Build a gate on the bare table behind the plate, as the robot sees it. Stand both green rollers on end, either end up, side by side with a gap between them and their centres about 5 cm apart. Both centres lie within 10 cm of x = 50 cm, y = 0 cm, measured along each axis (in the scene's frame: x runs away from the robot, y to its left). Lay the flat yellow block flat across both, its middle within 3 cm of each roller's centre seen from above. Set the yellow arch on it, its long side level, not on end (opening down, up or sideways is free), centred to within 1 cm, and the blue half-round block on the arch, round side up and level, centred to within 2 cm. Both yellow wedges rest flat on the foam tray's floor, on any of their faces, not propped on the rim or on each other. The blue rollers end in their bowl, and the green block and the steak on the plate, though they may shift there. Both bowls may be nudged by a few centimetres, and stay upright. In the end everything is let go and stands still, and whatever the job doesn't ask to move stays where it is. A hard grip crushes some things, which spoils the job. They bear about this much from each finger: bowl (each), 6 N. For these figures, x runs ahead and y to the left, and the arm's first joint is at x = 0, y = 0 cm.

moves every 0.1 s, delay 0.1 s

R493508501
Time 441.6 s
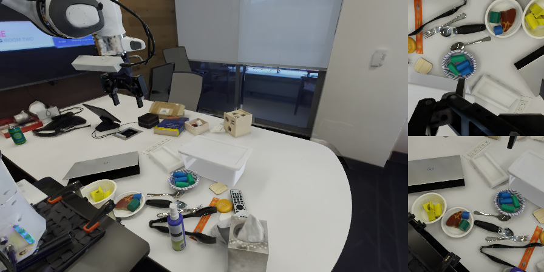C529 R435565413502600508405499531088e360464319

R487516502499499500500
R480524504498497500463
R475528507498496499463
R474530508497495499465
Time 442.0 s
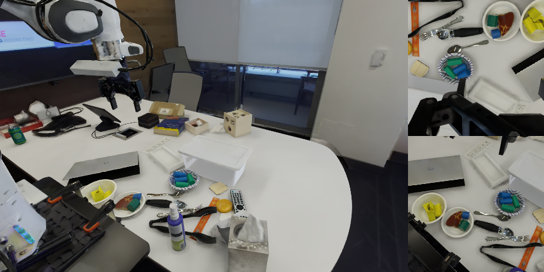C529 R432569413501600506404499529081e361464320

R474531508496494498475
R475531507495493498484
R475531507494492498493
R477531507493491498500
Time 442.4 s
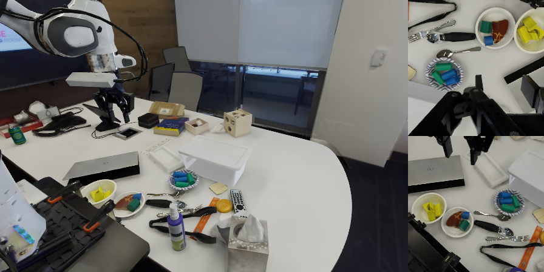C529 R423578415500600502402500521051e362463322

R478531507493490498500
R479532507492490498500
R479532506492489499500
R480533506492489499500
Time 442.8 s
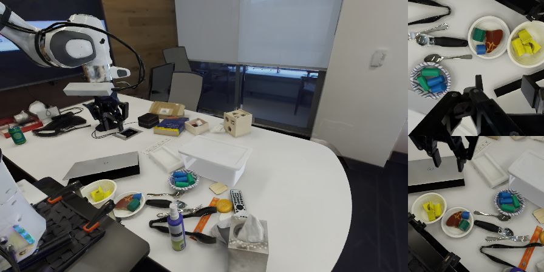C529 R416586416501600495401501511051e365462328

R480534507493489499500
R481535507493489499500
R481535507493489499500
R482536506492488500500
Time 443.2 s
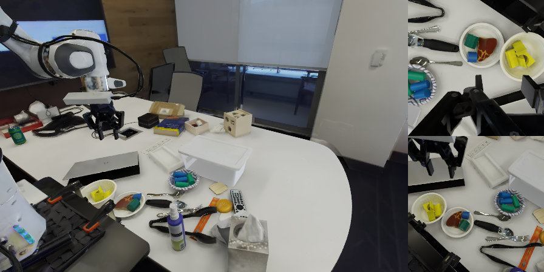C529 R408597417501599486400501499051e369461338

R482536507492488500500
R483536508492488501500
R484536510493488501500
R485536511493488502500
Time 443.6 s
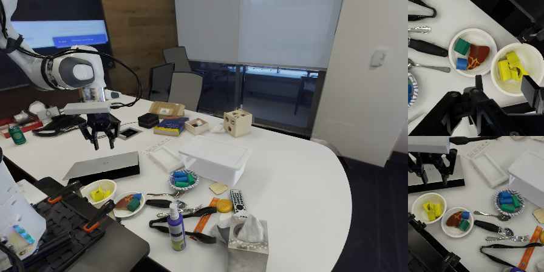C529 R402606416502598480401499489051e372461347

R486536511493488502500
R486537512492487502500
R486537512492487502500
R486538513492487503500
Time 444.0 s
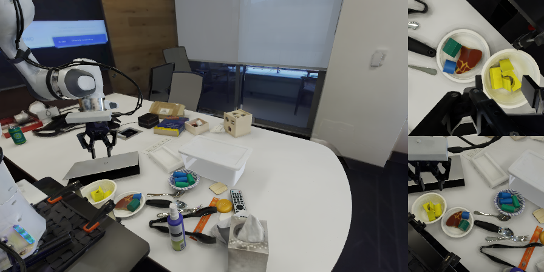C529 R397616417502596473402496479051e375463359

R485539513492487503500
R486539513493487504500
R485540512493487504500
R485540512493487504500
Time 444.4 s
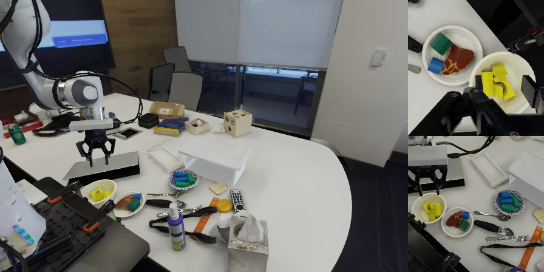C529 R391626418503594465405491469051e378467372

R485540512493488504500
R485540512493489504500
R485541512494490504500
R490531511496492503500
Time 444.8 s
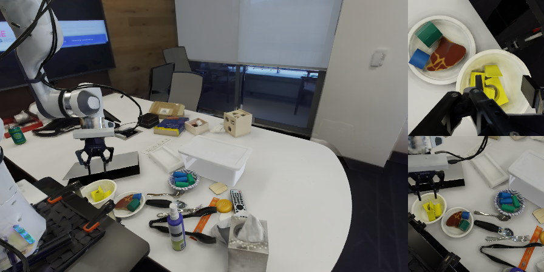C529 R386636418503591459409485461051e380474384

R492529510497494503500
R493526509498495502500
R494524508499495502500
R495518508500496501500
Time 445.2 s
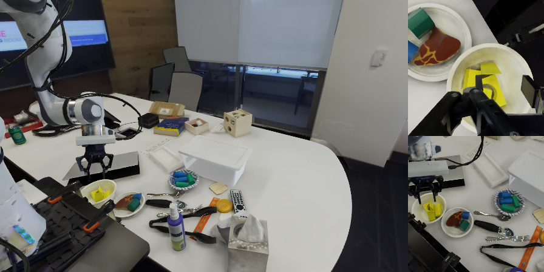C529 R383644419502589455411481458051e381480393

R497517506500497501500
R499514505
R500513504
R500513504
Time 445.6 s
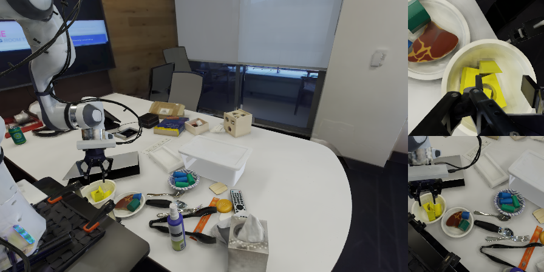C529 R381648419502589455412480456051e381484396

R501513503
R501513503
R502512503
R503509504
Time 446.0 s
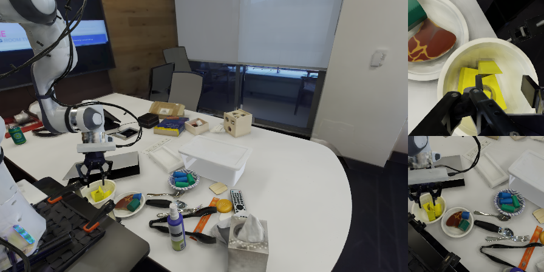C529 R381651418502589454413479456051e382486398

R504506506
R504504506
R504503507
R504503506
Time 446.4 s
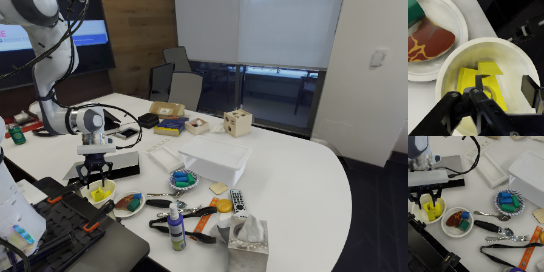C529 R380653417501589454413479456051e382487399

R504503506
R503503505
R502502503
R501501502
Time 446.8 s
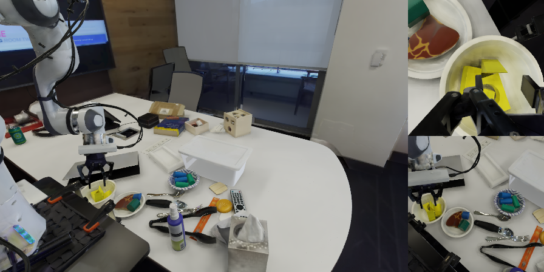C529 R381653418502589455413479455051e382487399

hold
hold
hold
hold
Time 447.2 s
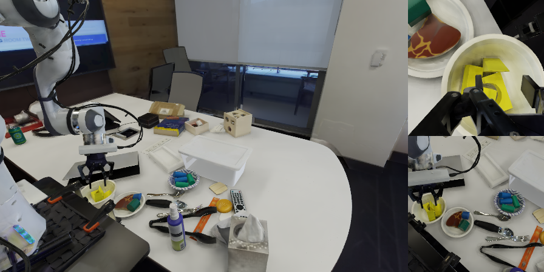C529 R382653419503589455413480455051e382487400

R498489496
R496479494
R497478496502501500500
R499478497504502500500
R499485496504502500500
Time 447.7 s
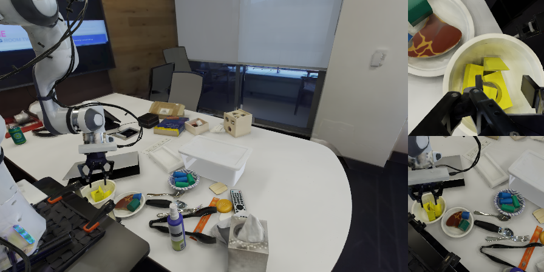C529 R382652420503590456413481455051e382486399

R499492494503502501500
R499498493
R500502492
R500504493
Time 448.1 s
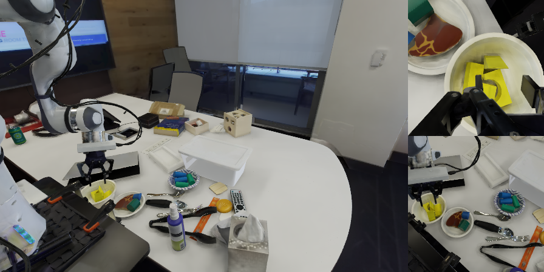C529 R382651420503591458412482455051e381485397

R500507494
R500507494501501501500
R500506495
R500503496
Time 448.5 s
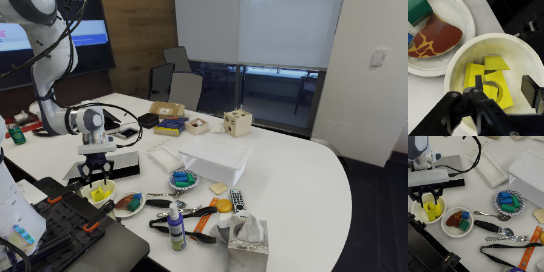C529 R382653419503591459412482456051e382486398

R500501496
R500499497
R500499497
R500499497
R500499497
R500499496
R500498497
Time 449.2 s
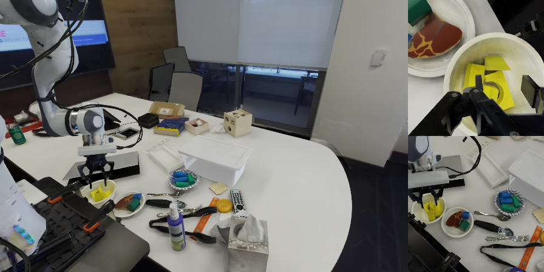C529 R382653419502591459412482456051e382486399

R500498498
R500498499
R499498500
R499498500
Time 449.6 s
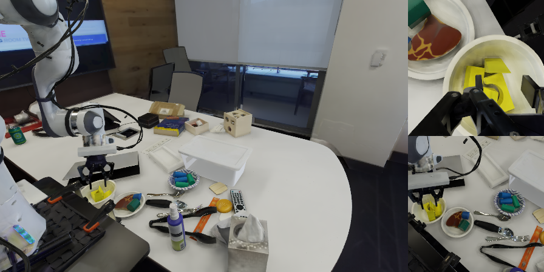C529 R382653419502591460412482456051e382486399

R499497501
R499497501
R499497501
R499498500
R499498499
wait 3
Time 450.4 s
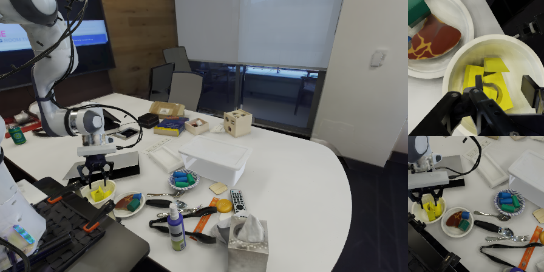C529 R382653418502592460412482456051e382486398

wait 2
R500511495497500498500
R499522491494501496500
R499528488494501496500
R500532488495500497500
R503530493497500497500
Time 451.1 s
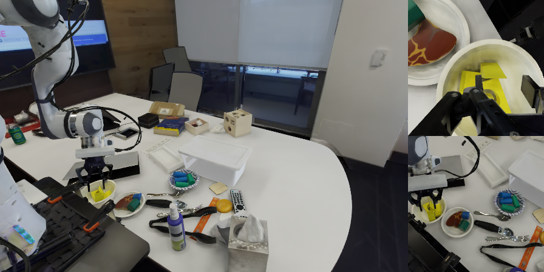C529 R381656414503590456412482457051e382488400

R505527498
R505521502
R505516504
R504513506
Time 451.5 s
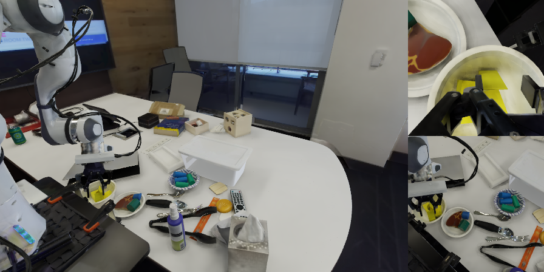C529 R381660412503589455411482458051e382491403

R504511506
R504511506
R504511506
R503511505500500498460
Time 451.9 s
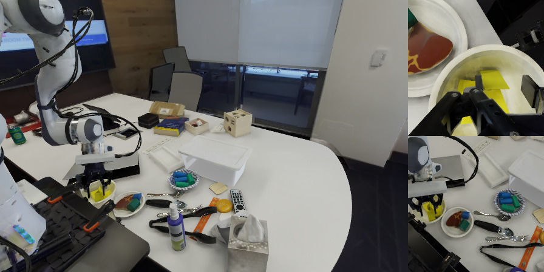C529 R381661413504589455411483457051e382492404

R502509503500500499460
R501506501500500500460
R501502500500500500461
R501499500500500500471
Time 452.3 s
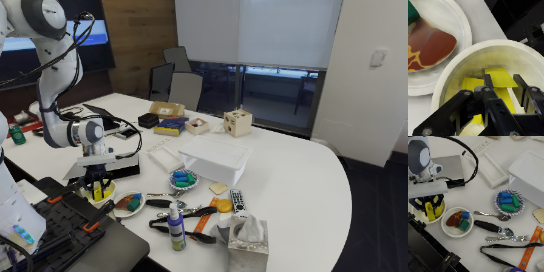C529 R382663414505589455411483457030e381494406

R501498499500500500471
R499487496500500500471
R497476493
R497459490
R497442486
R507437495500498501490
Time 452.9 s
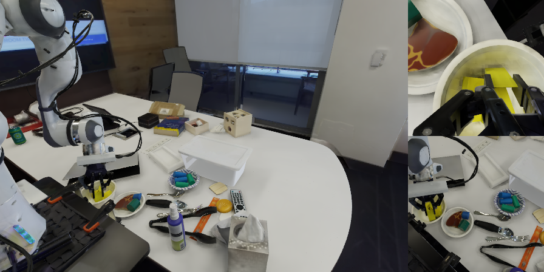C529 R382661414505590456411484457029e381492404

R516438506500497502490
R523449514501495503490
R526461518501493504490
R525473520501492505490
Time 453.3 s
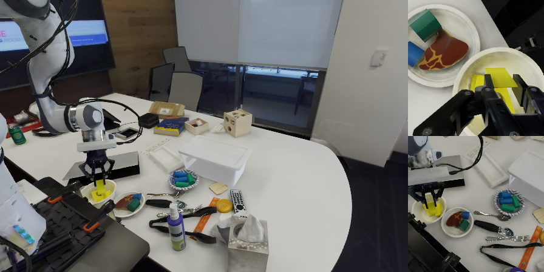C529 R388646419507591458412486454029e381482395

R525480523501490505490
R525485526501489504490
R526488527501488504490
R526490528501488504490
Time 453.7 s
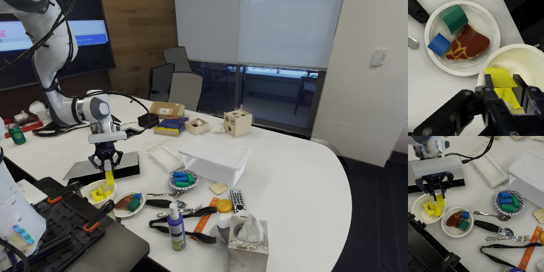C529 R395643426508592462416486448029e383480392

R527492528501488504490
R527495528501488504490
R527497528500488503490
R527498528500488503490
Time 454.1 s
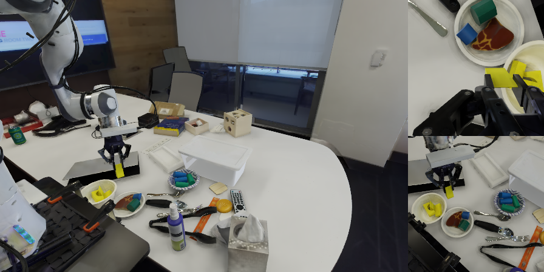C529 R403640436511594467422487439029e385481393

R526499528500488503490
R526499529500488503490
R526499529500488503490
R526499530500488503490
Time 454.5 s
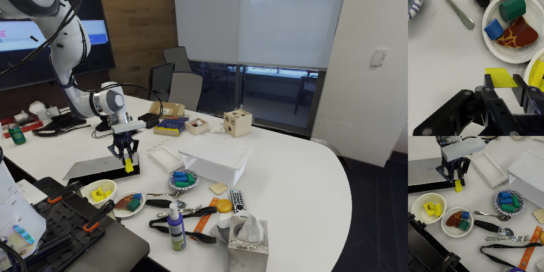C529 R410640444513594470427488432029e387484394

R526500531500488503490
R526500531500488503490
R526501531500488503490
R525501532500488503490
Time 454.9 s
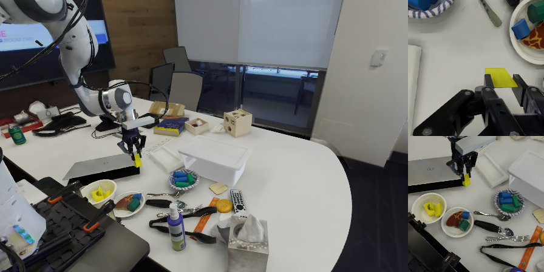C529 R417640453515595474434490425029e390487397

R525502532500488503490
R524502533500488503490
R523502533500488503490
R523502534500487503490
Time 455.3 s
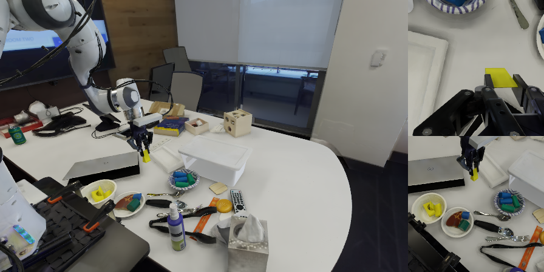C529 R425641462517596478442492419029e393491399

R523502534500487503490
R522502535501488503490
R522503535501488503490
R522503535500488503490
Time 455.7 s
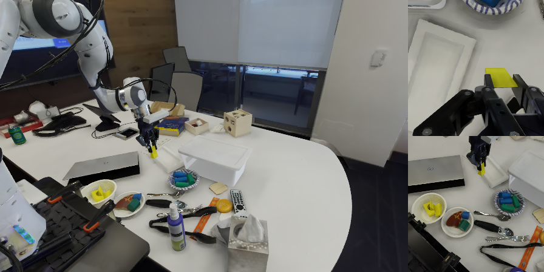C529 R432641471519596482450494414029e396496402

R522504535500488503490
R522506535500488503490
R522508535500488503490
R521513534500489502490
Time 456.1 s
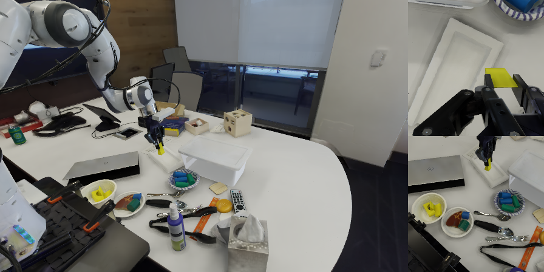C529 R439643481521597486459495409029e398502405

R520517533500491502490
R513514524500493503490
R509519517499494503490
R505520511499495503490
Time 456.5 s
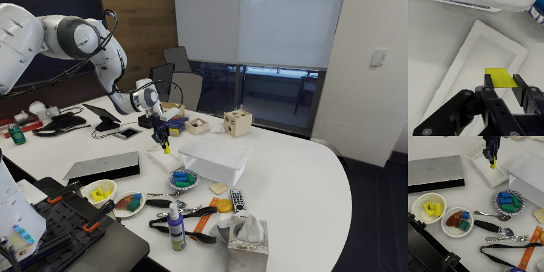C529 R445647488523597488465497406029e401509408

R503520508499496503490
R502514507499496503490
R501512506500497503490
R501510506500497503490
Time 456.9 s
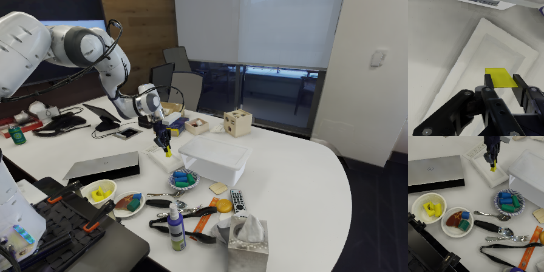C529 R446654489523597487466496406029e402515410

R501509505500497503490
R501509505501497503490
R500508505501497503490
R500508505501497503490
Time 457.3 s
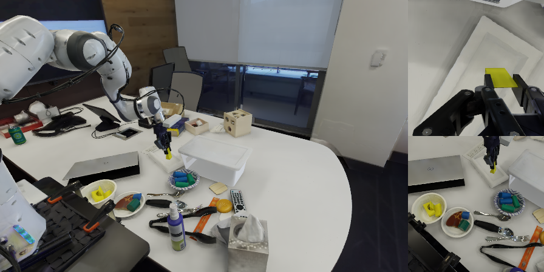C529 R446656489522597487466495406029e402517411

R501508505501497502490
R501506506501497502490
R501503506501497502490
R501500506501497502490
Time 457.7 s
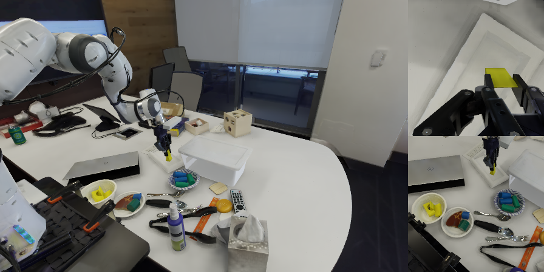C529 R445659488522597487467495406029e403519411

R501499507501498502490
R501498506501498502490
R501498506501498502490
R500499505501498502490
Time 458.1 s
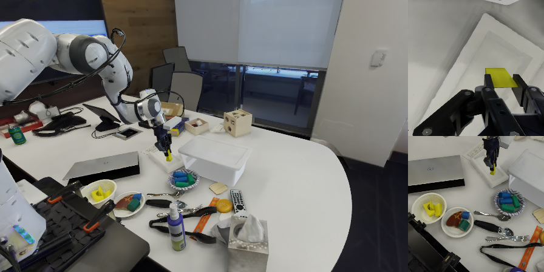C529 R446659489523597487467495406029e403520411

R499500503501498502490
R498500502
R498501501
R498500500
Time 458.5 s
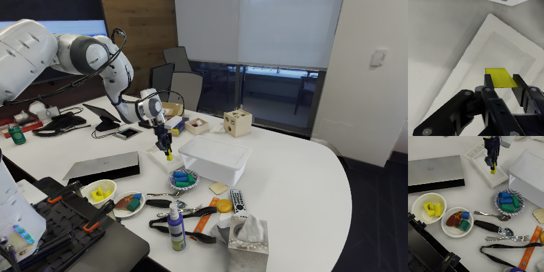C529 R446659490522597488469495405029e403520411

hold
hold
hold
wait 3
R500502499499500501490
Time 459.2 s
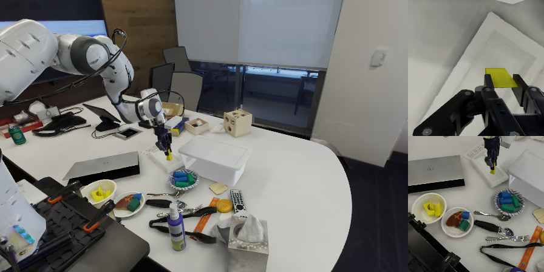C529 R446659490521597489469496405029e404520411

R500504498498500502490
R501505499
R502506500
R502506500
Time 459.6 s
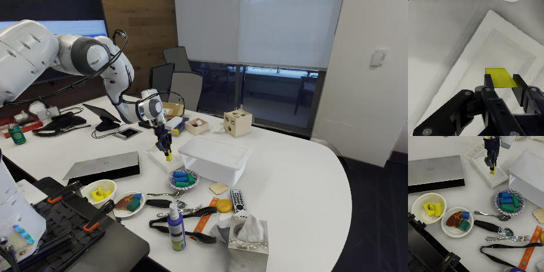C529 R446660490520597489470495405029e404521411

R501506500
R500505500
R500505499
R501503499
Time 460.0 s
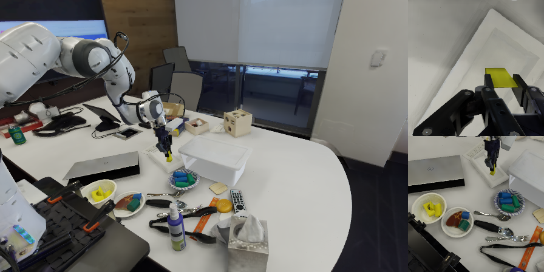C529 R446662490519597489470495405029e404522411

R501502499
hold
hold
hold
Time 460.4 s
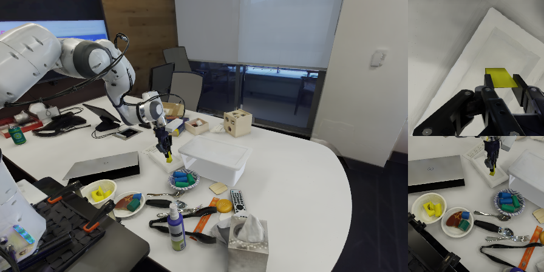C529 R446662490519597488470495405029e404523411

hold
R500499499499500500525
R500499499500500500525
R500500500500500500525
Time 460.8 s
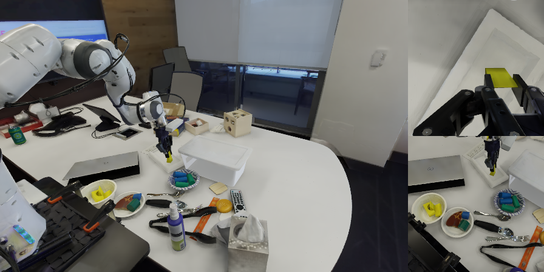C529 R446662490519597487469494405033e404523412

R500500499500500500517
R497489495500500500508
R494479491
R491470489
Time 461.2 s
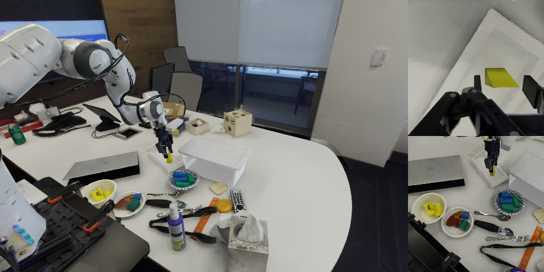C529 R446662490519597487469494405054e404523411

R488463486
R483464480499499501500
R479469475499498502500
R473476467498496504500
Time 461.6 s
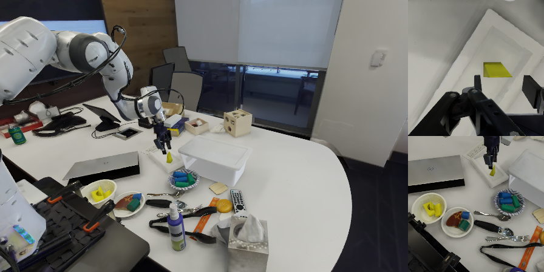C529 R444655490519597488470494405053e404517410

R469482462498495505500
R467485460499493506500
R466486459500493506500
R466487459501492506500
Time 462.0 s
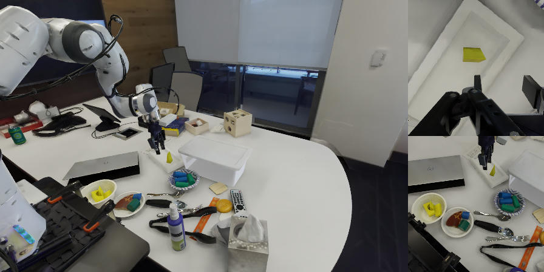C529 R436652483515598486475490404053e403510407

R466487459501492506500
R466487459501491506500
R467487460501491506500
R468487460502491506500
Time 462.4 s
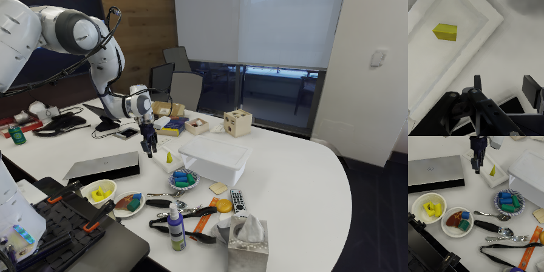C529 R427652475509599486484488402053e404503403

R469487460502492506500
R470488459502492507500
R470488459502492507500
R470489460502492507500
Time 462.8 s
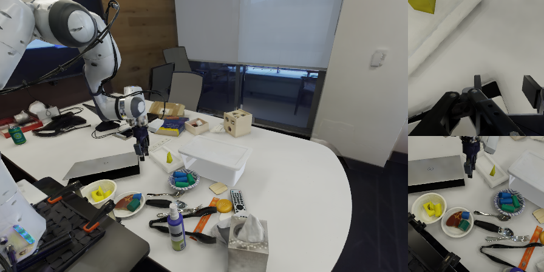C529 R419651467503599487493487401053e405498399

R470489460502492506500
R469490460502492506500
R469490460503492506500
R469490460503492506500
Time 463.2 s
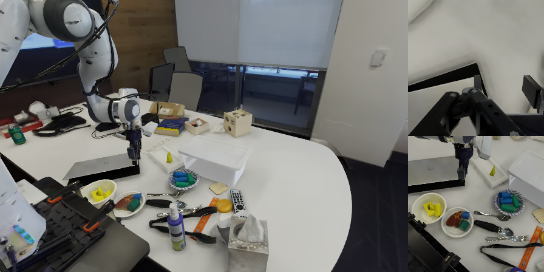C529 R410651458497599487504487401053e406494395

R470491460503492506500
R471491459503493506500
R471492460503493506500
R471492460503493506500
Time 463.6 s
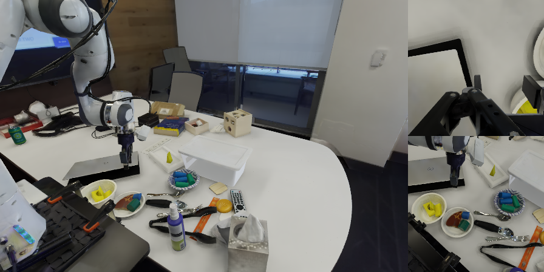C529 R403651451492599488511489401053e407492392

R471492460503492506500
R471492460503492506500
R471493460503492506500
R471494460503493505500
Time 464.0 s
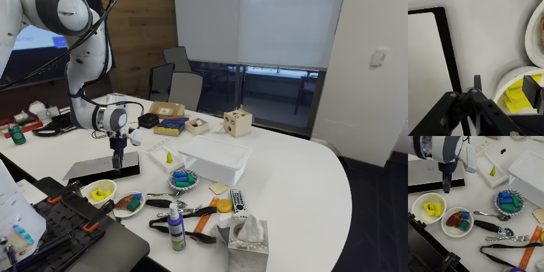C529 R395651443485598488520491402053e409490389

R471495460503494504500
R479494468503496502500
R481495470503497501500
R484495473503498501500
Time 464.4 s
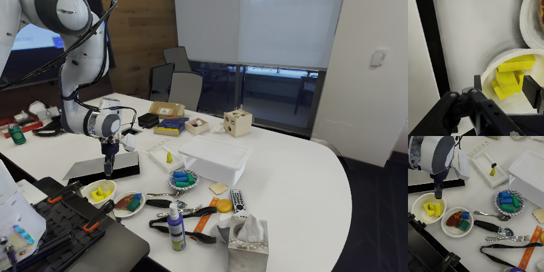C529 R387652435481597489526494404053e410490387

R485496473502498500500
R489495477
R492498480
R495500483
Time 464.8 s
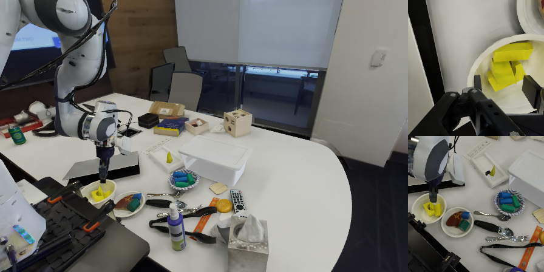C529 R383653431479597489527495404053e410489387

R495502485502499498500
R496505485
R495506486
R494508486
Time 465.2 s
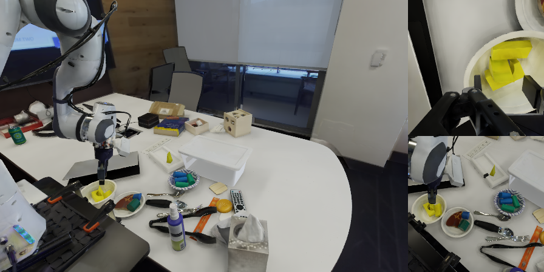C529 R382654430479597489528496404053e409490388

R494507487
R494505488
R495503489
R496501490
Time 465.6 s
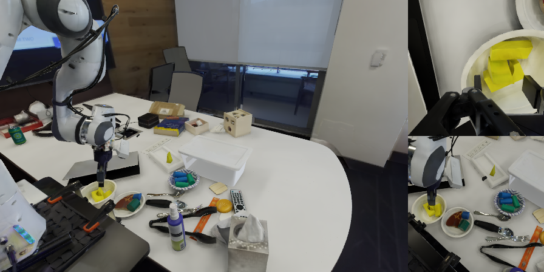C529 R381655429479597489529496404053e409491390

R497500491
R497500491
R498500491
R497500491
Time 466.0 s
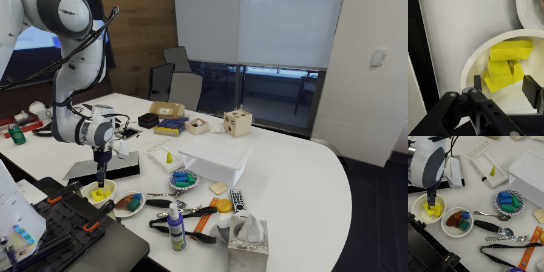C529 R381656428479597490529496404053e409491390

R498499493
R499498496
R501497499
R502497501
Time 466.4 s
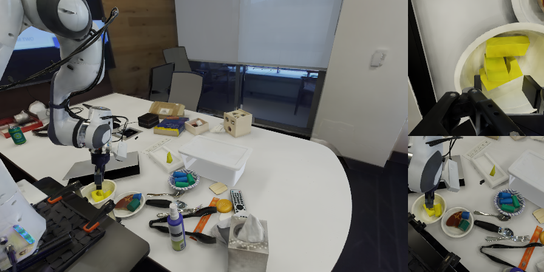C529 R380657426480597491528497404053e408491390

R503496501
R503497501
R502497500
R501498499
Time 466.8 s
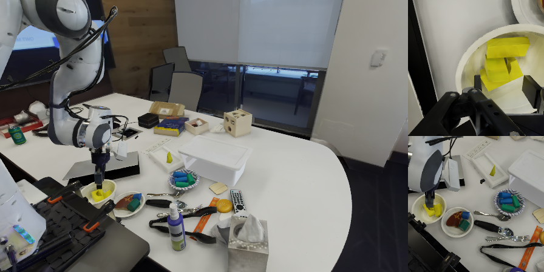C529 R381656427480598491528497404053e408490390

R500499498
hold
hold
hold
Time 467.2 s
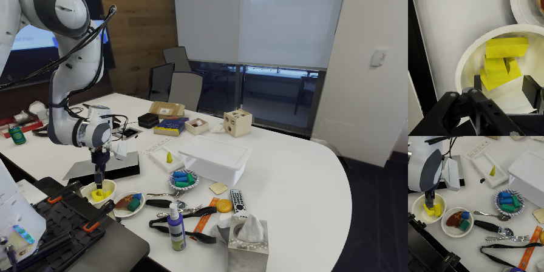C529 R381656426480598491528497404053e408490390

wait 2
R497511499
R495522499
R493528499
R491531502
R492528505
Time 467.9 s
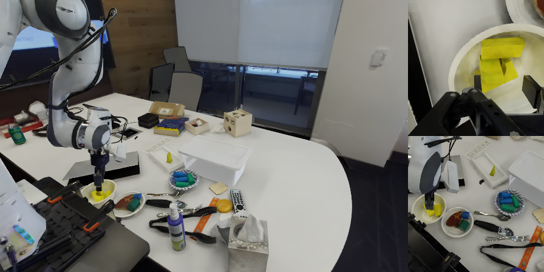C529 R380658424481598489529495404053e407491392

R495524507
R498518507
R499514508
R499512508
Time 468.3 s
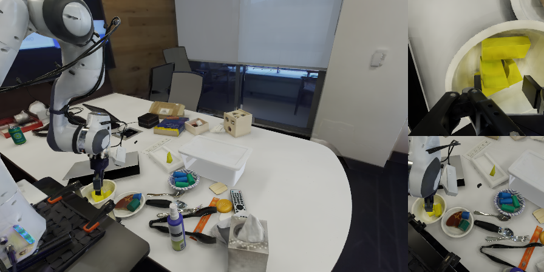C529 R379662424481598489529494404053e406495396

R499511508
R498510507
R498510506
R498508504500501501460
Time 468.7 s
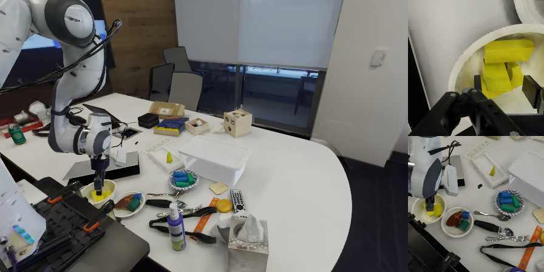C529 R379663425481598490528496404053e407497397

R499505502500501500460
R500502501500501500460
R500499500500500500460
R500497500500500500468
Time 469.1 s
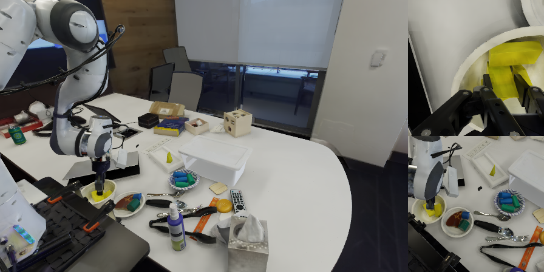C529 R378665426480598490527496404031e407499398

R500497500500500500471
R501486497500500500471
R501476495500500500471
R503459492
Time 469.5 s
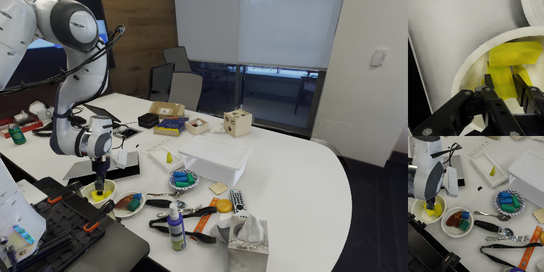C529 R378665426480598491527496404029e407498397

R504445487
R509441489498501499490
R514442492498501498490
R520453502497502498490
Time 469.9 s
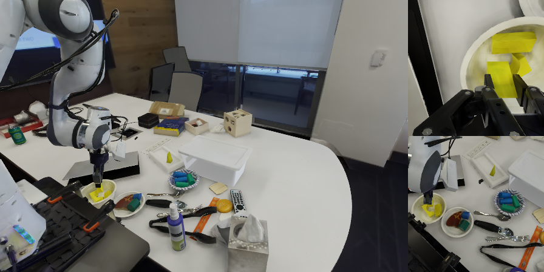C529 R379653428479598493526498403029e409490388

R522462511497503498490
R523472519497503499490
R524478526498503499490
R524482530498504500490
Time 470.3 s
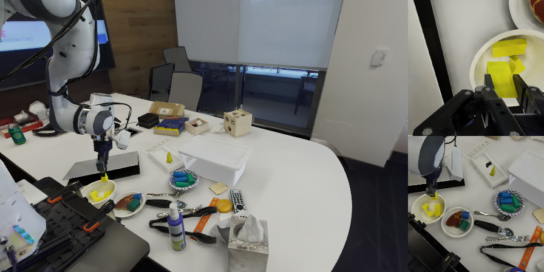C529 R385645433481598493521497402029e408483381

R524485532498504501490
R523486532498504501490
R522488532498504502490
R519490530498504502490
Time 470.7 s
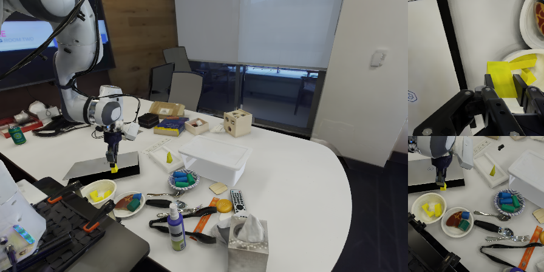C529 R393640444484599494515497401029e408483381

R517492529498505503490
R516494529498505503490
R516495529498505503490
R516496530498506503490
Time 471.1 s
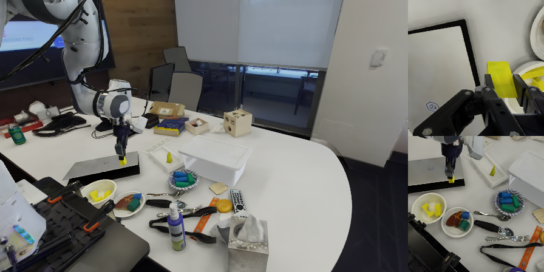C529 R402637454485599496509497400029e409485382

R516497530498506503490
R517499531498507503490
R517501531497507503490
R517503531497507503490
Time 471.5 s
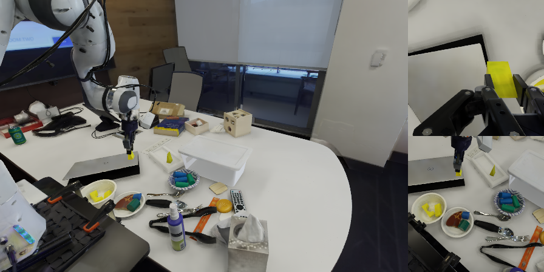C529 R407636462485599497504498400029e411487384

R517504531497507503490
R517505532498507502490
R517506532498507502490
R517507532498507503490
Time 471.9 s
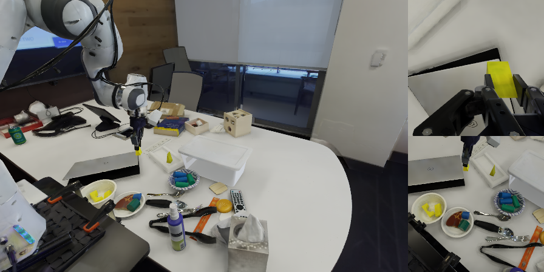C529 R414636471486599498498497400029e413492387

R517508532498507503490
R517509532498507503490
R517510533498508503490
R517510533498508503490
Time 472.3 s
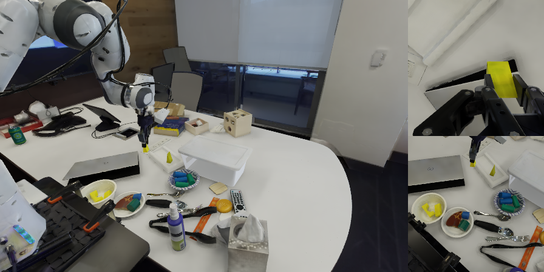C529 R421638479486599499492498400029e415498391

R517510534498507503490
R517511534498507503490
R517512534498507503490
R516514534498507504490
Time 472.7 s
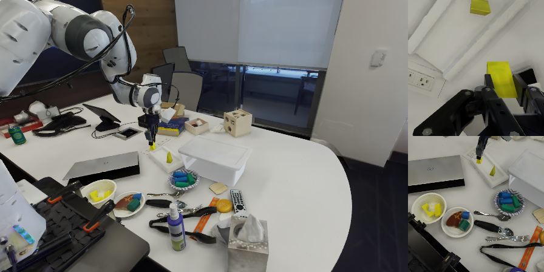C529 R427641488487599500485498401029e416505396

R516516533499507504490
R515519532499506504490
R515522531499506504490
R509518523499504504490
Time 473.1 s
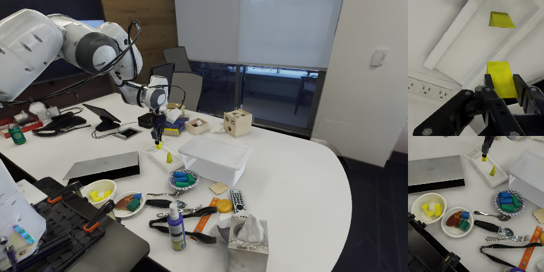C529 R434646497487599500479498402029e416515401

R504521518499503504490
R501521513499502503490
R499521510499502503490
R498515507499502503490
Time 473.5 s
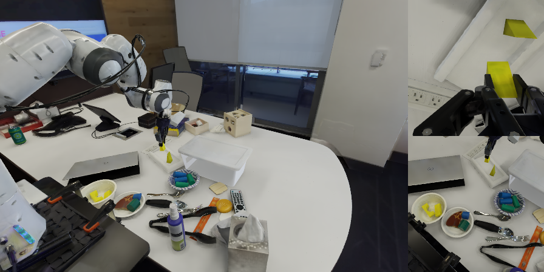C529 R436651501487599501477498403029e416522404

R498512506499501503490
R498510504499501503490
R498509504499501503490
R498509503499501503490
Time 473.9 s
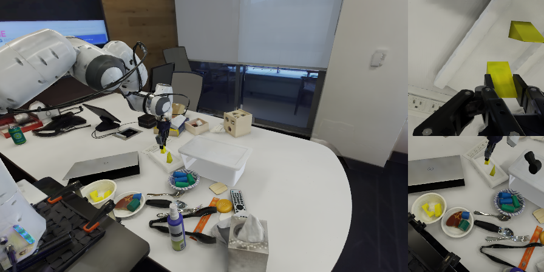C529 R436656501487599500476497403029e416526405

R497510503499501503490
R497510502499501503490
R497509502500500503490
R497506503500500503490
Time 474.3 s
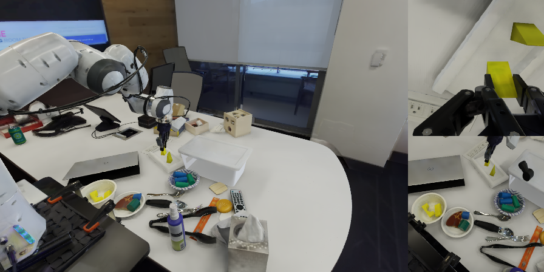C529 R436659501487599500476497403029e416529406

R497503503
R498500504
R498499504
R498499504
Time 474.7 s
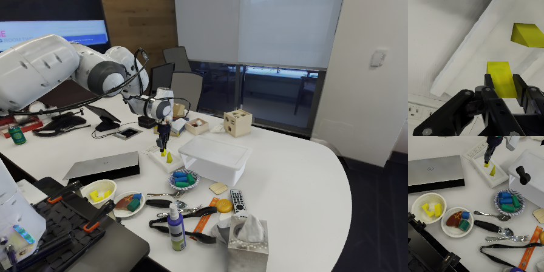C529 R436660501487599500476497403029e416530406

R497500503
R497500502
R497500501
hold
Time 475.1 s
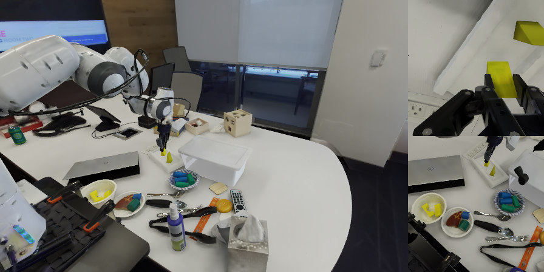C529 R436660502486599501475497403029e416531406

hold
hold
hold
hold
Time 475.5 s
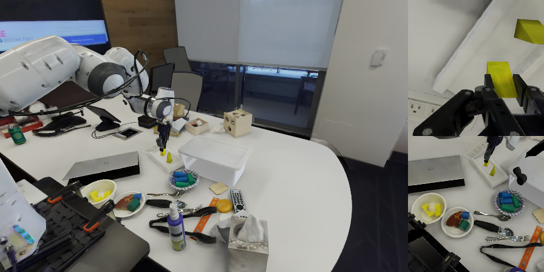C529 R435660502484599500476496403029e416531406

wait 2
R500503499501500501490
R500507498503500501490
R500508499
R501508501
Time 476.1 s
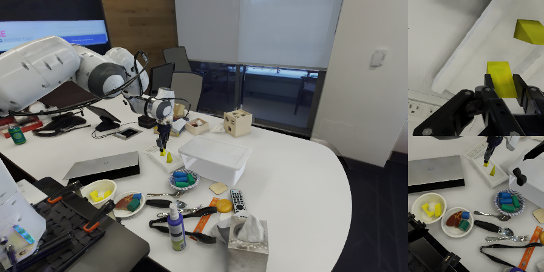C529 R435660502484599500476496403029e416531406

R501507502
R501506503
R501506503
R502506502
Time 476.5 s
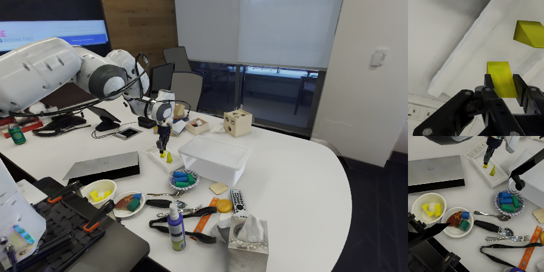C529 R435663501484599500477496403029e416533406

R502505503
R502503503
R502501504
R502501503
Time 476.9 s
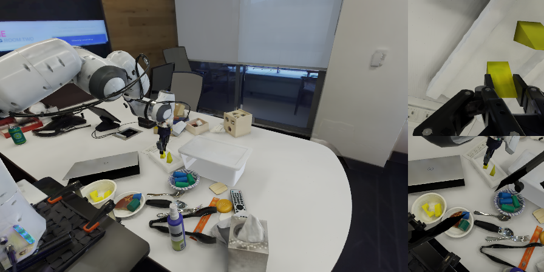C529 R435663501483599500477496403029e416533406

R502501503
R502501503
R501501502502501500525
R500501501501500500525
R499501500501500501525
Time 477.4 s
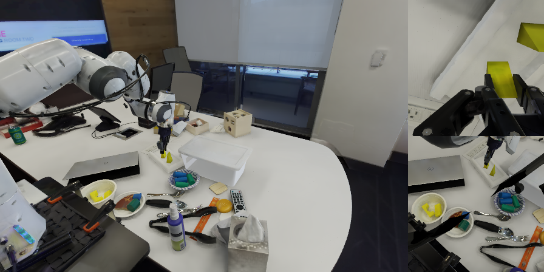C529 R436664502484599502476498403033e416533406

R498500499500500501517
R496489494500500501509
R493477489
R493461488
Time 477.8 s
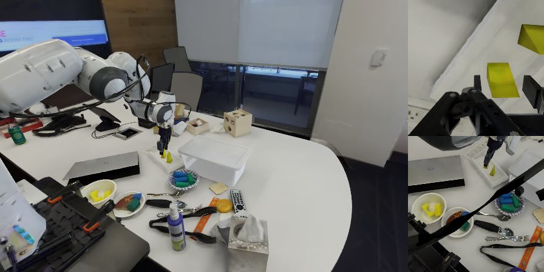C529 R436664502484599503476499403054e417533406

R494446487
R500438483500499500482
R505437477500499501482
R509448468499499501485
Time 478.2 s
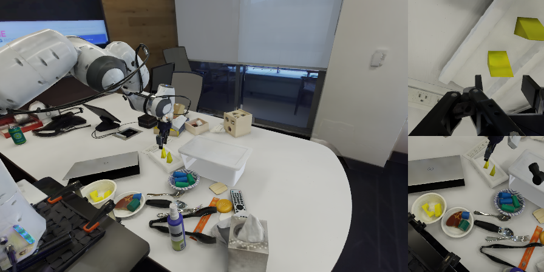C529 R436653503483598506476502403047e418525403

R512459461499499502494
R513471457499498502500
R513477457500498503500
R513482458501498502500
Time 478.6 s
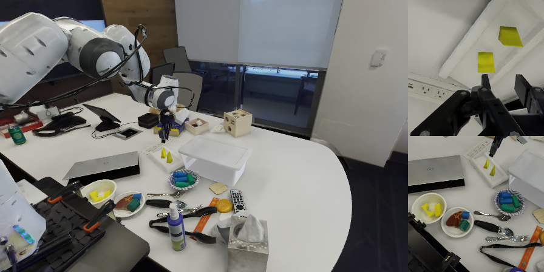C529 R442642496482598508476503403036e421514396

R513484459502498502500
R512486459502498502500
R511486459502498502500
R510487458502498502500
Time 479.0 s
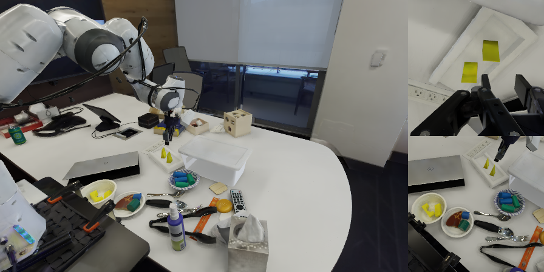C529 R448640486479597510477505403036e426510389

R510487458502498502500
R509488457502499502500
R509489458502499501500
R509490458502498501500
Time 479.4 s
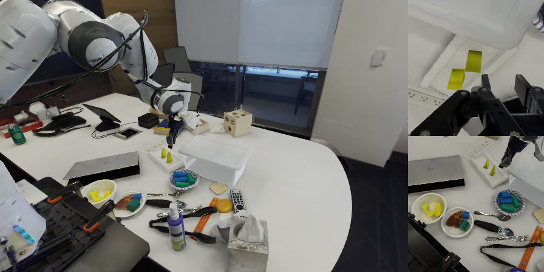C529 R454639476477596513478508403036e429506382

R508491458502498501500
R508492458502498502500
R509493458502498502500
R509494459502498502500
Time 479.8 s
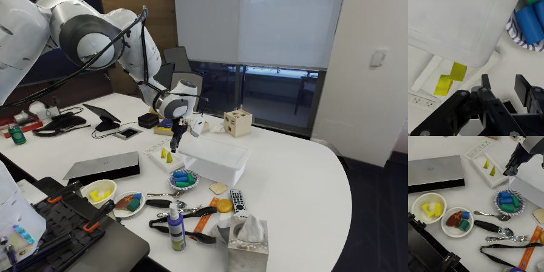C529 R459639466475595516479511403036e432503374

R509494460502499501500
R509495461503499501500
R508496461503498501500
R508497461502498502500
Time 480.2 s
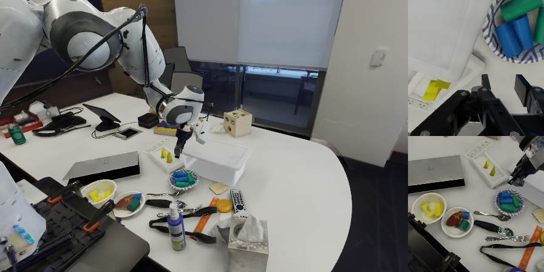C529 R465640456473594520479515403036e435502367

R508498461502498502500
R508500462502498502500
R507501463502498502500
R506506465503498502500
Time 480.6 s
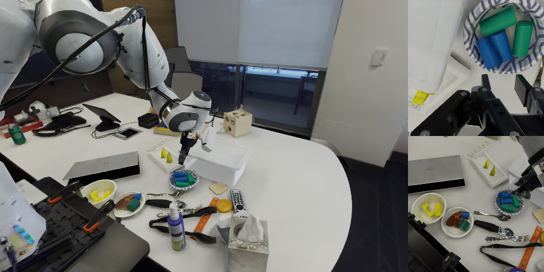C529 R470641445472593523480517404036e437502359

R506509467503498502500
R503517473503499502500
R501524478503499503500
R496529489502499502500
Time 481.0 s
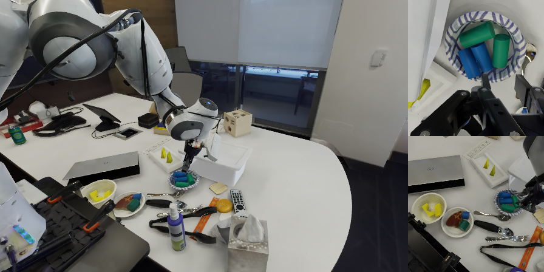C529 R474644435471592525481520404036e440504353

R493530496
R493527501
R495519502
R498516502
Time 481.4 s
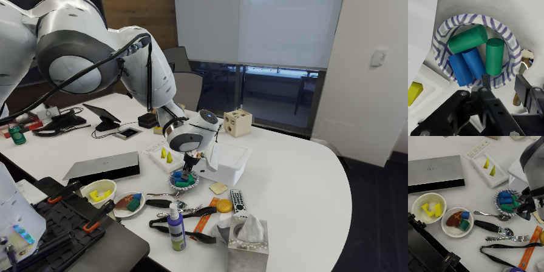C529 R472652434469591528480522405036e442509351

R500514501499498500500
R501513501
R501514500
R501514500
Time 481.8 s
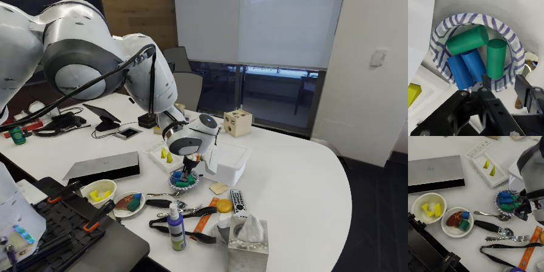C529 R471655434468590528480523405036e443511352

R501515500
R500514500498498499500
R501511500498498499500
R501508500497498499500
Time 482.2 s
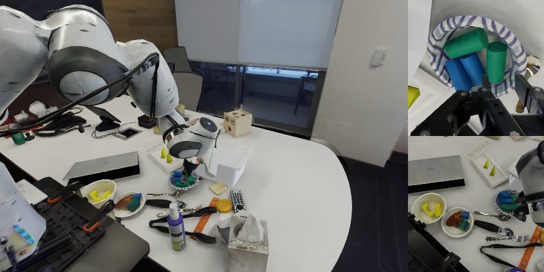C529 R471658435468590529480523405036e444514352

R502506499497498498500
R502504498497498498500
R502504498497498499500
R502503497497498499500
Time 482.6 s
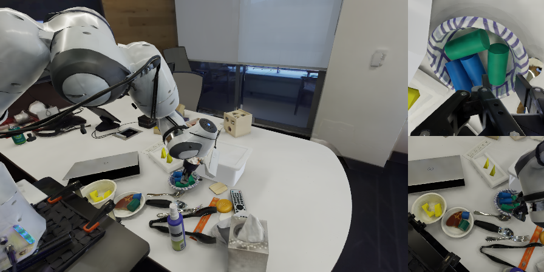C529 R471659435468590529480523405036e444514353

R502503497497499499500
R500502498
hold
hold
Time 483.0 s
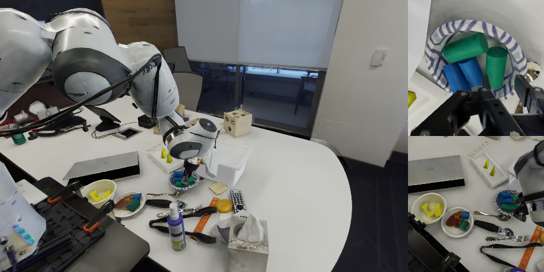C529 R471660435469591527483522404036e444515354

hold
R499499499
R499499499
hold
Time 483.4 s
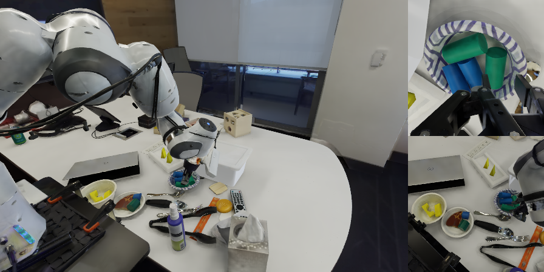C529 R471660435469591526482521404036e444515354

hold
hold
hold
R501500501504498502500
R502502502507497503500
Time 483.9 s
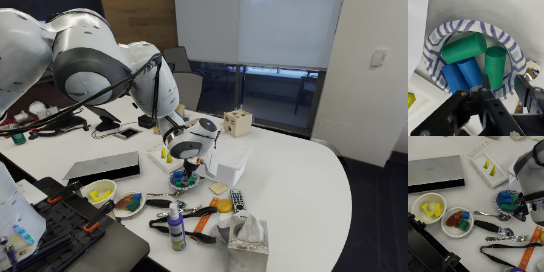C529 R471660435468591526481521404036e445515354

R503502503510495504500
R504503505513494505500
R503503506512495504500
R502502507510497503500e509521478
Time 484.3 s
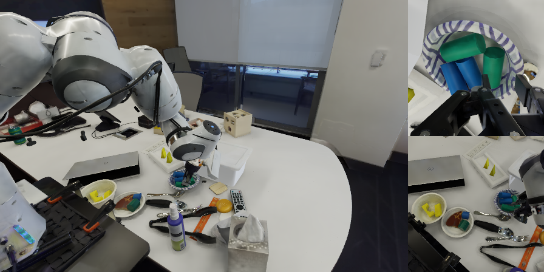C529 R472660433464589529484525405036e446517351

R500501508507498502500e506516484
R499499509506498501500
R499499508505499501500
R499498507504499501500
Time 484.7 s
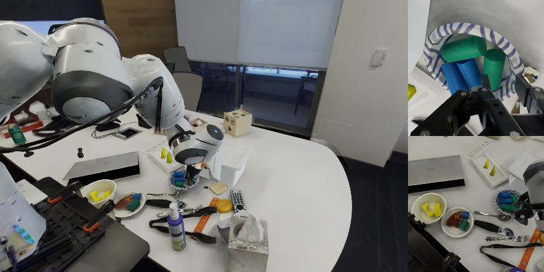C529 R472661434463587532484528405036e447520348

R499500505503499500500
R499502503
R499504502
R498505502e503510493
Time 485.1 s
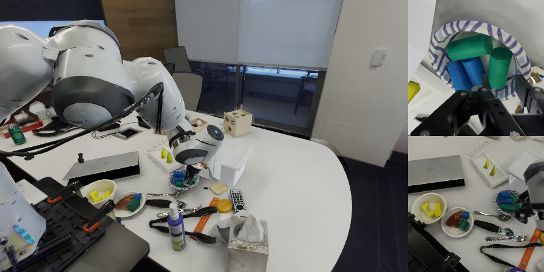C529 R472661436463586533485530406036e447522347

R498506503e503511492
R498507503
R498508503
R498509504
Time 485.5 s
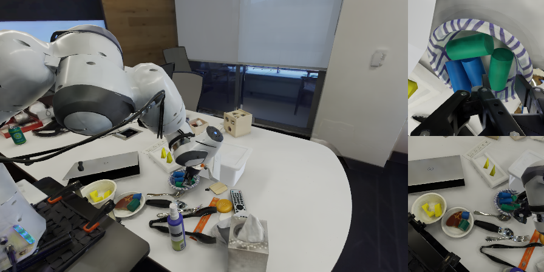C529 R471662436462586534487531406036e448524345

R497509505
R497509506
R497511505e502511499
R497512505e502512500
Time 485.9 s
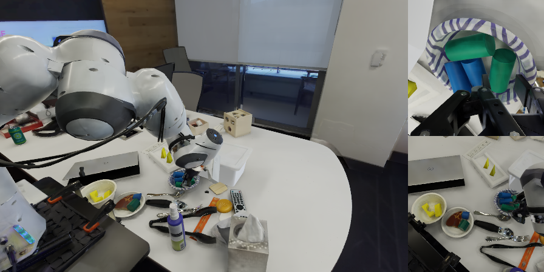C529 R470664437461586534487532406036e449526345

R498510505
R499510505
R500509505500503500500
R500507504500503499500
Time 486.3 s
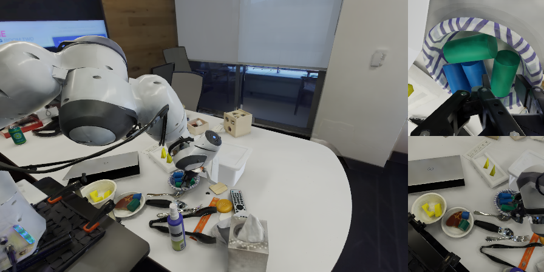C529 R469666437461586533487531406036e449529345

R500507504500503499500
R499507504
R500506504
R500505503
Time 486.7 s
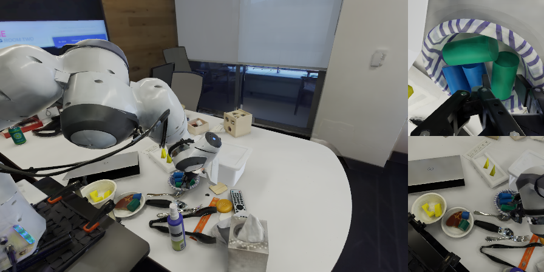C529 R468668438461585534487531406036e449530345

R501504503
R501503503
R501503503
R501503503
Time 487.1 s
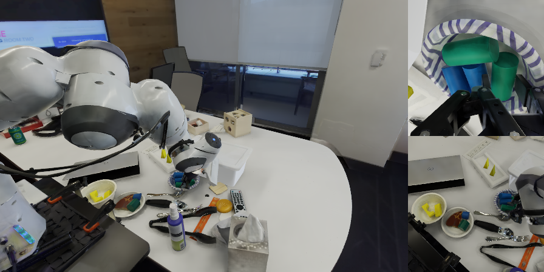C529 R468668438461585534487531406036e449531345

R500503502499502499464
R499502502499501499464
R499501501499501499467
R499501499499500499471
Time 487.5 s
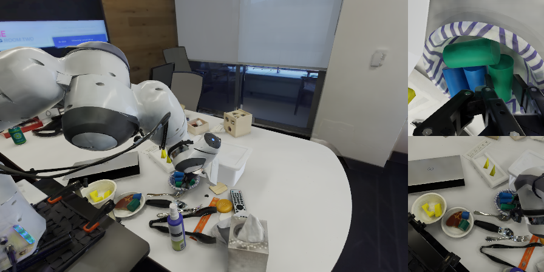C529 R469669439462586535485532406029e449531345

R499501498499500499472
R499501497499500500472
R499501497
R499501497
R499501497
R499501497
R499501497
R499501497
R499501497
R499501497
R497490492
R494479488
R494466485499503501490
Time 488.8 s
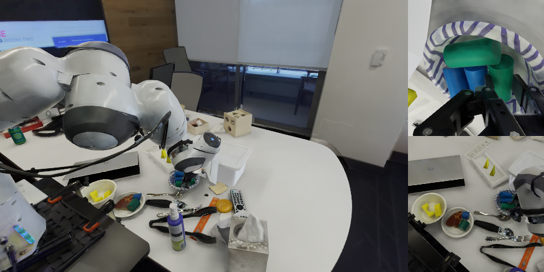C529 R468669440463586535485531406029e449530345

R495453483498506503490
R496453487497513507490
R495457492496518510490
R490466497495522512490
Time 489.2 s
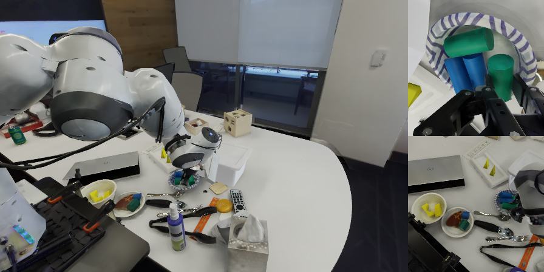C529 R469660436464586536474527407029e448523343

R485474501495523514490
R483478505495524514490
R483480506496525514490
R485482506496525514490
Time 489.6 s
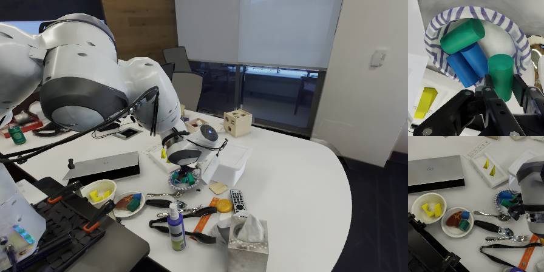C529 R466657436462585538453518414029e447519342

R486482506496525515490
R486482505496524515490
R487482505496524515490
R487482505496524515490
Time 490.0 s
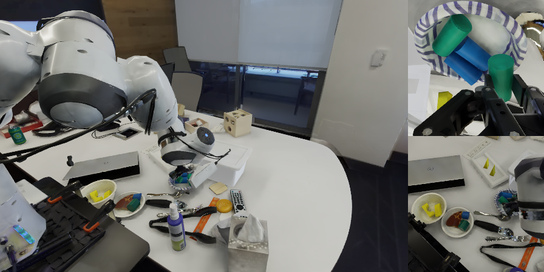C529 R463656438461582542432506427029e447518342

R487482504495524515490
R486483504495524516490
R486483504495524516490
R486483504496523516490
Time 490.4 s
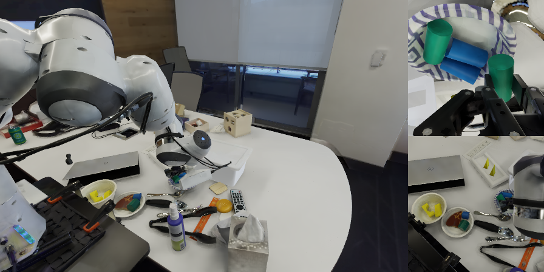C529 R459656439461580546416490446029e446517341

R486483505496523516490
R487483505496523517490
R487483505496523517490
R487483505496523517490
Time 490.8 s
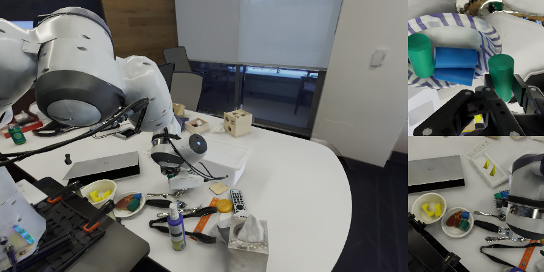C529 R456655439460577550409474467029e446517341

R487483505496523517490
R487483505496522518490
R487483506496522518490
R488484506496522518490
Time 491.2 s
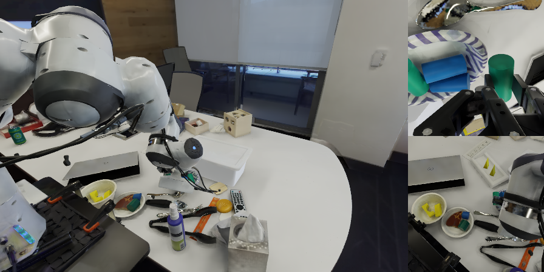C529 R452655440460574554410458490029e446517340

R488484507496522518490
R488484507496522519490
R488484508496521519490
R488484508496521519490
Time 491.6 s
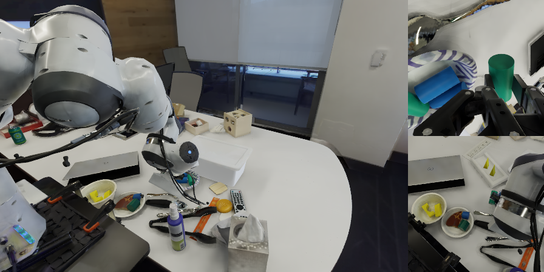C529 R449654440459571558419443513029e446517340

R489485509496521519490
R489485509496521520490
R489485509497521520490
R489486510497521520490
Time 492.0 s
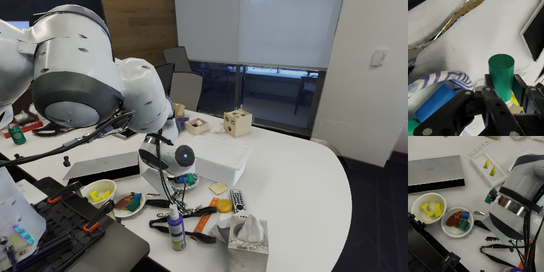C529 R445654441459568560435432533029e446517340

R489486510497521520490
R489487511497521521490
R489487512497521521490
R489487513497521522490
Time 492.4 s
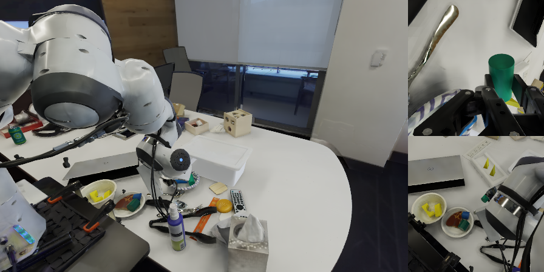C529 R442654441459565563456425549029e446517339

R489487513497521522490
R489487513497521522490
R490487513498521522490
R490487513498520522490
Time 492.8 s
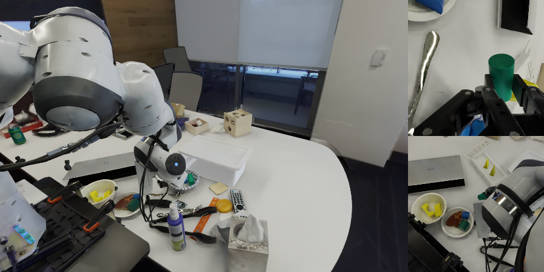C529 R438654441458562567486423562029e447518339

R491487513498520522490
R491487514498520523490
R491486514498520523490
R490486515498519524490
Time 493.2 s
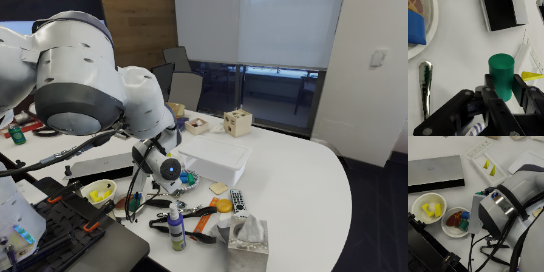C529 R434655442459558570513428568029e447520338

R490485515498519524490
R491485515498519524490
R491485515499519524490
R491484516499518525490
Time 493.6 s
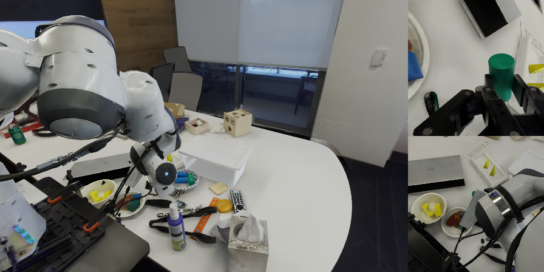C529 R431656442459556572539439569029e448522338

R491484516500518525490
R491485516500518526490
R492486514499518526490
R492487514499518526490
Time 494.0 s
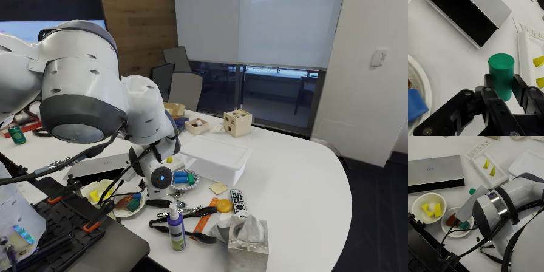C529 R428655444459552575559453565029e448523338

R492487513499518526490
R492488514499517526490
R492489514500516525490
R495488514501513520490
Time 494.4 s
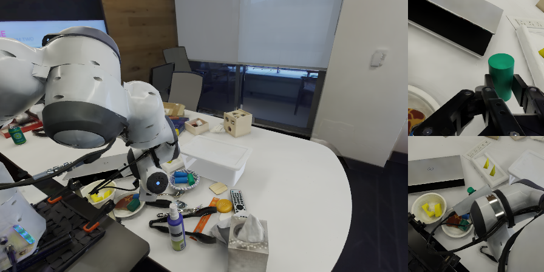C529 R424656444459548578577473557029e449525338

R497490514502511516490
R499490514503510514490
R499491515503510514490
R499492515503510514490
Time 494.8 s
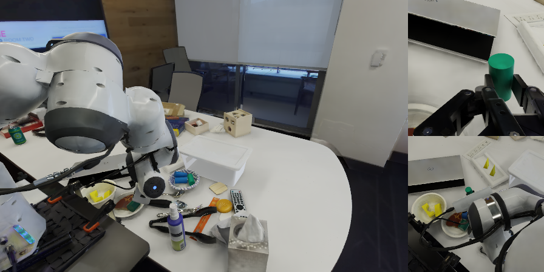C529 R421657444459546579585487551029e449528338

R501492515503509512490
R504491516504507508490
R507489516505505505490
R509488516506505504490
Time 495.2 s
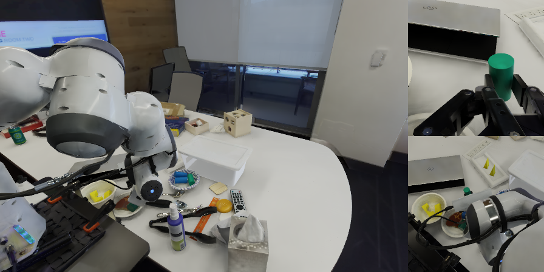C529 R419658444459544580588496548029e449530337

R510488516506504503490
R509488516506504503490e500500502
R508490513505504502490
R505494509503502501490
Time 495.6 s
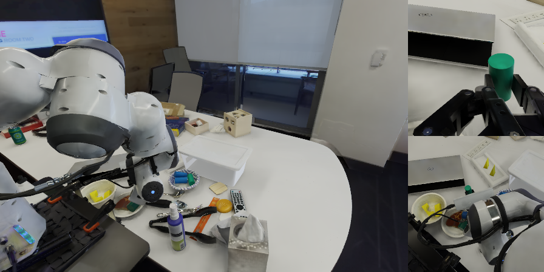C529 R421656447460540583589496545029e449530337

R502497505
R500499502
hold
hold
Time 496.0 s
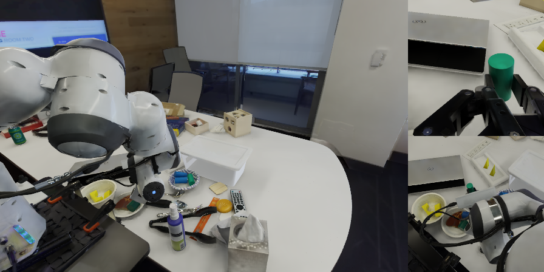C529 R421655448461539584590496544029e449530338

hold
hold
hold
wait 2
R499505499500501501490
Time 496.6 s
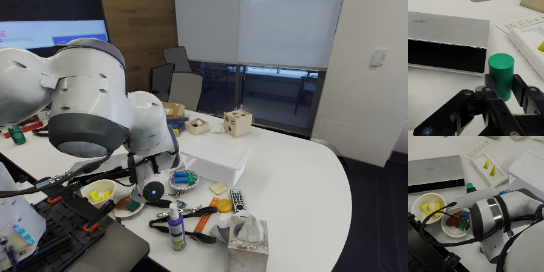C529 R421655449461539583590496544029e449530338

R499508499
R499511500499501502490
R499512501500501503490
R499512502500501503490
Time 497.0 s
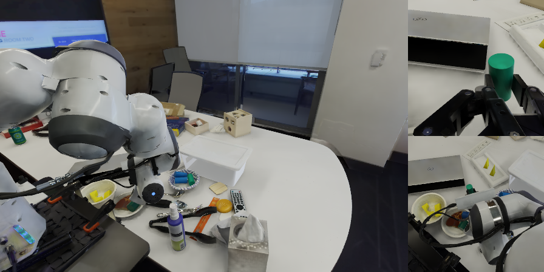C529 R421657448461539583590497544029e449531338

R499512503500501503490
R500512503499501503490
R500508503
R500505503
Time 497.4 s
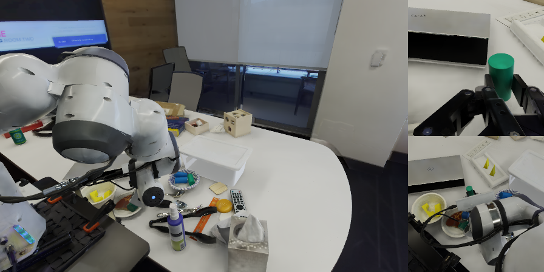C529 R421660448461539584590498543029e450533339

R500502502
R500501502
hold
hold
hold
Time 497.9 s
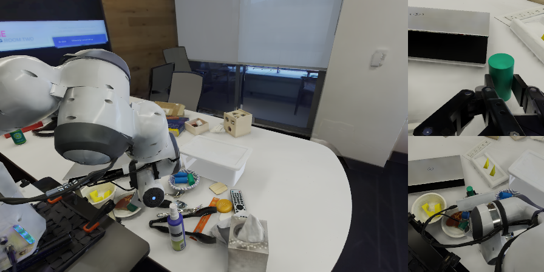C529 R421661448461539584591499542029e450534339

hold
hold
hold
hold
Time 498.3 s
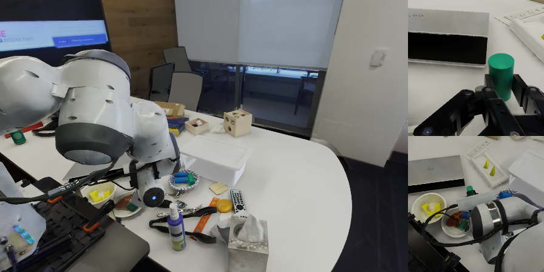C529 R421661449461538584591500542029e450535340

hold
R501504499498500504490
R501507499497500507490
R502510500495501509490
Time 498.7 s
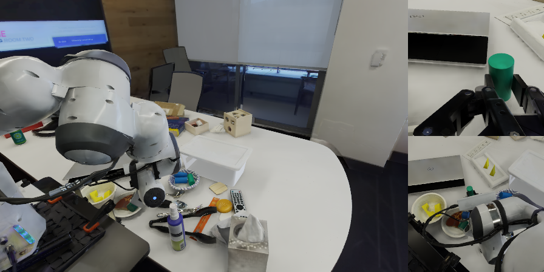C529 R421662448460538583591502542029e450535340

R502508501496500507490
R501507502498500504490
R501505503
R501505502
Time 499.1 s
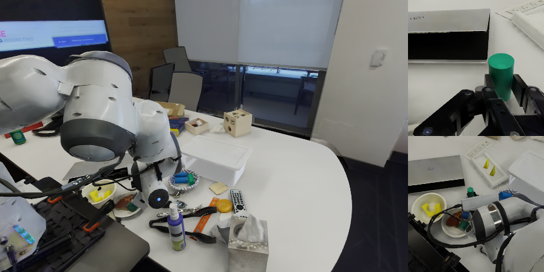C529 R421664448458538582590510542028e450535343

R501506501
R501506500
R500506499
R500504500
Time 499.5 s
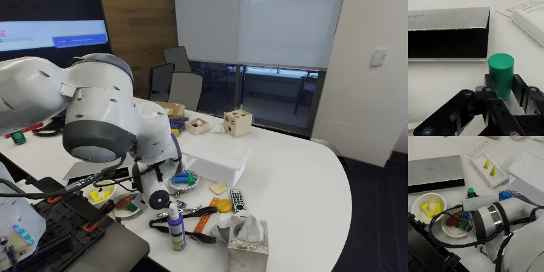C529 R421665448458538582590510542028e450536343

R500503500
hold
hold
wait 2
R501501500500500499525
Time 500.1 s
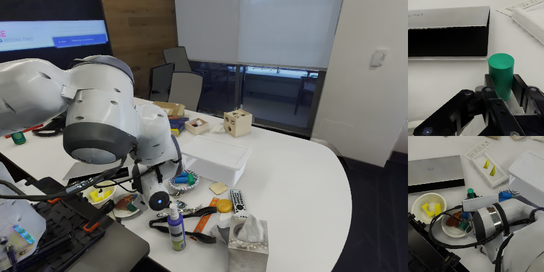C529 R421666448458538582590511542028e450537343

R501501500500500499525
R501501500500500499525
R500500500500500499518
R499500500500500499509
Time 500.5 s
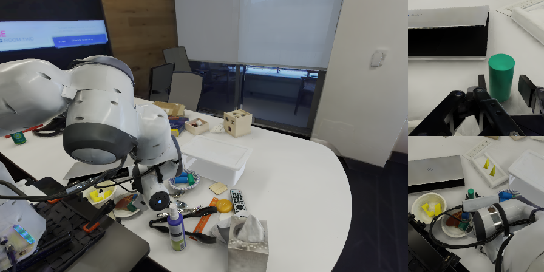C529 R422666448458538582590511541048e450537343

hold
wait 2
R500490495
R500480491
R499468484501497493500
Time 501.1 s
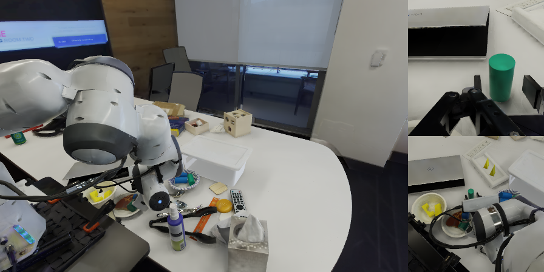C529 R422666448458538582590510542054e450537343

R499456478504495487500
R499454476505493480500
R499457475506492477500
R502463480506491475500
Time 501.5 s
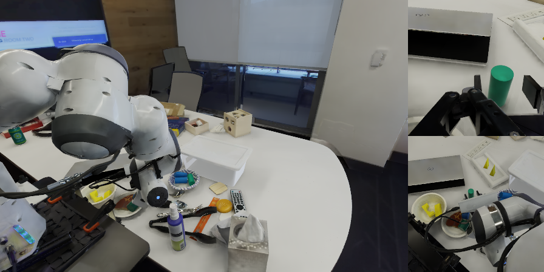C529 R422658446458539582589497546054e449531339

R504468487506490475500
R508472494506490474500
R510474499505489474500
R513477500505489474482e492470501
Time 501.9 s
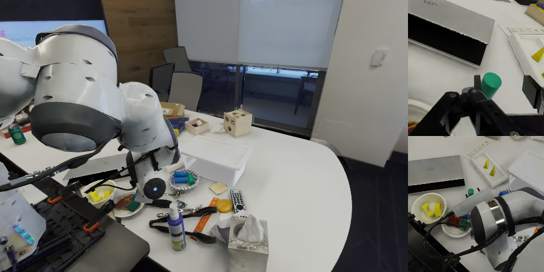C529 R424651444461543581579471554054e448524334

R515479500505489475483
R517481497505489475485
R518483495505489474494
R518485493505488474500
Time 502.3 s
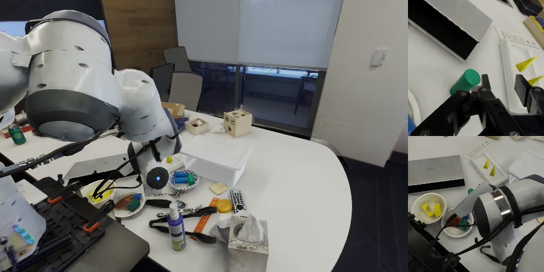C529 R429647446462546580563449559036e447519334

R518487491505488474500
R519488489505487474500
R519489488505486474500
R519489487505486474500
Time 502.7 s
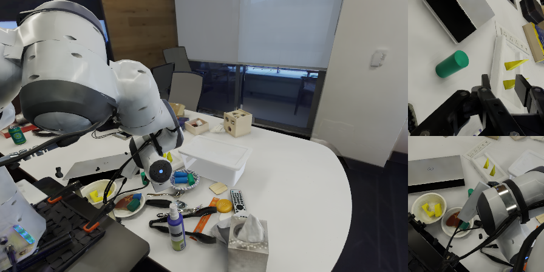C529 R435645445465551579540432561036e446516334

R519490487505486475500
R519490487505486475500
R519490487505485475500
R520491486504485474500
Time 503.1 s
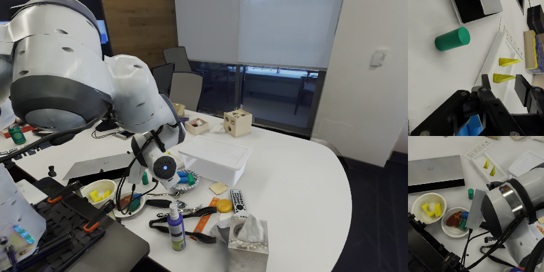C529 R440644443467554577514421560036e445514332

R520491486504485474500
R520491486504485474500
R520491487504484475500
R520492486504484475500e493485495
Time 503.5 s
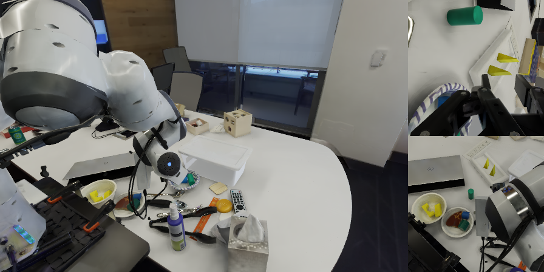C529 R447643441470558576481419555036e444513330

R521492486504484475500
R521492486503484475500
R522493486503484475500
R522493486503483475500
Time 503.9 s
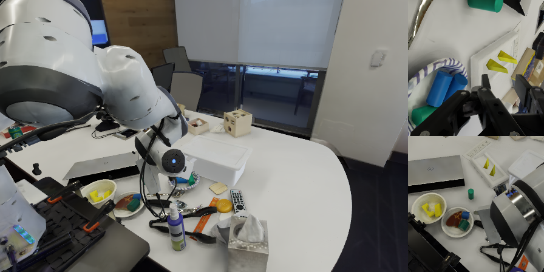C529 R451642439472561574458423547036e443511329

R522493486503483475500
R522494486503483475500
R522494486503483475500
R522495487503482475500
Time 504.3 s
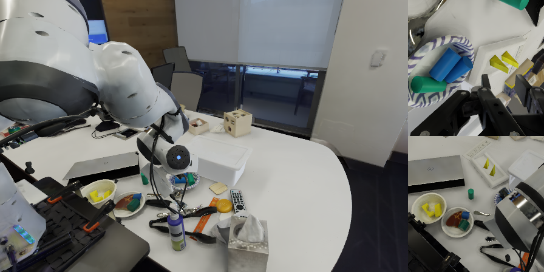C529 R458642436474565572431436534036e443510328

R522496488503482476500
R523497489502482476500
R523499489502482476500
R523501489501481476500
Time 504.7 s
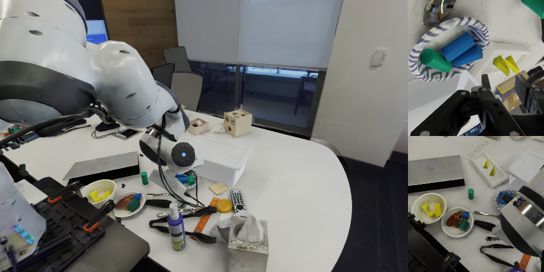C529 R462641435476567570416450520036e442510327

R523503489501481476500
R523506491501481476500
R522509493501480476500
R521513496501480477500
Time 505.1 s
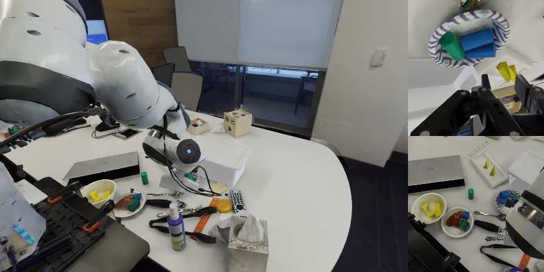C529 R468642433479571568405470502036e443510327

R520516500501480477500
R519522505501480478500
R519527509501480478500
R517530512501485483500
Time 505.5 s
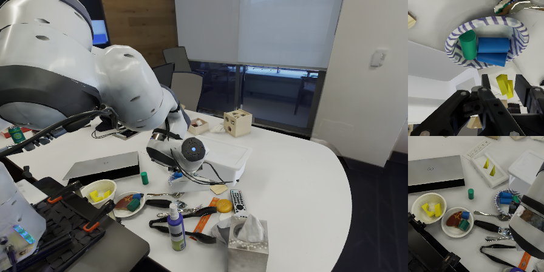C529 R473646433481574564402491482036e444513329

R516530513501490488500
R515528512501495492500
R515524510501497494500
R514520508501498495500
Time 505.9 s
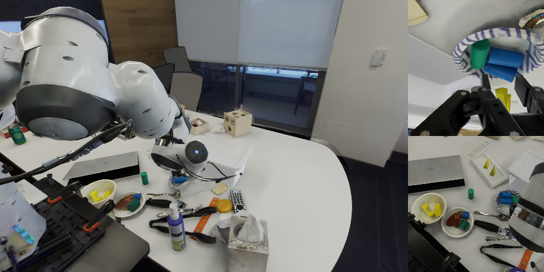C529 R475654437483576563404502471036e447520333

R513516506500498496500
R512513505500498497500
R511512504500499497500
R510511504500498497500
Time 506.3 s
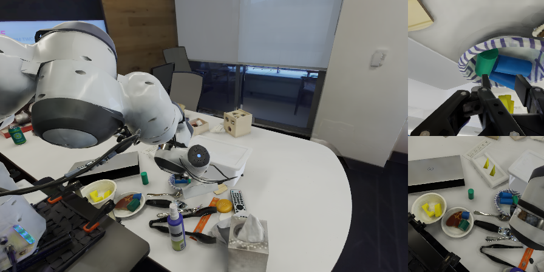C529 R477658438483576563405503470036e448524335

R509511504500498497500
R508509502500499497500
R507506501
R507504500
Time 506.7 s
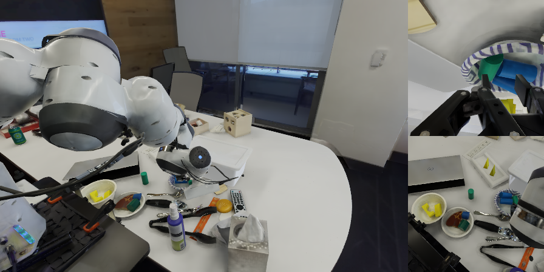C529 R477660439483576563405504469036e448526337

R507502499
R507502499
R505502499
R503501500
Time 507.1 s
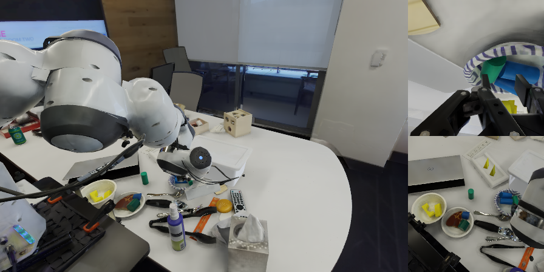C529 R479660439484576563405505469036e449526337

hold
hold
hold
hold
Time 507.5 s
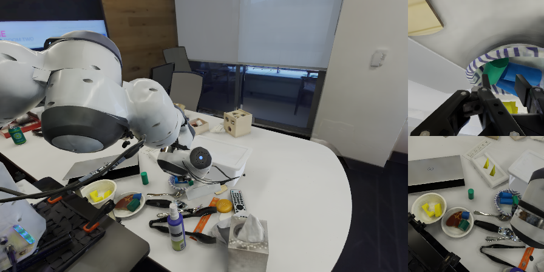C529 R479661439485576563405506469036e449527337

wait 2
R499504497498505499500
R497509494496510498500
R495508495496510499500
R491505497497508501500
R492500499499505502500
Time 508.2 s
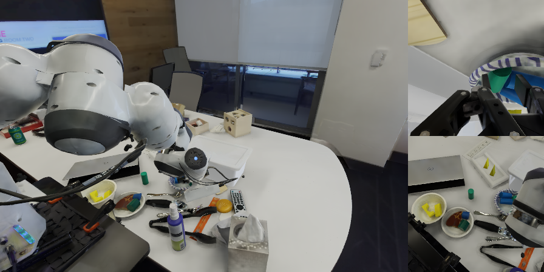C529 R480664438491579561404510474036e449528337

R495496499499504503500
R495495499500504503500
R495495499500504503500
R495496500500503502500
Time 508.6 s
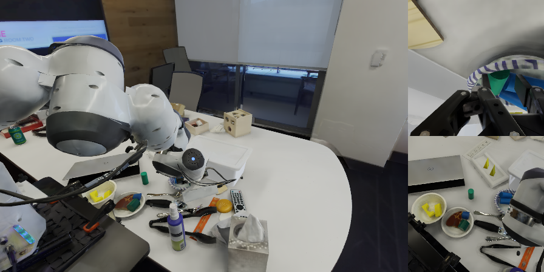C529 R480664438492579561403509476036e449529338

R495497500
R496499501
R496500502
R497502503
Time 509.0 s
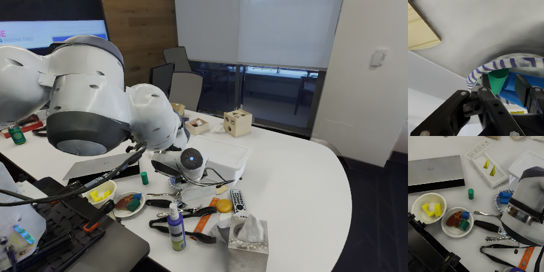C529 R479664439492579561403508477036e449529338

R497504504
R496506506
R496508508
R496510509
R496512510
R497515511
R497516512
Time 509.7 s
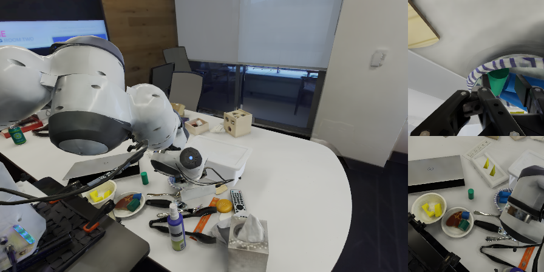C529 R478665440492579561403508477036e449529339

R500517511
R503515508
R506511506
R506509504
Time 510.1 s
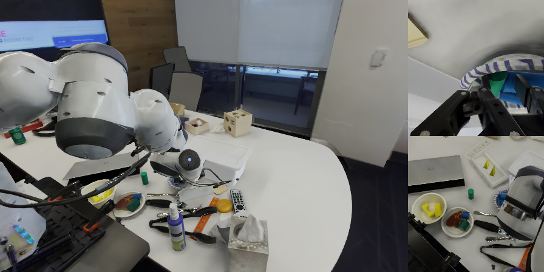C529 R476668442492579561403507477036e450532340

R506507503
R506506502
R506506502
R506506502
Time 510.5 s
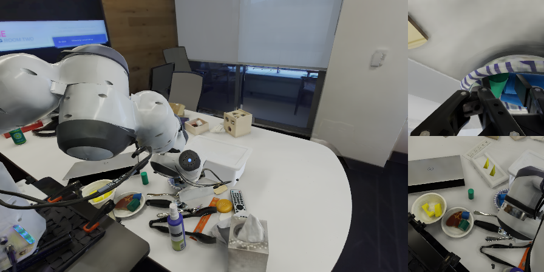C529 R476668442492579561403507477036e450533341

R505506501499500500464
R504505501500500500464
R502503501500500500467
R500502500500500501472
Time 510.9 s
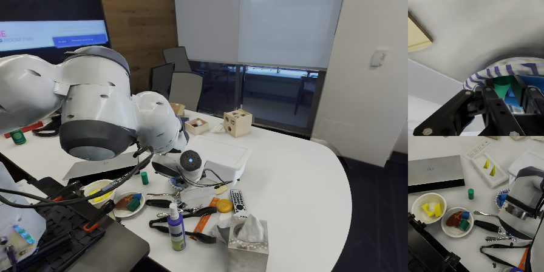C529 R478669443492579561403508477028e450534342

R499502499500500501472
R499502499500500501472
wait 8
R497491495
R494481492
R492465488499501503490
R490450484498502506490
R487445484496505512490
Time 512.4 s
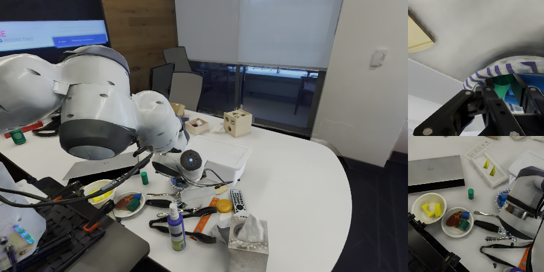C529 R479668443493579561402507479028e449532342

R483446485494508518490
R478455487491510521490
R474465488488510522490
R471473490486511522490
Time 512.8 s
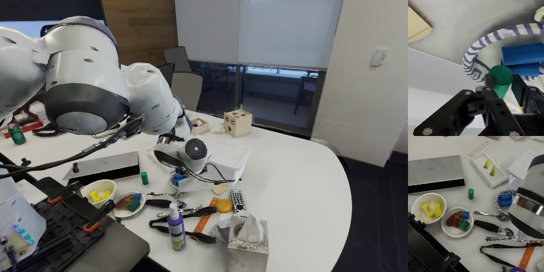C529 R478656441485579560401490488028e447520343

R470476492486511522490
R470478493485512522490
R472479492485512522490
R474480491485513521490
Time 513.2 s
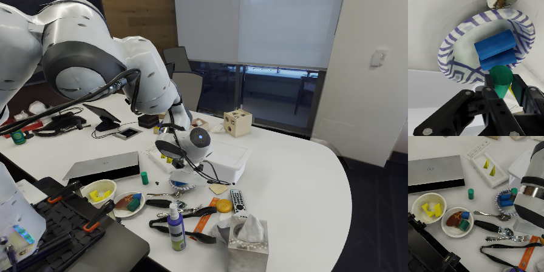C529 R470652442473581551406466505028e442510353

R475480492485513521490
R475482492484514520490
R475483492484514520490
R474484492483514519490
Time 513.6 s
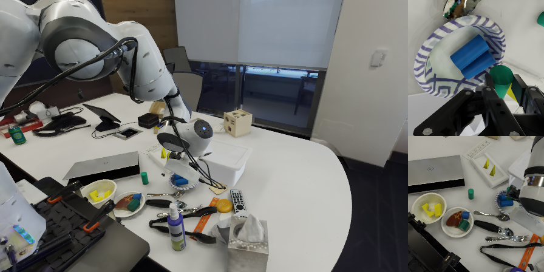C529 R464649442463582544417450523028e438505360

R474485492483514519490
R474486491482513519490
R474488491481513519490
R474489490480513518490
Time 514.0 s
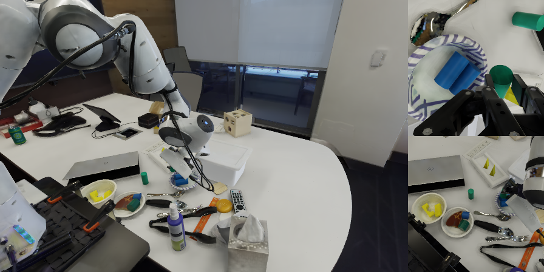C529 R459647442455581538429442540028e436502365

R474491490480513517490
R473492489479512516490
R473493488478512516490
R474494488477511516490
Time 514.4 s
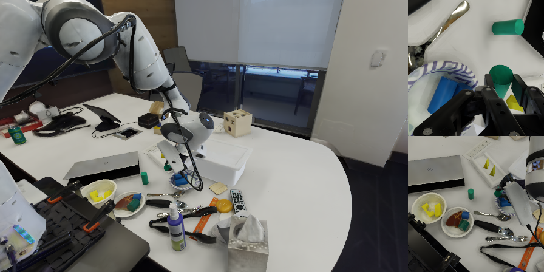C529 R452646443446578530446440559028e433502371

R475495488477511515490
R476497488477511515490
R476500489476511514490
R476503489475511514490
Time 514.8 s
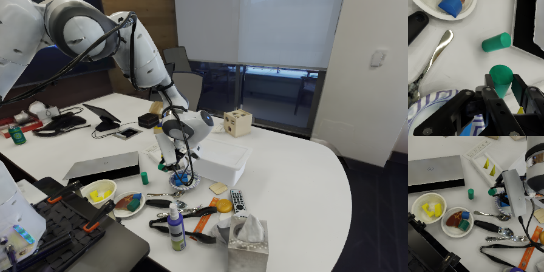C529 R446645442438575522463448577028e431503375

R476506489475511514490
R476508490475510513490
R477509489474510513490
R478509489474510512490
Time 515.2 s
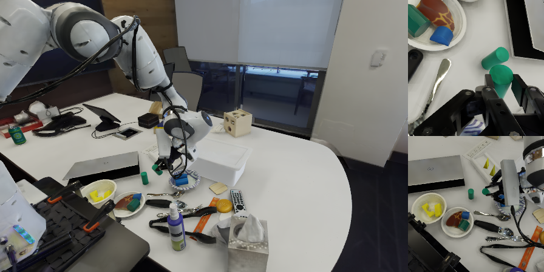C529 R438646442430571512480465592028e430506381

R479509490473510512490
R479513490474509511490
R480515490476507509490
R483516490480505508490
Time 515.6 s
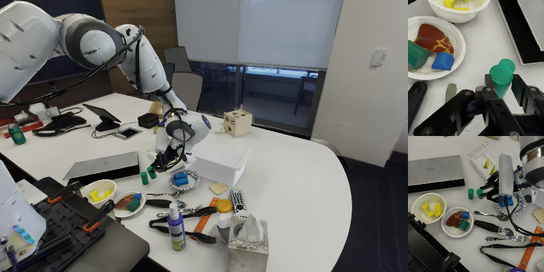C529 R433649442425566504491483598028e429511385

R489516490486503506490
R494514490490502504490
R498511489493501503490
R499509489494500503490
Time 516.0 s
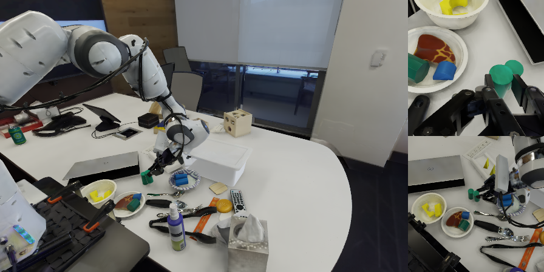C529 R430654442423563500495495600028e429516389

R498508489495500503490
R497508490495500503490
R497508490496500503490
R497505490496499503490
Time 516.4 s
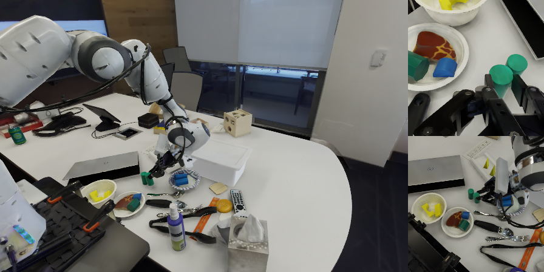C529 R430657442422563499496497600028e430519389

R497502490496499503490
R497500490496499503490
R497498490497499503490
R497498489497499502490
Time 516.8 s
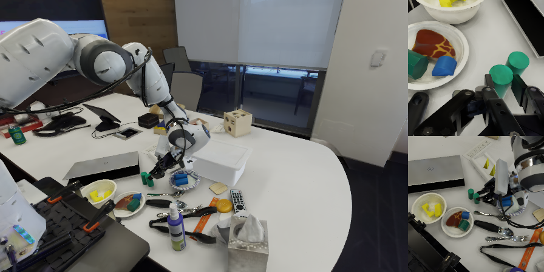C529 R430659442422563499496497600028e430521390

R497498489497499502490
R497498491497500502490
R498498494
R499499496
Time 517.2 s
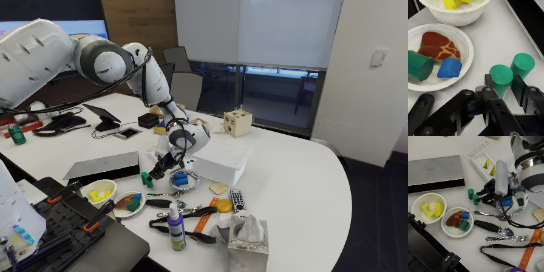C529 R430658440421562496495500600028e430521390

R499499498
hold
hold
R498499501
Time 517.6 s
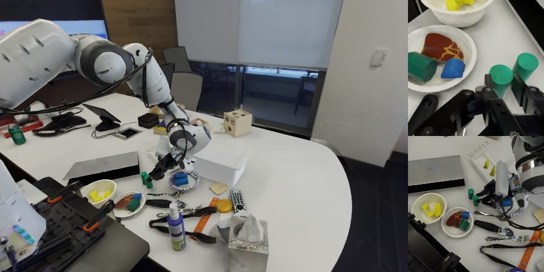C529 R430658439421561496496501600028e431521389

R498499502
R498499501
hold
hold
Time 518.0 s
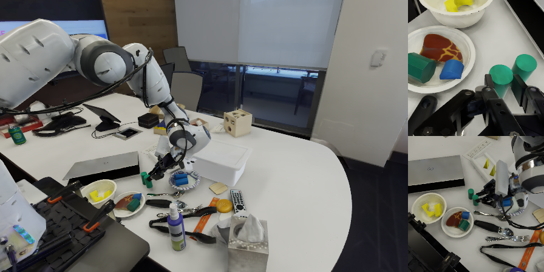C529 R429658440421561496496500600028e431521389

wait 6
R502502502502500502490
R504504504503500504490
R504506504503500504490
R505508505502500503490
R504509505502499503490
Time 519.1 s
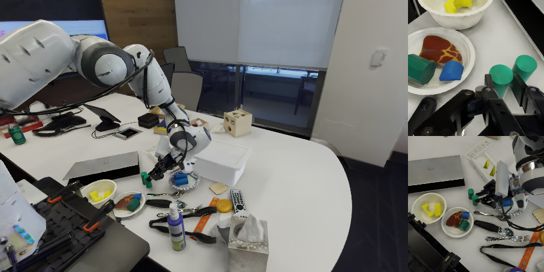C529 R429658439420560498497500600028e432522388

R503509505502499502490
R502508504502499502490
R502508503
R503506503
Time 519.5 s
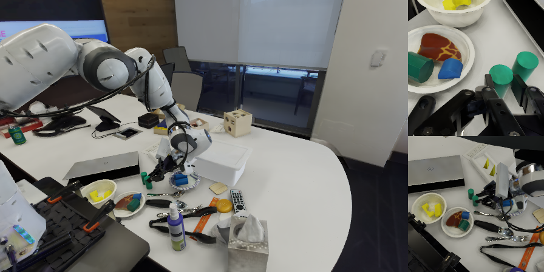C529 R429660440419559498497500600028e432524388

R504505504
R504504504
R504504504
R504503504
R504503504
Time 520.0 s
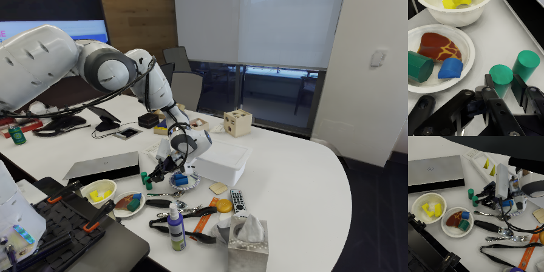C529 R429661440419559498497500600028e432525388

R503503503502498501525
R502502502502498501525
R501501501501499501525
R500501500501499500518
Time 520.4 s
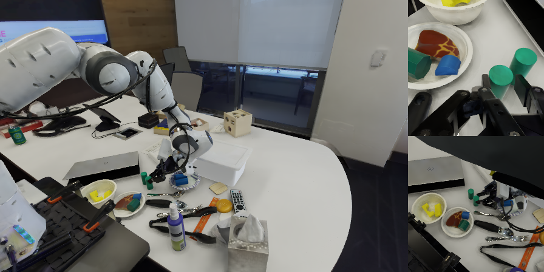C529 R430661441419558498497498600040e433526389

R505491497500500500510
R511481495
R507473493501499499500
R502466491502498497500
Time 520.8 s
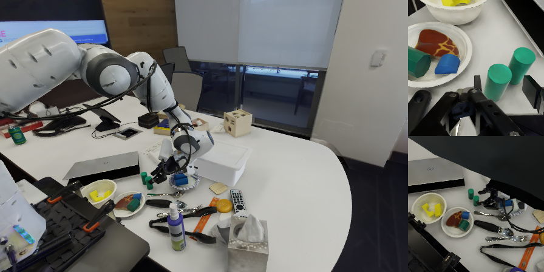C529 R431660441418557498496497600054e433526388

R488467488506493493482
R473469485509489489482
R466476485512486485485
R465481485513484482494
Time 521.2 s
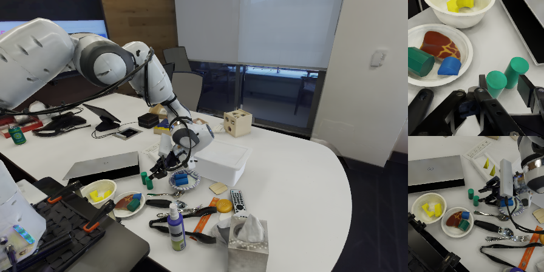C529 R431654440421561498490490599039e432519387

R467485485513482481500
R470486484513482481500
R472487484513481481500
R473488483512481481500
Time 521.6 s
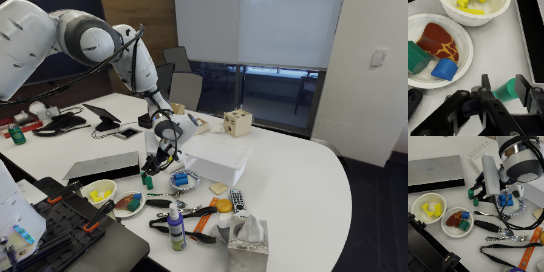C529 R422652441433574495469478592036e425506387

R474488482512480481500
R475488482511480482500
R475488481510479482500
R476488481510479482500
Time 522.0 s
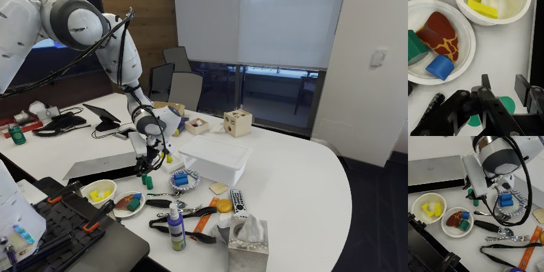C529 R416652440444582493450473582036e419498388

R476488481509478482500
R476488481509478482500
R477488481508477482500
R477487481507477482500
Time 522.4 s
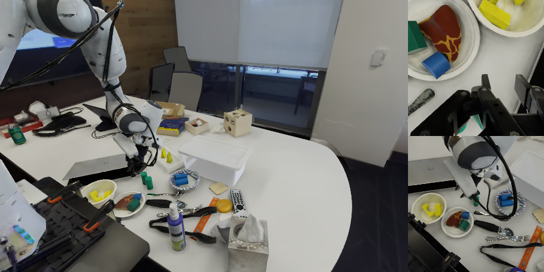C529 R409652439458590490430475567036e412492389

R478487481507477482500
R479487481506477482500
R481488480505477483500
R482488481504477483500
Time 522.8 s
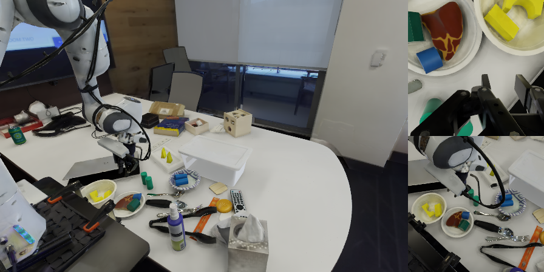C529 R402652437475596487413483546036e403488391

R482488483504477483500
R481487484503478483500
R480487486503479484500
R479487487502479484500
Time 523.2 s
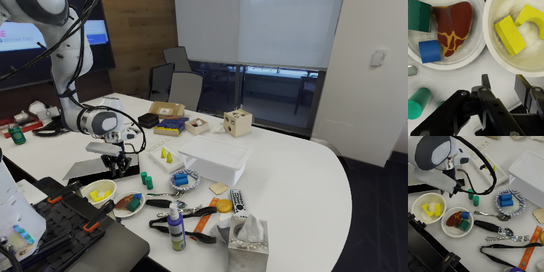C529 R395652434495599484402498517036e388486396

R478487488502479485500
R478488488501480486500
R476489488500480487500
R476490489500480487500
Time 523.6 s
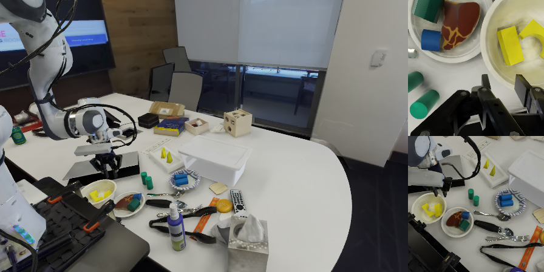C529 R390652433511598483401510495036e373485399

R475493488499482489500
R476496488499486490500
R479499487499490492500
R487500488499494495500
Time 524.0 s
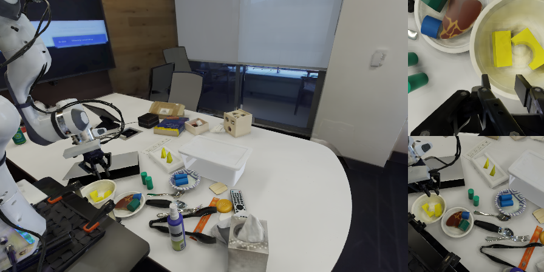C529 R383651432526595484406521474036e357485398

R494502488500498497500
R499504489
R502505491501501499500
R500506492
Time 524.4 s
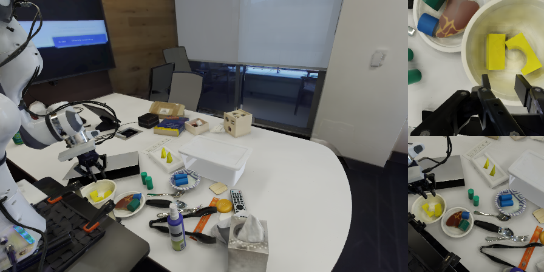C529 R380652430530594484408524468036e351487398

R498507494503501499500
R497508496503502500500
R497506497503502500500
R497503498503502500500
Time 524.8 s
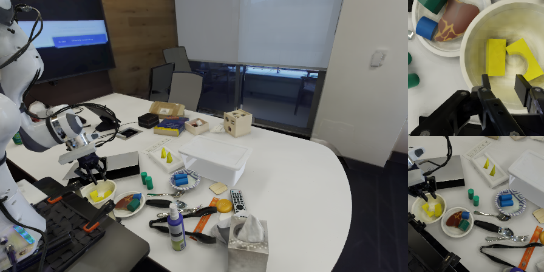C529 R381655428531593483409524467036e350489399

R496501499504502500500
R496499499504502501500
R496498499504503501500
R497498499504503501500
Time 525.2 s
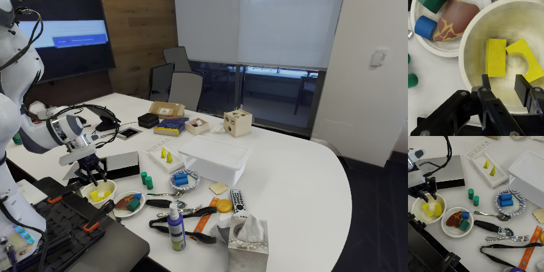C529 R380656429532593483409525466036e349490400

R498497497503502501500
R498498495
R498498495
R499498496
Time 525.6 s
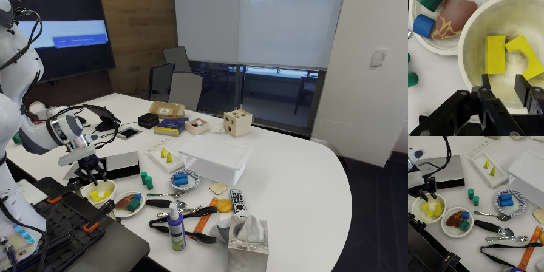C529 R380656429531594485408525469036e348490400

R499497498
R500497500
R499497501
R499497501
R499497501
R499498500
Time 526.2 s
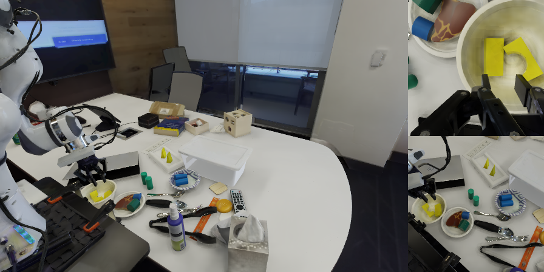C529 R380656428531594486408525469036e348490400

hold
hold
hold
hold
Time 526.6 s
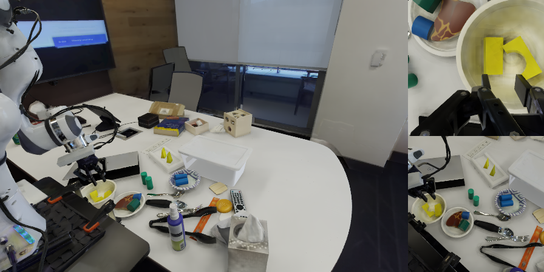C529 R380655428530594486408525469036e348489399

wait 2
R501501499499501498500
R502503499499502497500
R503505499499502497500
R503507501500502498500
R504510502
R505512502
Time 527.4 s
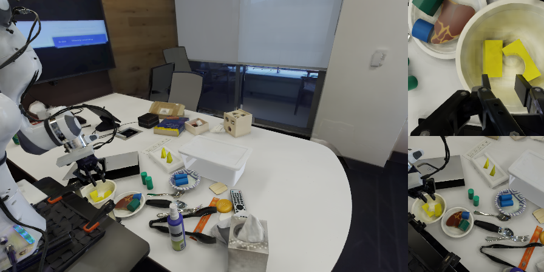C529 R380655427531594485408525469036e348489399

R506515502
R507517502
R507519503
R506520505
R506521506
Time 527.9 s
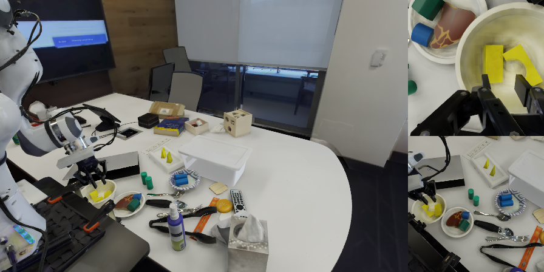C529 R381657426532593483409526469036e347491401

R506521506
R506522506
R506522506
R506522506
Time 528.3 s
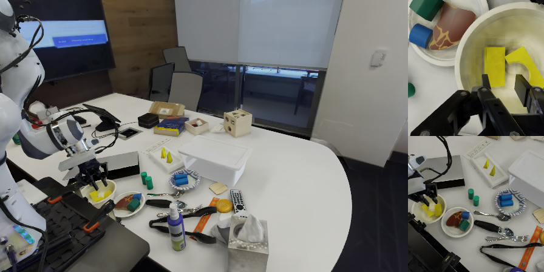C529 R382660425532593483409526469036e347493402

R506522506
R505522506
R505522506
R504522506
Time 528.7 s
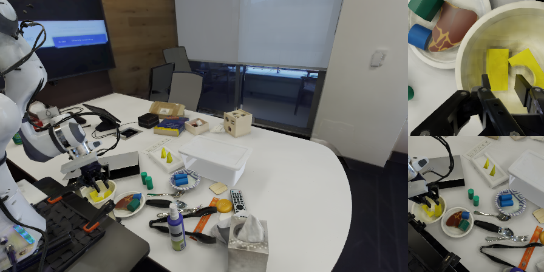C529 R383662425532593484409526468036e346496404

R504523506
R503523505
R503523505
R502520505
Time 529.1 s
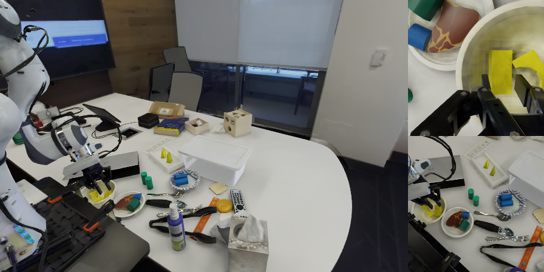C529 R385665425533593484409526468036e346499406

R500518505502502500500
R499515506502502500500
R499514506502503500500
R498513506502503500500
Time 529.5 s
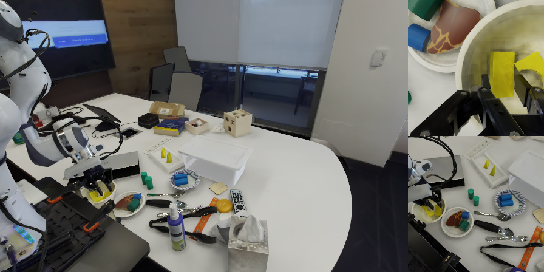C529 R385666425533593484409527468036e345501407

R498513505502502501500
R499512504
R500509502
R501505501
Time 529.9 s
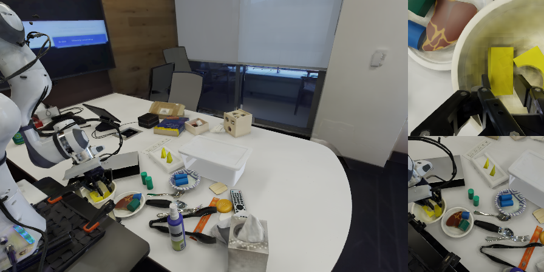C529 R385669426532593485408527470036e345503408

R501501501
hold
R500497501
R499497500
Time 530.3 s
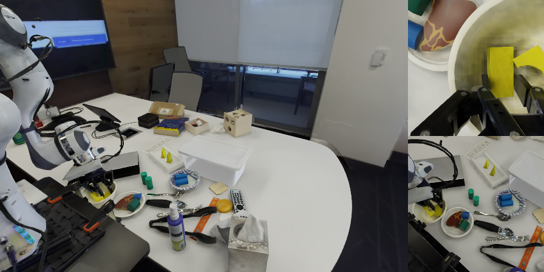C529 R385670426532593485408527471036e345505409

R499497500
R499497500
R499497500
R499497500
R499497500
R499497499
R500498499
R500498498
R500499497
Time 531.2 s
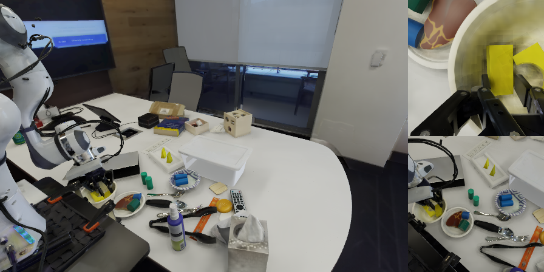C529 R385670427532594485408527471036e345504409

R500499497
R500499497
R501499497
R501499498
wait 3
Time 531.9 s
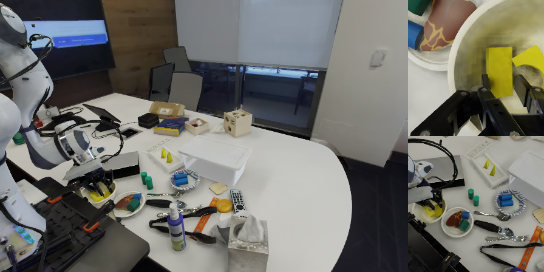C529 R385670426532594485408527471036e345504409

hold
R501500500500500499464
R501500500500500499464
R501500500500500499467
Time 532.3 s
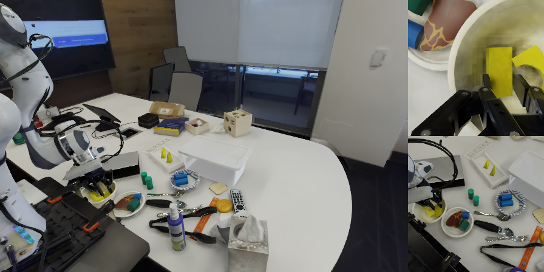C529 R385670426532594485408526470031e345504409

R501500500500500499472
R501500500500500499472
R501500500500500499472
R501489498
R501478496
R501461496499500500490
R500447496
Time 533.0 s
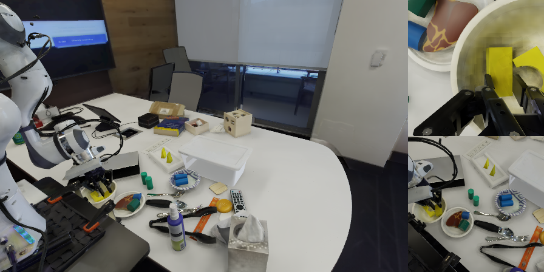C529 R385668425533593485408527470029e346501407

R506439501497497504490
R511437505496494507490
R519445511495492509490
R526455515495492510490
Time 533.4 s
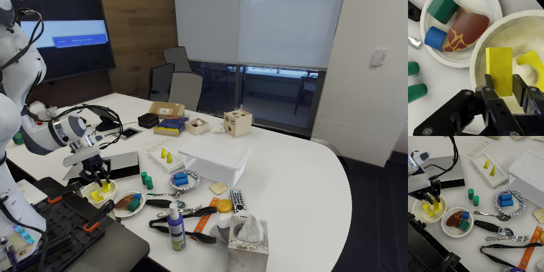C529 R387653426531593482409524466029e351489399

R530465518496492510490
R531473521496492509490
R531479525496491508490
R531483528496491508490
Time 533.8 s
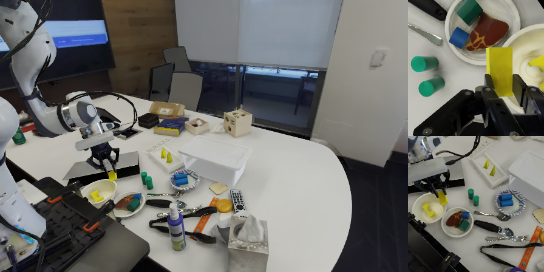C529 R396643430524595480410514459029e365479393

R532487529496491508490
R533490529496492508490
R534494528496492508490
R534497528497492508490
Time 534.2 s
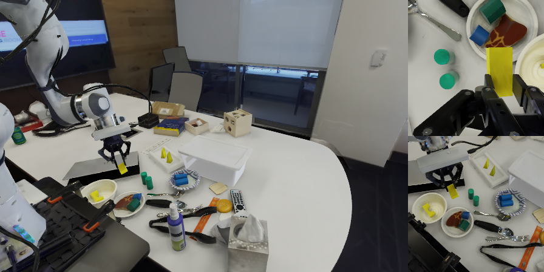C529 R406638436518596477413505451029e375478390

R534503527497492508490
R535509527497492508490
R534519526496492508490
R532527526496492508490
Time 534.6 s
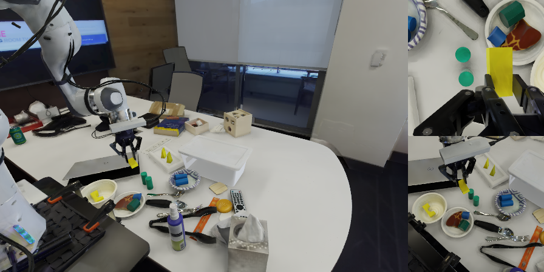C529 R415635441512596476417496444029e381479391

R524535522497494507490
R516539519498495506490
R510539515498497504490
R505531513499498503490
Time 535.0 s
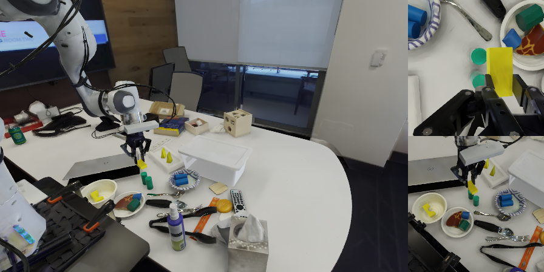C529 R422641444508596473422489439029e387485395

R504527513
R503523513
R504521512
R504521511
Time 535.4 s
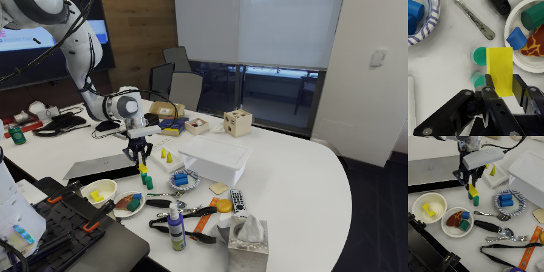C529 R422646444507596472423487438029e389489399

R504522511
R504522511
R504523512
R504520512
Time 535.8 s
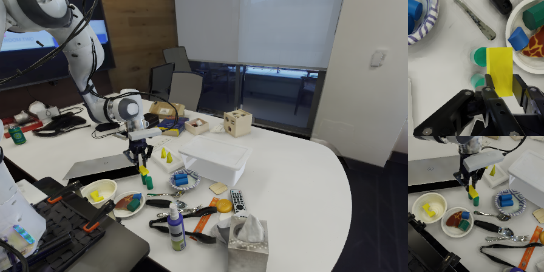C529 R422649444506595471423486438029e390491400

R503517512
R503514512
R503513512
R504512512
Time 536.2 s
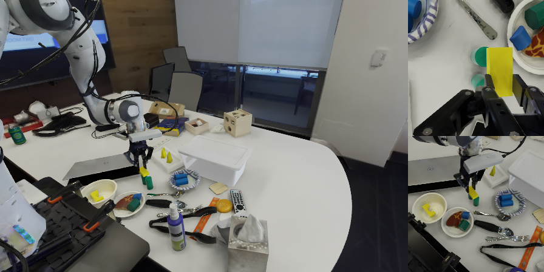C529 R422651444506595471423486438029e390492402

R504512511
R503511509
R502509506
R501505504
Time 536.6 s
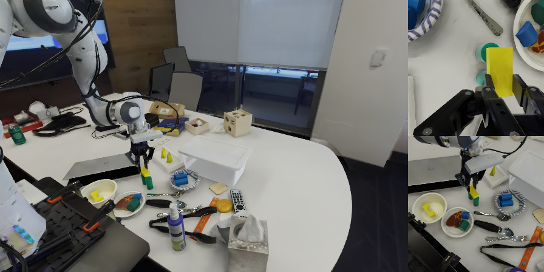C529 R423653446506596473423487438029e391494402

R500501502
hold
R499497500
R499497499
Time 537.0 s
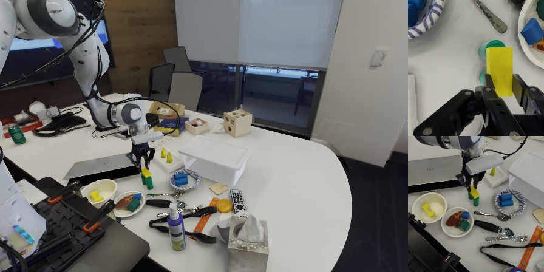C529 R423654447506596473423487438029e392495403

R499497498
R500497498
R500497498
R500497498
R500497498
R500497498
R500497498
R499497498
R499498497
R499498497
R499499497
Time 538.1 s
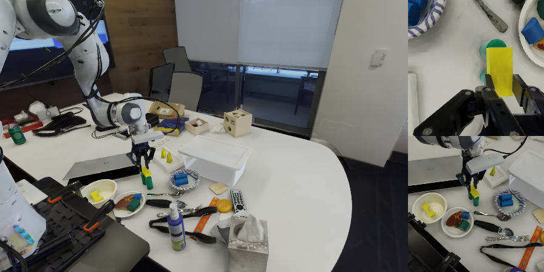C529 R423654448506596473423488438029e392495403

R499499497
R500500498
hold
hold
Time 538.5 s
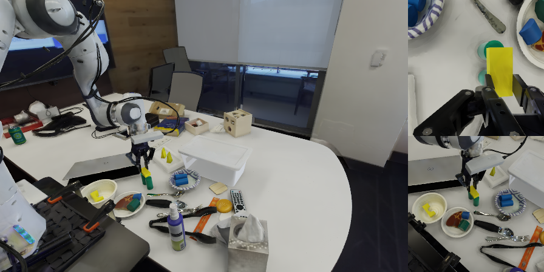C529 R423654447506596473423487438029e392495403

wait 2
R502502501498500502490
R503505501497500503490
R503507503497500503490
R504508507
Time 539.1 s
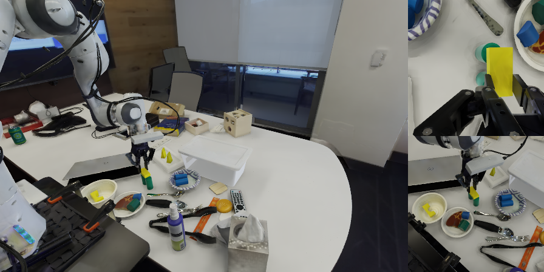C529 R423653446505596471423485438029e392495403

R502511508
R501513508
R500515507
R499516506
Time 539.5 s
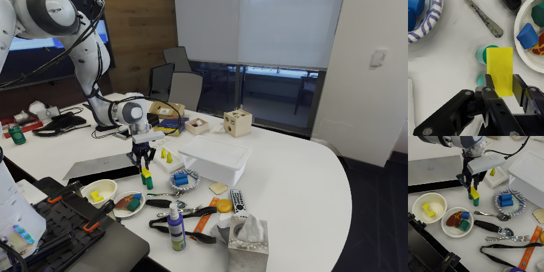C529 R424654446504595470423484438029e392495403

R500515507
R500513508
R501512509
R501511509
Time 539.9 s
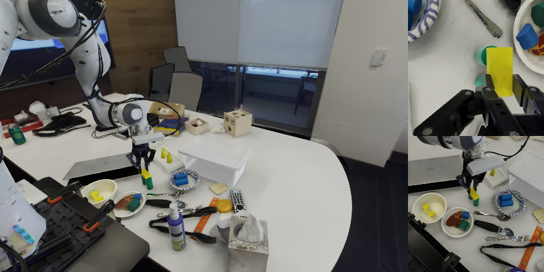C529 R424655445504595470423484438029e393496403

R501511509
R501511508
R501510507501500501524
R501507505500500501524
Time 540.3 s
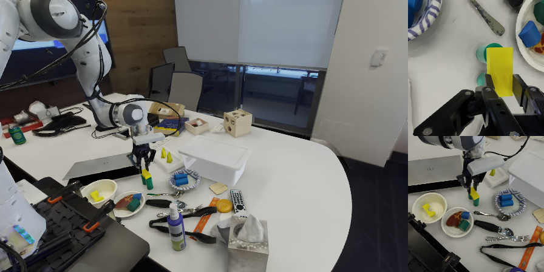C529 R424656446504595470423484438029e393497404

R501504503500500500524
R500501502500500500517
R498488498500500500508
R495476494
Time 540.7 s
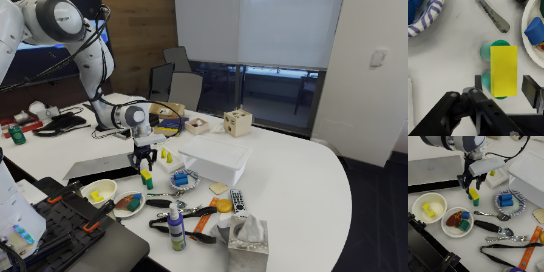C529 R424658448503595470423483438053e394499405

R493466493500498501500
R491458492500496501500
R485461488501490504525
R480467483501484507525
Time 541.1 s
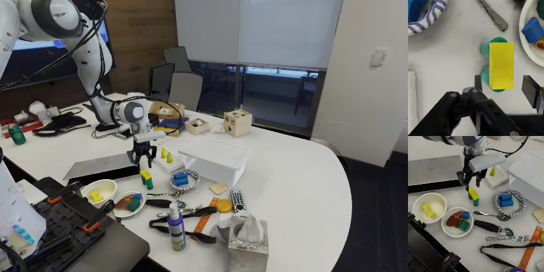C529 R423653449503596471425483436054e394496403

R475476478501479509523
R474482475501477510514
R473486475501476510506
R474488476502475509500
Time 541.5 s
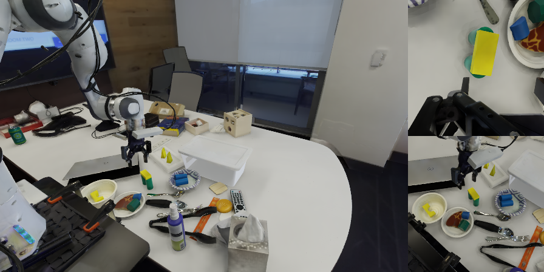C529 R417648447499596472440477423078e394491399

R475489477503474508500
R476490478505473508500
R477490478505473508500
R478490477505473508500
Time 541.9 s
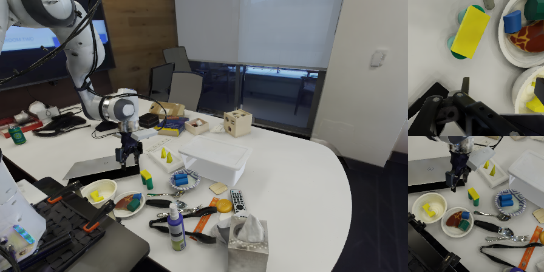C529 R409648443494596473463473411078e395488396

R480491477506473507500
R480492477506473507500
R481493477506473507500
R481493477506473507500
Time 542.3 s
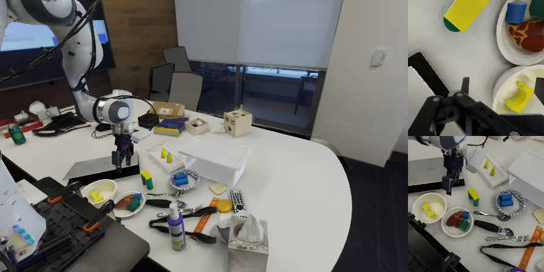C529 R403648440491597476490475404078e398487393

R481494477507473506500
R481494477507473506500
R481495477507473506500
R481496477507473506500
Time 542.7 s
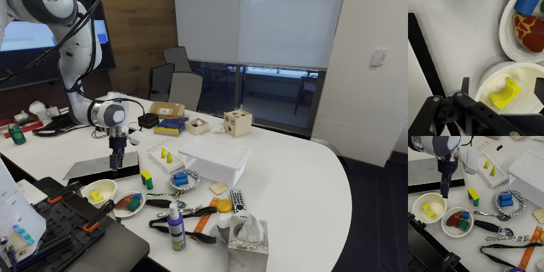C529 R397649436487597479516481403078e400486391

R482496477507473506500
R481497477508473506500
R481499477508473506500
R480500477508473506500
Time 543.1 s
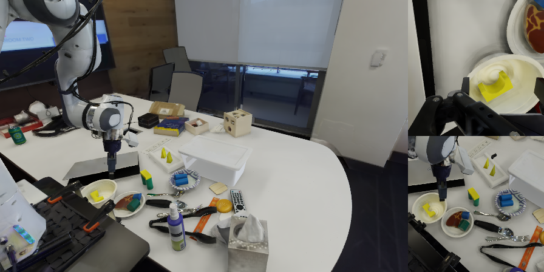C529 R391649433484597481541489410078e403486389

R480501477508473506500
R479503478508473506500
R477506478508475506500
R477509479507478505500
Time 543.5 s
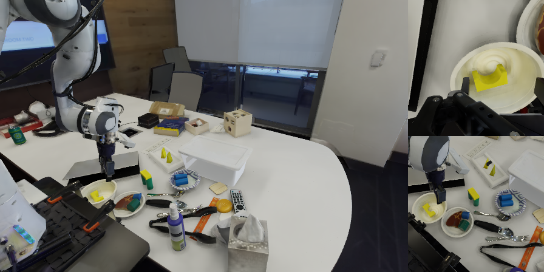C529 R386650429482597483563498423078e405486387

R477509480506482504500
R481510482505488503500
R486510485504492502500
R490510486503495501500
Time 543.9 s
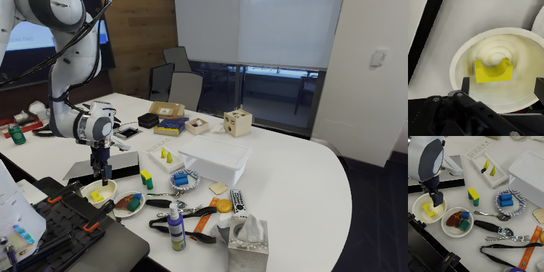C529 R381653426480597485574505433078e407488388

R493510487502496500500
R493510487501496499500
R493510488501496499500
R493509489501496499500
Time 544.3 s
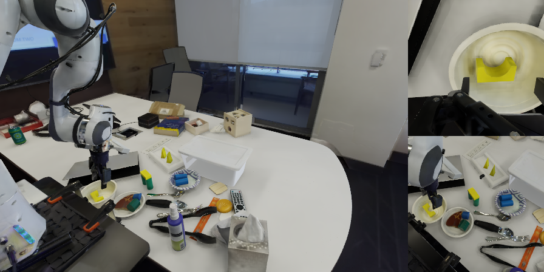C529 R379655425479597486576507435078e408490390

R494507491501497499500
R496504492
R498503493
R499502494
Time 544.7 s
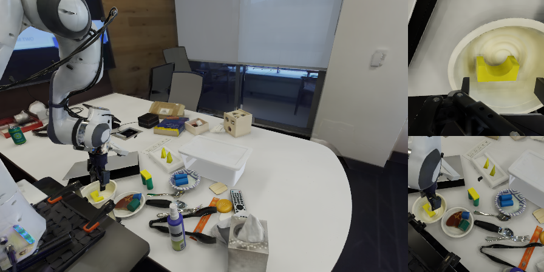C529 R378657424479597485576507436078e407491391

R499501494
R498501494
R497501494
R497500494
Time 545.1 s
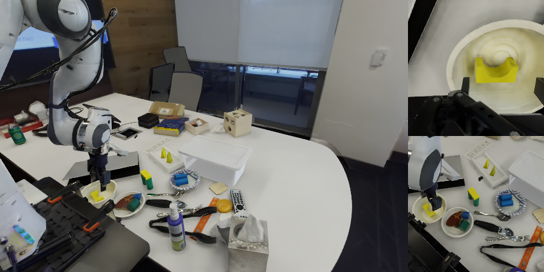C529 R379658423480597486578507438078e407491392

R497499495
R499498497
R500498499
R501498500
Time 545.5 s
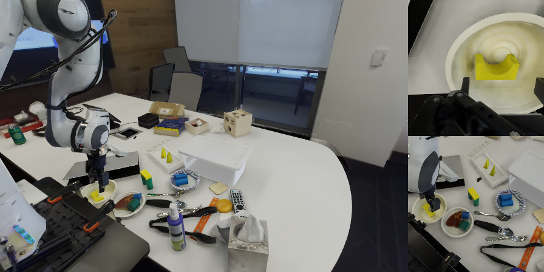C529 R378658422480597486578507438078e406491392

R501498500
R501498500
R501498500
R501498500
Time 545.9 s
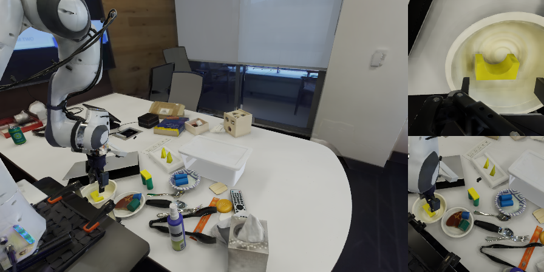C529 R378658422480597486578507437078e406492393

R501498500
R501498500
R500511501501501499500
R498525501502502499500
R496531500
R492534499
R492531499
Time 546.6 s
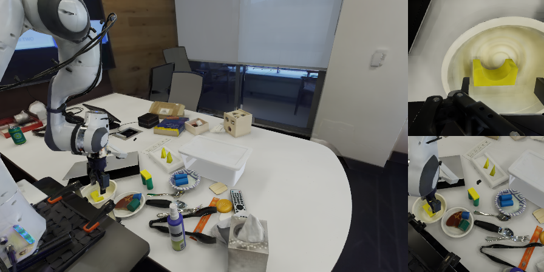C529 R378661422482598488577507436078e404493395

R495527502
R497521503
R499516504
R499513504
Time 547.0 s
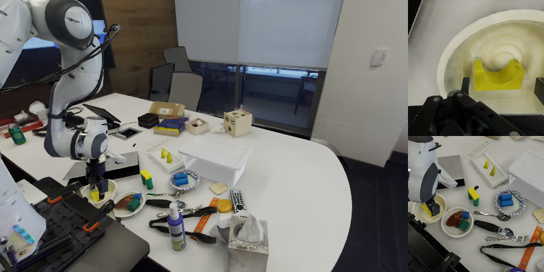C529 R377666421481598488577507436078e404497399

R499511505
R499511504
R499511504
R499510503500500501460
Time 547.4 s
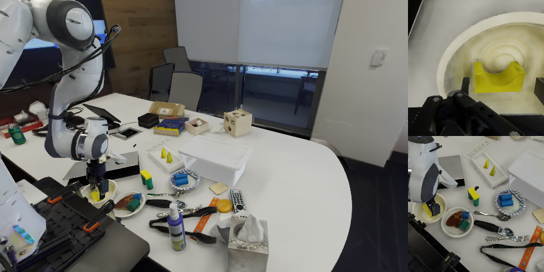C529 R377666421481598488577507436078e404498400

R499508502500500501460
R499505501500500501460
R500502501500500500460
R500500501500500500460
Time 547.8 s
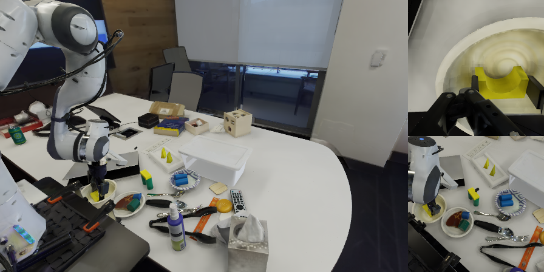C529 R376669422481597488576507436059e405501401

R500500501500500500460
R500489498500500500460
R500477495
R503461494
R506444492
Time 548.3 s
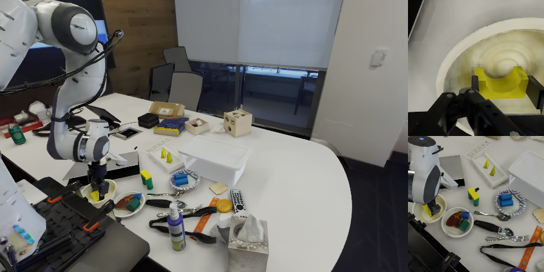C529 R376668422480597489576508436059e405500400

R514438492498501499490
R522438491497501497490
R530447495496501496490
R533455499496501497490
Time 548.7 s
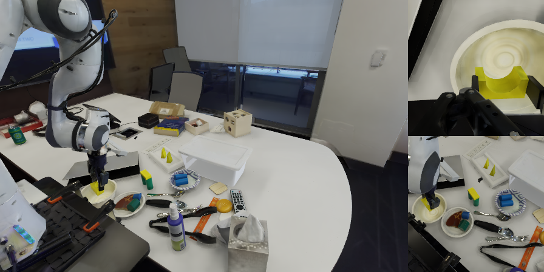C529 R380654425481598490574508433059e407490390

R534462504496501497490
R535467507496501498490
R536471511496501498490
R536473512495500499490
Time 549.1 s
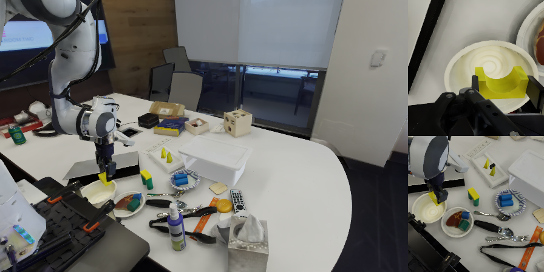C529 R389647429483598489572504431059e408484383

R536475513495500499490
R535476513496500499490
R534478511496501500490
R532479510496501500490
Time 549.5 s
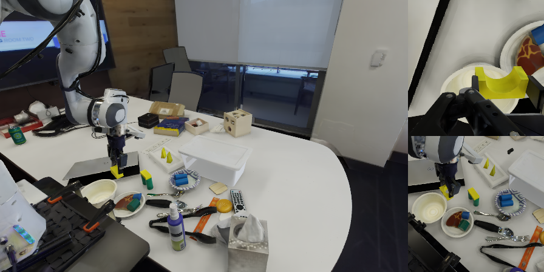C529 R401643435486598487570500429059e408483380

R532481509496501500490
R532483509496500500490
R532487509496500501490
R532490510496501501490
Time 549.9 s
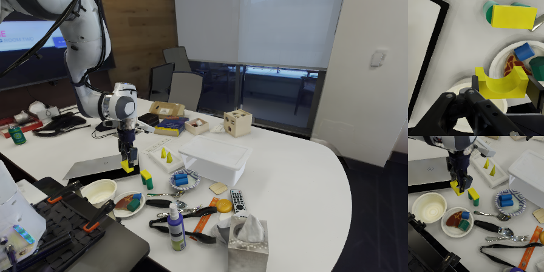C529 R411639440489598485568497427059e409483379

R532496511496501502490
R531501511496501502490e517515503
R521502507496500503490
R517508505497499503490
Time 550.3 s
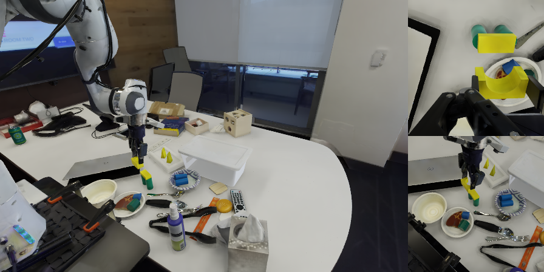C529 R421638444491598484565494425059e412485380

R514512503497499502490
R513513502497498502490
R508513500497498502490
R504512499497498502490
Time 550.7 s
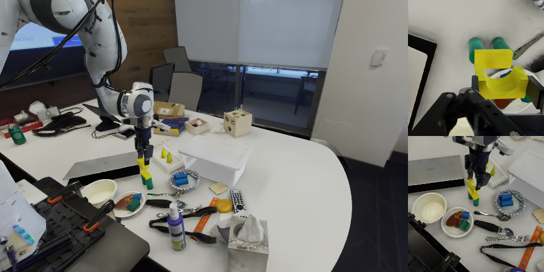C529 R426642446490598483565494424059e416490382

R501509498498498502490
R499507498498498501490
R499505498
R500505499
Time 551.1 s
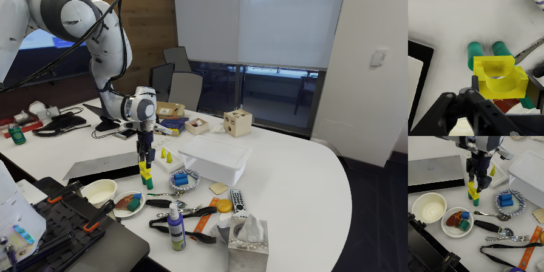C529 R427647446489598482565494424059e418493383

R500505500
R500503500
hold
R500498500
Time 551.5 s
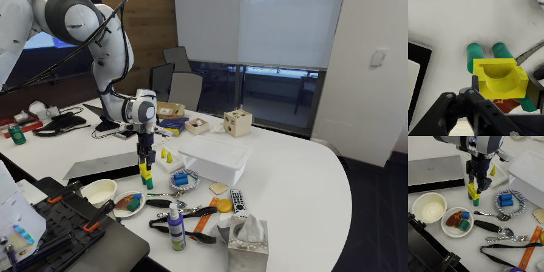C529 R427649446489598481566493425059e418495385

R500496500
R500496500
R499496500
R499496499
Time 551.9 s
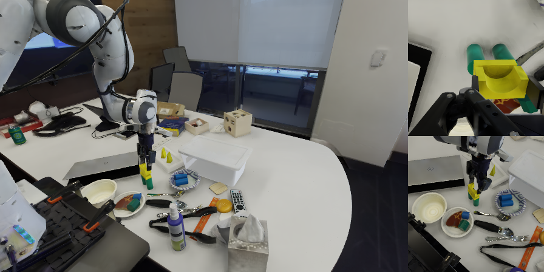C529 R427649446489598481566493425059e419495385

R499496499
R499496498
R500496498
R500496498
R500496498
R499497498
R498498497
R498499497
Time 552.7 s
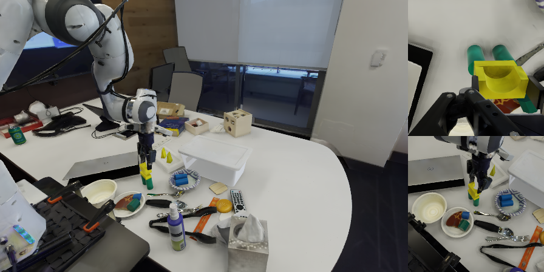C529 R427649446489598482566493425059e418495385

R497499497
R497499497
R498499498
R498499499
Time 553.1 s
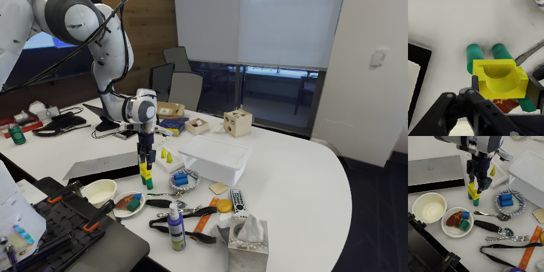C529 R427649446489598481566493425059e418495385

hold
hold
hold
hold
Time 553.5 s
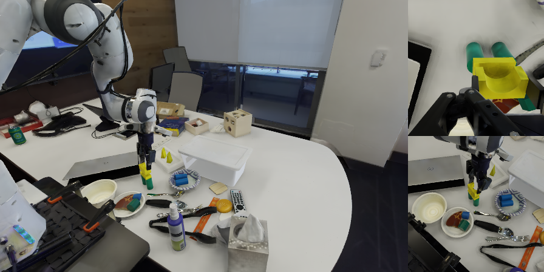C529 R427648445489598481566493425059e418494385

R499502500500500501490
R499504501501501502490
R500506501
R501508502
R501509502
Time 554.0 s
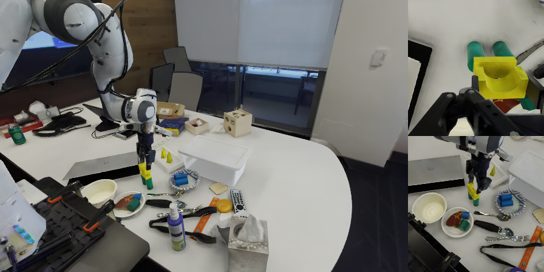C529 R426648445488597481566493425059e418494385

R501511502
R501512502
R501514501
R501513501
R502513502
R502511503
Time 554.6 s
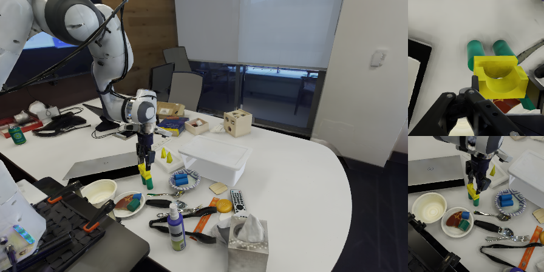C529 R426649445488597481566493425059e418495385

R503511503
R503510503
R503510503
R503510504501500501526
R503508504501500500526
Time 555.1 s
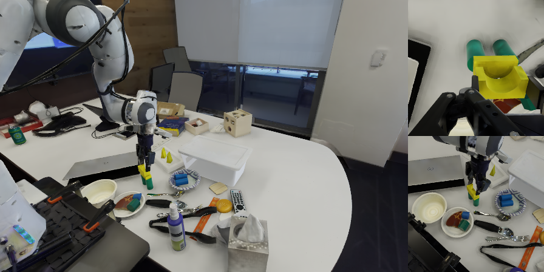C529 R426650444487597481566494425059e419495385

R504505505501500500526
R504502504501500500519
R500489499501499500510
R496476494
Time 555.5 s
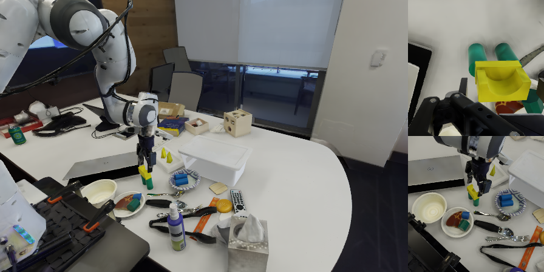C529 R426652445486597482565495424083e420497385

R494464494499504498500
R493453493498509497500
R494454489497517495475
R495459485495523493475
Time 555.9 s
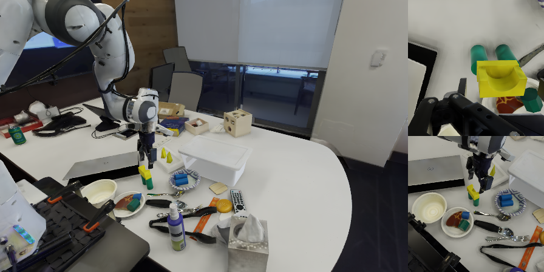C529 R427647447487598484563496422083e419494383

R493469480494527492478
R490477477494529492487
R489484476494530492500
R489487477495530492500
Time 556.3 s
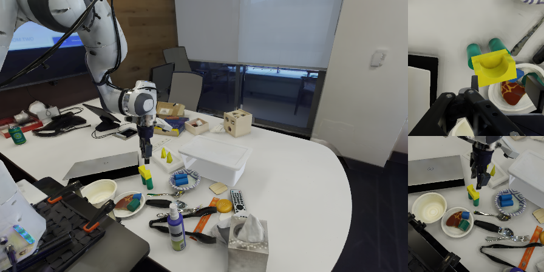C529 R427640446489598484543490410059e415488381

R489489479496531491500
R489490480497531491500
R489491480497531491500
R489492479498531491500
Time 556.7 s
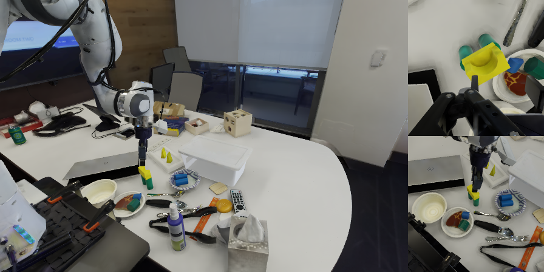C529 R426640442491598484516485402059e411486381

R490493479498531491500
R489493479498531491500
R489494479498531491500
R489494480499531491500
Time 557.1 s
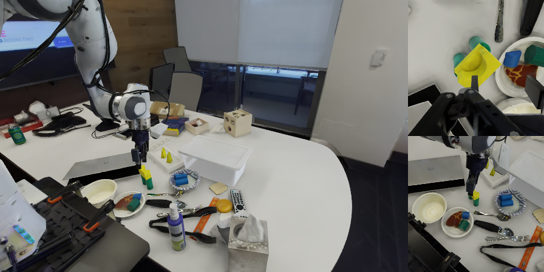C529 R425641438493599484488484402059e408484382

R489495481499531491500
R489496481499531491500
R489496482500532492500
R489497482500532492500
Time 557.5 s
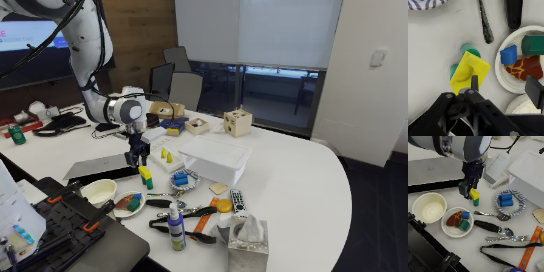C529 R424643435497599485461485409059e405483383

R489497483500532492500
R490497483500532492500
R490498484501532492500
R490498484501532492500
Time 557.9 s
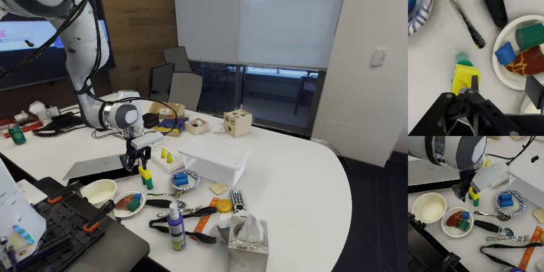C529 R423646432499599486436488424059e402483386

R489499484501532492500
R489500485501532493500
R489502486502531493500
R490503487502531493500
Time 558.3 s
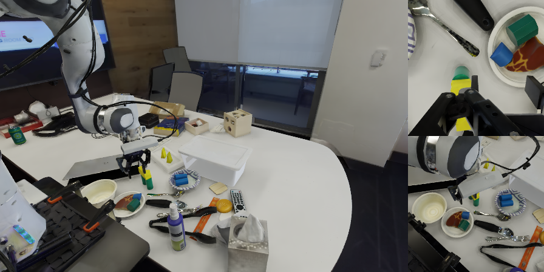C529 R422648429503599486417495444059e398483389

R490506487502532493500
R490507487502532494500
R491509488502532494500
R492510488502532494500
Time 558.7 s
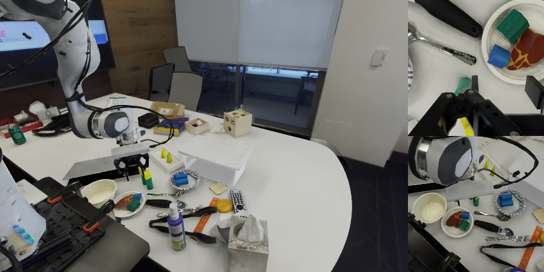C529 R421650427505599487405501469059e394484392

R493512488503532494500
R493514488503531494500
R494511490502524495500
R495511491501517497500
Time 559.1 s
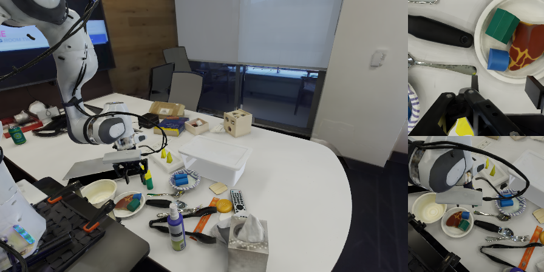C529 R420654425507599489400507496059e391487397

R496509493501512498500
R497508494501510498500
R498508495500508498500
R497509496500508499500
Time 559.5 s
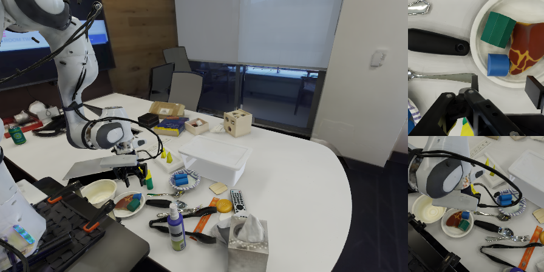C529 R420657423508599489400509504059e390490400

R498509498500507499500
R498509499501507499500
R497506500501507499500
R497504500500506499500
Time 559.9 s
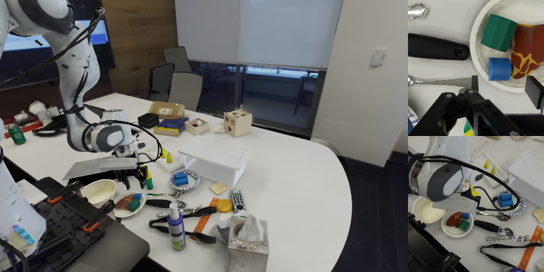C529 R420660422508599489401509507059e391492401

R496501500500505499500
R496500501500505499500
R496499500500505499500
R496499500500505499500
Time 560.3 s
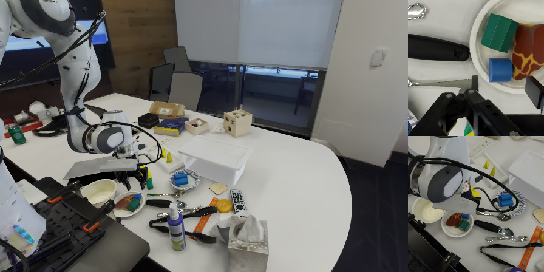C529 R420661422509599488401510508059e391493402

R496499499500504500500
R498499499
R499499498
R500499497
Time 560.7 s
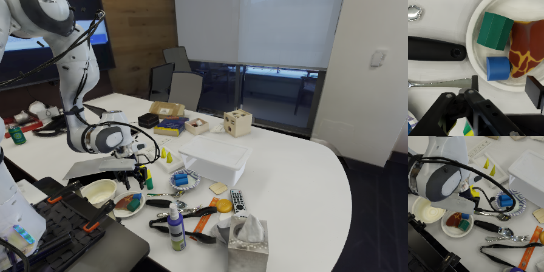C529 R419661423509599489401510511059e390494403

R499499497
R499499497
R499499497
R499499498
R500499498
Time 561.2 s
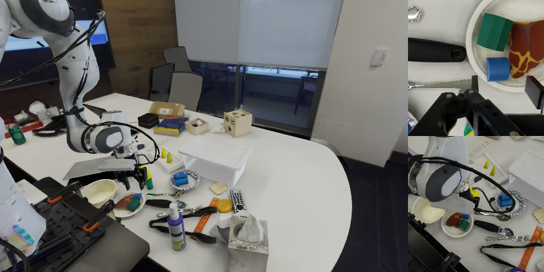C529 R419661423509599488401510512059e390494403

hold
hold
hold
hold
hold
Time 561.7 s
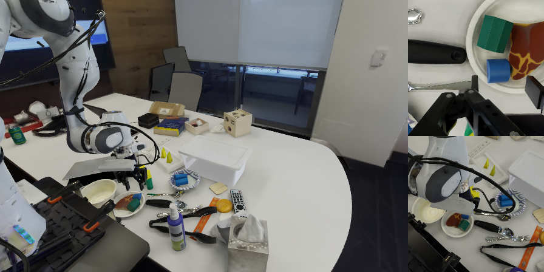C529 R419661422508599488401510512059e391494403

R499498501
R499498501
R499498501
R499498501
R499498501
R501508501504499500500
R502519501507499501500
R503523501507499500500
R505527499505499500500
R503524498
R501519500
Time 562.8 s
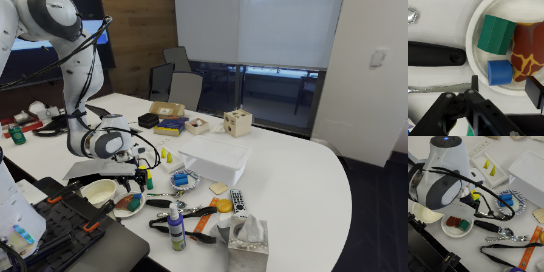C529 R420664421507599492401508513059e394496403

R501515503
R502512505
R503510505
R503510506
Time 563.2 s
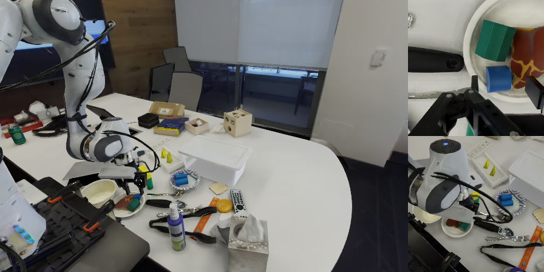C529 R419666420507599493401508513059e395498404

R503510505
R503510504
R502508502501499500460
R502505502500500500460
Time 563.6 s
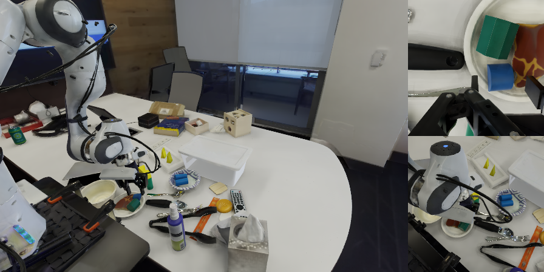C529 R420668421508600494401509512058e396500405

R501502501500500500460
R501499501500500500460
R500497500500500500462
R499497500500500500471
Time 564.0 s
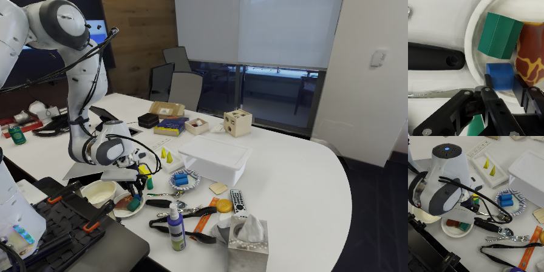C529 R420669422508600494401509512030e396502406

R499487496500500500471
R499476493500500500471
R497460492499498500490
R495446490497496500490
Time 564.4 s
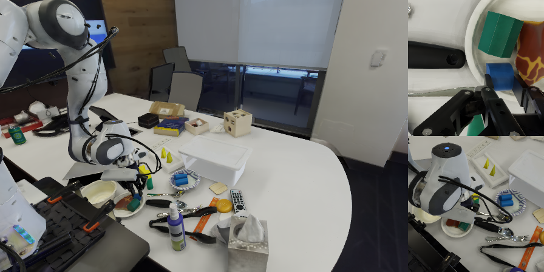C529 R420668422508600495401509512029e396500405

R496442493493489501490
R496442498490483502490
R496447506489479503490
R497452510488477503490
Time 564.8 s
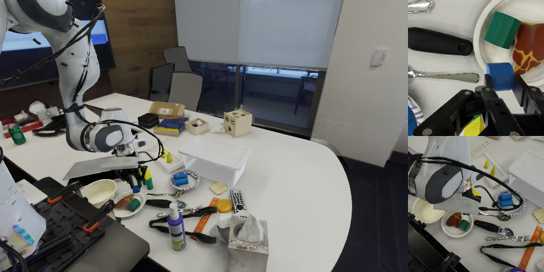C529 R421654424508599490400508497029e391488398

R499457514487476503490
R502460518487476503490
R504464523487476504490e495484483
R505466525487476505490
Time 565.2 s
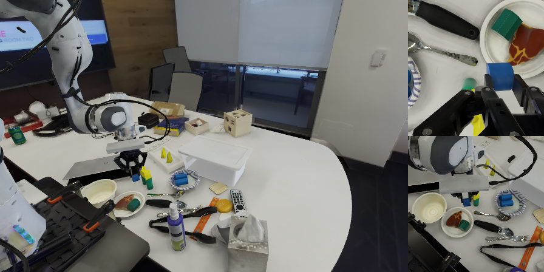C529 R421644430508598481404503472029e388481392

R504472528487476506490
R506476529487477506490
R504484521490484505490
R503493520491486504490
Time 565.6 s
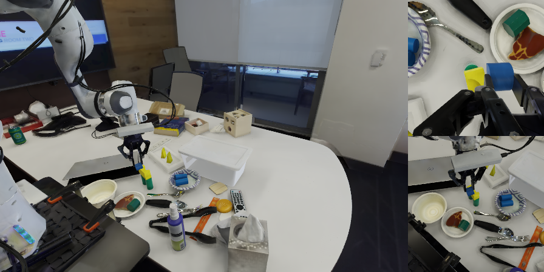C529 R423637438508596474412495453029e388480390

R503502518492487504490
R502507518492488504490
R502512513493492503490
R501513508495495502490
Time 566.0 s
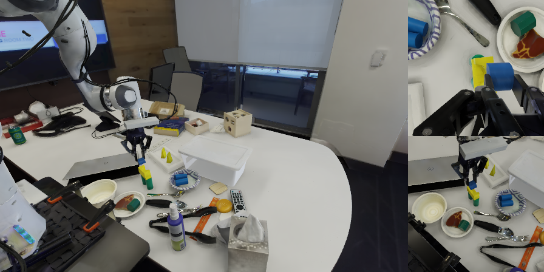C529 R424636443508595470419489442029e389482392

R500514504496497501490
R499512501496498501490
R498511501497499501490
R498510501
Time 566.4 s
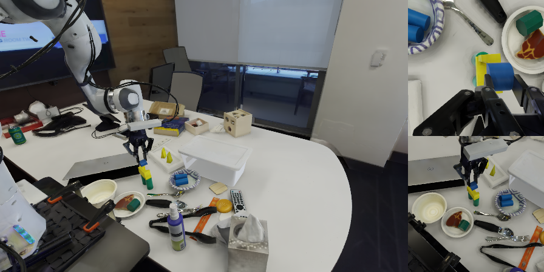C529 R424640445508594468421487440029e390486396

R498509501
R498507501
R498504502
R498502502
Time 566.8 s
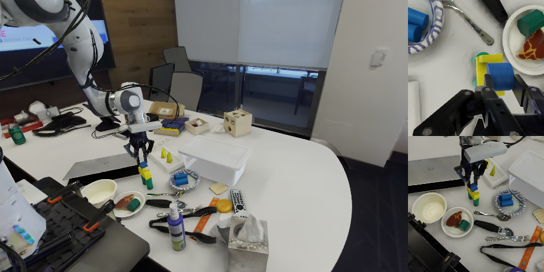C529 R424642444508594467421486440029e391488397

R498501502
R498501502
R498501501
R498501501
hold
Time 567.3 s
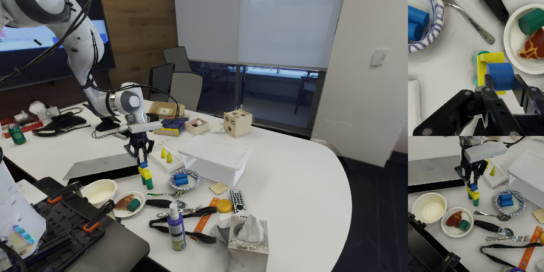C529 R424642445508594467422486440029e391488398

hold
hold
hold
hold
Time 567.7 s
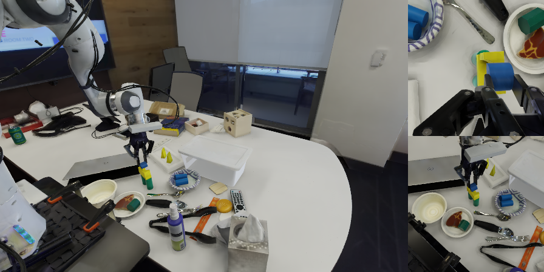C529 R424643445508594467422485440029e391488398

hold
hold
R498502496500498499490
R496505493500495498490
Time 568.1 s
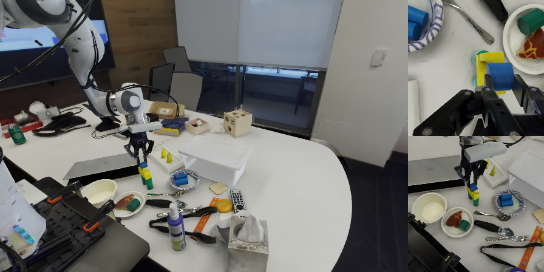C529 R424643445508594466422485440029e391489398

R496505494500496498490
R495504494500497498490
R496503497
R497501498
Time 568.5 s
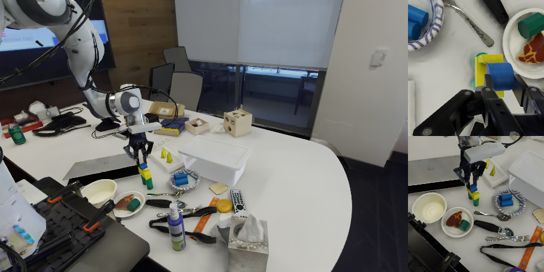C529 R424644444510593465424484437029e391489398

R498501498
R498501497
R499502498
R500503499
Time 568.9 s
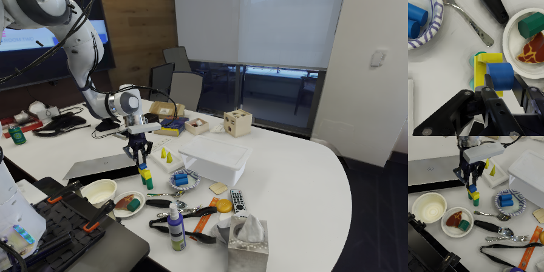C529 R423644444510593465425485436029e391489399

R501503500
R502504500
R501505500
R501507499
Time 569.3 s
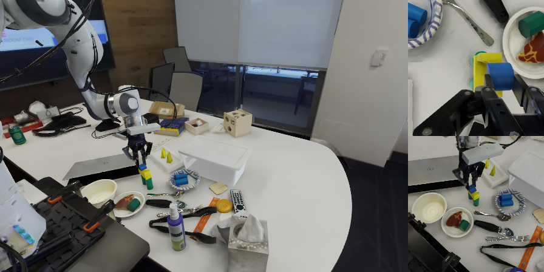C529 R423645444511593466424485436029e390489399

R501506499
R501504499
R501502500
R502501500
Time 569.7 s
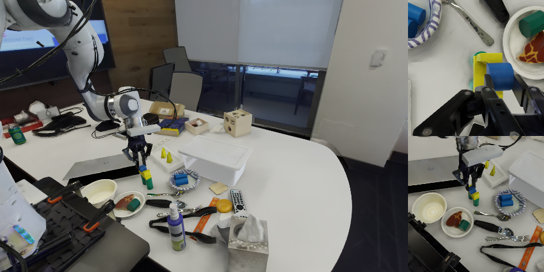C529 R423646443511593466424485436029e390490399

R502501500
R502501500
R501501500501500500525
R500501500501500500524
R500501500500500500525
R500500500500500500517
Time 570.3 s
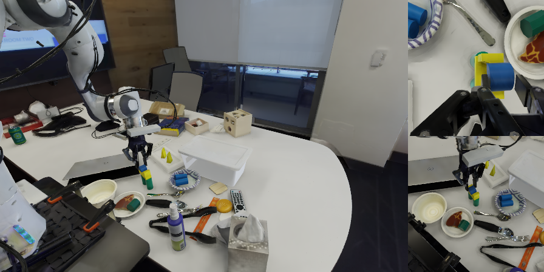C529 R423646443511594467424486436041e390490399

R497491498500500500508
R495482496
R493469498
R492458500
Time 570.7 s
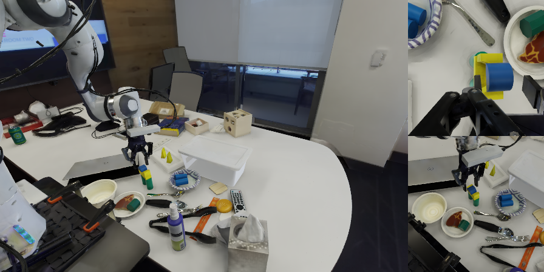C529 R423646443511594467424486436053e390489399

R492446502
R492439503
R494439509
R495443515
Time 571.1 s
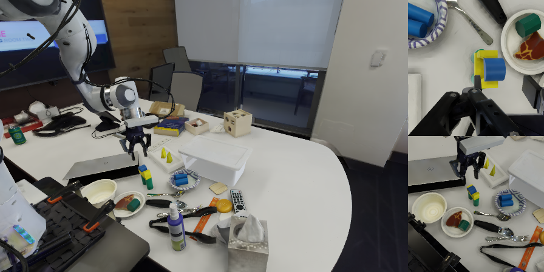C529 R423634446513594468424488436053e387483394

R494460512
R494475508498501503500
R493487503498501504500
R492493500498501504500
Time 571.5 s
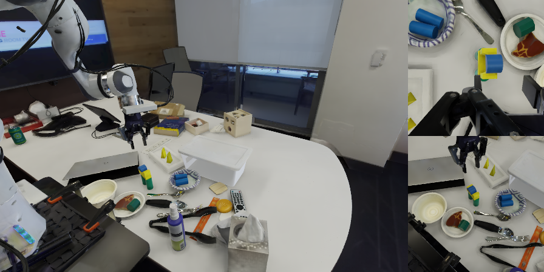C529 R423624449514594468424490436053e385479389

R492494500498501504500
R493494500498501504500
R494494501499500503500
R497495502
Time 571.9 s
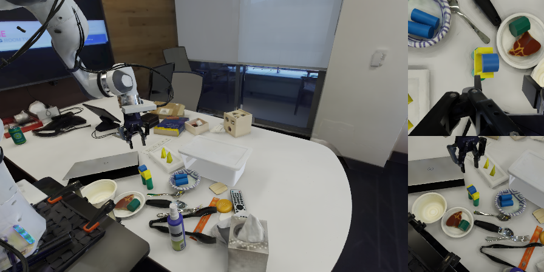C529 R422623449512594467423488437053e385479389

R500496501
R501497500
R502499499
hold
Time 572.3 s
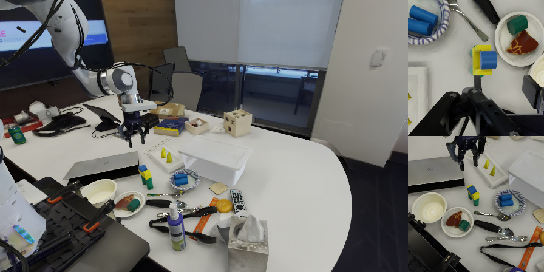C529 R421622450511594467424486437053e385478389

hold
hold
hold
hold
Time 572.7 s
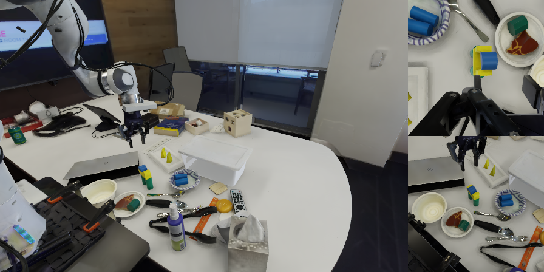C529 R421622450511594467424486436053e386478389

hold
hold
hold
hold
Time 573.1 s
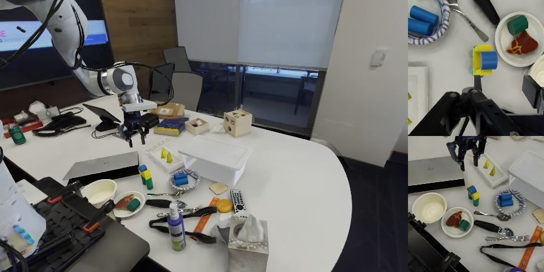C529 R421622450511594467424486436053e386478389

hold
hold
hold
hold
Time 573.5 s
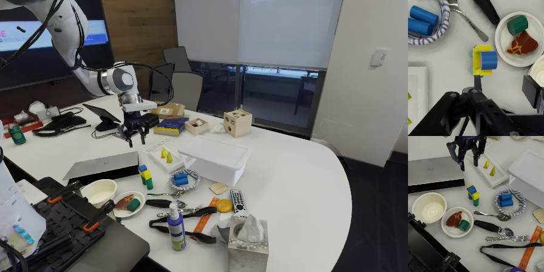C529 R421622450511594467424486436053e386478389

hold
hold
hold
hold
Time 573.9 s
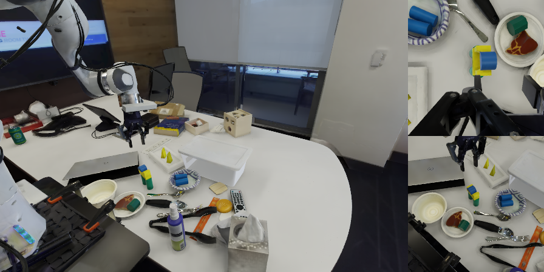C529 R421622449511594467424486436053e386478389

done
